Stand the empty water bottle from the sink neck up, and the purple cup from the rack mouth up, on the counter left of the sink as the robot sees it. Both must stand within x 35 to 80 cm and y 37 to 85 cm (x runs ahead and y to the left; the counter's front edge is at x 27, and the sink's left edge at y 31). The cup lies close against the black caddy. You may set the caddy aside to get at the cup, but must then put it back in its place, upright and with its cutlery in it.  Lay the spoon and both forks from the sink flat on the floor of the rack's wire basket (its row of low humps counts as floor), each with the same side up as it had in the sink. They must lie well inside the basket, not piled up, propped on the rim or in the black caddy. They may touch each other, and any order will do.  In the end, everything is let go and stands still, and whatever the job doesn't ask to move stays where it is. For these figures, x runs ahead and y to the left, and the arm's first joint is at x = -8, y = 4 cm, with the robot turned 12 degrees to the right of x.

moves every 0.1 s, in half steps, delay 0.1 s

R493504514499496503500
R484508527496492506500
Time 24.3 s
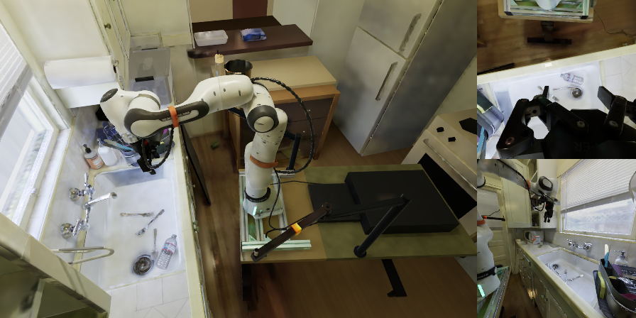C547 R414696424521598497505496400084e517632444

R467518559494482511500
R453526585493476519500
R436536617492466526487
R428542636490460531487
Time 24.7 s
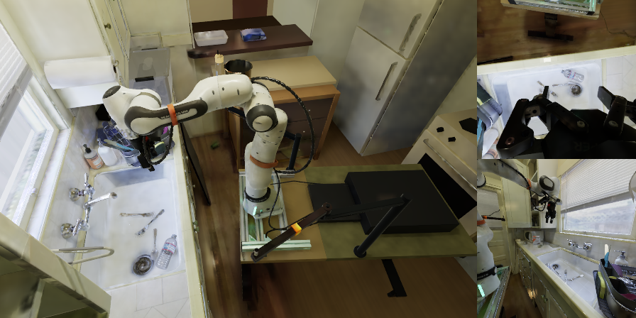C547 R409698431516599495514493401083e517632446

R424546648491454533475
R422546654493452534484
R422548652496450535471
R417548647497450537480
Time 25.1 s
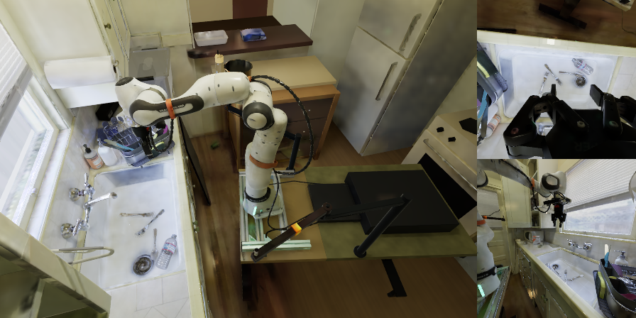C547 R397704453501600492536492407057e516632448

R416550644498450538473
R414548640498452538482
R412548641498452538470
R410548642500452539478
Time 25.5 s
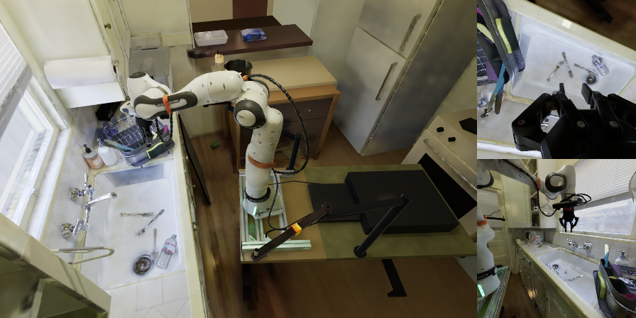C547 R386712476485598489559500419029e510633451

R408546645503452540476
R403544649506452543485
R397542652511452543489
R395542655514454544495
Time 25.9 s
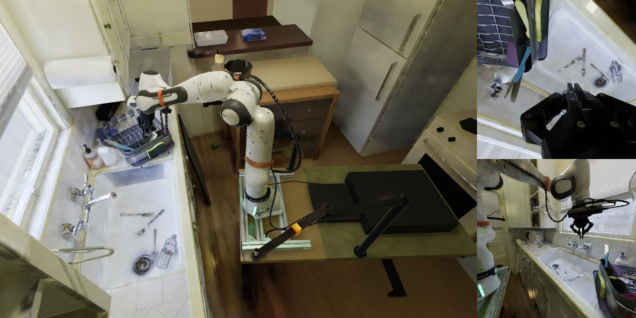C547 R375720497469594484576514436002e500635455

R394544658519454546500
R392546659521454547500
R394548658527456549500
R393548656529458550500
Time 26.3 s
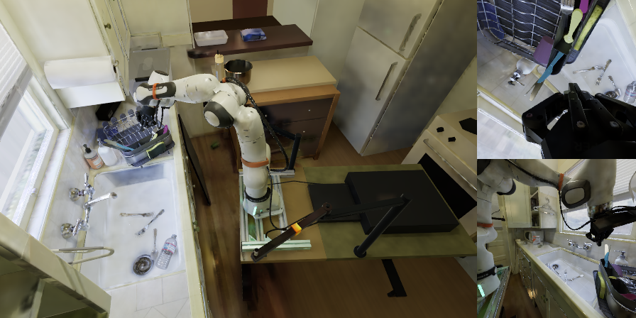C547 R363727519452586481582536456000e486642461

R400544642529462549500
R407538630527466545500
R418528610524472539500
R426520593523478536500
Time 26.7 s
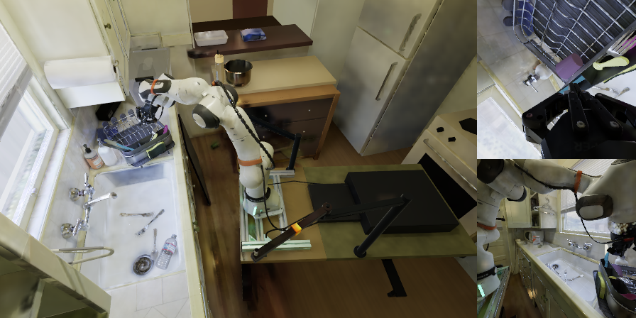C547 R353735539438576480578558478000e475651471

R438510567517482528500
R450500554513488525500
R466492542509492516500
R477488532507496510500
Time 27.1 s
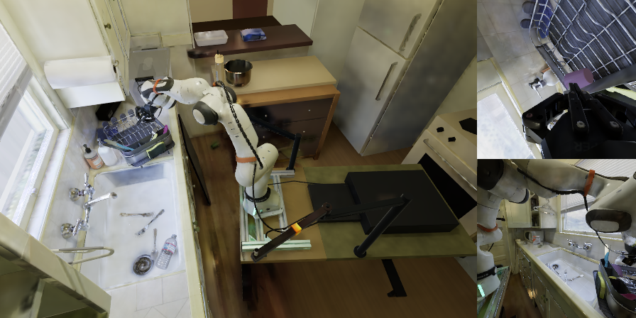C547 R346739547431569480572569489000e473658482

R482488523505498506500
R484492514504500505500
R485494511506500504500
R488496512
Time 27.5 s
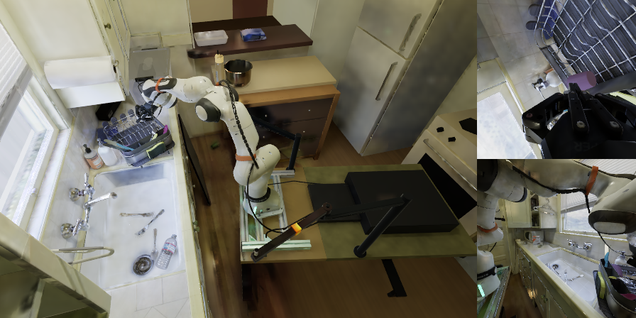C547 R345738549429567480570571490000e475659487

R492498512
R496498511
R499500507
hold
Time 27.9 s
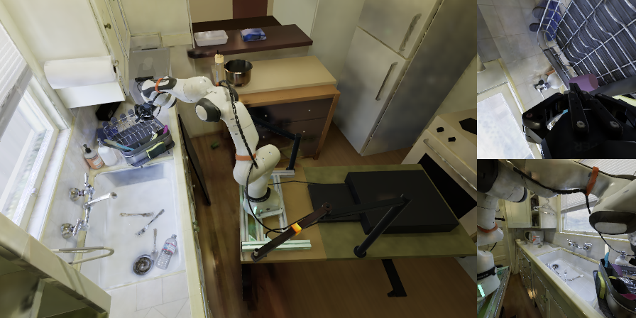C547 R344738551428567481569572492000e475660487

hold
hold
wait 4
R499508483508498499500
R495516469514494498500
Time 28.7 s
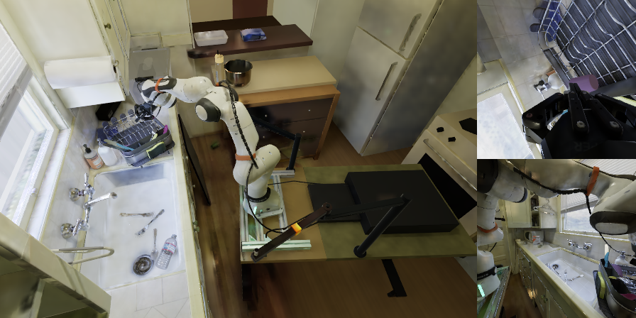C547 R343738551428567481569572492000e475660488

R491532442527488492500
R493548422536484488500
R491562412541480484500
R493568407541476479500
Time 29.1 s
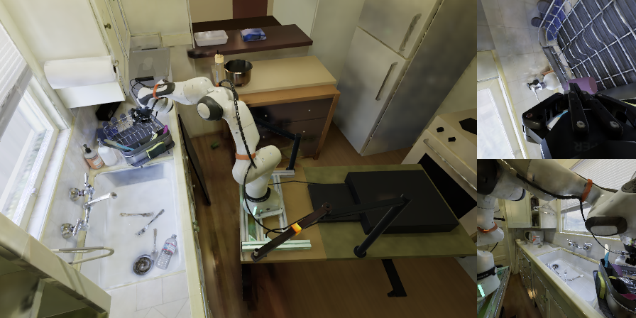C547 R340742544431571487571570508000e476660488

R496574418536472473500e481502482
R495576432532468468500e474516490
R497570455517466466500
R497564469504466465500
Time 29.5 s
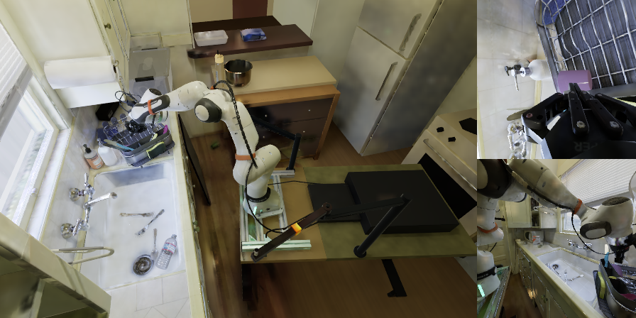C547 R337752531442581492575557535000e472662486

R495550485491470467500
R495536498483474468500e462582541
R493526503481478472500e463590545
R492522501477482478500
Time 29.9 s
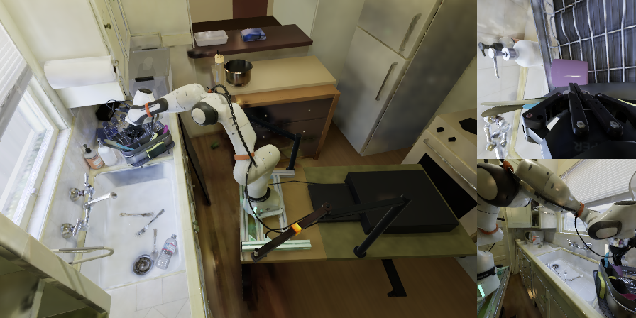C547 R337758527458589482575545548000e468669488

R492520501476486480500
R491522500475486483500
R489528494478488486500
R484536490482490489500
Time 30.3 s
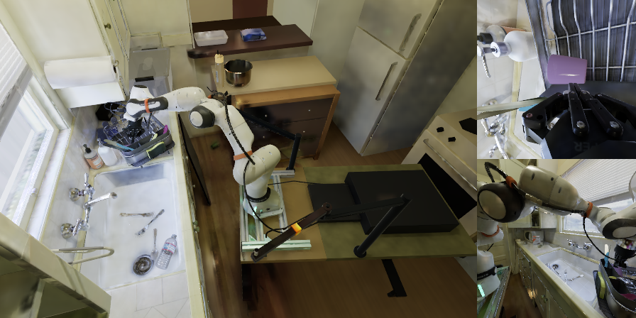C547 R337761528468590470576543549000e464680493

R484540485488492492500e467588510
R484538483493494494500e477570508
R490540483494496496500
R496540486494500496500
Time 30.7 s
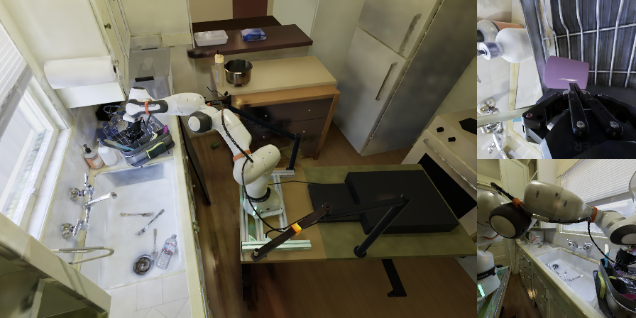C547 R335767528472589465574543551000e460691496

R501538488494500496500
R505544487495500494500
R501544493495502494500
R497544497493506494500
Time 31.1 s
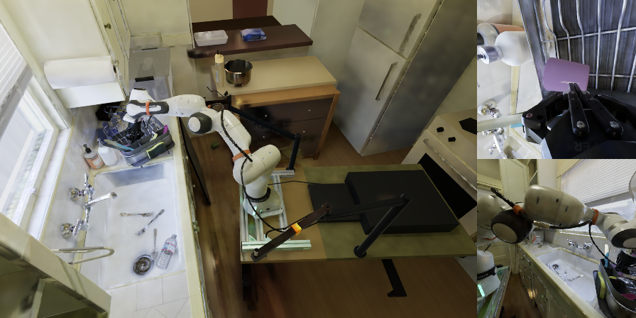C547 R334768529470588465574545550000e459694496

R490544507490516498500e497550512
R486542513485524500500e501550517
R481542522481532502500
R477542528478538505500
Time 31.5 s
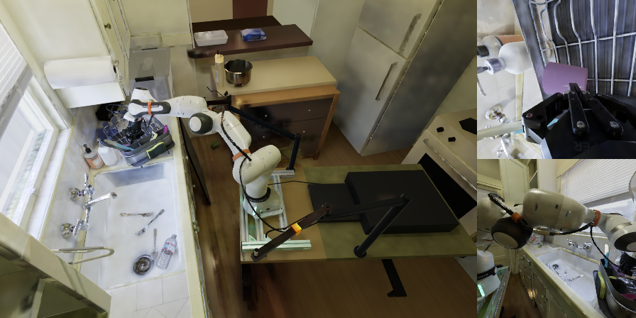C547 R332768533465586464577549542000e460698498

R475540527479540507500
R473536519479538507500
R476526504478532505500
R476510495480528505500
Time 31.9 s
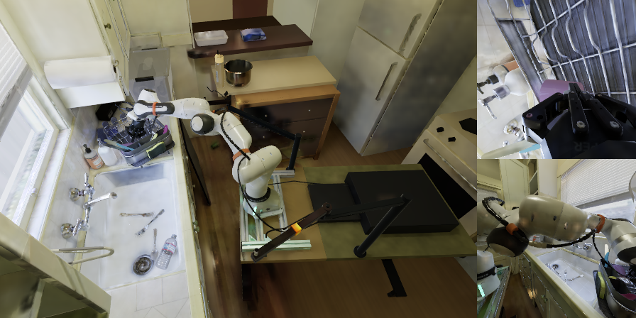C547 R329772541454582466580555523000e461702501

R478488490482520504500
R483474486486514504500
R486462484490508502500
R488454483491504500500
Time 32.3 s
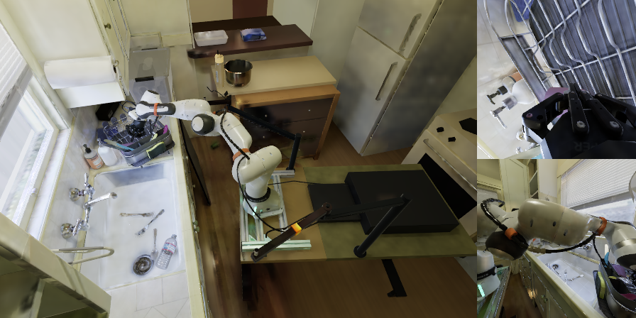C547 R327771544448579467580558512000e462704502

R496444471494498496500
R504436456495492494500
R519448434503476488500
R532466420508464483500
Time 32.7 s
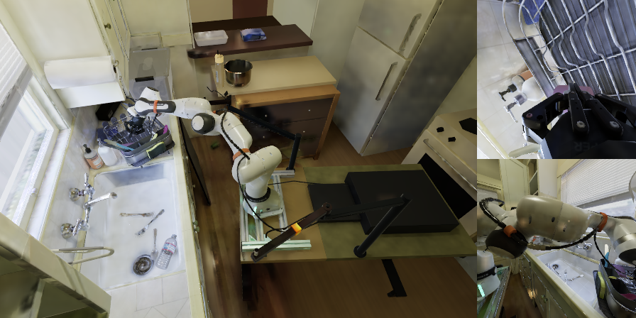C547 R326765544447578467579560512000e462702502

R544484412514454478500
R552498411520448476500
R551508418520450476500
R550512427519454478500
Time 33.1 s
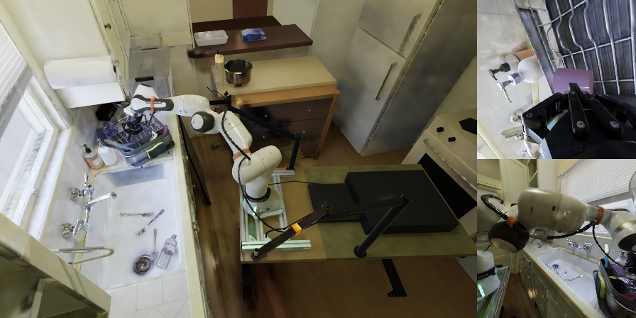C547 R329761535458583463578554531000e461698500

R542530443516464482500
R536546458512474483500
R532564470507482486500e505502506
R529572476506488489500e505512511
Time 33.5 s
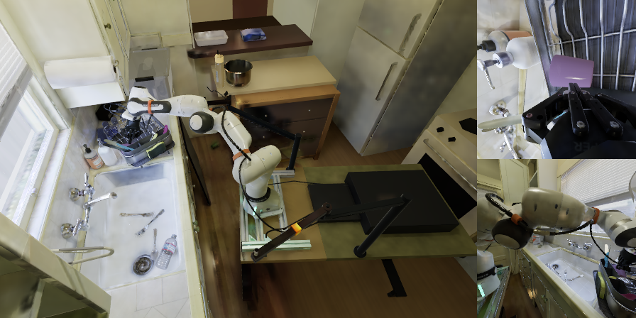C547 R332765529468587464575547546000e460697498

R521560478500492491500
R516554477499496492500
R512552479499496492500
R511550480499496492500
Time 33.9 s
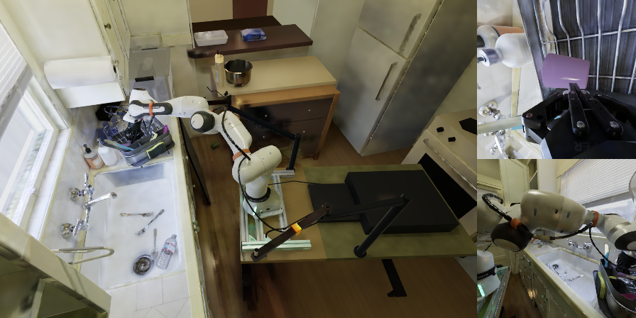C547 R333768529470588464574546549000e461698499

R503548488496504495500
R498548496492512497500
R488548508489522500500
R479546516486530502500
R475546518482532504500e500546509
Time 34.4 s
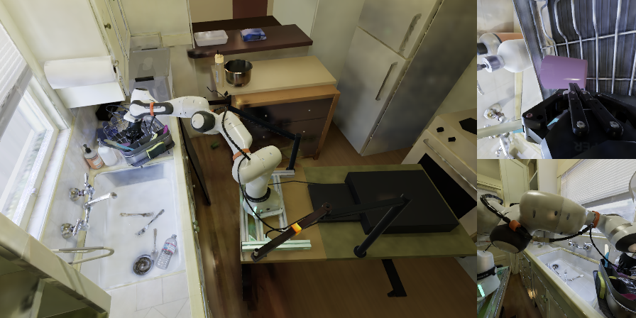C547 R332768532466587464576548543000e461699500

R474546516482532504500e497548508
R477548508484526503500
R483548501487520501500
R489548490492512497500
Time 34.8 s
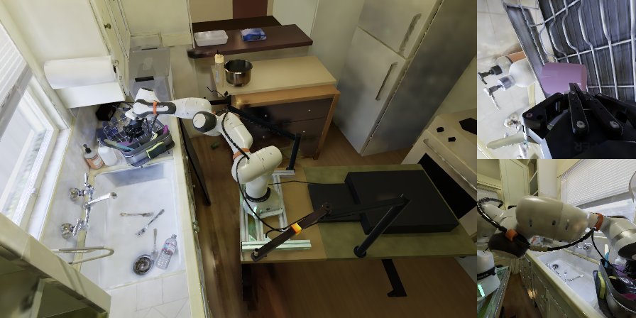C547 R328768537456582464579555528000e462702502

R494548481495506494500
R497548475497502493500
R498548472499500492500
R498548472499500492500
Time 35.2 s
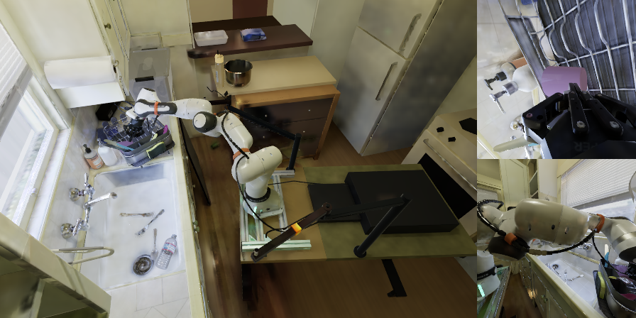C547 R328768539453580464579557523000e462704503

R498546472499500492500
R498546472499500492500
R498546472499500492500
R498546472499500492500
R498546472499500492500
R498546472499500492500
R498546472499500492500
R498546472499500492500
R498546472499500492500
R498546472499498492500
R498546472499498492500
R498546472499498492500
R505530472500496491500
R512514473502492490500
R519496474502490490500
R526480475503488488500
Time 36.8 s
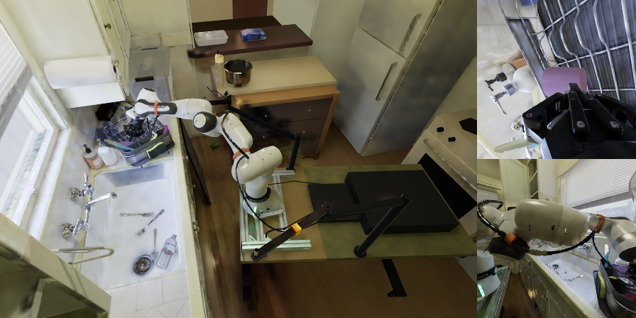C547 R328768539453581464579557523000e463704503

R532466479501490488500
R536452484498496490500
R531456486490506492514
R527468486482516490506
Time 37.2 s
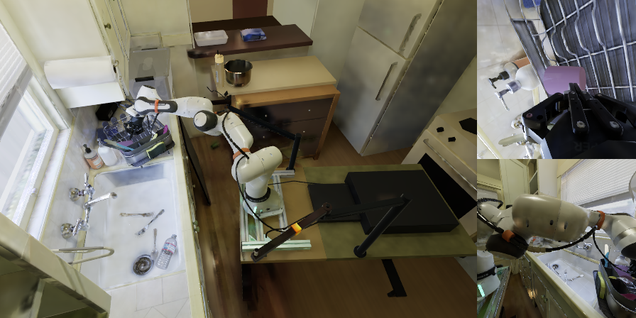C547 R329762542453581465579556523002e464702504

R515484484474528492521
R503494483467536495512
R494502483464544499531
R489508481463546501521
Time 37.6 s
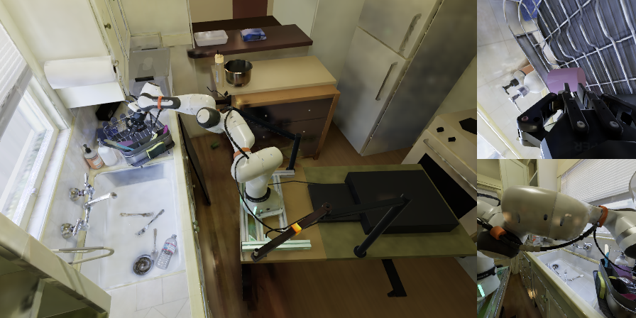C547 R330760545448577464582558505021e467700506

R488512479461548502529
R490516474459548501520
R491520471456546496531
R492522468452544491526
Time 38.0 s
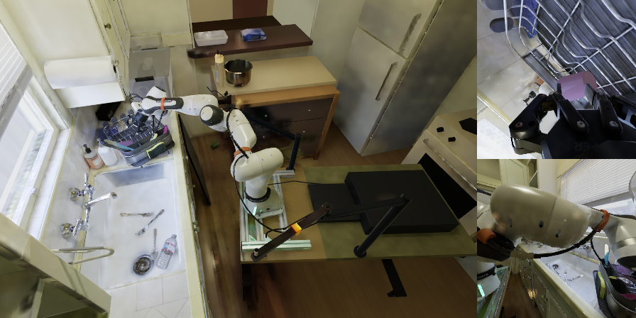C547 R327761548436569467576559474048e471699509

R490522469453540488528
R489522470456536485519
R492522473462530484513
R491522475467526484500
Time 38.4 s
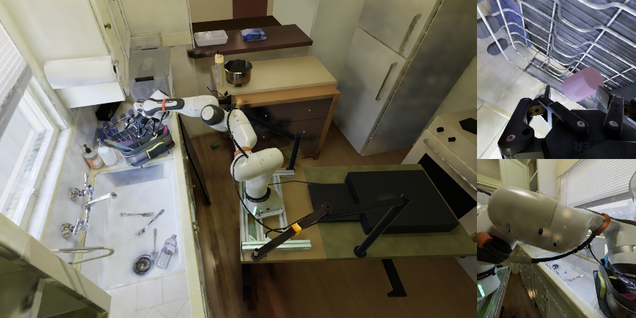C547 R326763547431564466570548448080e472700510

R491520475474520486500
R489518476479514488500
R489514476487508491500
R490510478492506493500
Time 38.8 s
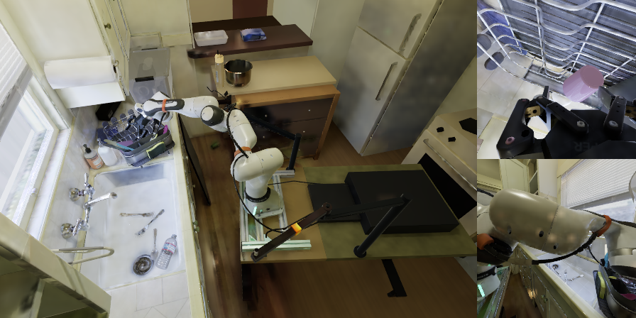C547 R326765547431563465567538436084e472701510

R490508478493502494500
R491508480495502494500
R491508480496502495500
R492506482
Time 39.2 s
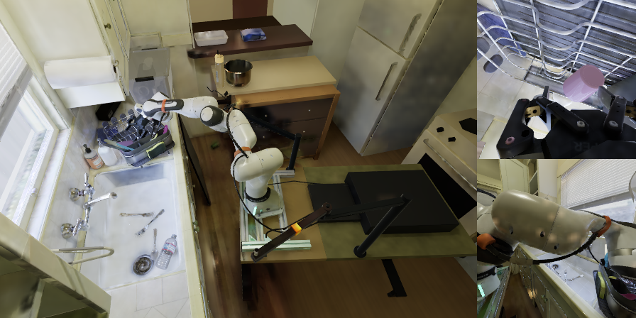C547 R325766546431563465566536434084e471701510

R497502488
R500498496
R505496502
R507496501
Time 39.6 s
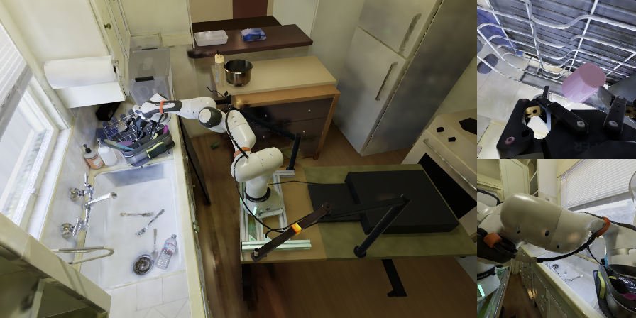C547 R324767544431564465566534433084e470701508

R506496499
R505500498
R505502496
R506504493
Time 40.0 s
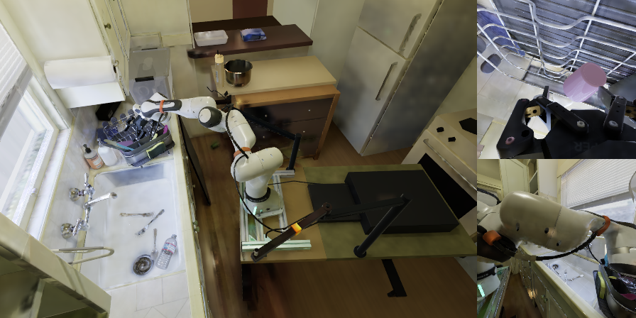C547 R324766545431564465566535433084e470701508

R504504494
R504502494
R505502496
R505500498
R504500498
hold
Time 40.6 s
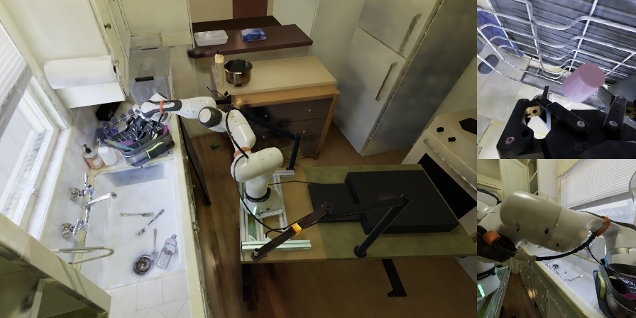C547 R324767544432564465566534433084e470701508

hold
hold
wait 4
R500502496492500497500
R502506490484502494500
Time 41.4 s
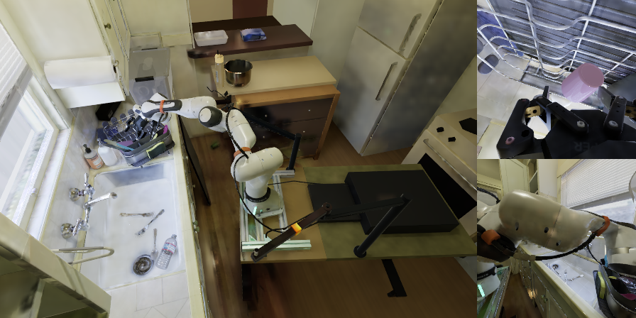C547 R325766544432564465567534433084e470700509

R501512487471504489500
R498516486462506484500
R491526489460508485494
R482536489463510486494
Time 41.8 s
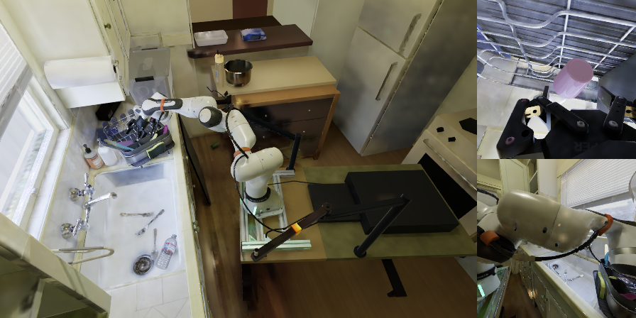C547 R327767540437563455569519430083e469702508

R473548484472510491500
R466554483482508495500
R467552484490508498500
R468546488496506500500
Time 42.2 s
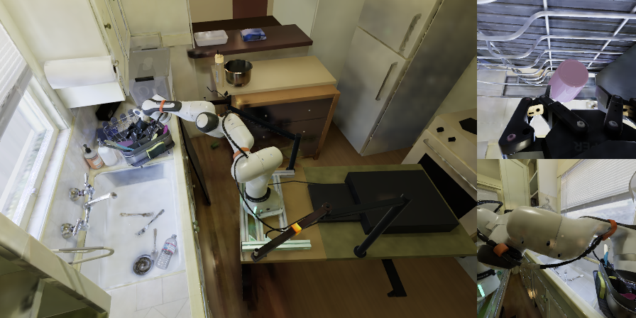C547 R326771536439560448568505427077e466708506

R474540492
R478538495
R481532497
R485530500
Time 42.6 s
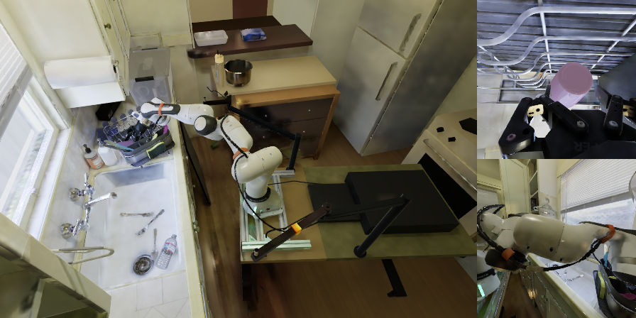C547 R324774534439559448567504426077e464711504

R486528504500504500460
R488528503500504500460
R488526503500504500460
R488524508500504500460
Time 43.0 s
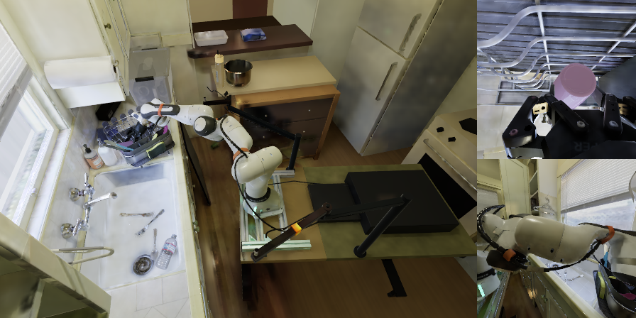C547 R324774533439559447567504426064e463712504

R489524509500504500460
R489524509500504500460
R490508511500504500460
R492492512
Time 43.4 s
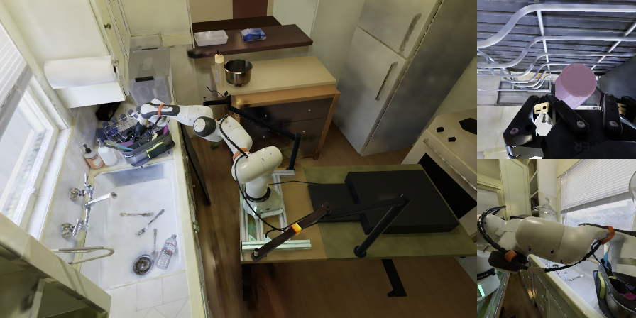C547 R323774533439559446568503426062e462713503

R498478521
R504466529
R511460539
R517458543
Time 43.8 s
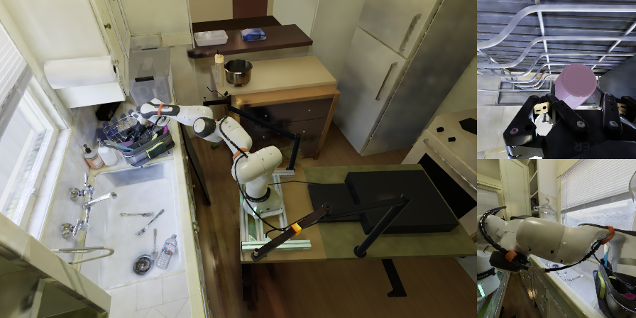C547 R323774533439559447567502426062e462713503

R522460543
R523464540
R517470532
R515472528
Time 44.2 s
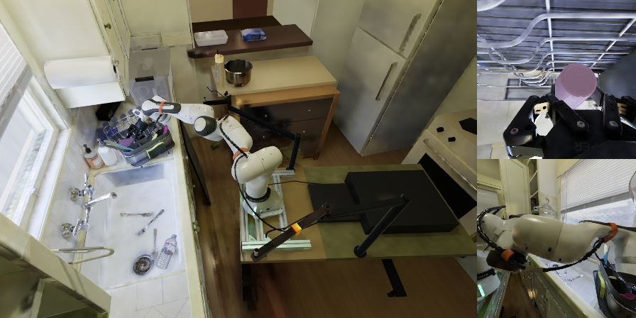C547 R325771537439559447567503426062e463712504

R514472527
R515470528
R517468532
R515470528
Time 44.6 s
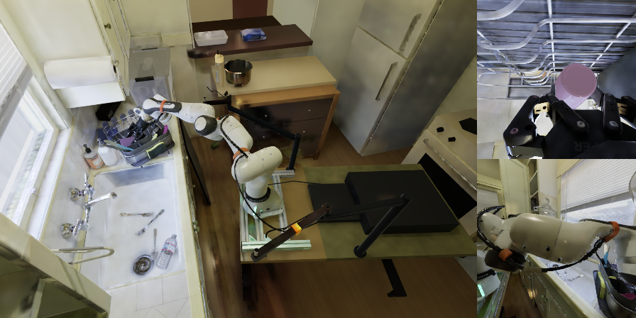C547 R326770539439559447567503426062e464712505

R513474525
R509476520
R508478518
R507478516
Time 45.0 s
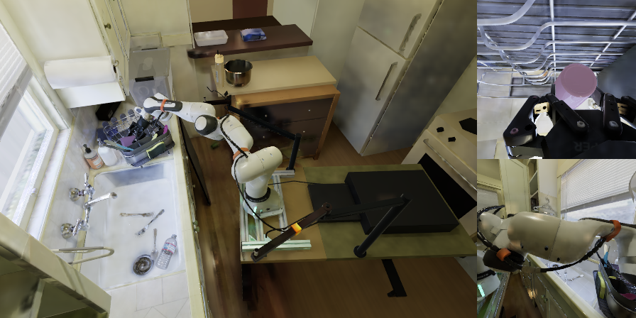C547 R327769540439559447567503425062e464711505

R507478516
R507480515
R505486511
R502494504
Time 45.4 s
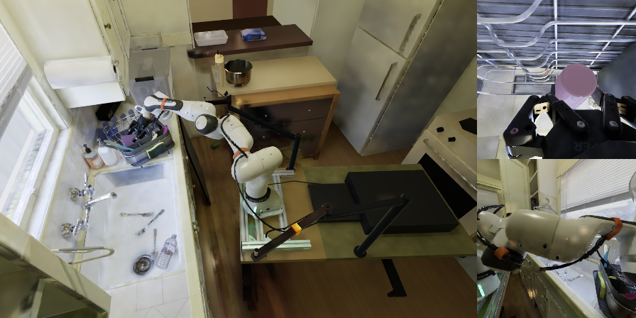C547 R328767542438559448566503425062e465710506

R500500500
R499504498
R499504498
R499504498
R499504498
R499504498
R499504498
R499504498
R499504498
hold
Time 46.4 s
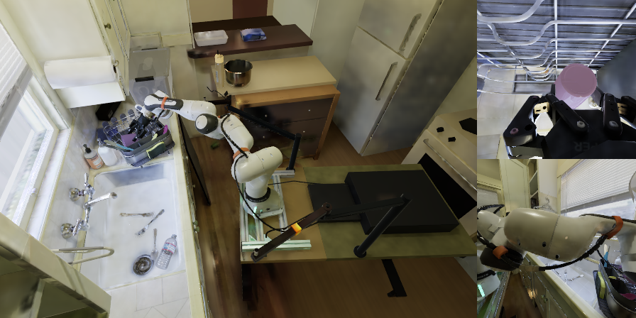C547 R328766542439559448566503425062e465710506

hold
hold
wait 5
R505488511
R510476517
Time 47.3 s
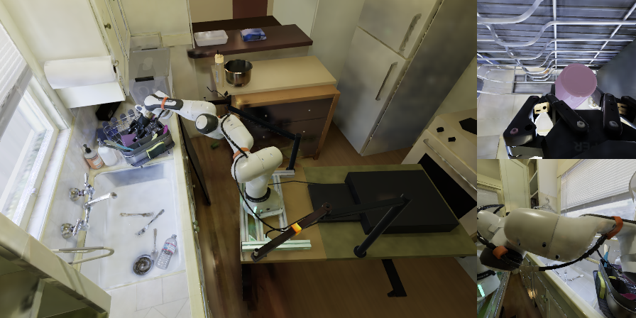C547 R329766542439559448566503425062e465710506

R516462521
R520446520501498502490
R525430511501494502490
R530420499499488503490
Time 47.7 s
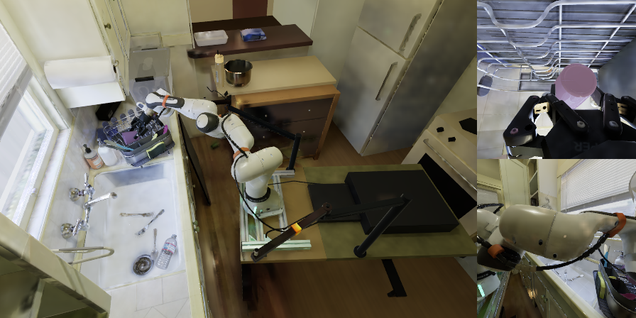C547 R330763546437559449565504424062e467708507

R545408482498482501490
R557398472500480500490
R574396449501474497490
R589398429502470495490
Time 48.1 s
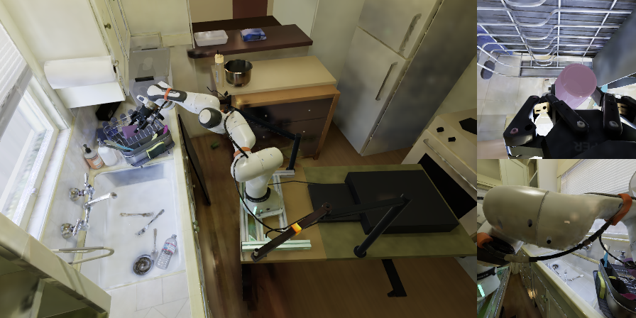C547 R334751546438558446568505427062e471701509

R601412404502466490490
R608426385503464488490
R614442363503460488490
R619452350502458486490
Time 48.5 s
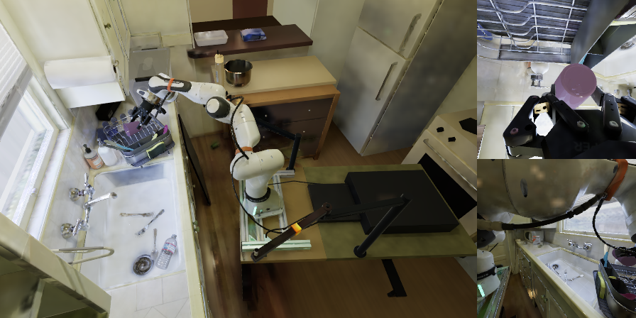C547 R345737535448559438577501436062e480686511

R618466334502458486490
R618474328502458486490e563382456
R611486323503458488490e554390449
R605494321503458488490
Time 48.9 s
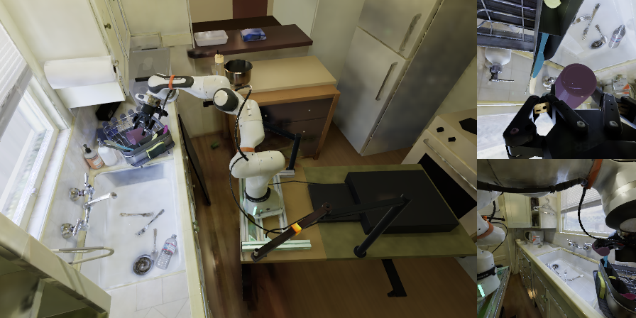C547 R359733512464560428587494452062e489673509

R598500319502460490490
R594502319501462493490
R588506322500462496490
R584510326500464496490
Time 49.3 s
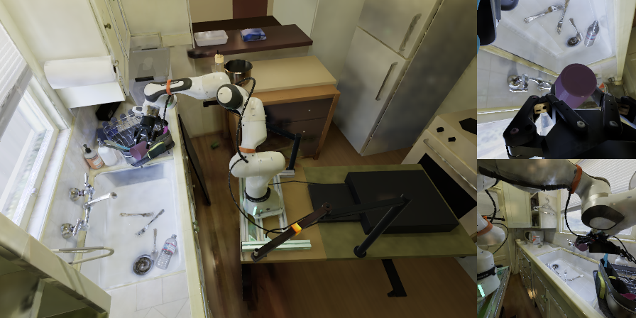C547 R370734485482559422594487468062e493663504

R577512327500466500490
R570514330499468503490
R564516331500470504490e500450443
R560518332501472506490e496454443
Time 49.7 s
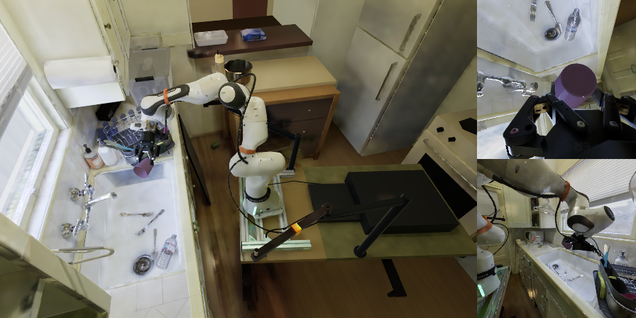C547 R383738455499555416597481487062e494657498

R556522332501472508490
R553522331502472510490
R550524328500474511490
R548524329499474513490
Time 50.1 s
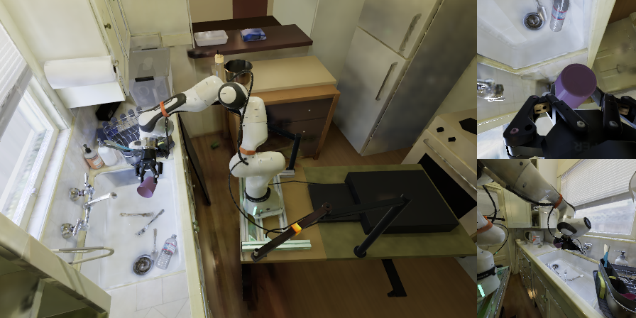C547 R391743432508552415598480497062e493654495

R546524330499476513490
R543524329498476516490
R541522328498476516490
R539522324497476519490e447502460
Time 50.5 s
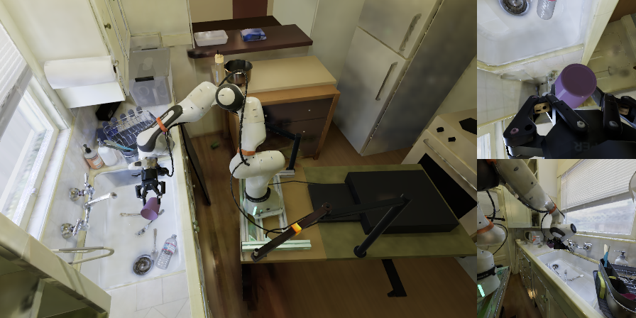C547 R400749406516551416598481507062e488654491

R538520322496478520490e441510461
R537520321496478520490
R536522321496480520490
R536524321494480520490
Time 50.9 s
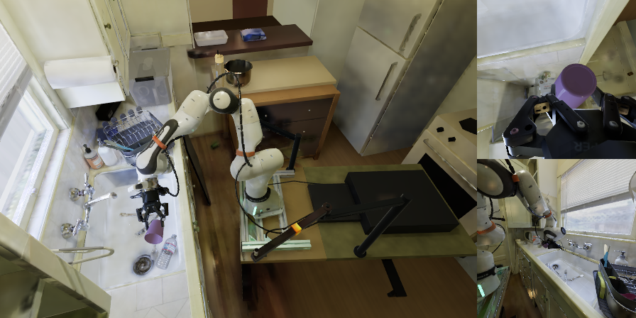C547 R408756381522552418598485516062e479655484

R534532322494480520490
R534536322494480520490
R530544324494482520490
R527548323494482520490
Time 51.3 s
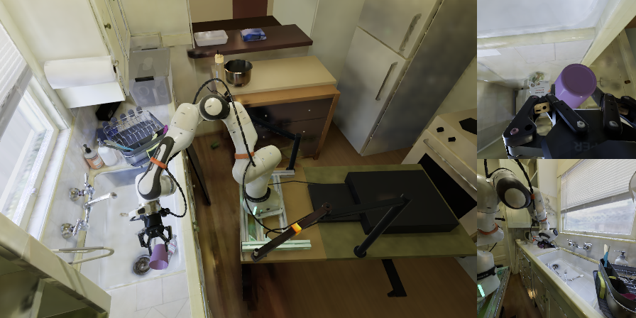C547 R416764356525555420597490523062e467660476

R517548339493484519490
R509548351492486517490
R499544376491488515490
R492540394491488513490
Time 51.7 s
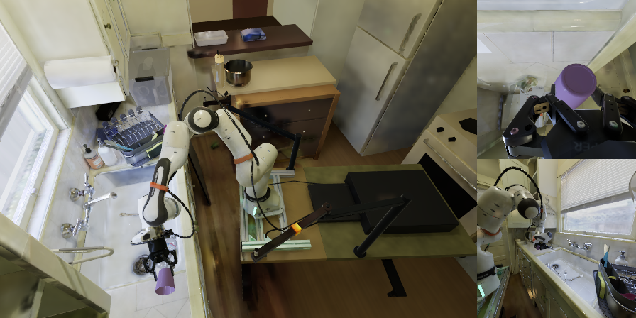C547 R424775336527558423596494528062e455668464

R486534416491490513490
R481532429491492513490
R480524446492492510490
R480520452492492510490
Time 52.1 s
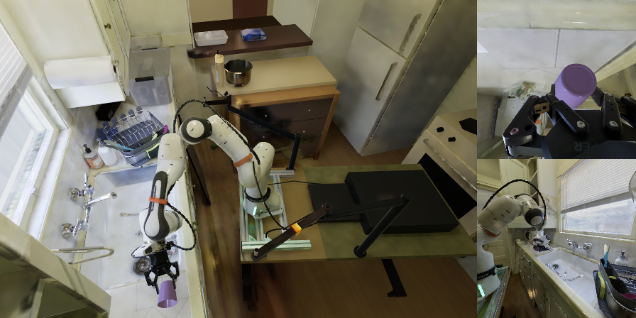C547 R426784327527558423595495530062e449675457

R479514459492492510490
R479508463492492512490
R482506464492492512490
R483512468494492511490
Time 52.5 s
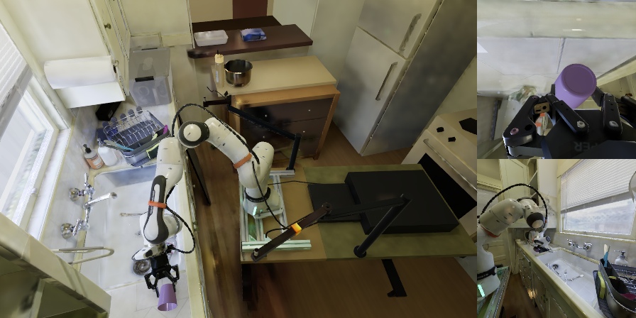C547 R425787326527557422595496530062e447679456

R484512470494492511490
R485512472496492511490
R485514472496492511522
R486514473496492511522
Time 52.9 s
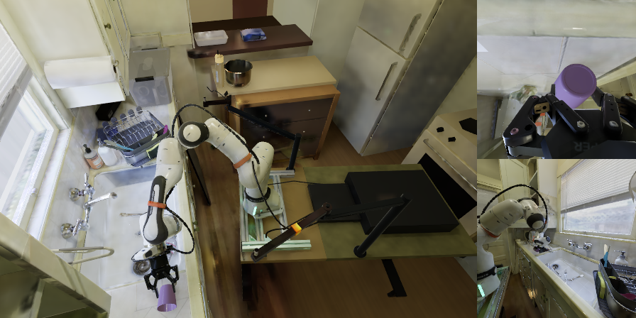C547 R425787325527556422595496530062e446680456

R488514473496492511522
R487508471496492511516
R488496468510494513507
R489490476526496514500
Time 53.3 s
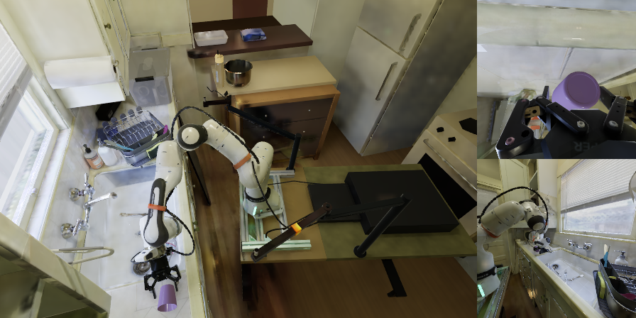C547 R424791324527557423595499532084e446681454

R493488485548500518500
R497484497565502521500
R495474502572504524500
R493462508576506527500
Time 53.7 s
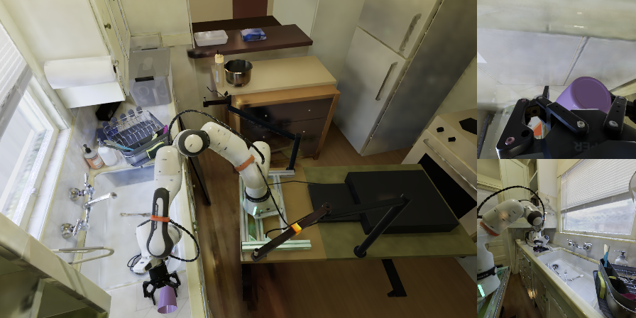C547 R424796320524572435594499534084e450674439

R492456512575508525500
R495456518574508523500
R495464522571510521500
R494476525570512519500
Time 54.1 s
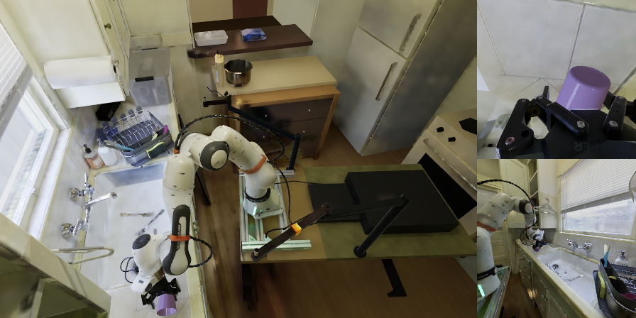C547 R424793318511594467594501534084e468660414

R494486527570514519500
R494492525572516518500
R492496521570516519500
R491500513570516519500
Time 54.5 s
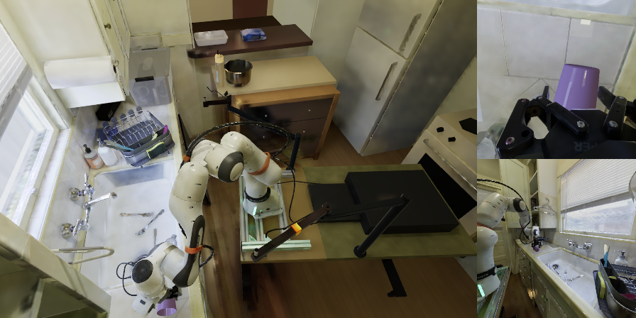C547 R425790320499600501594500533084e479659401

R487506510568514520500
R485510507564514519500
R485510505554514517500
R485510505543514513500
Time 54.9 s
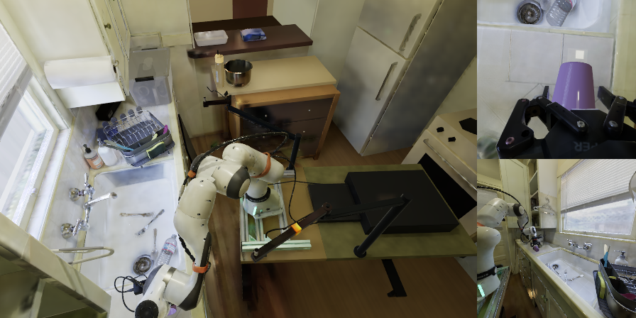C547 R425790321489594533595500531084e483667390

R485506507528512509500
R484502509518512505500
R489498514510510502500
R492494517507510501500
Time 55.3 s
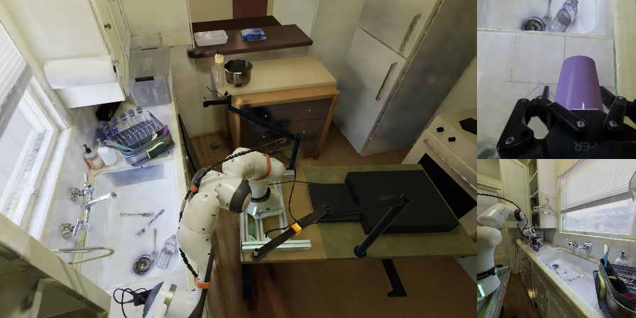C547 R424792320485588545595501530084e484676383

R497494519506510499500
R499494518506510499500
R500498515504508498500
R500502509502506499500
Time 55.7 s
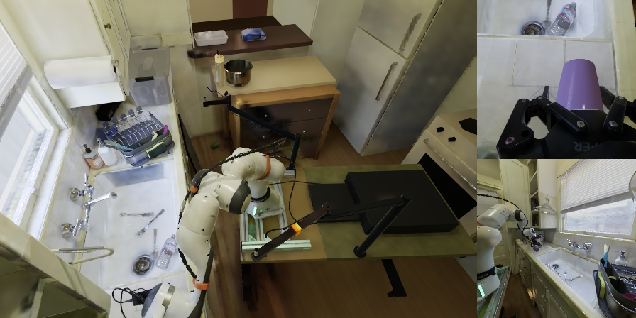C547 R423791321486587548596501528084e484677382

R502504505
R503502501
R505502498
R505500498
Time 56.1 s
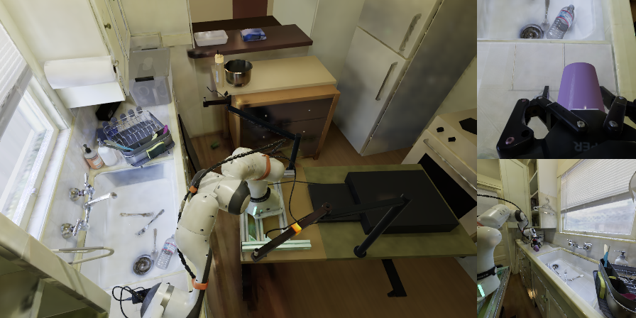C547 R422791322487586549597501526084e484678382

R504500498
hold
hold
hold
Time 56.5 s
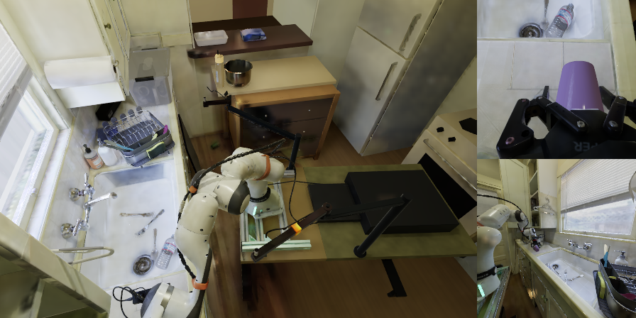C547 R423791322487586549597500525084e483678382

R509500496500504500500
R518502492500510500500
R521502488500512500500
R519504489499512498500
R513506490499508498500
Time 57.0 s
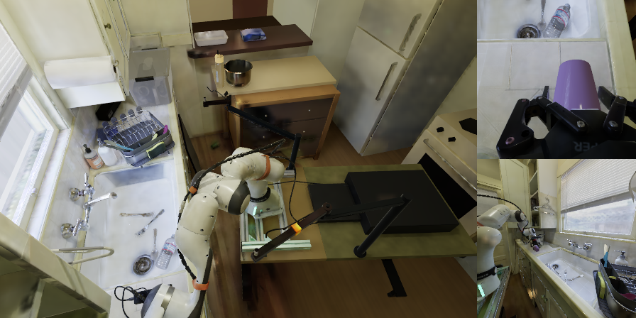C547 R425791321488586549598501522084e483678382

R512506492498506496500
R510506493498504496460
R511506495498504496460
R511506495498504496460
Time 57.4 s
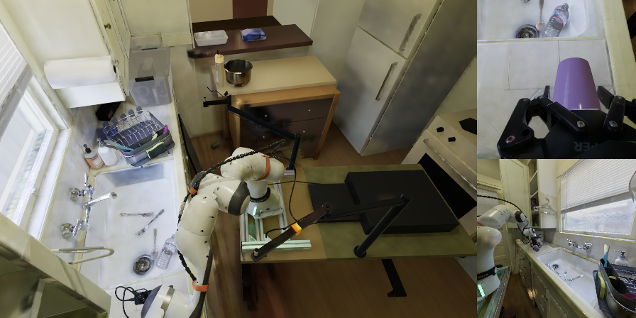C547 R425791321488586550598501521077e483679382

R511506495498504496460
R507506497498502496460
R505506498499502498460
R500494500492500497490
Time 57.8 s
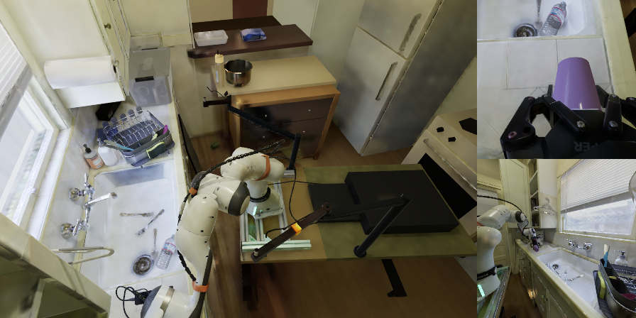C547 R426791320490587549598500519072e483679382

R496482502485500496490
R492466501469498494490
R491452504455498492490
R495446513442496489490
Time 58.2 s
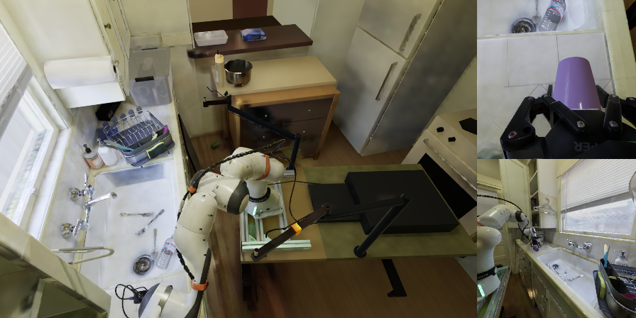C547 R425790318493590542599500517072e482676384

R503444521435494488490
R510450526431492487490
R518456531429492488490
R523462531429492488490
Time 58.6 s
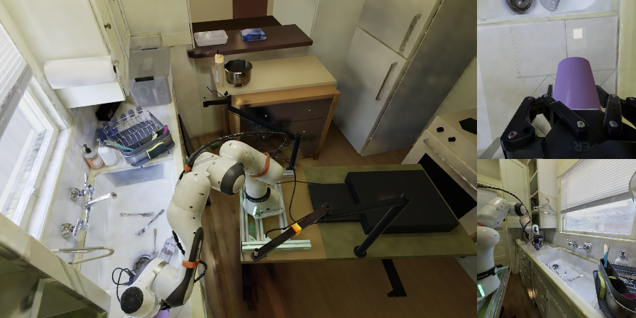C547 R421786315500599511599499516072e479664396

R523466531430492490490
R523470531429492495490
R518476531430494496490
R517482532434494499490
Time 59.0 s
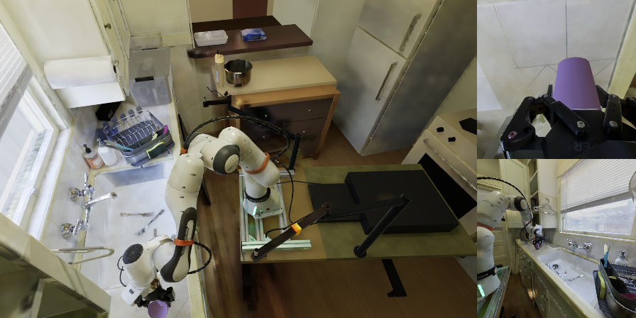C547 R422783314510595472599495516072e474656411

R514488531435494501490
R511494528440496503490
R507504521446496502490
R505508515453496504490e413570614
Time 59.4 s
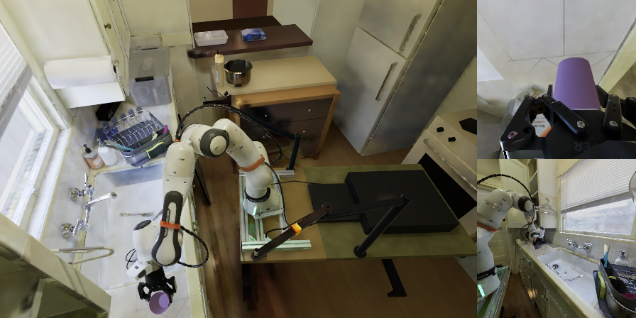C547 R423780316514579441598495517072e464658427

R505510506460496505490
R508514503468496506490
R512518501475496507490
R514526502484496509490
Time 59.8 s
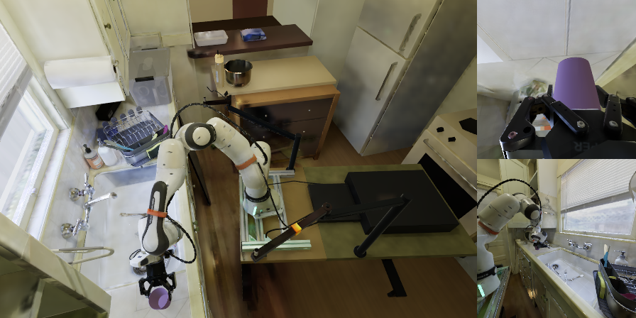C547 R422781317516564425598495517072e453668442

R514530502492496510490
R514530502499496512490
R512524503501496513490
R508520503502496514490
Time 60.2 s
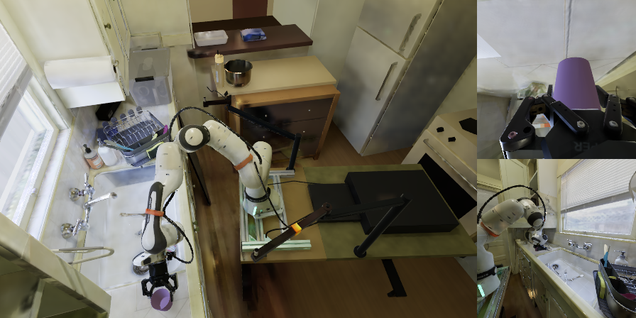C547 R423785316517559421598494517072e447677447

R508526507504496514490
R507524510506494513490
R508524512506494513490
R508526514506494513514e497506499
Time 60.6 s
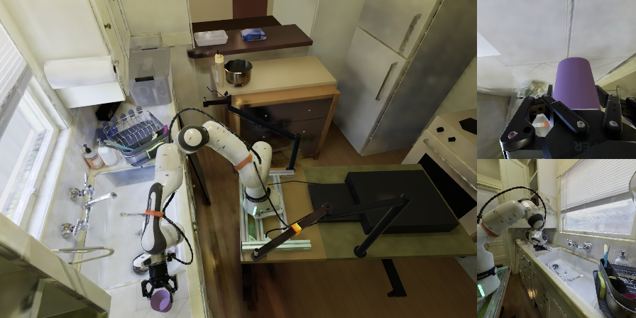C547 R423785315517558420598495517072e447679448

R508526514506494513512
R507516516506494513512
R506504519506494513507
R508498518505494511500
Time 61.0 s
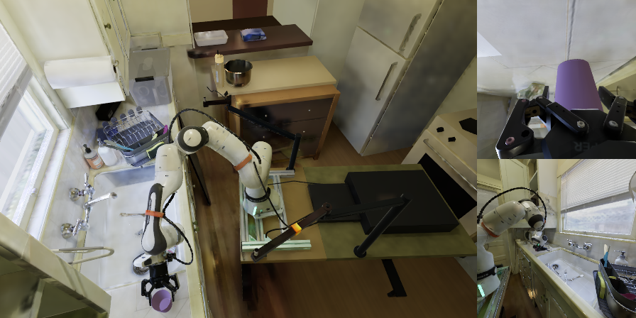C547 R423786316516558420598496517084e446679448

R507496516505494511500
R507496516505494511500
R509496516505494511500
R509496516505494511500
R511496515505494511500
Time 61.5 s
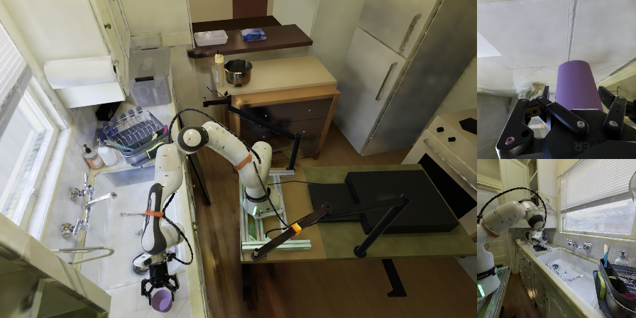C547 R423786316516558420599496517084e446680448

R511494515506496508500
R510494513505496506500
R507494510504498505500
R503496507
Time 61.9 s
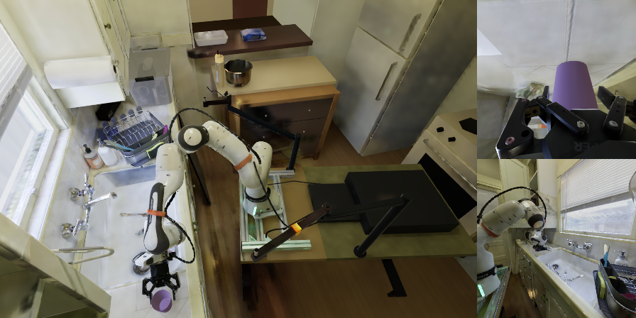C547 R424786317515560421598499519084e447679448

R500498504
hold
hold
hold
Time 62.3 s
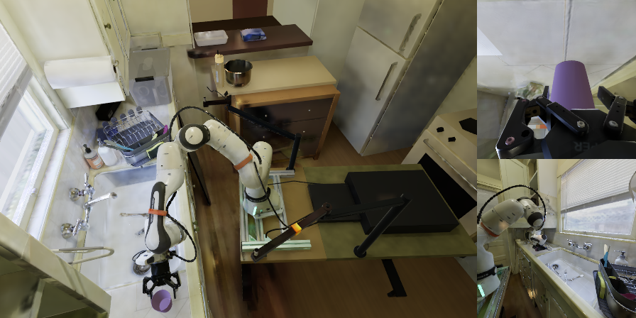C547 R424785318515561422598501519084e448677448

hold
hold
hold
hold
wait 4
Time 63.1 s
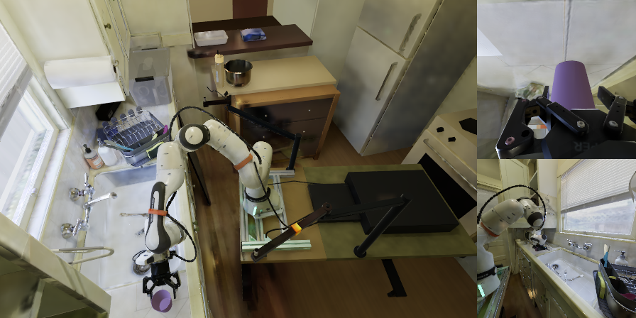C547 R424785318515561422598500519084e448677449

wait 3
R499496503
R498490510
R495482518
R494474525
R496464535
R501456541
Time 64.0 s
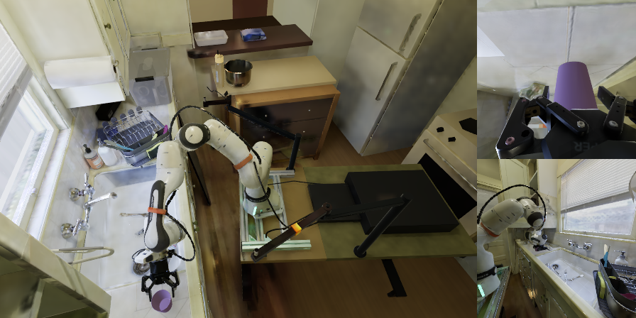C547 R422785320514561422598500517084e448676450

R500444559505498496500
R497436572508500494500
R481430594520510486500
R470426613532520479500
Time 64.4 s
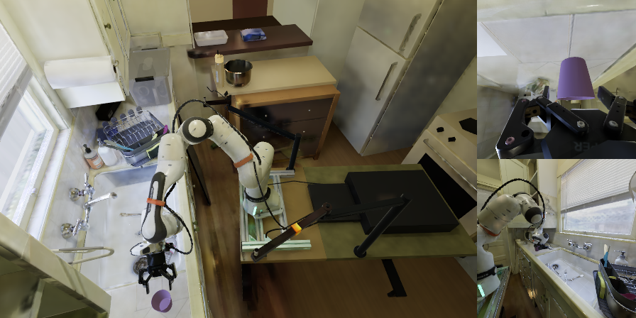C547 R419778326514560421599498516084e452670454

R459432617542528472500
R453440620550534471500
R447448616555540471500
R442450610556542473500
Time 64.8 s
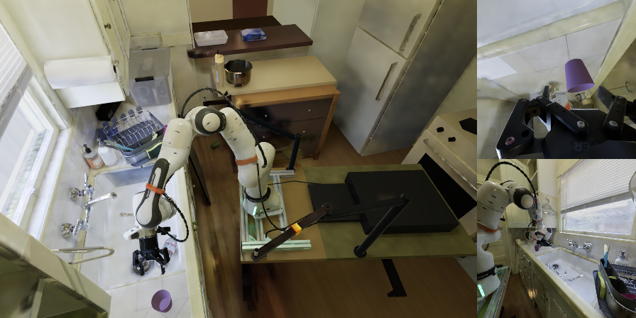C547 R411770341513569429598481499084e465654452

R439450602552546474500
R434450598548548476500
R434454596547550477500
R433458594545552478500
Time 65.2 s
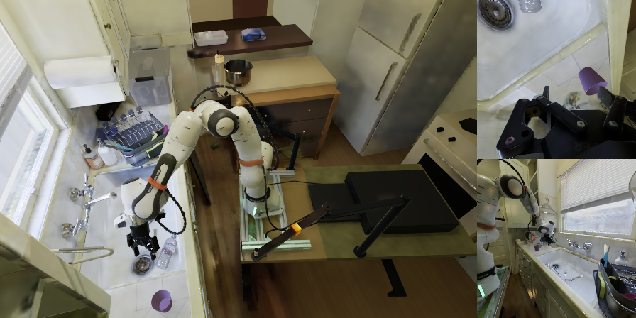C547 R400764356508584447591472469084e477645444

R431462590542554481500
R432466588541556484500
R431468586540558486500
R431470584538558487500
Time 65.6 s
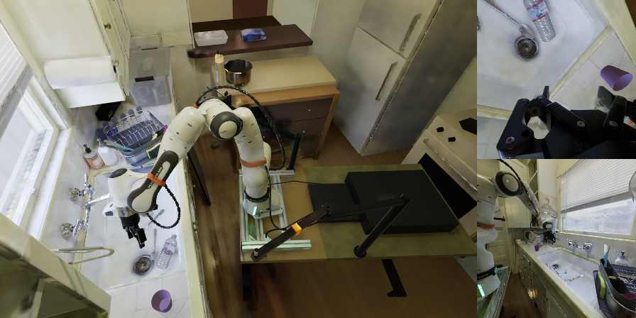C547 R388759371503593465574475438084e480643442

R431472584537558490500
R430472582536558492500
R435478574531554495500
R441484564527548497500
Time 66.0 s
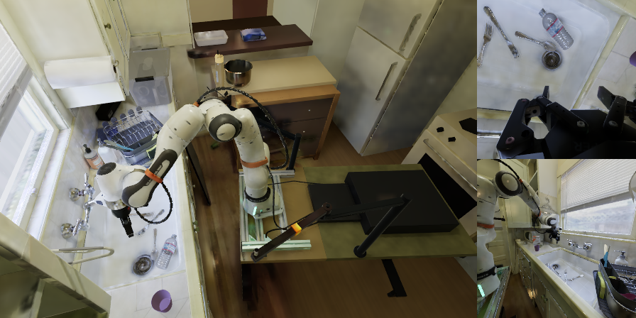C547 R377755384497598483551487415084e479643441

R451492551523540496500
R457498541518532496500
R469504527514524496500
R476506520512516497500
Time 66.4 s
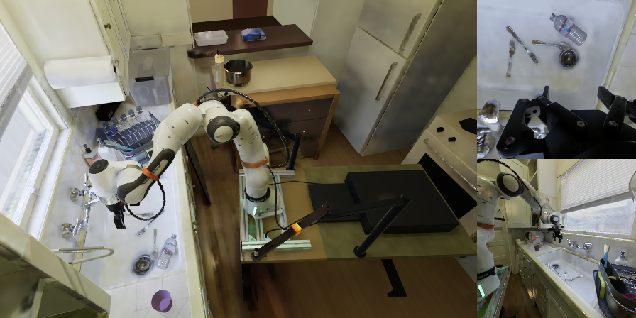C547 R370751393494600494531496405084e478644440

R487508510509508496500
R493508503506504495500
R496508502505502496500
R498508501
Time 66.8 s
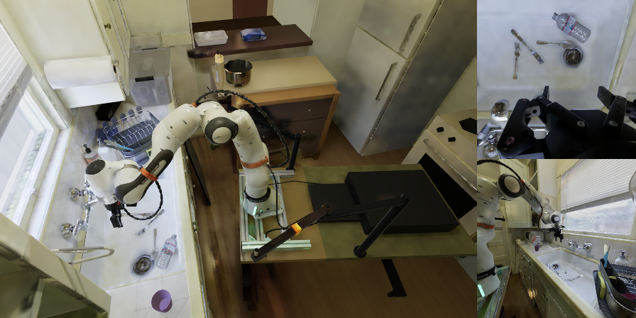C547 R368751394493600497525499403084e476645439

R499510503
R499510503505498496500
R498508501
R497506499
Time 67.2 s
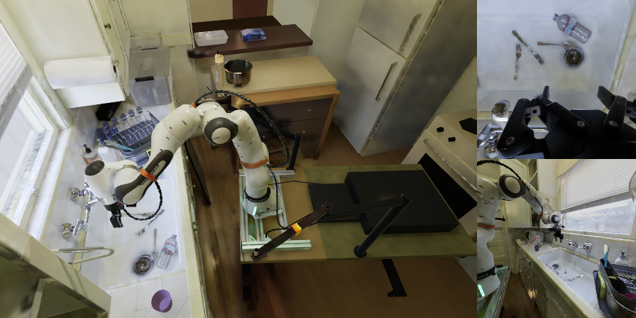C547 R368752395494600499526500403084e476646439

hold
hold
hold
hold
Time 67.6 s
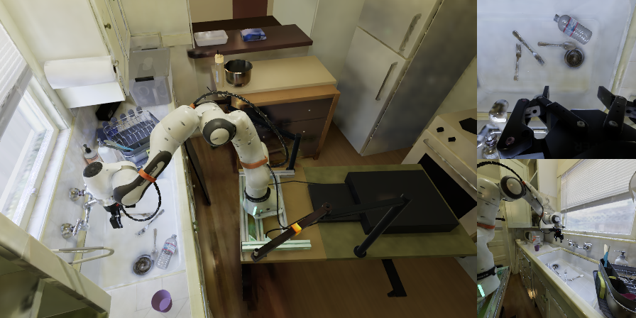C547 R367752394495600499526501403084e475647439

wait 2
R511512500498494496500
R520524500498486495500
R534550498495472489500
R551572497493458484500
R568596495488446479500
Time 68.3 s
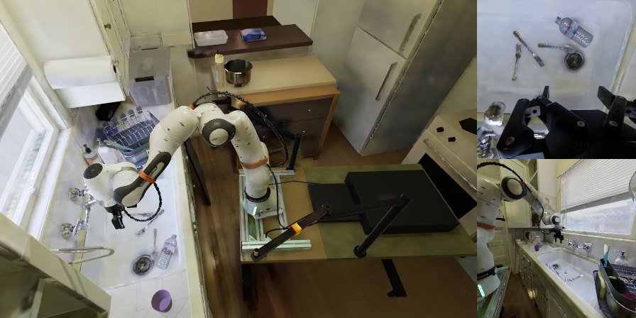C547 R369756395498600500532500405084e473647439

R580610492484438474500
R584618493477434473500
R584620491472434473500
R581622490467434475500
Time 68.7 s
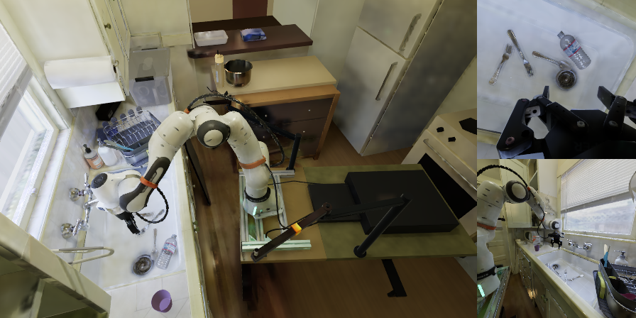C547 R380772395512599498559491419084e468651441

R577620487463436477500
R572622485459438477500
R565624484455440479500
R557622481453446479500
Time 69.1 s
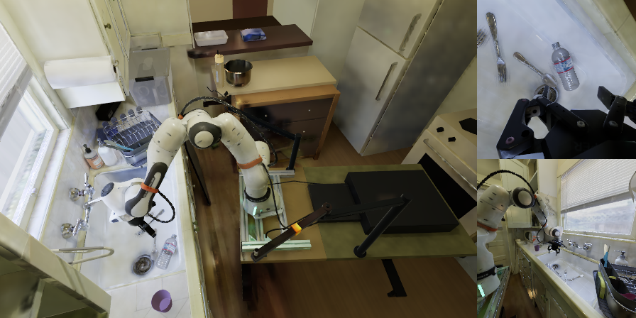C547 R392791396529596493579472445084e460659445

R547618479452450482500
R532608474457464489500
R520598471464474492500
R507578471472486497500
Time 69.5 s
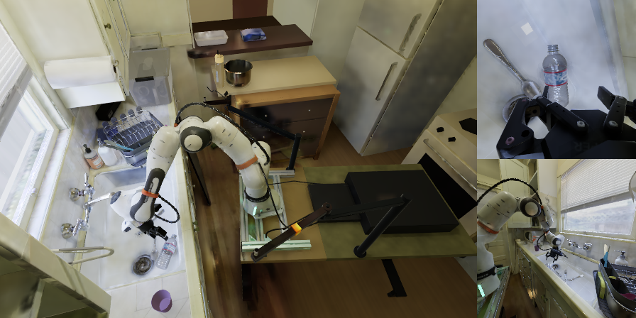C547 R401810397542590486585456471084e451670449

R498560470481492502500
R489534476485496505500
R485514482490498507500
R484502485490498507500
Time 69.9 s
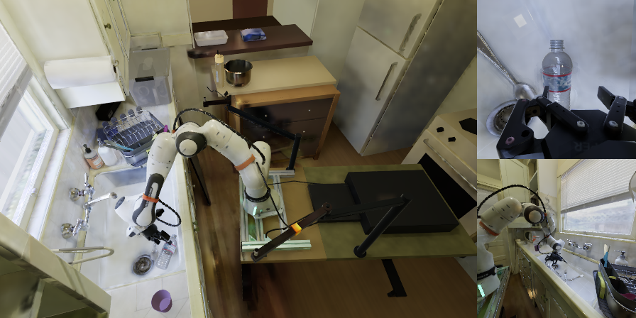C547 R404820395546587482584451477084e447678451

R485498487493498508500
R488498488493498508500
R488498488493498508500
R493498490494500505500
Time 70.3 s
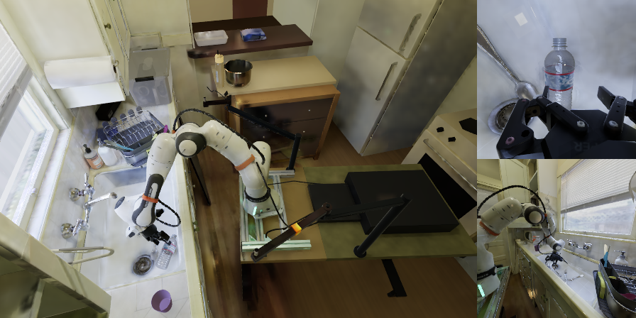C547 R402820394545588481585452478084e447679451

R499498492
R502498495
R505498498
R506498499
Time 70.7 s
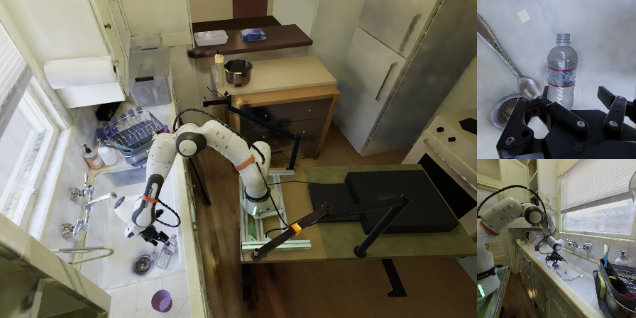C547 R401820393543588480586454480084e447679451

R506498499
R504498500
R504498498
hold
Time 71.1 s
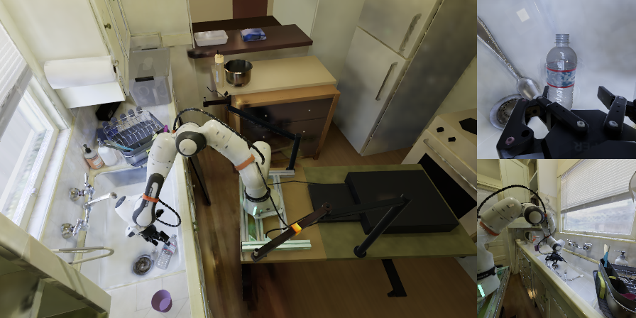C547 R401820393543588479586453479084e447679452

hold
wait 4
R496516502
R495534502
R496558502500502500500
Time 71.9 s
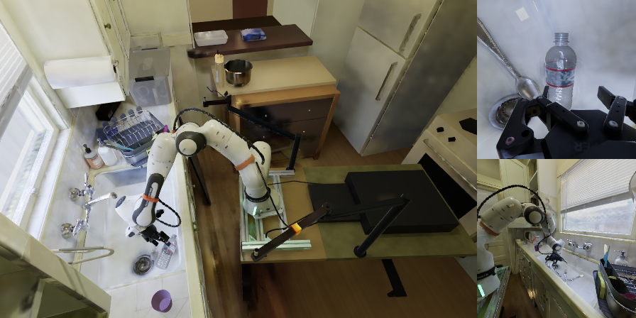C547 R402820393543588479586453479084e447679452

R498578501
R501582497
R504578494
R500564491
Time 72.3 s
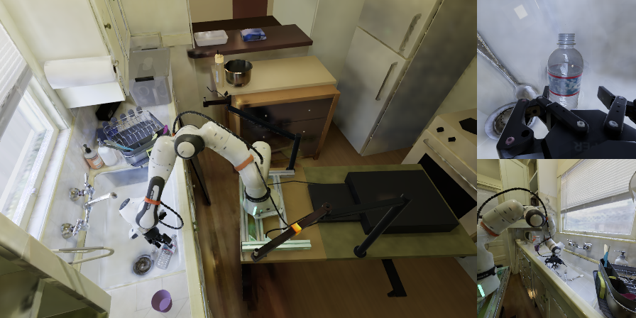C547 R404828393543587477585452478084e445683452

R499554492
R496544495
R493538499505498502500
R490530502505498502500
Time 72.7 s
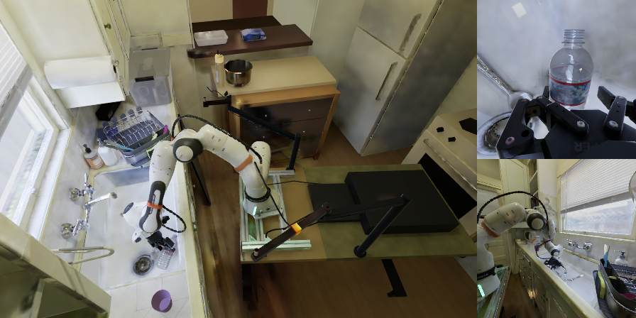C547 R406834391543587476585452478084e443688451

R488524503505498502500
R486520504505498502460
R486518504505498502460
R486518504505496502460
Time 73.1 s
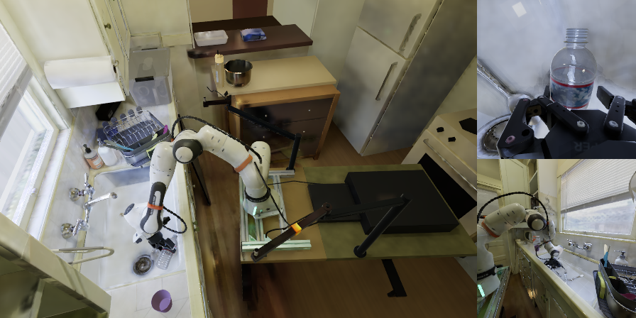C547 R406835391543587476585452478076e443688451

R487518506505496502460
R489518505504496500460
R492516506504498500460
R493500508504498500460
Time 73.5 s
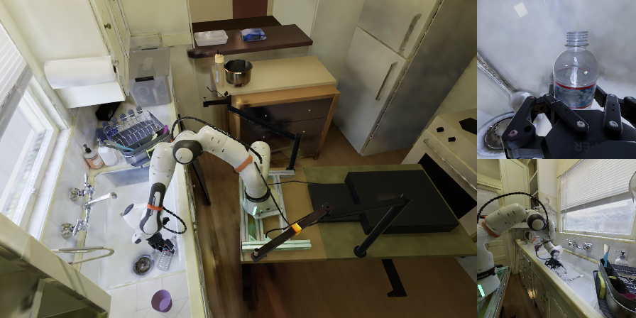C547 R405835390542587476585453478068e443689450

R492484510
R490458511
R491434513
R495422513
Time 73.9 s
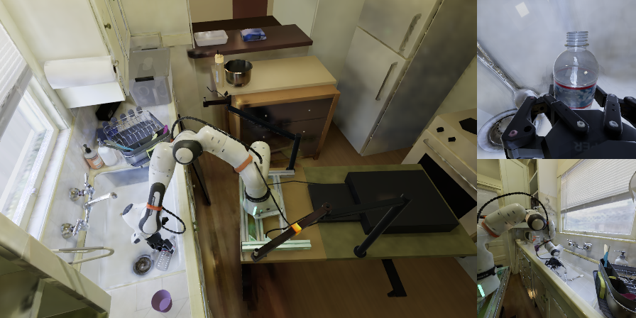C547 R403834390541588476586454478068e443688449

R500414511505498496490
R509424509504500494490
R518436510501502493490
R522456510501502493490
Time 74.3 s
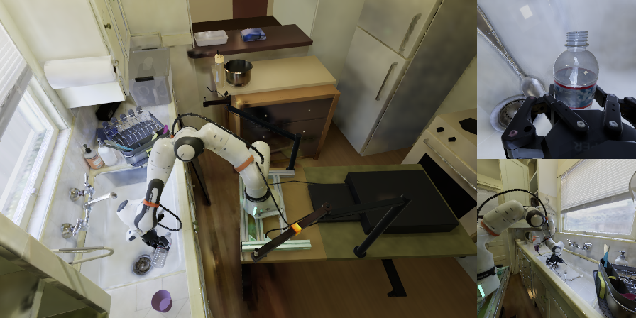C547 R400826391540589478587456479068e445683449

R526468508501502493490
R526476508501502493490
R525478506501502493490
R525478506501502493490
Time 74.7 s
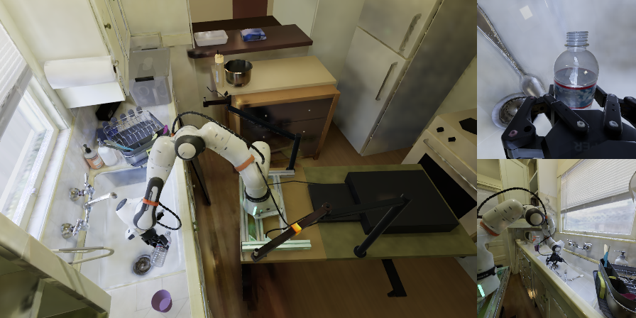C547 R400824391540589479587456479068e446681449

R522476505501502493490
R518478505499504494490
R512482503
R508490503
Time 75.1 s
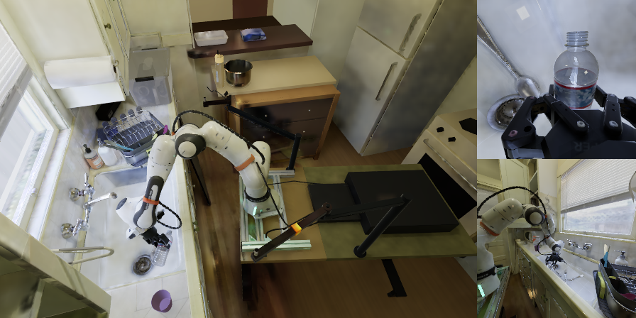C547 R402822392542588478586453479068e446680450

R504498500
hold
R498504496
R497504497
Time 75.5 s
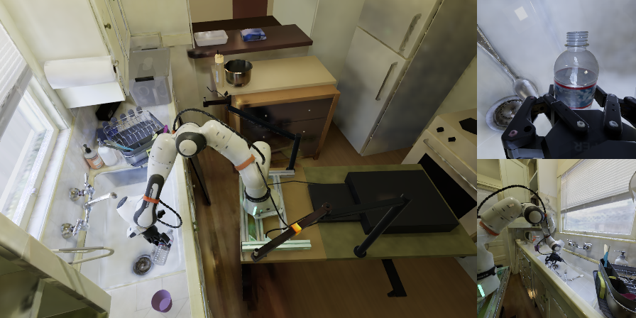C547 R403821392543587478585453478068e447678451

R495504498
R495504498
R495504498
R495504498
R495504498
R495504498
R495504498
R495504498
R495504498
R497504497
R497504499
R499504498
R499504498
hold
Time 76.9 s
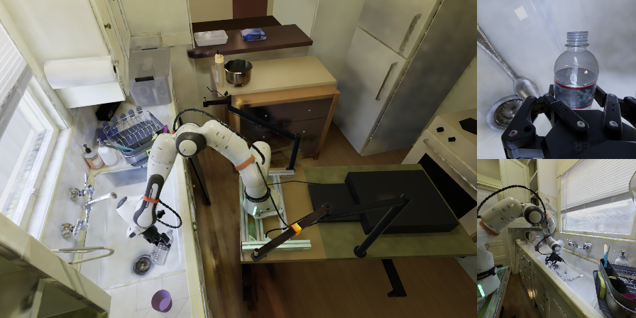C547 R403821392543587478585453478068e447679451

hold
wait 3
R498480501
R498460501
R491436495503506501490
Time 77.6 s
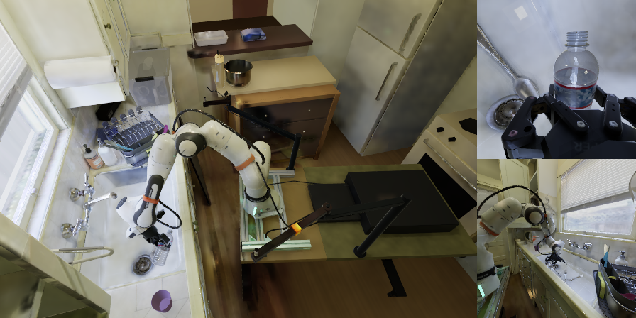C547 R402821392543587477585453478068e447679451

R490414492504510500490
R482396484505520498490
R475388478505530498490
R468382468506542493490
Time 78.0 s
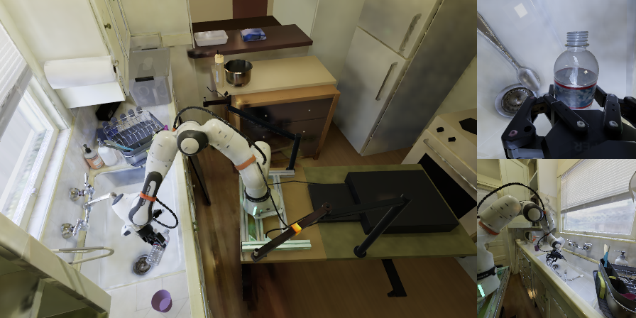C547 R398812388540588474584454471068e449674450

R465378461507550490490
R468382453504556485490
R472386447502558479490
R480396446501560473490
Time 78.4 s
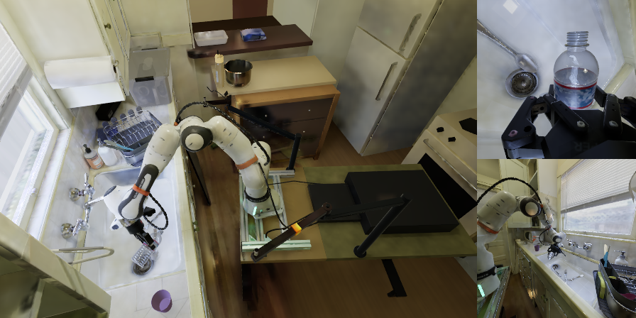C547 R391795380535587465571451450068e453668448

R485404443499560470490
R491412441500558467490
R494416439499556463490
R500422436498554461490
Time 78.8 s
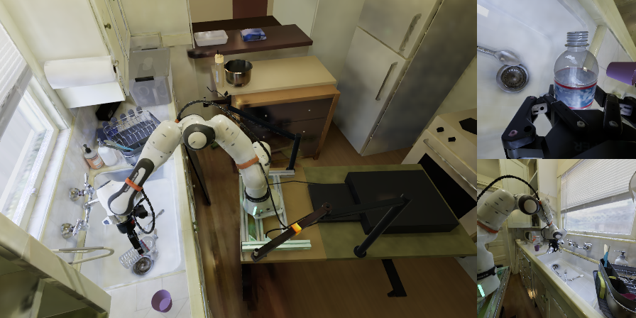C547 R386782370534581452545441433068e455665447

R501424434497554460490
R503430433497552455490
R504432432496550453490
R506438431496548451490
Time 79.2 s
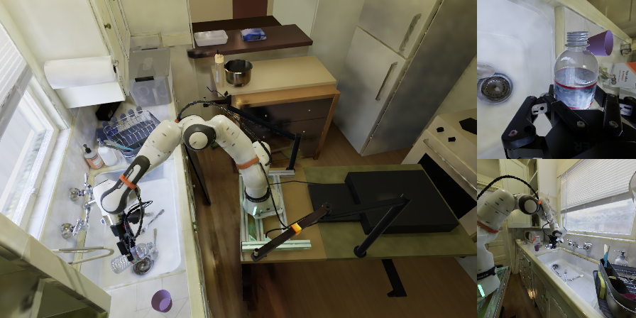C547 R385772358534572440512433427068e455664446

R505444429495548450490
R506452427496546447490
R506458425495544445490
R505466423494542443490
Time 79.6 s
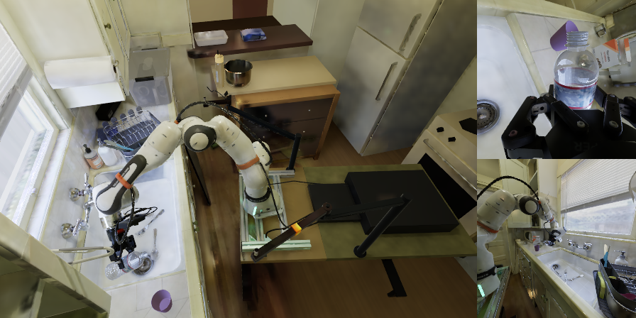C547 R385763346533562429477432430068e455665444

R503472424494540443490
R501478425493538442490
R501484425492538440490
R499492426492536438490
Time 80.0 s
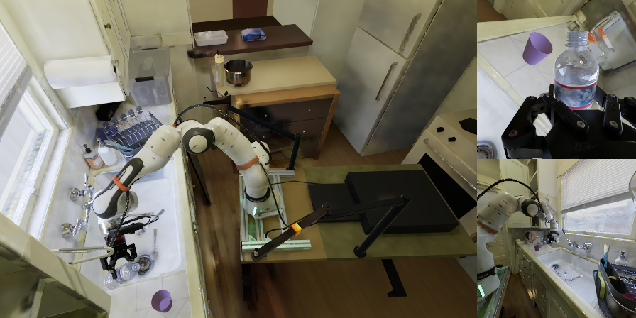C547 R386759334533550420445441441068e453667442

R497498427492534438490
R496506429492532438490
R495512430491530436490
R495520432492528438490
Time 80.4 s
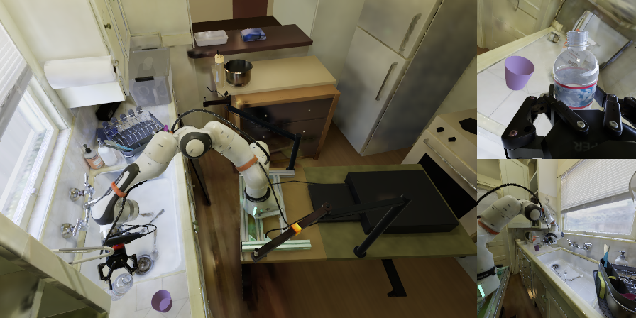C547 R388758323533535412421460454068e450673440

R493526435492524438490
R492528444492520444490
R491530451492518449490
R491528460494514457490
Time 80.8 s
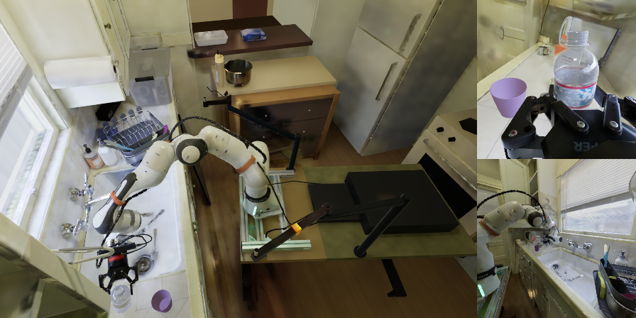C547 R389762314532522408408483464068e446681437

R490528467494512463490
R488528474496508471490
R488530479496506477490
R489526485497504484490
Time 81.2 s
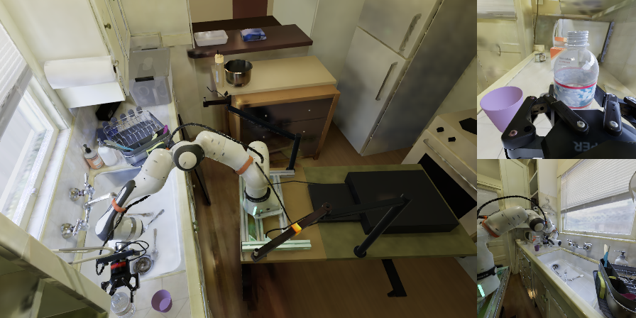C547 R389768309530515406405498469068e443689436

R491524491497504488490
R493518494498502490490
R492514497499502492490
R492512497
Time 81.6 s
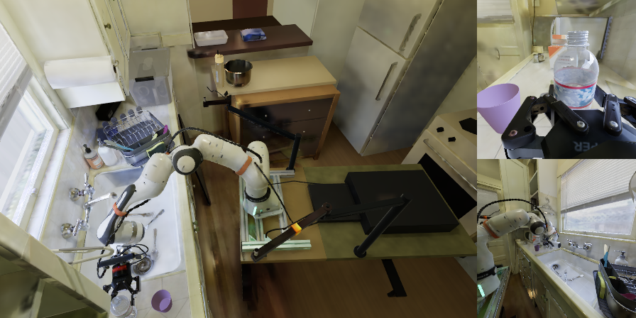C547 R389772308529512405404502471068e442694435

R495514498
R496514500
R496514502
R496514502501500497516
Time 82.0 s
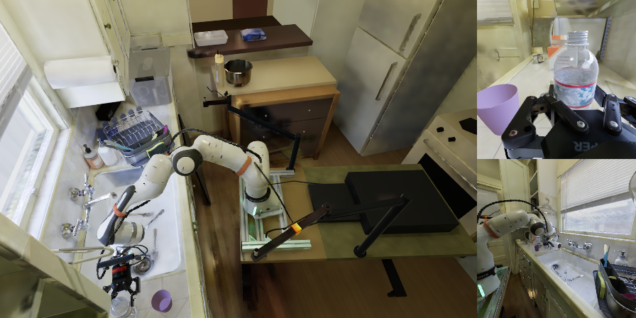C547 R389773307529511405404503471068e441695435

R497516503501500497516
R497504503501500497516
R497492503502500499511
R497484503
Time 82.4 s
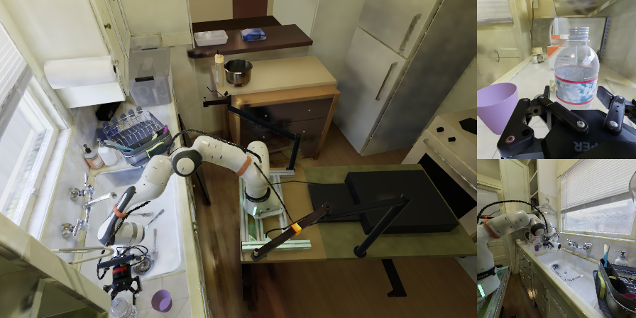C547 R388774307529511405404504471083e441696435

R497482503
R499482503
R503484501
R503484503
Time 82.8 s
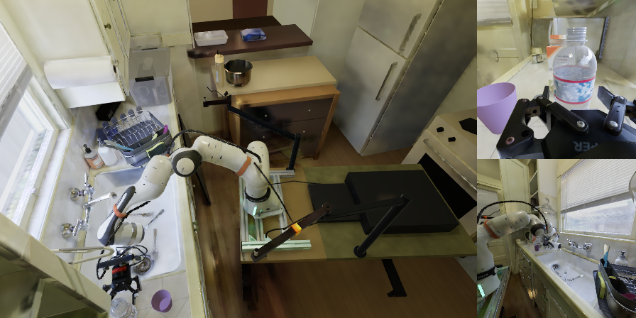C547 R388774308528510405404503472084e441697435

R503484503
R503486503
R503488503
R504492505
R507498506
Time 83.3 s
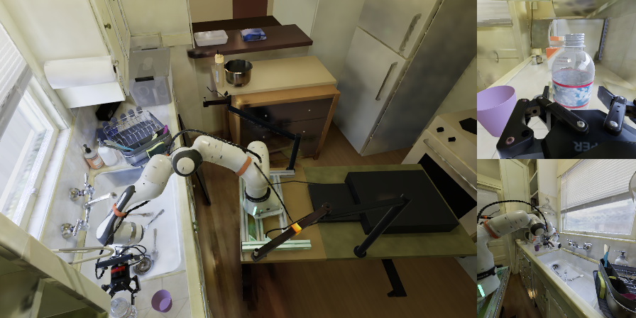C547 R387772307528511405404503472084e441696435

R509504505
R511506504
R509506505
R504504505
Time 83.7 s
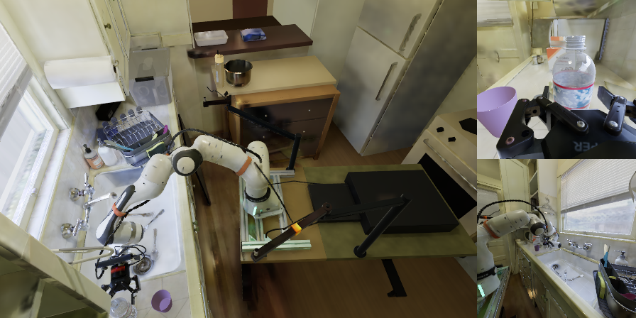C547 R388772307529511405404504471084e441695435

R500500504
hold
hold
hold
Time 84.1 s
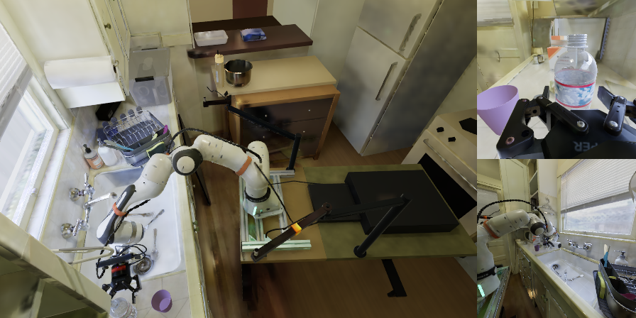C547 R388772308529511405404504471084e441695435

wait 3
R496500511
R491498524
R486496542
R484494556
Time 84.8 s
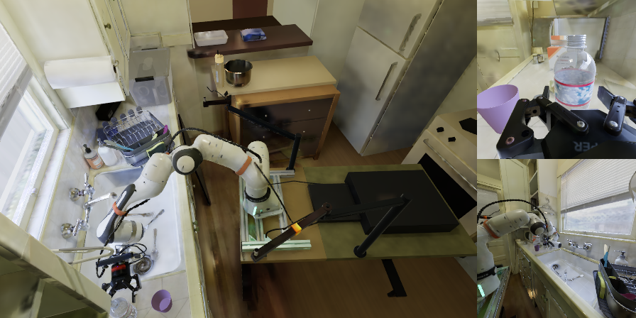C547 R387772309529512405404504471084e441694436

R484492577
R487490592496500502500
R499498608494504507500
R509508617494506511500
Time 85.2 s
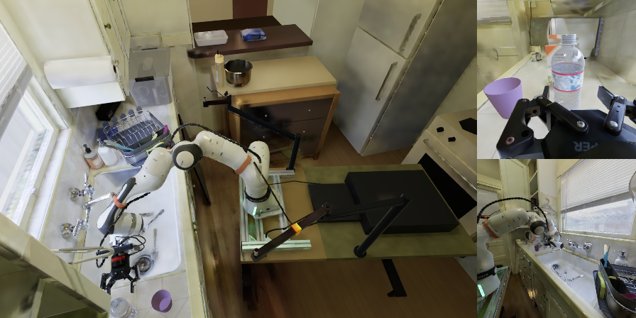C547 R383772320526513404404503474084e442692442

R522518622495510518500
R529524623496512520500
R527526633505514520487
R520528642514514520487e540420550
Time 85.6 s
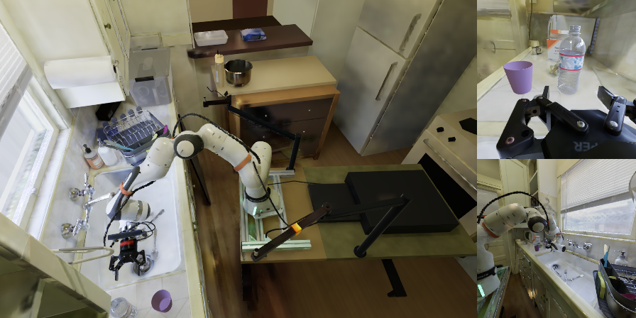C547 R384777338521515403403496478083e444687454

R509528656527512521478e549404531
R502526664537510518487
R492524666547508516478
R490526667553504515486
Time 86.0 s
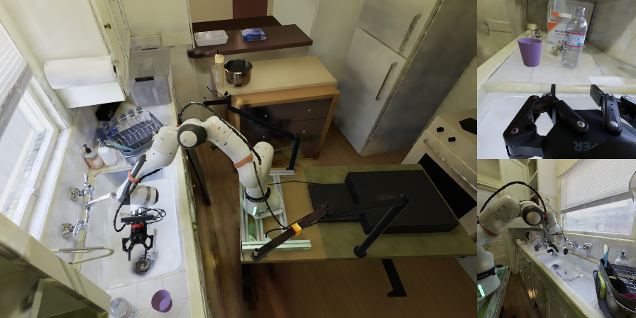C547 R385784363514529405402491483060e449678461

R489534665560498512478
R488540662565498508484
R484554650568498504488
R483564637568496504493
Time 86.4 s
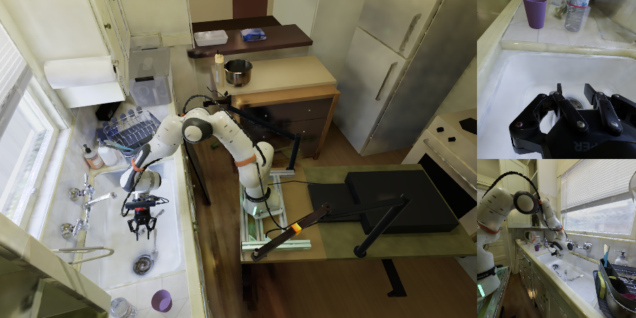C547 R382791391510557418402490481039e455667461

R485574608564496502500
R486584585559496500500
R492592554550496499500
R493598534543496498500
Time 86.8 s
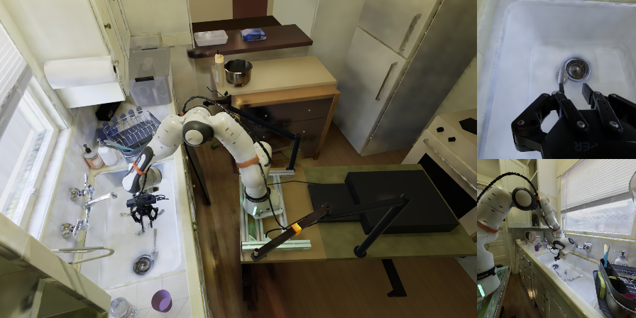C547 R380801410509581442403495477035e456664455

R496602506530498498500
R500606489521498497500
R497594479510498498500
R493580479
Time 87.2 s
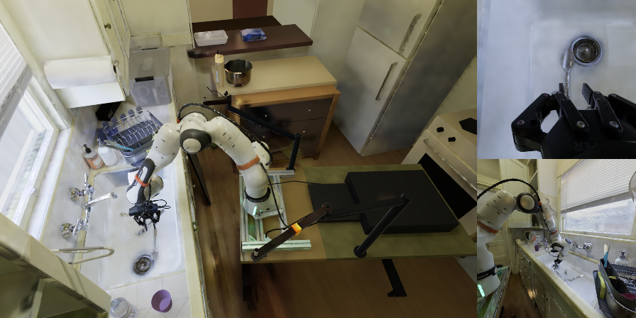C547 R381813412510589456403499476035e453667449

R486556484
R482536489
R482524490
R482518490
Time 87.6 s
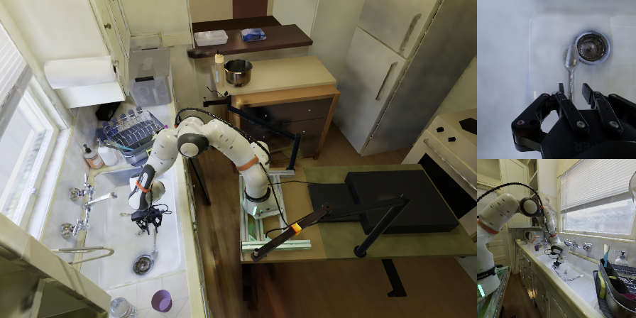C547 R382820411510590458403500476035e450672448

R487516491
R494514492
R500508496
hold
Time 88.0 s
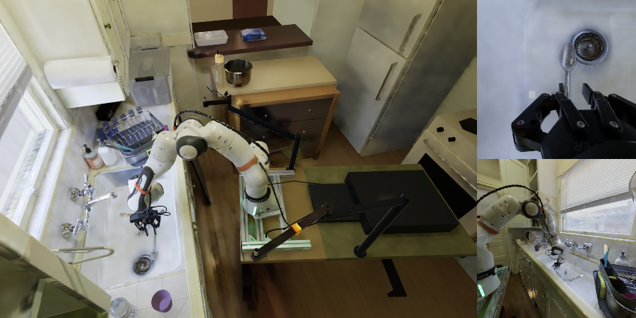C547 R380822410510590458403499476035e449674447

R504496500
R503494501
R503494501
R504494500
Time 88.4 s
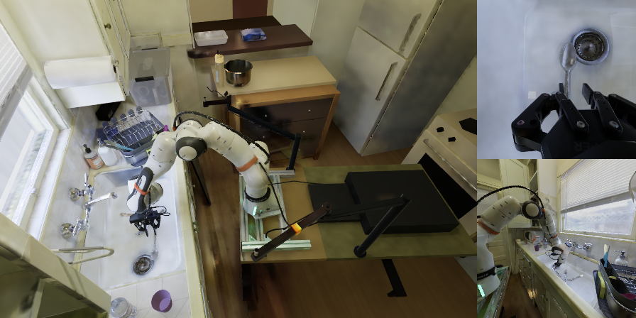C547 R379823410511590458403500476035e449675447

R504496500
R504496500
R503496501
R503496501
R503496501
R503496501
R503496501
R503496501
R503496501
R504496500
R504498500
R504498500
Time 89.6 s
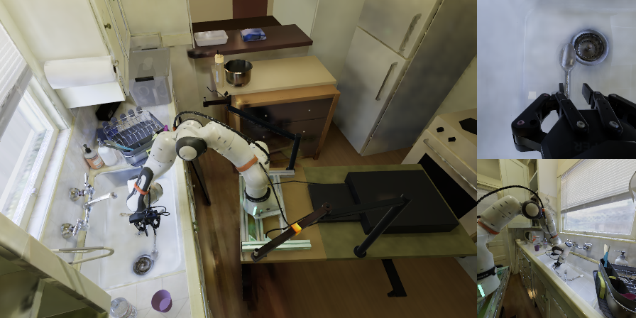C547 R379822410511590457403500475035e449675447

R504500500
hold
hold
hold
hold
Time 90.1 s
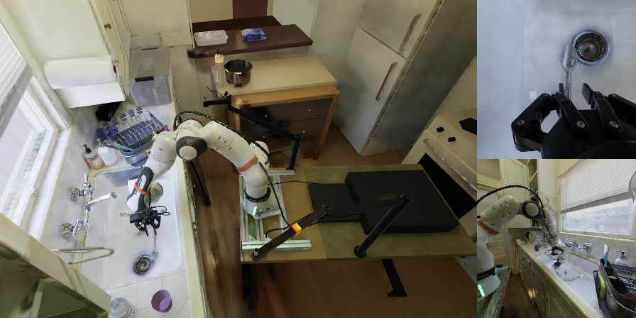C547 R380822410511590457403500475035e449674447

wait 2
R502514490
R504528480
R507546468
R505562458
R500572461
R493576466502500504500
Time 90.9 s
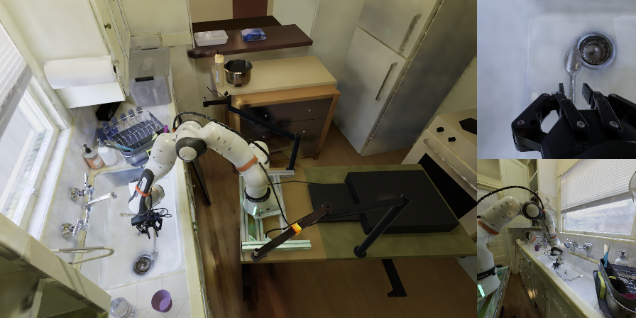C547 R383825407513589457403502474035e448676446

R486570473
R477562482
R472554486501502506495
R471550489501502506495
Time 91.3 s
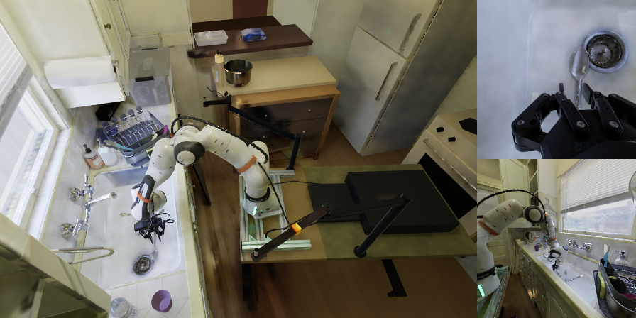C547 R385832404514590458404503474035e446680445

R474544490501502506500
R475542489499502507500
R475540489499500507500
R475538489
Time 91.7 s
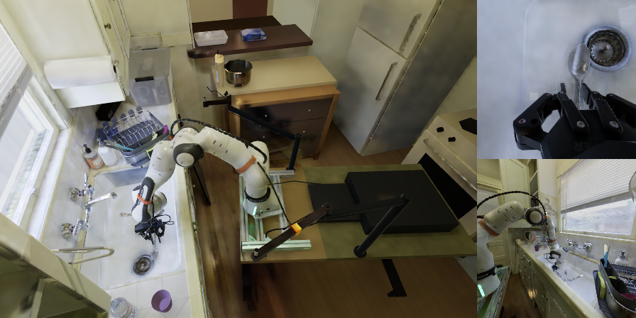C547 R385835404514590458403503474030e445683445

R475536489
R476536491499500507500
R476536491499500507500
R476536491499500507500
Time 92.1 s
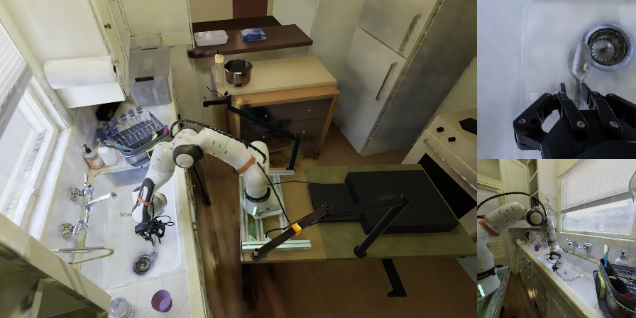C547 R385837404514590458403503475030e444685445

R476538491499500507500
R478540490499500507500
R478538490499498507470
R478534490499498507470
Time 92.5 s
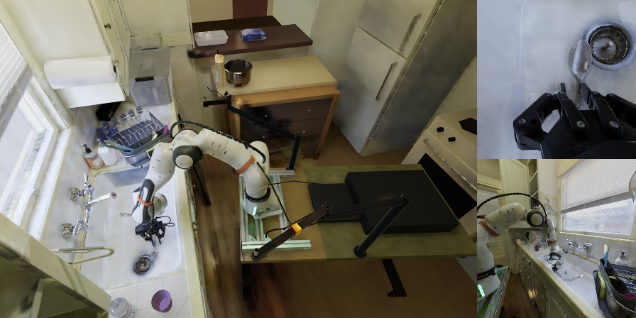C547 R385839404514590458403503475029e443686445

R479532492499498507472
R483534492500498504481
R484514494500498504491
R486496493
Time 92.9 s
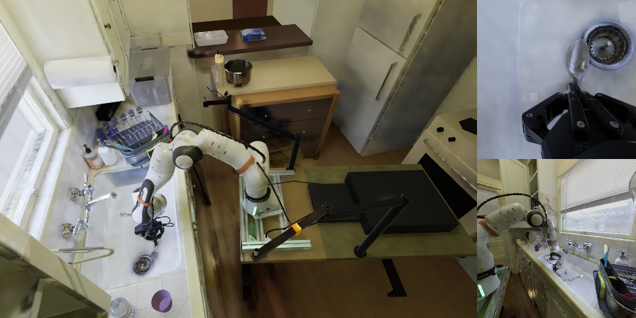C547 R384839404513590458403503475000e443686445

R484462494
R485434496
R489420496
R501414497
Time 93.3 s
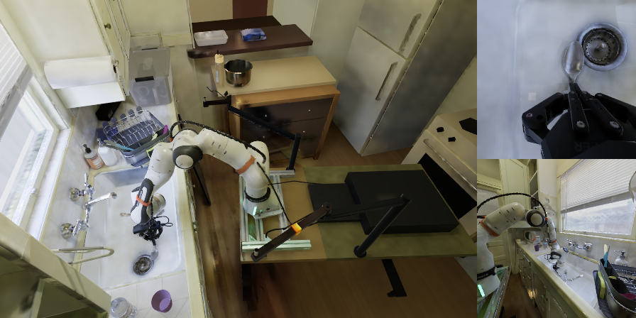C547 R381836403511590458403500475000e444685445

R513428499
R518442501
R518464501
R518478501
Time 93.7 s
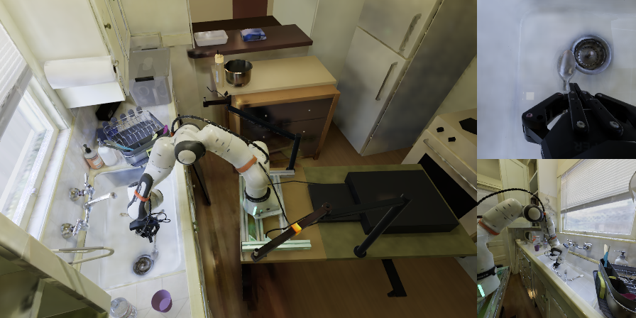C547 R380826403511590457404499474000e447678444

R516488502
R513492501
R512492501
R509490500
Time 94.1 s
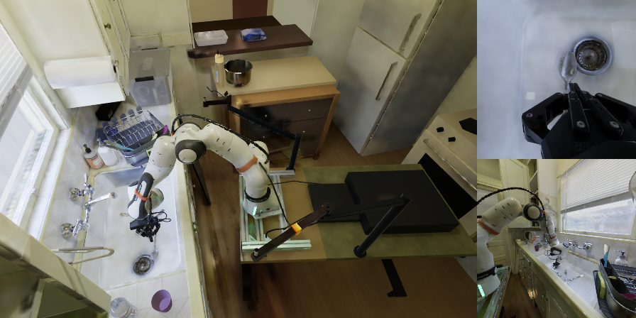C547 R381825403511590458404499474000e447677444

R507490501
R504492500
R502494499
hold
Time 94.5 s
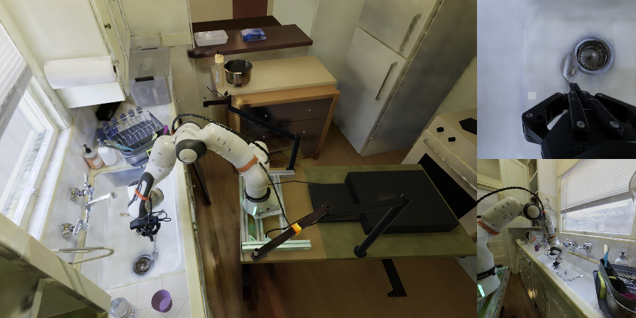C547 R382824403512590458403501474000e448676444

hold
hold
hold
hold
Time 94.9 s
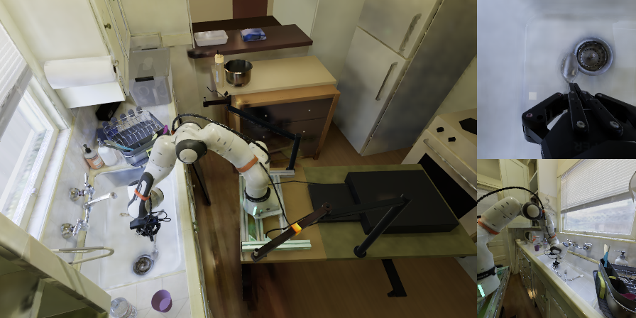C547 R382824403512590458403501475000e448675444

R497518499498502501516
R497534497498504501516
R495556498499504503531
R490576498501506502522
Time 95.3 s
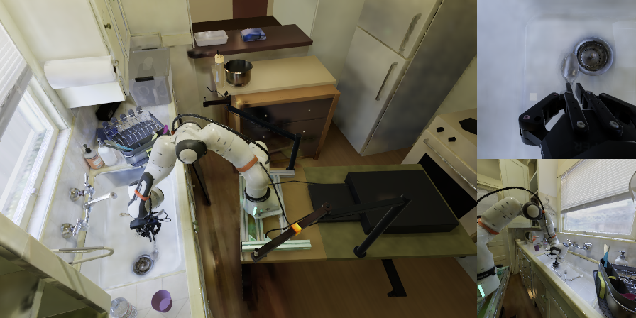C547 R383825403512590457403502476013e448676444

R484586498500504504513
R477588497501502506508
R472576495499500507500
R471564493499500507500
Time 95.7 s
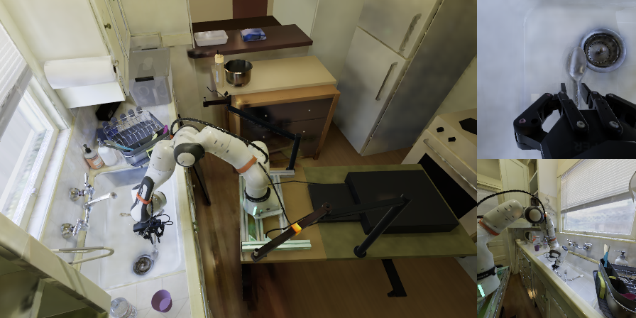C547 R385833403513590458402504478029e445681444

R471546493500500509500
R471532493500500509500
R473524493500498509500
R473520493500498509500
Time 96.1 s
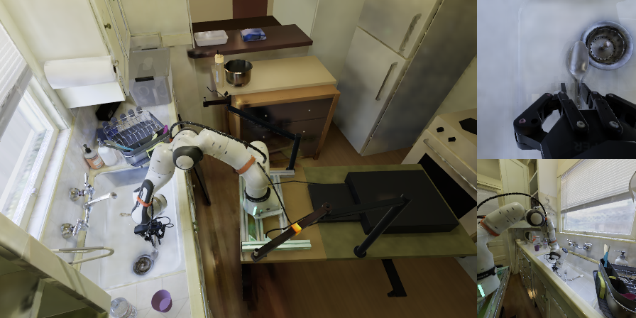C547 R384838403513590458402504479029e444685443

R473520494499498507500
R476520495499498507500
R480520496499498507500
R488516497
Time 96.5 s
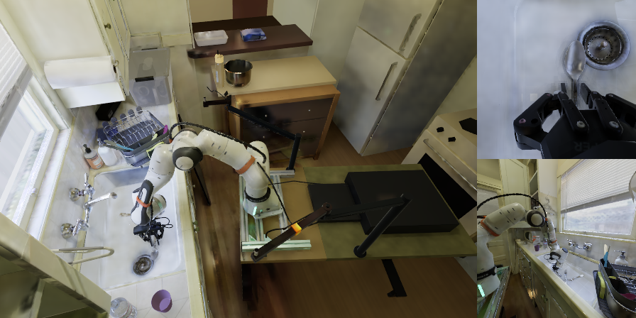C547 R382839403511590458402502478029e443686443

R493508494
R496500495
R498494496
R500494500
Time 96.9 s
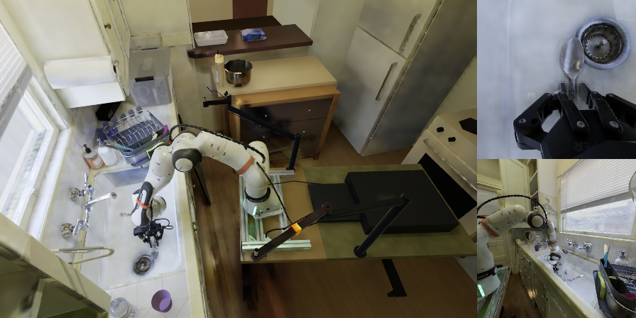C547 R381841403510590458403500477029e443689443

R503496501
R503496503
R503496503
R503496503
R503496503
R505498502
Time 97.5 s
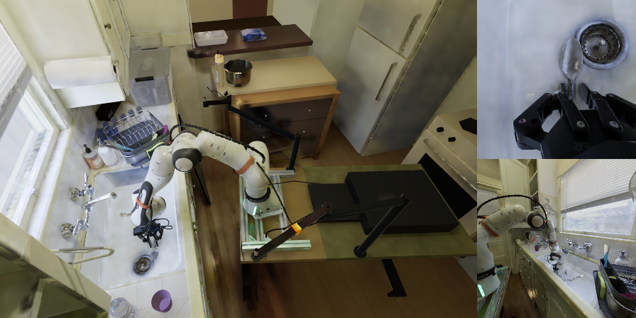C547 R381841402509590457403500478029e443689443

R504498500
R504498500
R504498500
R504498500
R505498502
R504498500
R503498501
hold
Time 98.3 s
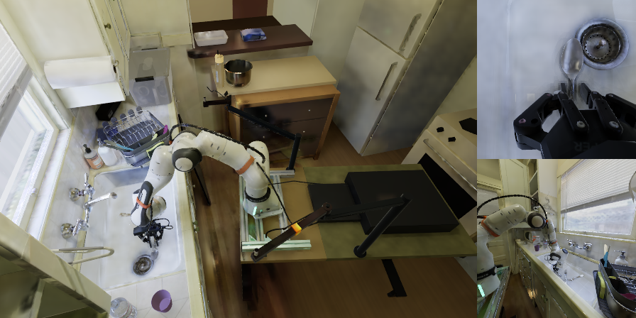C547 R381841402510590457403500478029e443689444

hold
hold
R501500502500500500471
R501502502500500500471
R501502502500500500473
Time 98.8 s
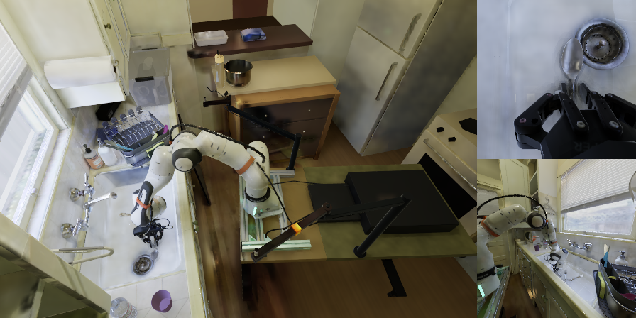C547 R381841402510590457403500478022e443689444

R501502502500500500483
R501502502500500500492
R500502500500500500492
R500478500500500500492
R501454502
R501430502
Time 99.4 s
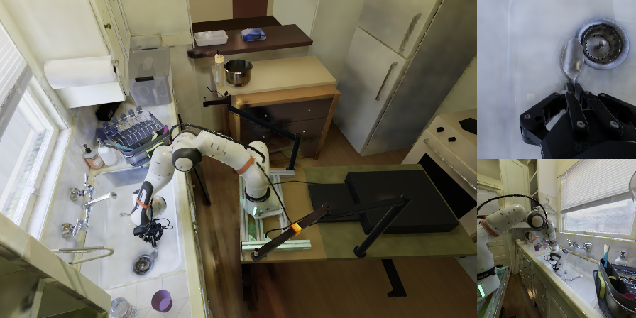C547 R381840403510590457403500478008e443688444

R503412501
R506418499
R510430498499502494492
R513454499499504494492
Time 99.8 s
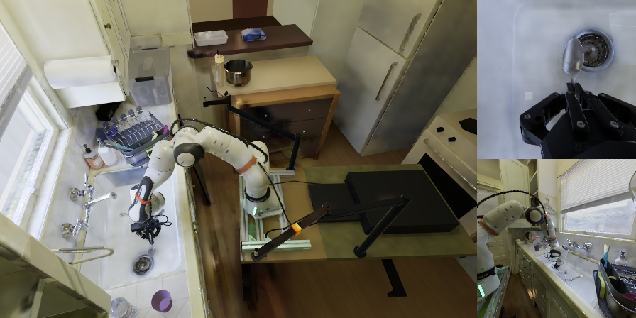C547 R379830403508590458403497476008e446681444

R513474499499504494492
R513488501499504492492
R511494500499504492492
R506496499499504494492
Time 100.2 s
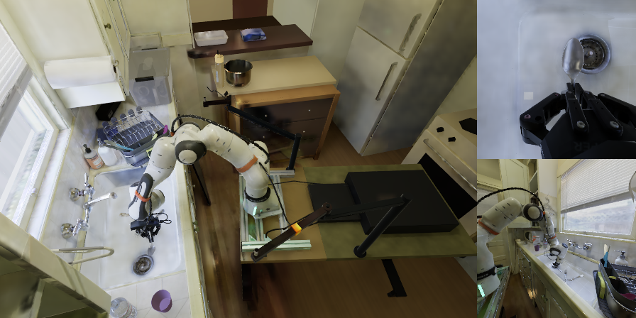C547 R380826403508590458403497476008e447677444

R504494498499504494492
R501494497500504496492
R499494498
hold
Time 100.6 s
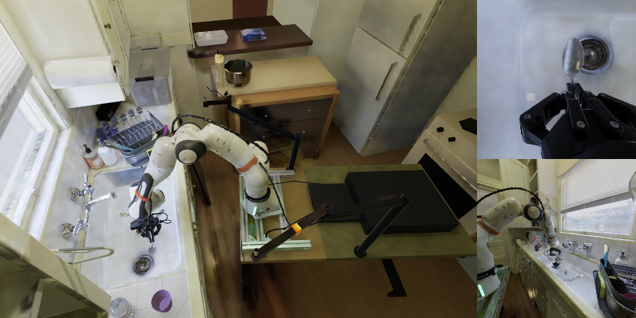C547 R381826403509590457402499478008e448677444

hold
hold
hold
hold
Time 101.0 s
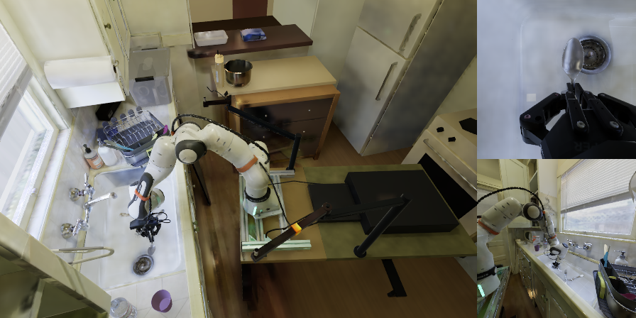C547 R381825403509590457402500479008e448676444

hold
hold
hold
hold
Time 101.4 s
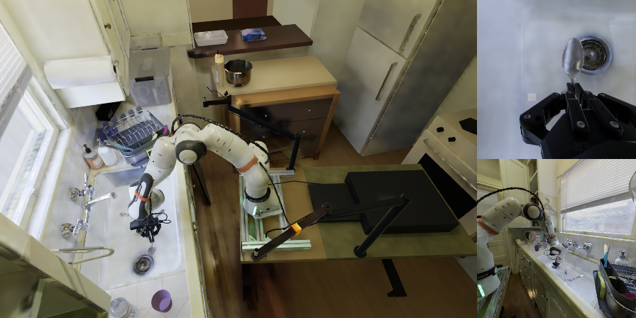C547 R381826403510590457402500478008e448676443

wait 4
R498480501
R498460501
R501422513500502500492
R510390526501506502492
R520362554502512504492
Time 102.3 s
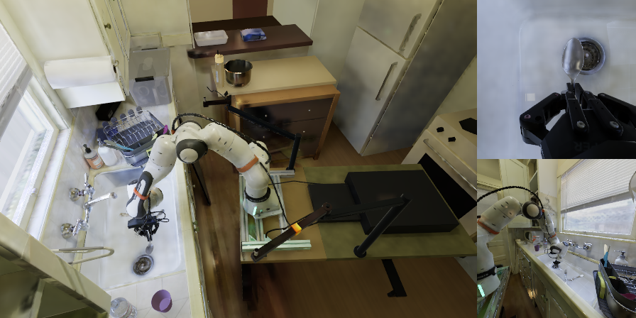C547 R379820403508590457402499479008e450673444

R531344578502516504492
R536340604503520501492
R537346621503522501492
R532358635504524500492
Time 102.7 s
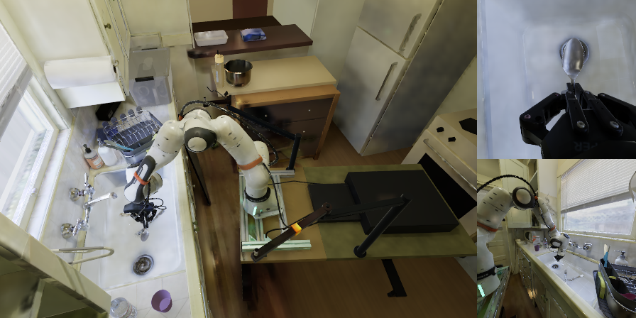C547 R377799414502591458401496487008e461659446

R530372638505526498492
R525384642507526497492
R519392645509524496492
R514400647510522498492
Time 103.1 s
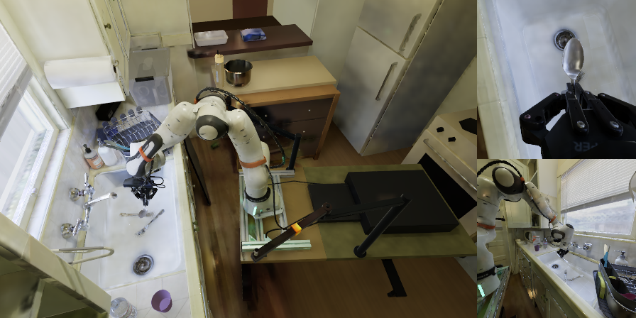C547 R377778435495591460400495502008e474647450

R510404649510522498492
R503408652512524497492
R496410656513524499492
R485414656513522501492
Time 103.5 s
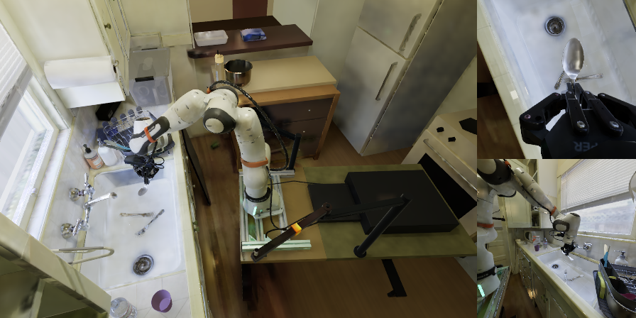C547 R377763458489593465401494516008e483642453

R480420659513522501492
R474426661512522501492
R469432663512522503492
R460442669512522503492
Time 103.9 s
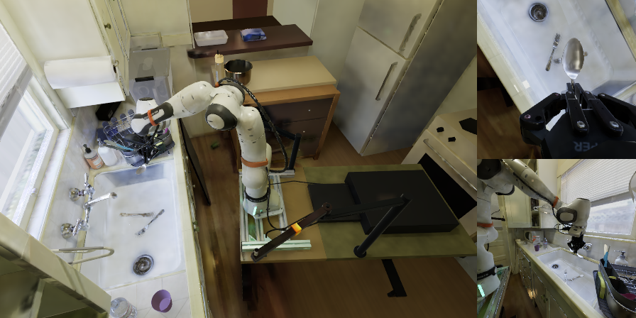C547 R374749482482594471405490529008e487640457

R455452672515524504492
R441470676515524504492
R433484677513524505492
R422506676511526506492
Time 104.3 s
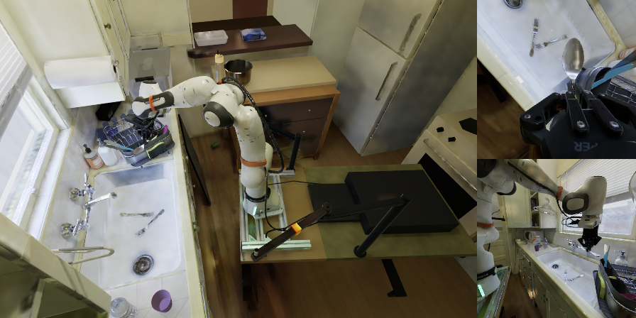C547 R368738507473594480410483541008e485642461

R412522674511526504492
R406546657506526504492
R401562641501526506492
R404582618494524505492
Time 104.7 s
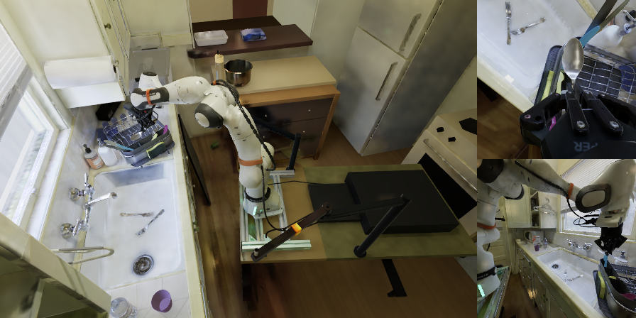C547 R359737530467594488418478552008e476650469

R408596603486524504492e401632573
R415608584480522500492
R424614570477520497492
R433612555476516495492
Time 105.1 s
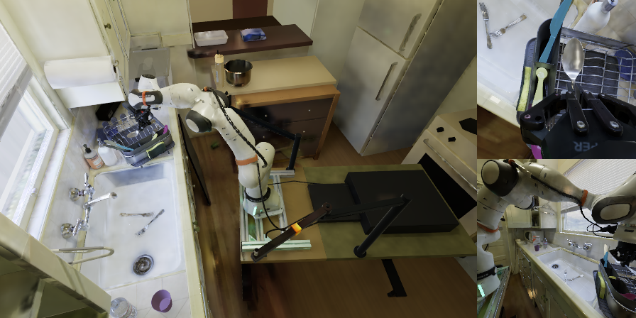C547 R349749542465593486425481564008e464664477

R442608546477514497492
R449600538477514497492
R455592531479512498492
R463588525480510500492
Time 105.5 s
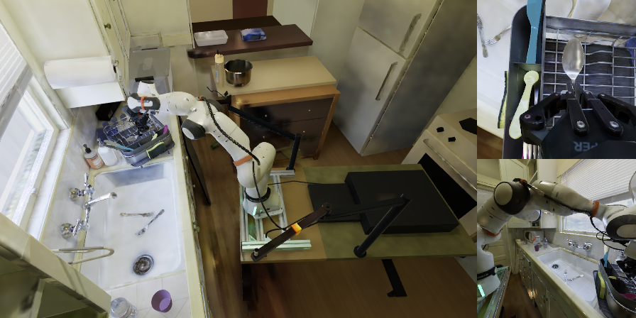C547 R343763546467592479430491571008e457681485

R469584523483510501492
R478580519486508502492
R486578517490506502492
R491566515493504503492
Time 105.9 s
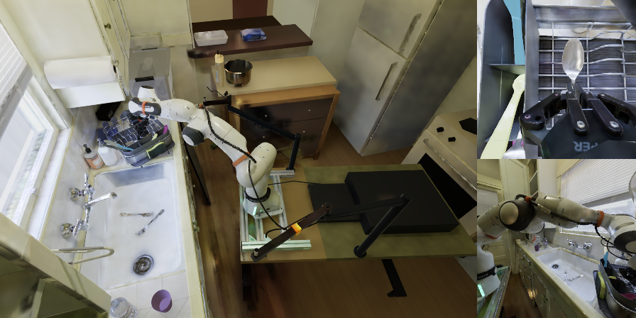C547 R340774547468591474432497574008e454695489

R496556511493504503492
R497538512494504505492
R497524512495504504492
R498516514495504504492
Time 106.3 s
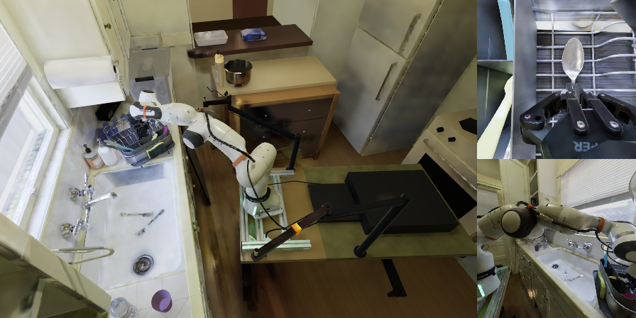C547 R339780547469591473433499574008e453701491

R498514514495504504492
R498516516495502504492
R500518515495502504492
R501518513e506522513
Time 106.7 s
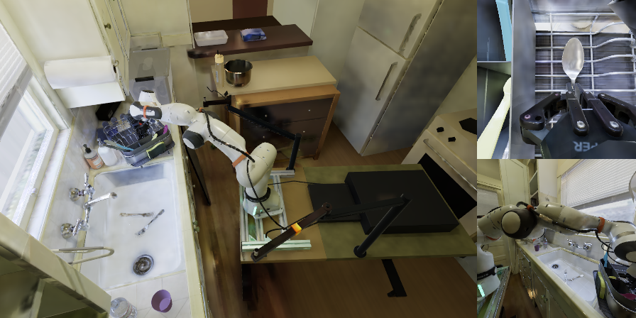C547 R339780547468591473433498574008e453702491

R501512508
R499504503
hold
hold
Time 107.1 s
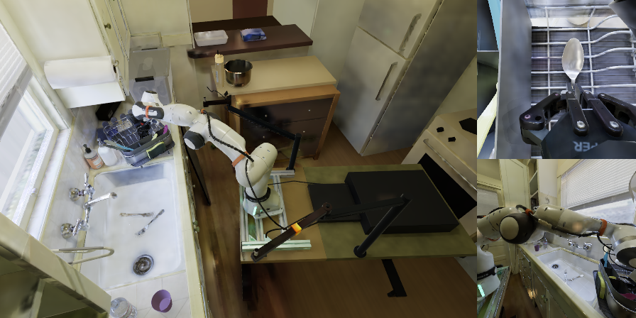C547 R339782549466590472434499575008e454705493

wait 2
R504502500
R504502500
R504502500
R504502500
R504502500
R504502500
hold
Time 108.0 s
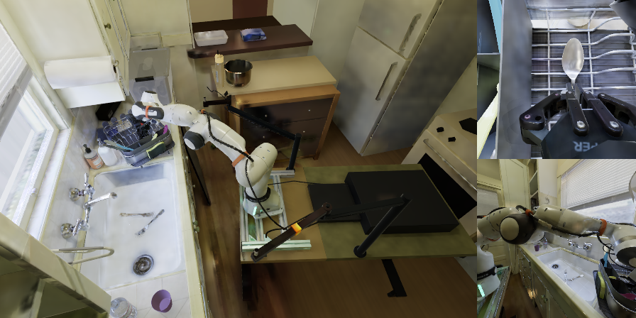C547 R339782548466590471433499575008e454705493

hold
hold
R503500501500500500516
R503498501500500500516
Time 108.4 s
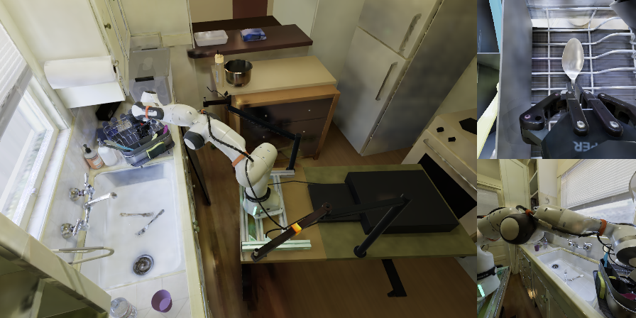C547 R339782548466590472433499574008e454705493

R503498501500500500516
R502498499500500500507
R501486502
R501474502
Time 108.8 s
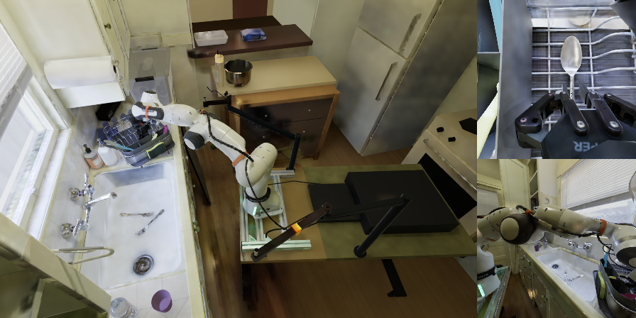C547 R339782548466590472433499575024e454705493

R499460503
R499452503
R501442497502500499500
R500434496504500500500e503446488
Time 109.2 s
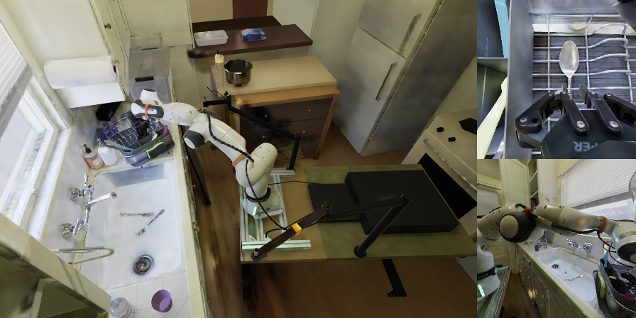C547 R338777549466590472433498574024e454703492

R501428487507498501500
R503426477510498502500
R506424469512496503500
R508424464516494506500
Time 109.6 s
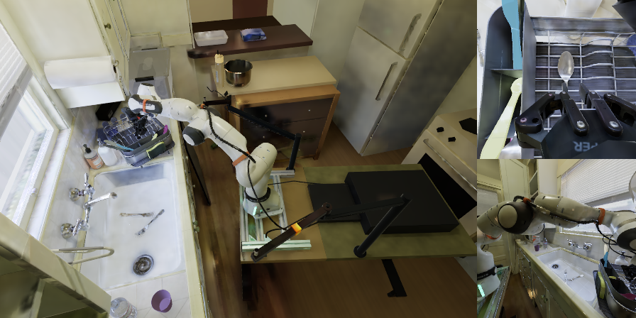C547 R337766547465590474432494573024e455694490

R515420451519492507500
R525418443520492506500
R536420424518492505500
R547424411515492504500
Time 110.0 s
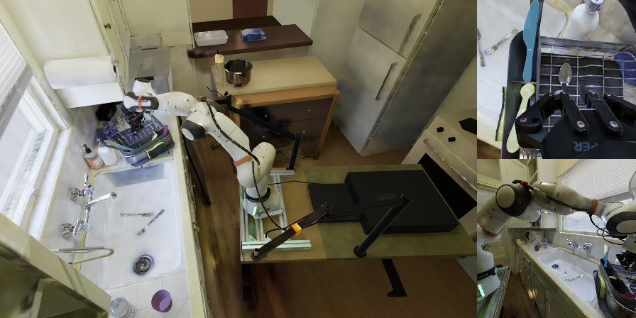C547 R337754541462591481430486570024e457678482

R563440392507494501500
R574456383504494498500
R585482367503494497500
R590500358502494495500
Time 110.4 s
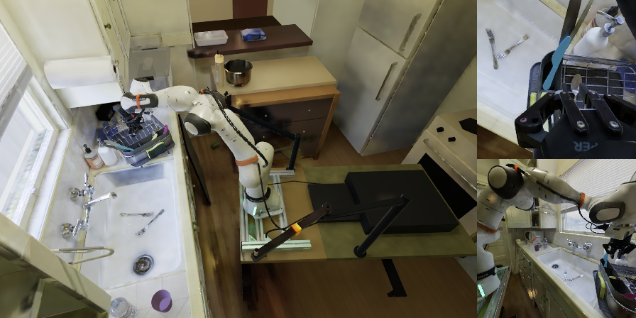C547 R343745525463591482427484567024e464661472

R589526352503494492505
R584542352502496490505
R577562355504498489507
R568576359504498489500
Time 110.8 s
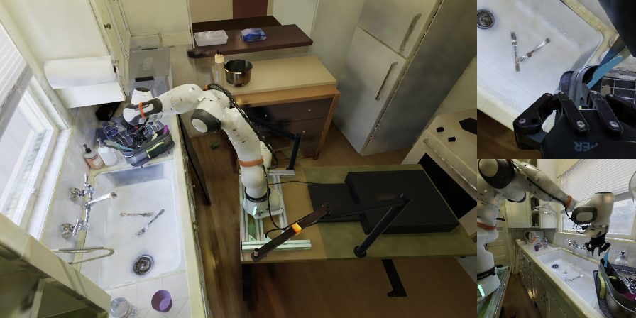C547 R354750503470593479423489563029e473650462

R558592366505498491500
R549602375505498491500
R539612383503498492500
R529616390504500494500
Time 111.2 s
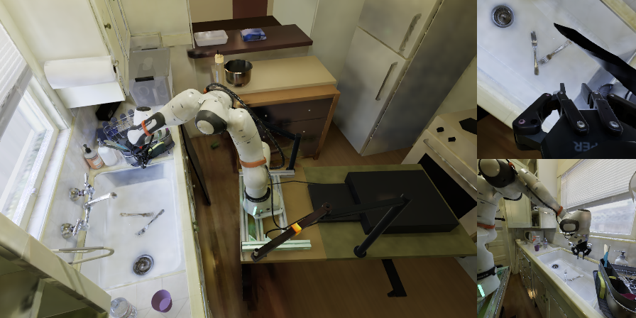C547 R365765481478595479420495560031e475646456

R517622396504500494500
R506630396502500495500
R491636399505502496500
R481638399505502496500
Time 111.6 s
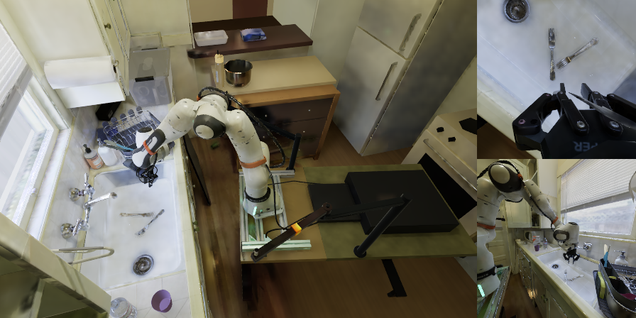C547 R372784463485597479417499556031e471649452

R469628407507502497500
R459618413509502496500
R449606426511502495500
R439600438512502497500
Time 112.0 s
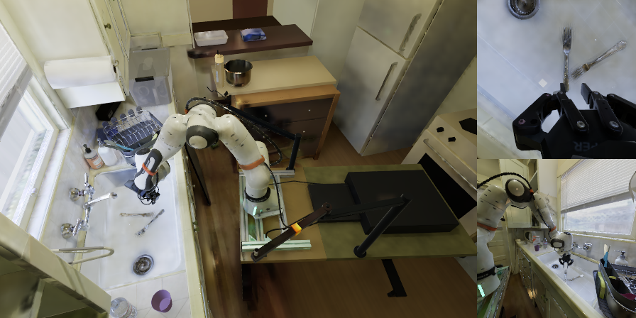C547 R375803447491598482416502554031e462657446

R437596458511502500500
R438598471509502500500
R444586488508504503500
R446574498506504504500
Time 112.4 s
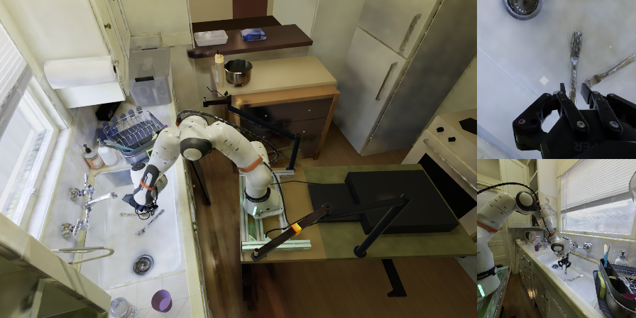C547 R373815438495599486415503553031e454666441

R451550504504504505500
R454528505502504505500
R456514505502504505500
R458508504502504505500
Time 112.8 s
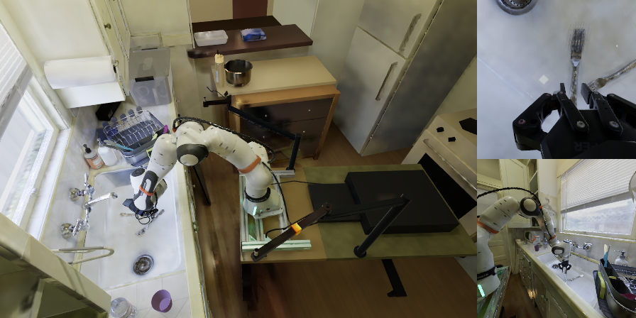C547 R371822438496599487415503553031e451672439

R461506502502504505500
R464508503502504505500
R470510502502504504500
R479510503
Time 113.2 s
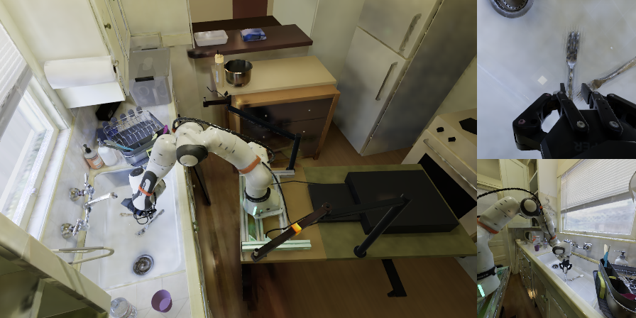C547 R368822438494599488416502554031e450673439

R487508501
R496504500
hold
R502496499
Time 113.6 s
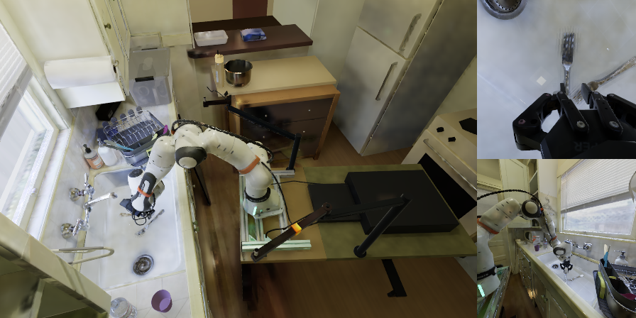C547 R366824439493599488416501555031e449675439

R502494499
R503494501
R504496500
R504496500
R504496498
R504496498
R504496498
R504496500
R504496500
R504496500
R504496500
R504496500
R504498500
R506498499
R506500499
R504500500
hold
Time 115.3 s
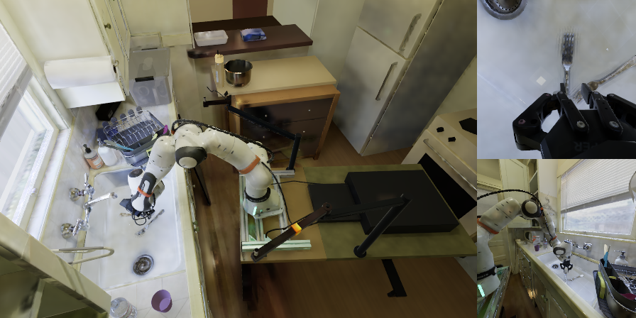C547 R366823439493599488416500555031e449674439

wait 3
R498516496
R494534492
R492560486
R487586482
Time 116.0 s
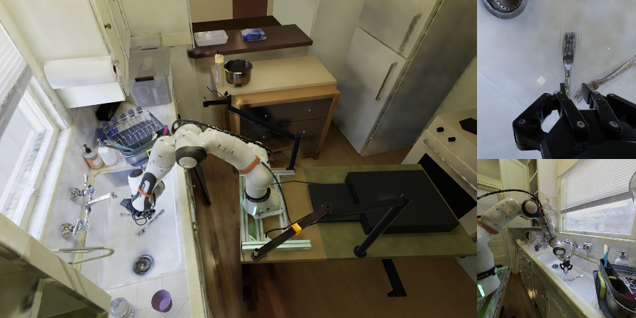C547 R367824439494599488416501554031e449675439

R479600483
R472604486
R470588492
R469572494498502505500
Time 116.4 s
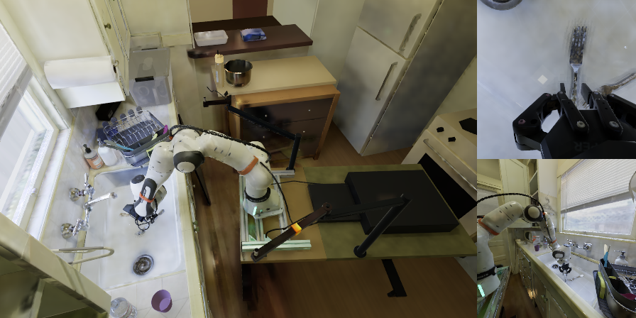C547 R369834437495599489416502554031e446681438

R469548494498502505500
R471532493496502506500
R473522493496502506500
R475518494496502506500
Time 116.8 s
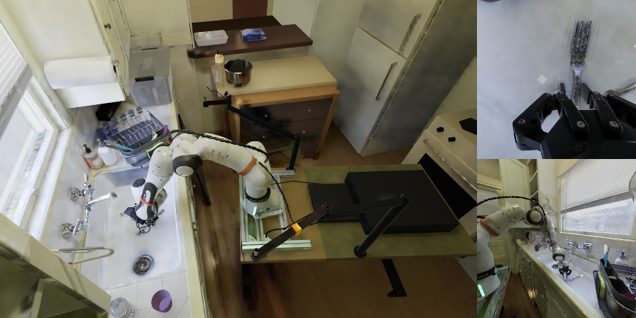C547 R368839437495599490416501554031e444686438

R476518495496502506500
R478520495
R481520497
R488516499
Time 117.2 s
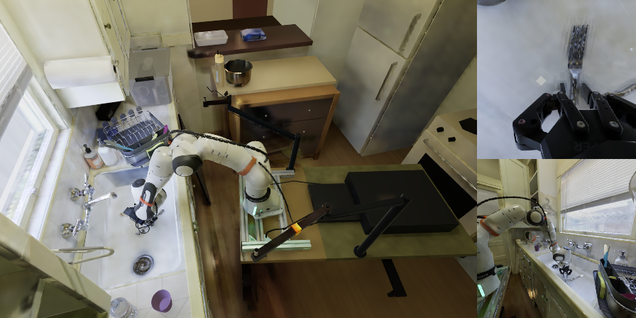C547 R366840436493599489416500554031e443687439

R493510499
R497504497
hold
R504504498
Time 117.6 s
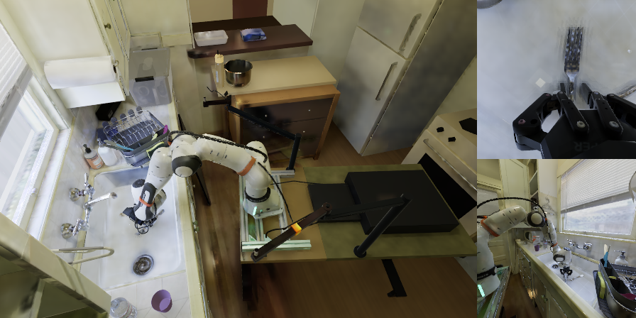C547 R365841436492599488416500555031e443689439

R504504500
R504504500
R504506500501500497468
R504508500501500497468
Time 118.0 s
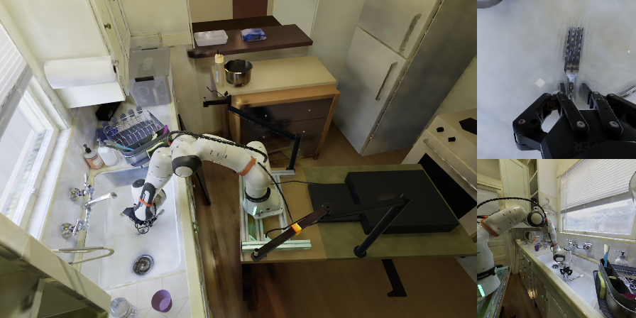C547 R364841436492599488416500554030e443689439

R506508499501500497470
R511508500501500497480
R513510499500500496489
R513510499500500496490
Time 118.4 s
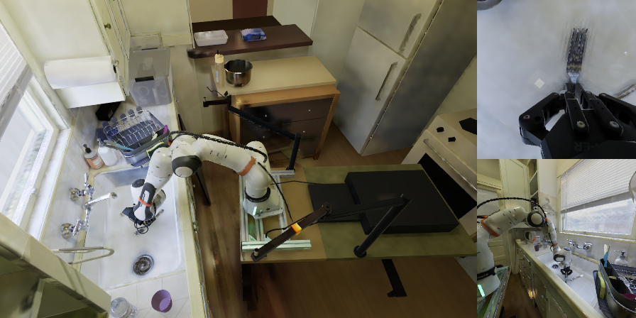C547 R363841436491599488416499554010e443689439

R513484499500500496490
R513460499
R513434499
R513408499
R517402499
R527406501501500493490
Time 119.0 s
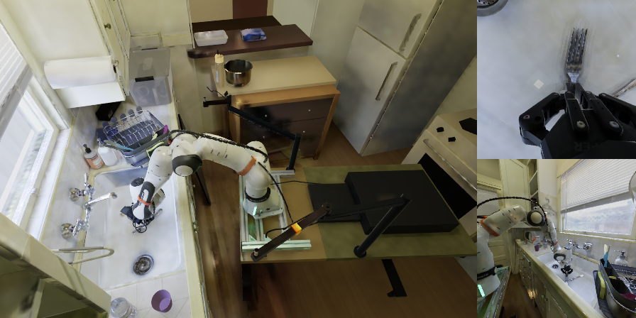C547 R361837436490599488416498554010e443687439

R534430502501500493490
R537450503503500492490
R537466505503500492490
R536472506503500492490
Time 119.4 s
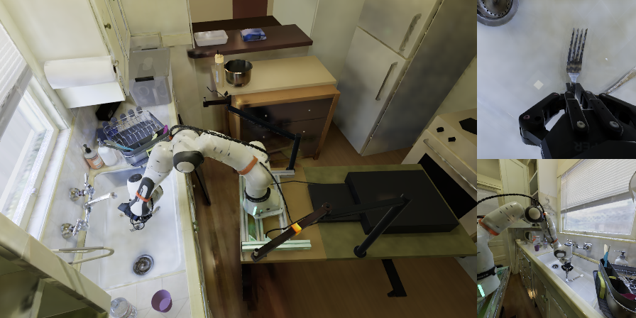C547 R361830436489599487416498554010e445682439

R531472506503500492490
R528470505503500492490
R523470503502502495490
R516476502
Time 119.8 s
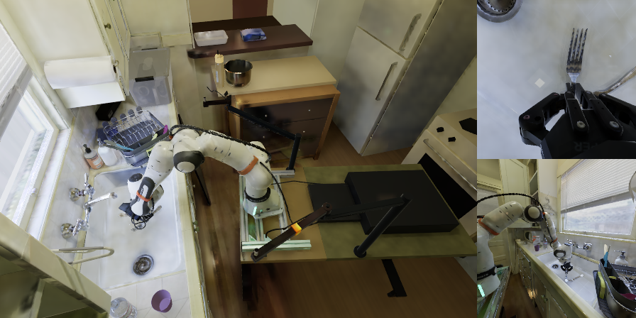C547 R363829436492599488416500553010e446680438

R511484500
R507496501
hold
R497506503
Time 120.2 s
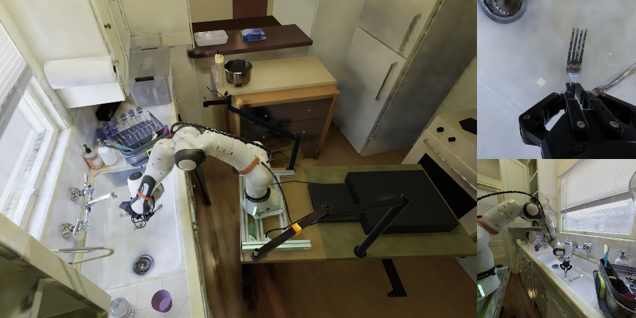C547 R366826436493599488416501555010e448677438

R495506502
R492506501
R494506501
R494506501
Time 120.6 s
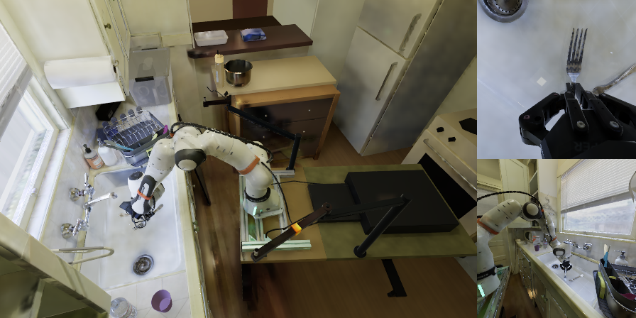C547 R366826436493599488416501555010e448677438

R493506499
R493506499
R493506499
R493506499
R491504500
R491504500
R494502501
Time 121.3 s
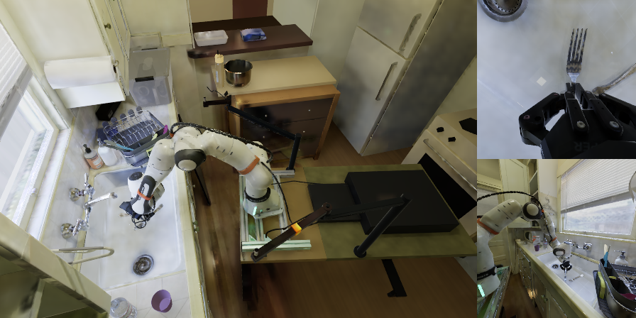C547 R366827436493599488416501555010e448677438

R496502500
hold
hold
hold
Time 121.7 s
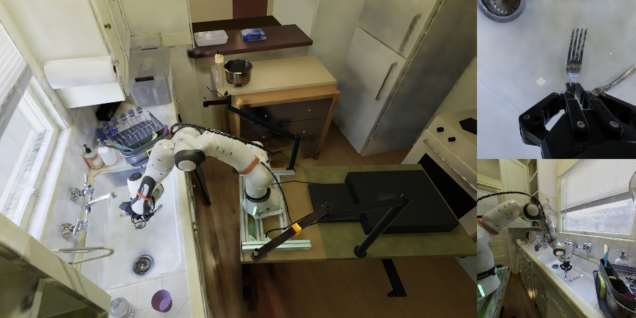C547 R365827436493599488416500555010e448677438

hold
R501478502
R501458502
R505430515496500502490
R511406528493500503490
R521392547489500505490
R534388559486498504490
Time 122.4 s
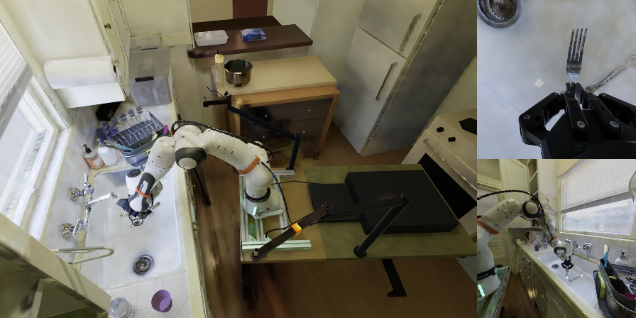C547 R361820439489599488417498556010e449674440

R541384567485498505490
R542380569485498505490
R537366571489498505490
R532354571493496503490
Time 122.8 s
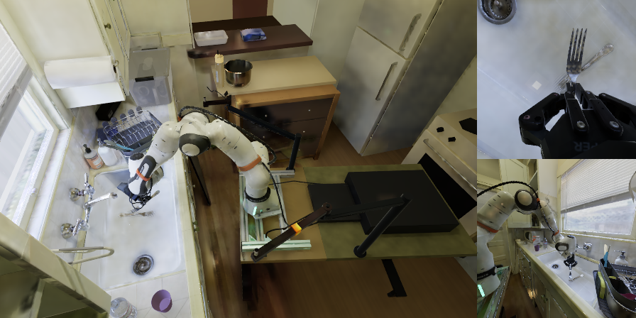C547 R361806452485598485418496557010e456664447

R524344573497496503490
R522338578503496503490
R519340586508496503490
R519344590510498502490
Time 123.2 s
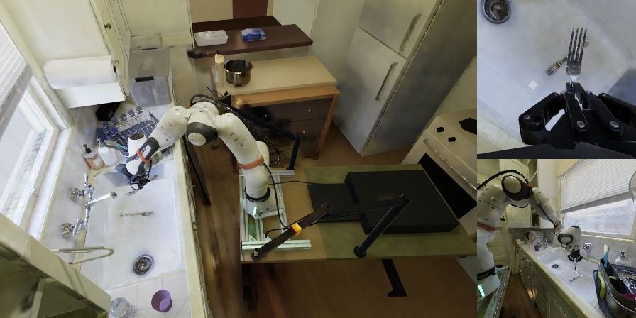C547 R359784466481597486419492558010e465654451

R515350596510502502490
R509356601511502504490
R499364608509502505490
R491372616509502505490
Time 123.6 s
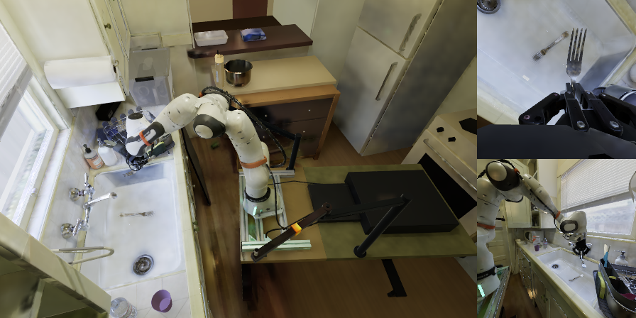C547 R358762484477597494420485557010e474647453

R484384626510502507490
R479394633509500509490
R470416638507498510490
R466432643507496510490
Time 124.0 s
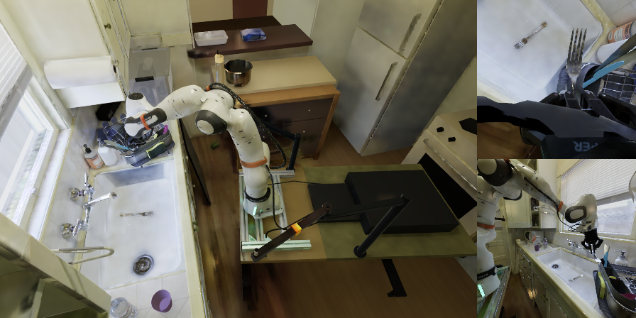C547 R355744505471596501423476559010e477646457

R457464642505496511490
R449488639501496513490
R443522627498498514490
R442544619494500516490
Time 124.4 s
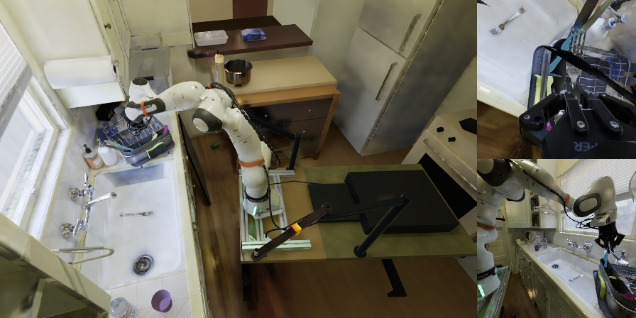C547 R351736528465593507426468560010e473650463

R436570606493502514490
R430588598495504513490
R423602583497508508490
R420610571498510501490
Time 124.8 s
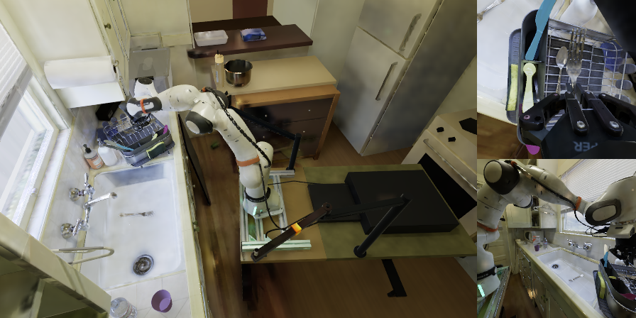C547 R347747546462592507430467564010e464661472

R423606553498510496490
R426600540497512493490
R439590530498510490490
R448580526499510487490
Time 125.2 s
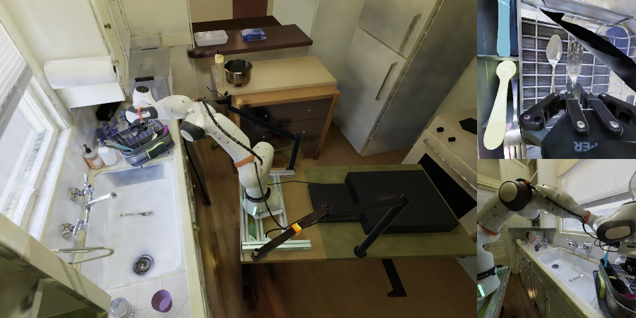C547 R339764554465593509434469568010e455678478

R459566521501506488490
R467556515501504493490
R477546508
R485540505
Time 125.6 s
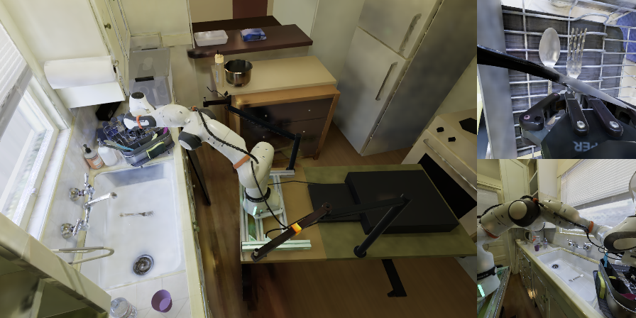C547 R334775557470595510435472571010e450692481

R491532500
R493528499
R495516498
R493506499
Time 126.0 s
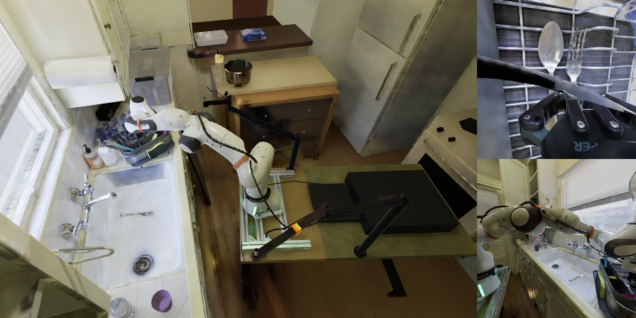C547 R334781557471595511435473571010e449698482

R492500497
R494500496
R494500496
R494500496
R494500496
R494500496
R495500498
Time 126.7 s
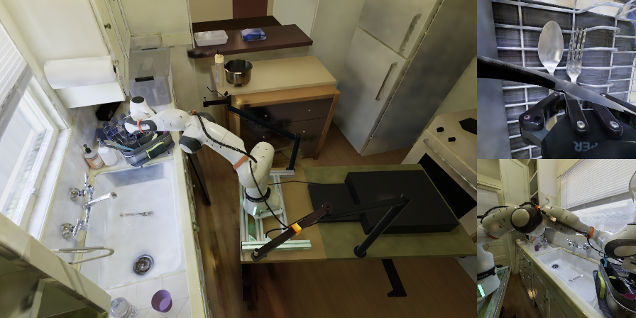C547 R333782557471595511435473571010e449699483

R495500498
R497500499
R497500499
hold
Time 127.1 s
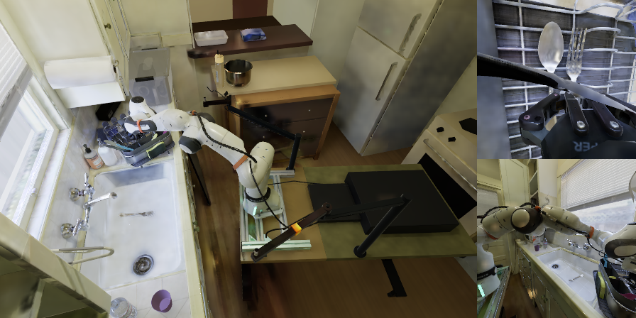C547 R333782557471595510435473571010e449699483

R497500499500500500514
R497498499500500500514
R497498499500500500514
R497498499500500500506
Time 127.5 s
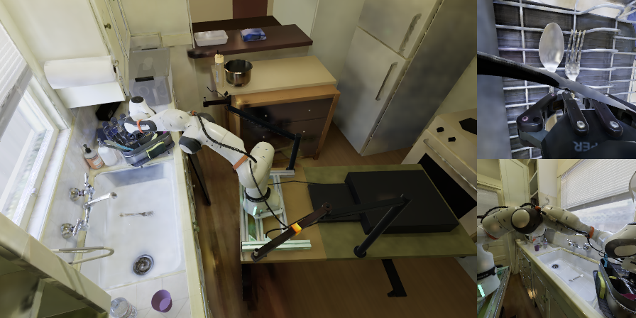C547 R333781557472595510434473571021e449699483

R499492503
R501484502
R503476503
R505470502
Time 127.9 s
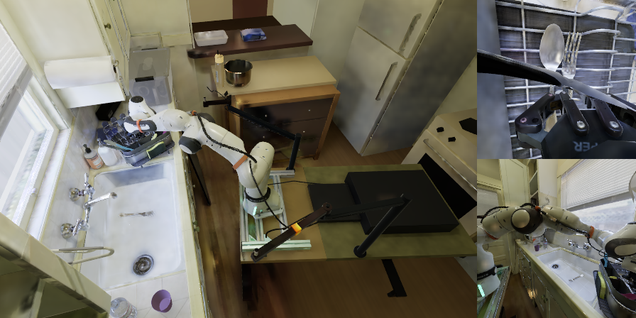C547 R333781557472595510434473570024e449699483

R511462500
R514456498
R520438491498496501500
R526426484497492503500
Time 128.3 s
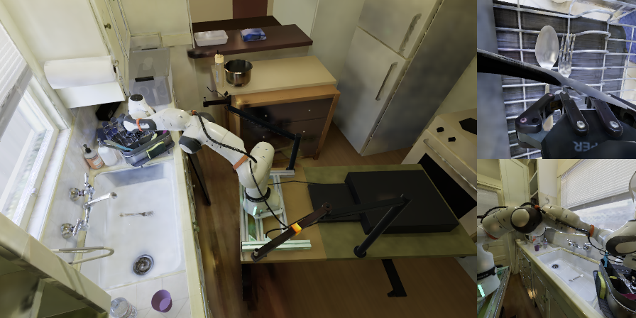C547 R332777558470595512435471570024e449698483

R533408467496480506500
R539396451494470511500
R546390427496458515500
R554390405498450516500
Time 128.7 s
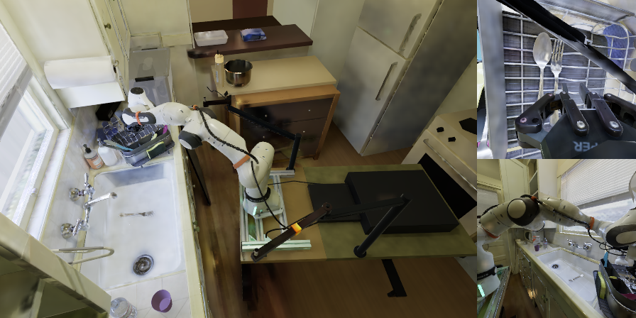C547 R332764558465593511431467564024e451689481

R565402383505440511500
R573412366511434506500
R580432352517430499500
R584446346522430495500
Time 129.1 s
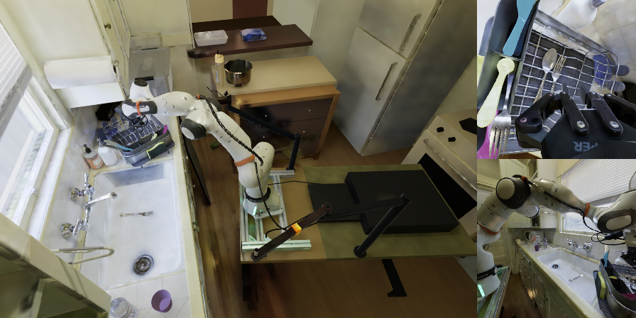C547 R334749548457590504419459542024e458671477

R587468342526428490500
R589482343529428487500
R587500344531428486500
R584510346531428486500
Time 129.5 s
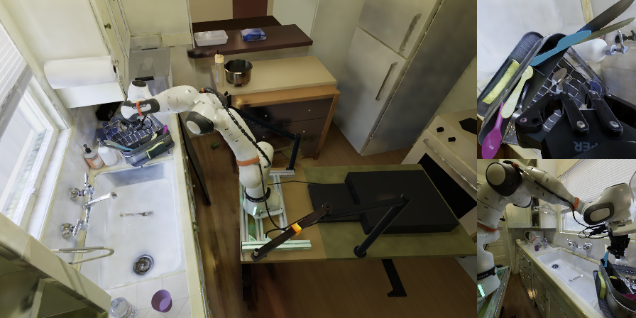C547 R340743529459591501409459508024e466658469

R578526348533428485505
R576536352533428485505
R570552354533428485506
R565562358531426486500
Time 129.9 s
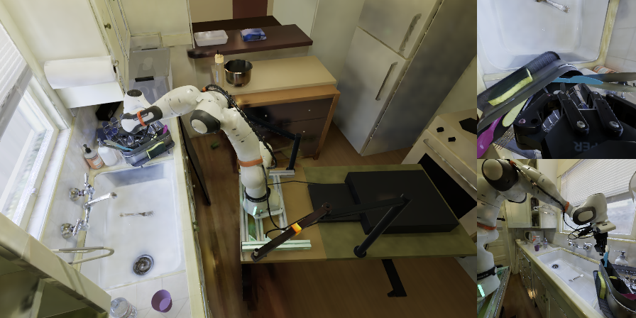C547 R345746509465594501410467472029e471651462

R561576363531426486500
R554584368530424489500
R549596370528424489500
R542604375528424489500
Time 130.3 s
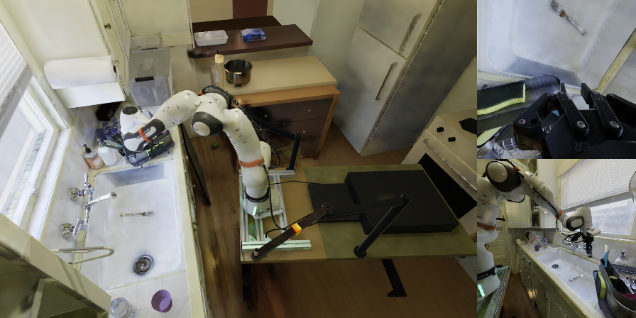C547 R348758490471596504423479440031e471650458

R533620380526422490505
R524630384527422492505
R517642387525422493500
R512650391526424495500
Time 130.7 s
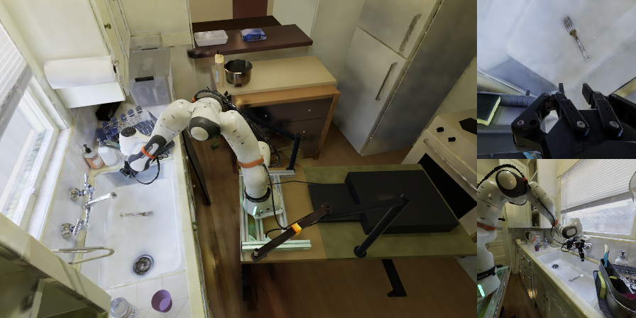C547 R349775474474596506448491415036e465654454

R507652398526428495500
R502652403527430497500
R495642421527438497500
R488630435526446499500
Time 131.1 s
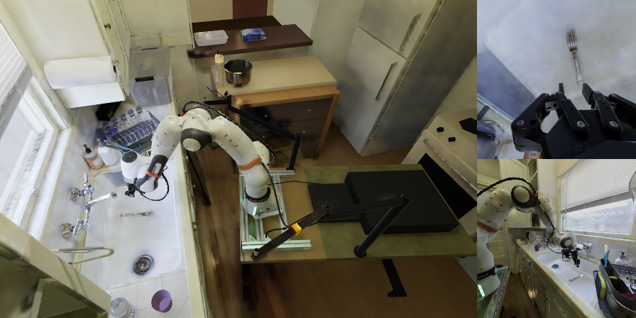C547 R350799459475596509477503403036e455665450

R486612454520458500500
R486596469515466500500
R488572483510476502500
R491554491507482501500
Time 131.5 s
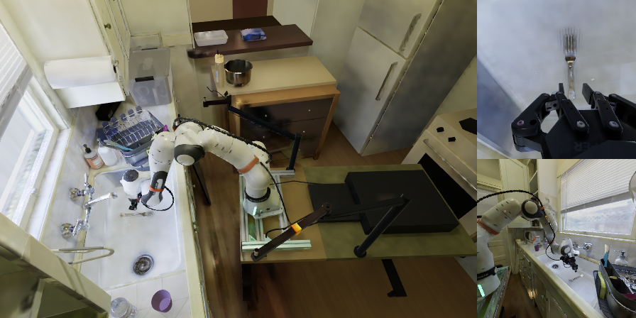C547 R348817452474596513493511401036e447677444

R495528494505484502500
R500510491503486503500
R503498488503486501500
R508494488503488501500
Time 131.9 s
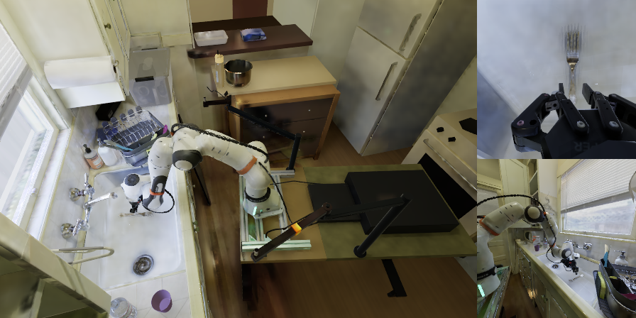C547 R346823453474595514495513401036e445683444

R509492487503488501500e506488489
R512494488502488499500
R514494487502490499500
R516496491
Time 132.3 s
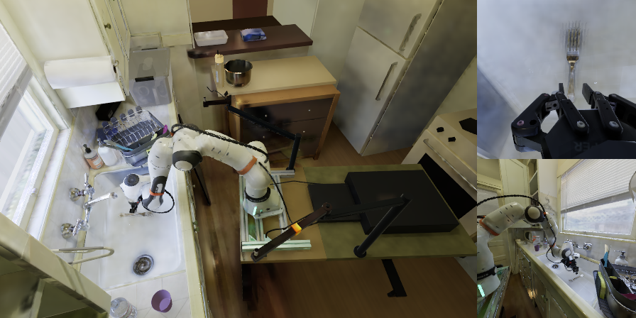C547 R345823452472595513500514401036e445683443

R515496495
R513494499
R510492502
R507490501
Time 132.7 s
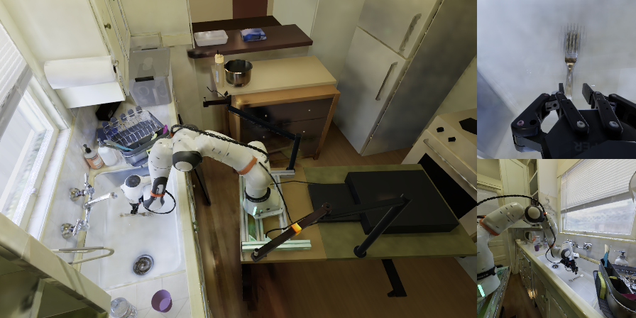C547 R347824451472595513501514401036e445683443

R504490500
R502494499
hold
hold
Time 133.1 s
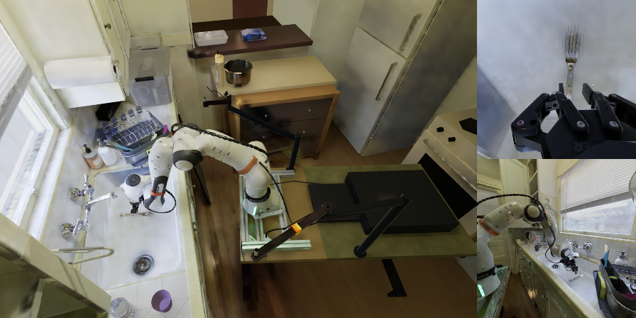C547 R347822452472595513501514401036e445682443

R501504497
R499504498
hold
hold
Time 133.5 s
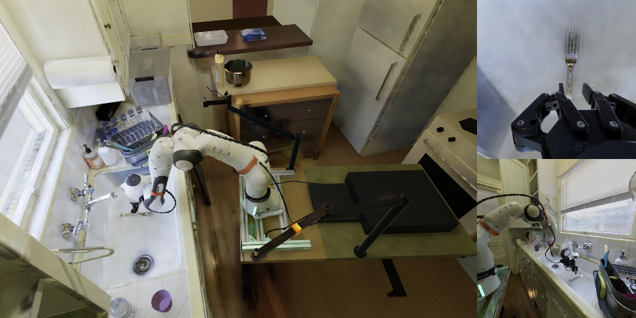C547 R347822452472595513501514401036e445682443

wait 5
R496520500
R492536501
R486564504
R478586505501498502500
R474592505501498502493
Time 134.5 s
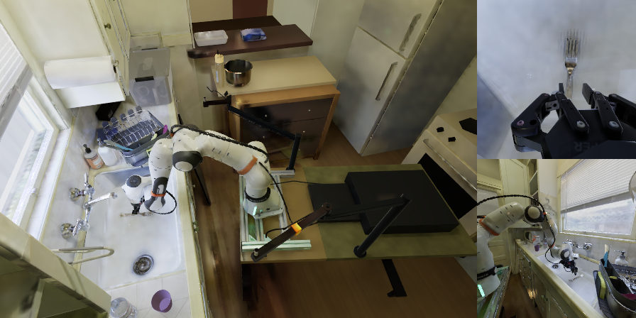C547 R349826452474596513501514401036e444684442

R472590506500498504493
R470572507501498506493
R470554507499498507500
R472532506499498507500
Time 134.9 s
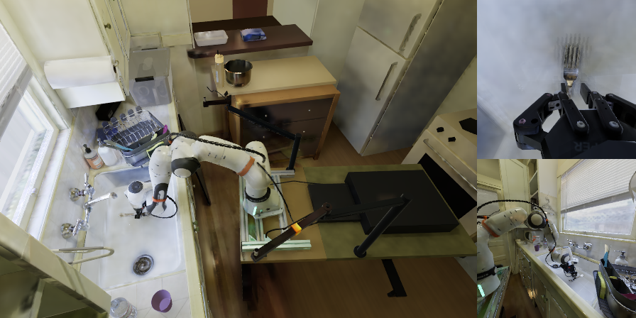C547 R349838452475596513502514401028e441693442

R475518507499500507500
R476508506
R480508505
R483508506
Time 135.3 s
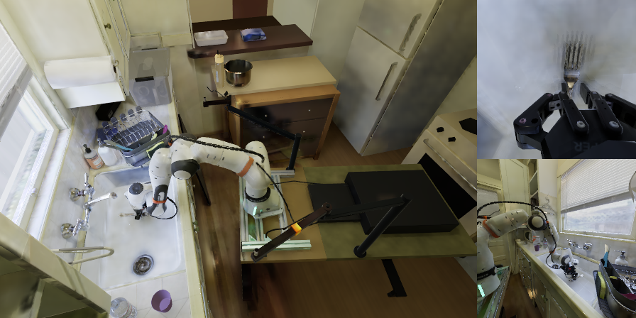C547 R347840452474596513502514401027e440696442

R483508506
R485508507
R491508504
R495508502
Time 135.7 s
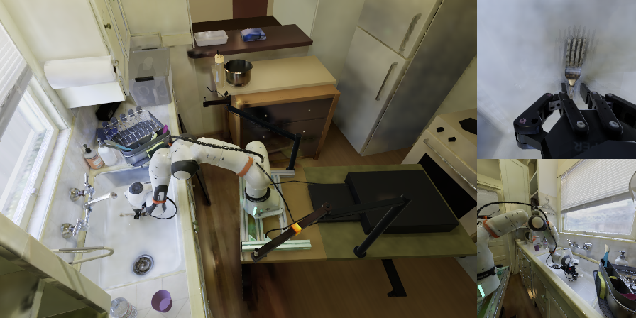C547 R346840452473595513502514401027e440697443

R498508501
R500508500
R502508499
R504508498
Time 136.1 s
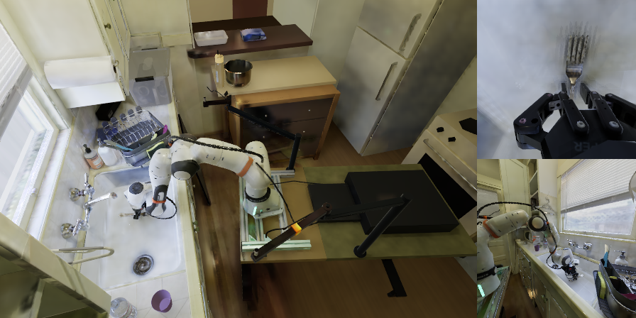C547 R345840453472595513502514401027e440698443

R504508500
R504508500
R504510500501500497472
R504514500501500497472
R504514500501500497475
R509510500501500497484
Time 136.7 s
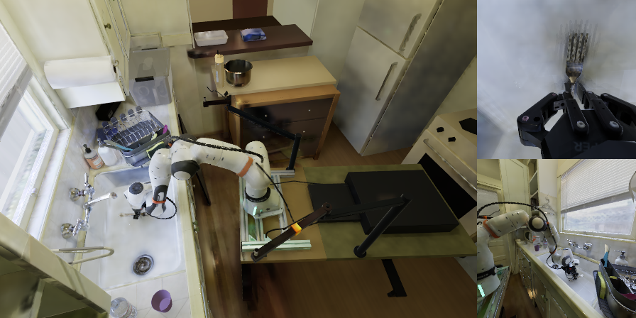C547 R344840452471595513502514401013e440698443

R509508500501500497490
R509508500501500497490
R509484500501500497490
R509460500
R509432500
R509406500
R513400501
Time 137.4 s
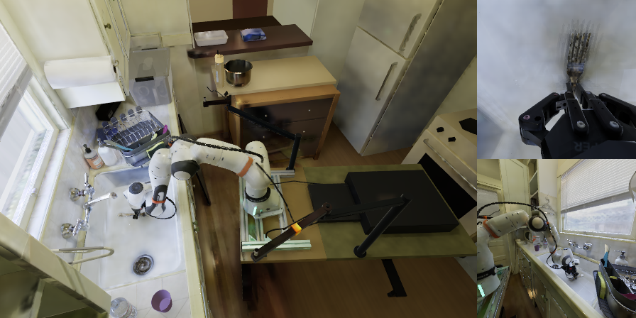C547 R343839452470595513502514401010e440697443

R522404501501500493490
R531428501500500491490
R534448498500500491490
R533462496500500491490
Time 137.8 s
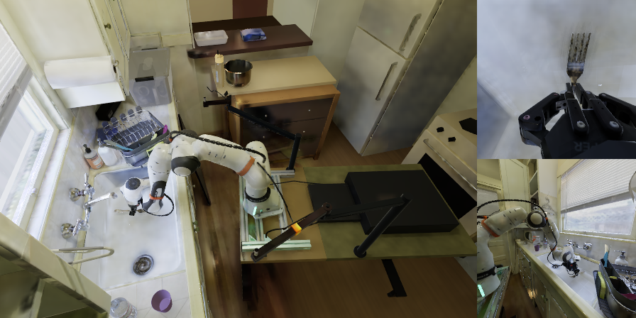C547 R341830453469594513501514401010e442692443

R533470496500500491490
R529470496499500494490
R526468495499500494490
R522468495
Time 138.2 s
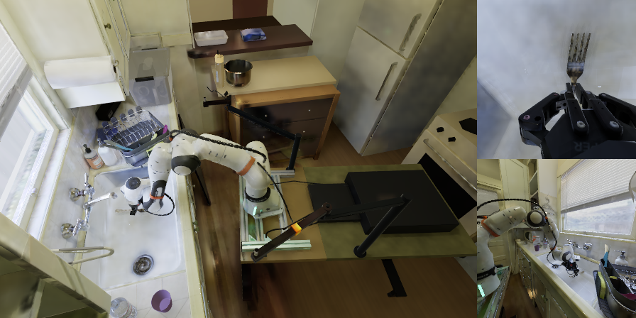C547 R343830453471595513501514401010e442690443

R516470497
R508476499
R503488503
hold
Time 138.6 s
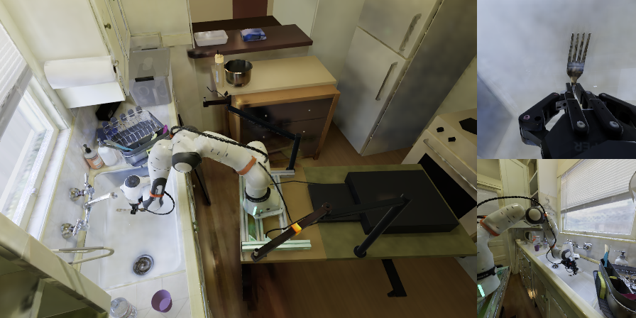C547 R345826452473595513502514401010e444685443

R497506503
R496508500
R493506499
R493504499
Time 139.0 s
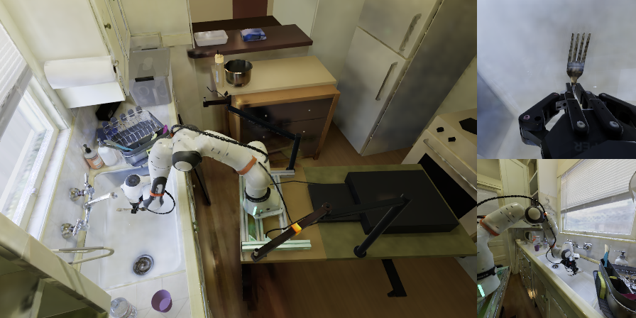C547 R346825452473595513502514401010e444684444

R491504500
R491504500
R491504500
R491504500
R492504501
R491504500
R492504501
R494502501
R496502500
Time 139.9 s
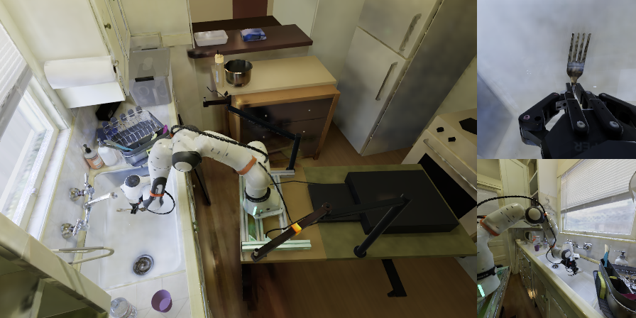C547 R346826452473595513502514401010e444685444

hold
hold
hold
hold
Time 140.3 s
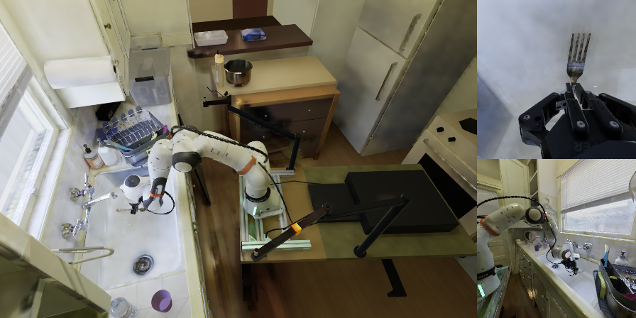C547 R345826452473595513502514401010e444685444

R501480502
R501460502
R507430510499498498490
R513404518498496496490
R529378531495490494490
R548362542495484489490
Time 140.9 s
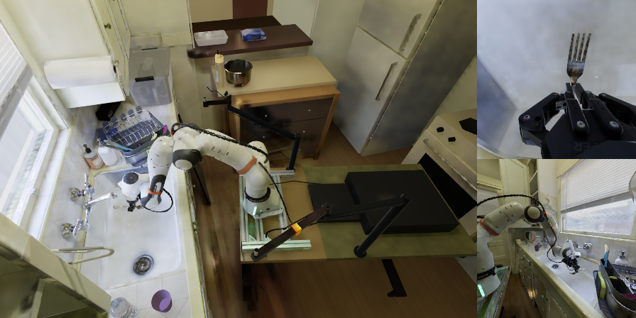C547 R342819454470595512502513401010e446681446

R565346556492478488490
R575336565492474486490
R584334569492472488490
R589336570493468490490
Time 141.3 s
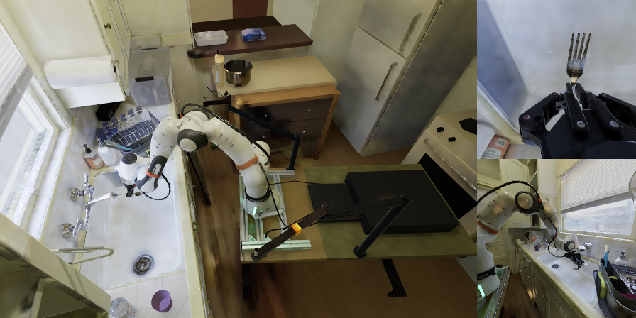C547 R343798464470595507510510401010e454668457

R590342569497466493490
R590350567498464495490
R587356570499462498490
R584362574501460502490
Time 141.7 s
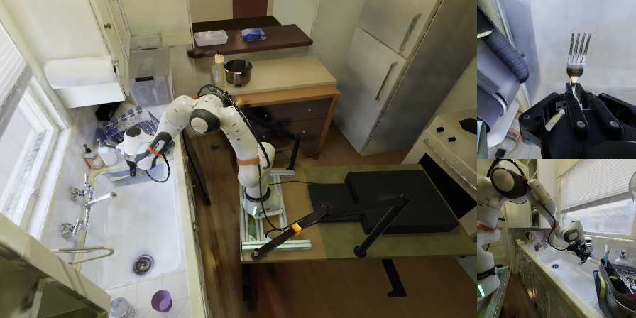C547 R349774480469595502524510404010e468654466

R579370583502460505490
R574378590504460509490
R565388596507460510490
R554396601507460510490
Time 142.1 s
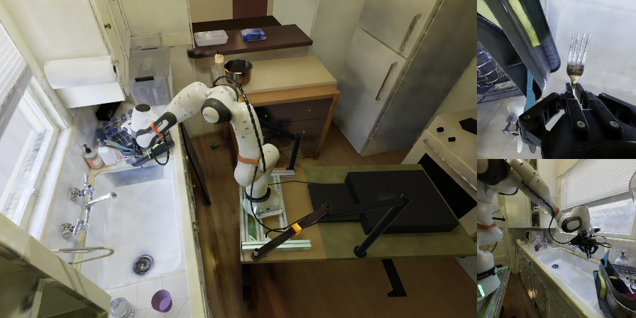C547 R355753498463593499540515410010e481646469

R540410607509462509490
R523416613509464511490
R500434621509468511490
R484450624509472511490
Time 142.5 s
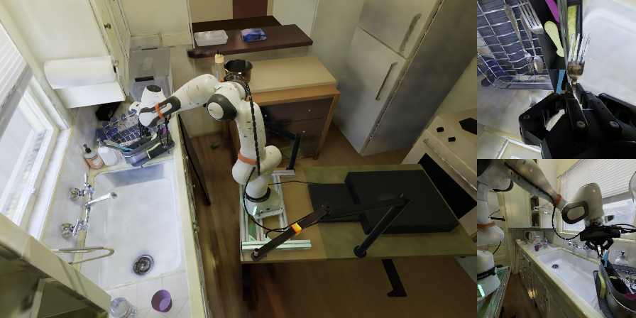C547 R360739520457590500552525418010e488644471

R464478624509476511490
R449504626508478512490
R439532622507482510490
R430552622508484507490
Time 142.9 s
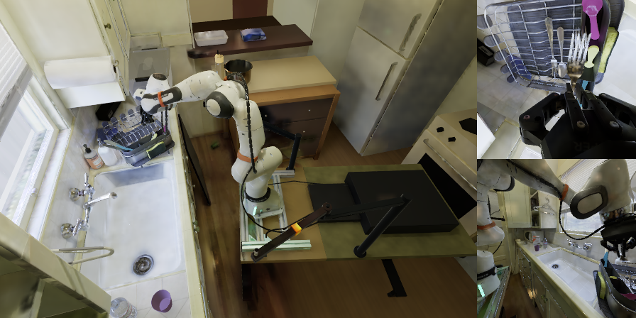C547 R358734542451587504556535425010e486648480

R422570614507488506490
R414584607507490506490
R411592591506490504490
R409598576506490504490
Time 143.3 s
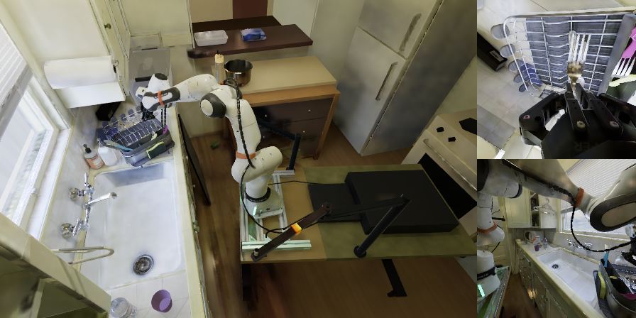C547 R351744561449586506557539428010e479661492

R413594559505490502490
R419588545505492502490
R430576530504492500490
R440566518504492498490
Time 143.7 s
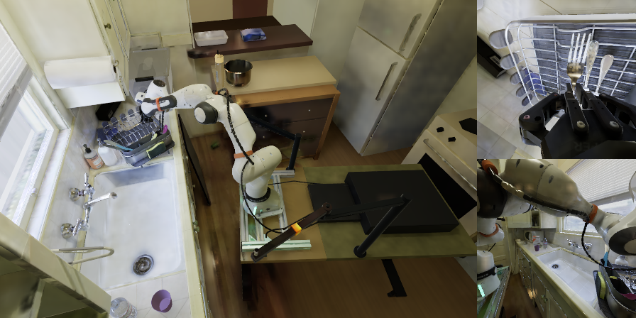C547 R342759571448585508557542429010e470679499

R448558506502492499490
R455552498501492497490
R464544492501492497490
R468536488501492497490
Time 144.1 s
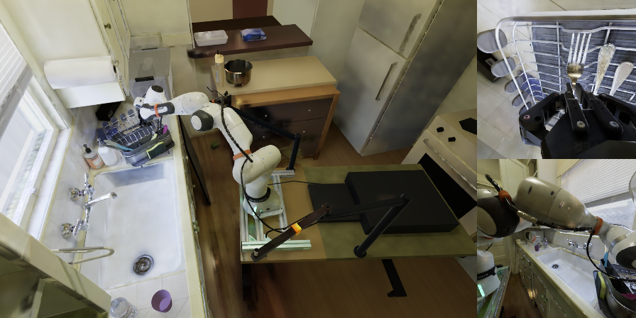C547 R336768574447585508557542430010e464691500

R476522487501492497490
R482510484501492497490
R486502484501492497490
R489498485501492497490
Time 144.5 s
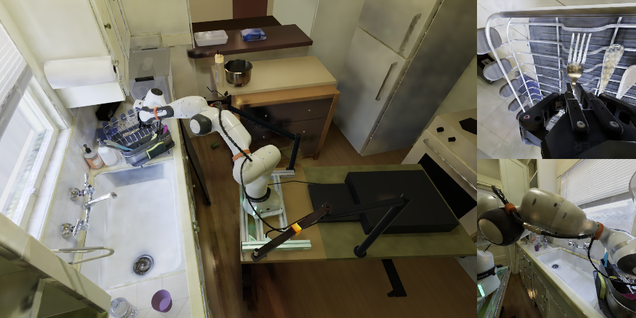C547 R334772575447584508557543430010e462696500

R490498483500492496490
R492500482500492496490
R491500484501494497490
R493502490
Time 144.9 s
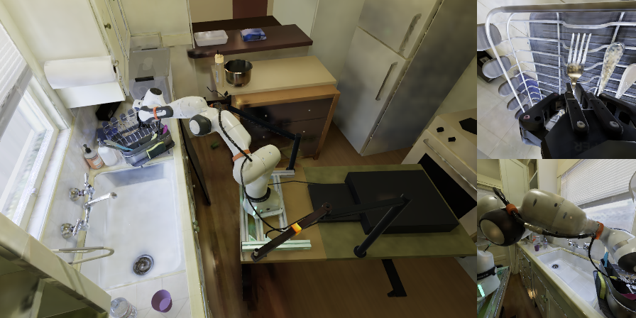C547 R333772573448585508559542431010e462697500

R498502495
hold
hold
hold
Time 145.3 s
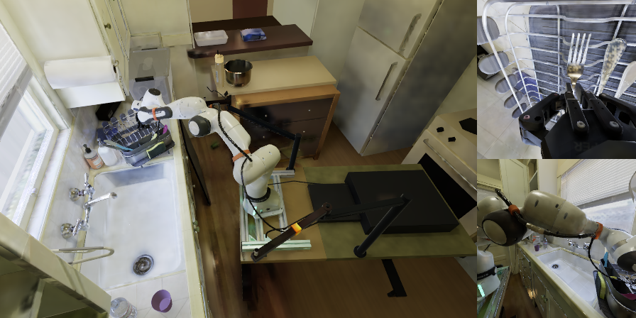C547 R332772573448585508560542432010e461697499

hold
hold
hold
hold
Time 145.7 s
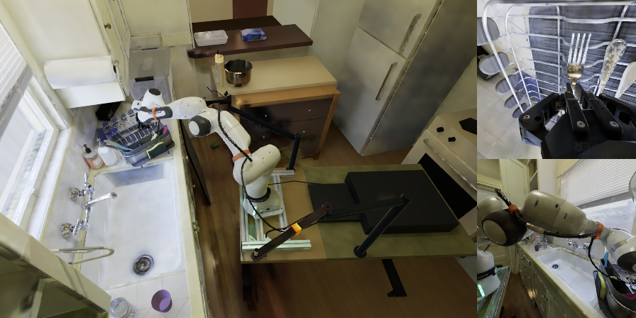C547 R332772573448585507560542432010e461697499

hold
R502502499500500500516
R502506499500500500516
R502506499500500500516
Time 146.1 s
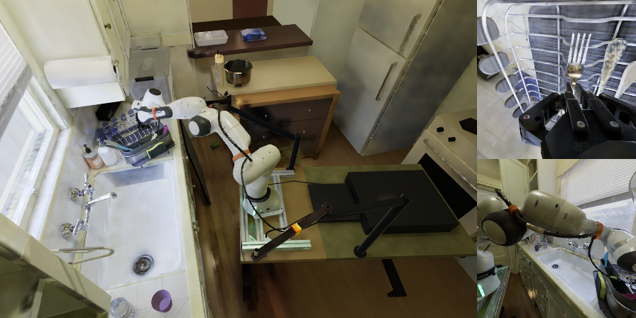C547 R332772573448585507560542432011e461697499

R502506499500500500514
R502506499500500500505
R502506499
R506498499
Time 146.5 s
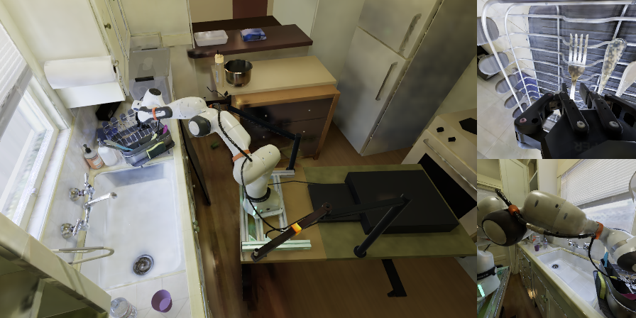C547 R332772573448585507560542432026e461697499

R512488501
R518476501
R524464500
R532444494
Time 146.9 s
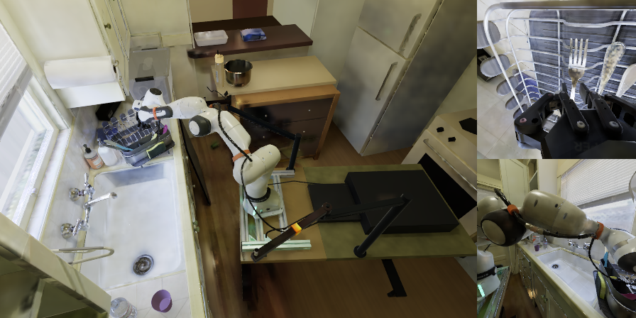C547 R333772574448585507560542432026e462696500

R538428487
R546406475
R552392463
R565380444499498498511
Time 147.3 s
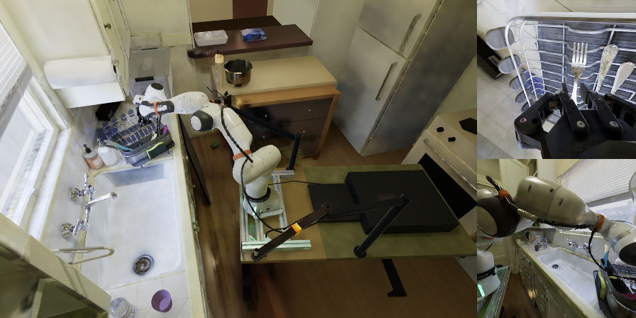C547 R337762575447584508559543432026e465688500

R575376429498498496511
R589380411498498496531
R602386401500500496523
R588426418500500496539
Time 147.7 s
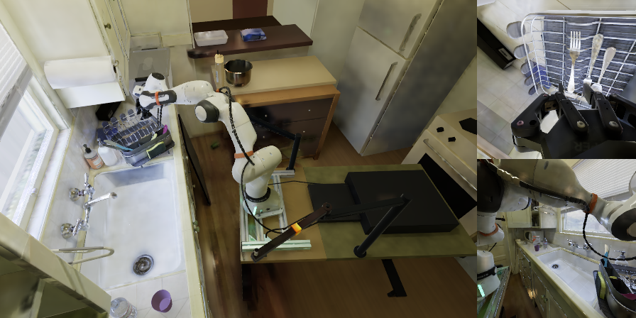C547 R343743569446584506559543432042e473671496

R587440421502500495530
R585448422502500495521
R578454425503500497519
R572454432504502498511
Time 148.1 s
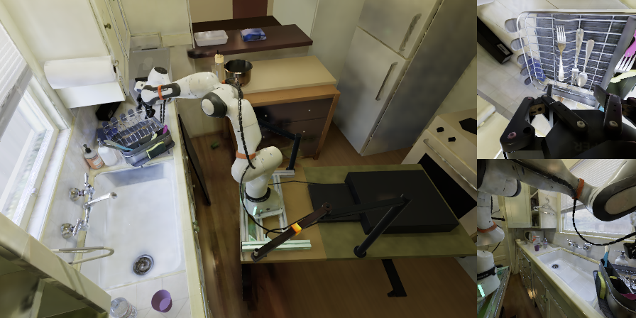C547 R352732559447585505560541431075e482657489

R559466447504502498507
R547476459
R533488472
R524496480
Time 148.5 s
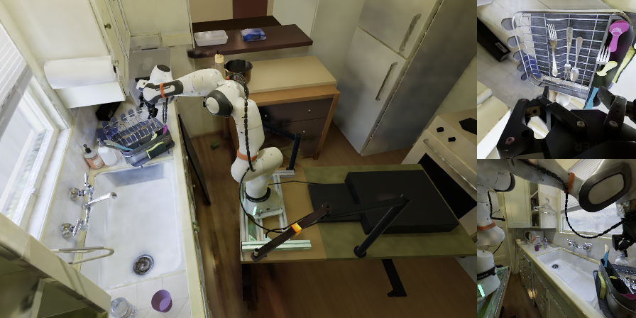C547 R359727553448585505560540431084e487649483

R516498486
R512498488
R510496489
R508494490
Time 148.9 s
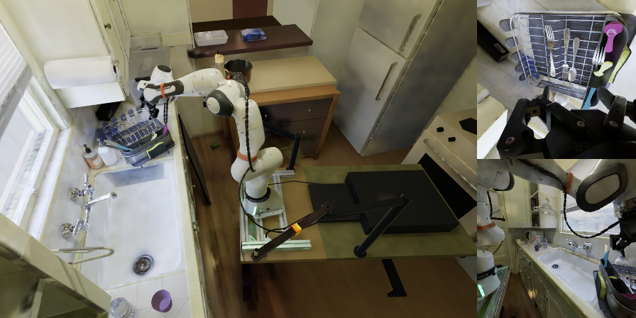C547 R360727552448586505560540431084e488648482

R509494491
R507494492
R505496496
hold
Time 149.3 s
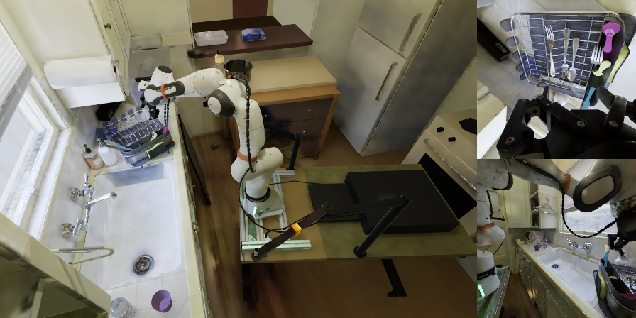C547 R361727551448585506560542432084e489647481

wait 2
R497502503
R496502502
R496502502
R496502502
R496502502
R496502502
R496502502
R496502502
R496502502
R496502502
R496500502
R496500502
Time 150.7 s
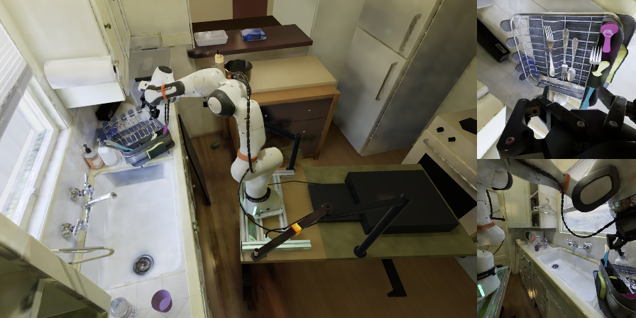C547 R362727551448585506560542431084e490647480

R496498502
R496498502
R496498502
R496498502
R496498502
R496498502
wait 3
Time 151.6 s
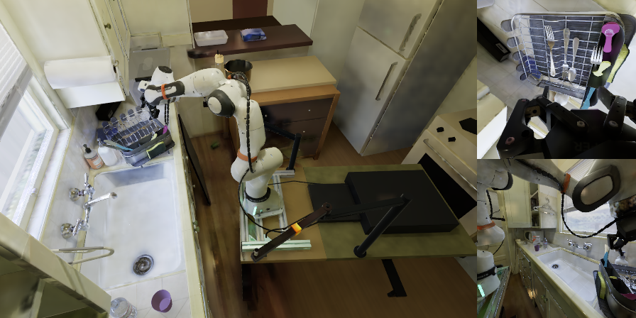C547 R361727551448585507560542431084e489647480

hold
hold
hold
hold
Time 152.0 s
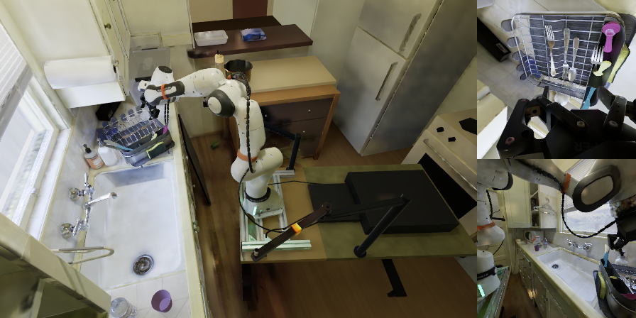C547 R361727551448585506560542431084e489647481

done
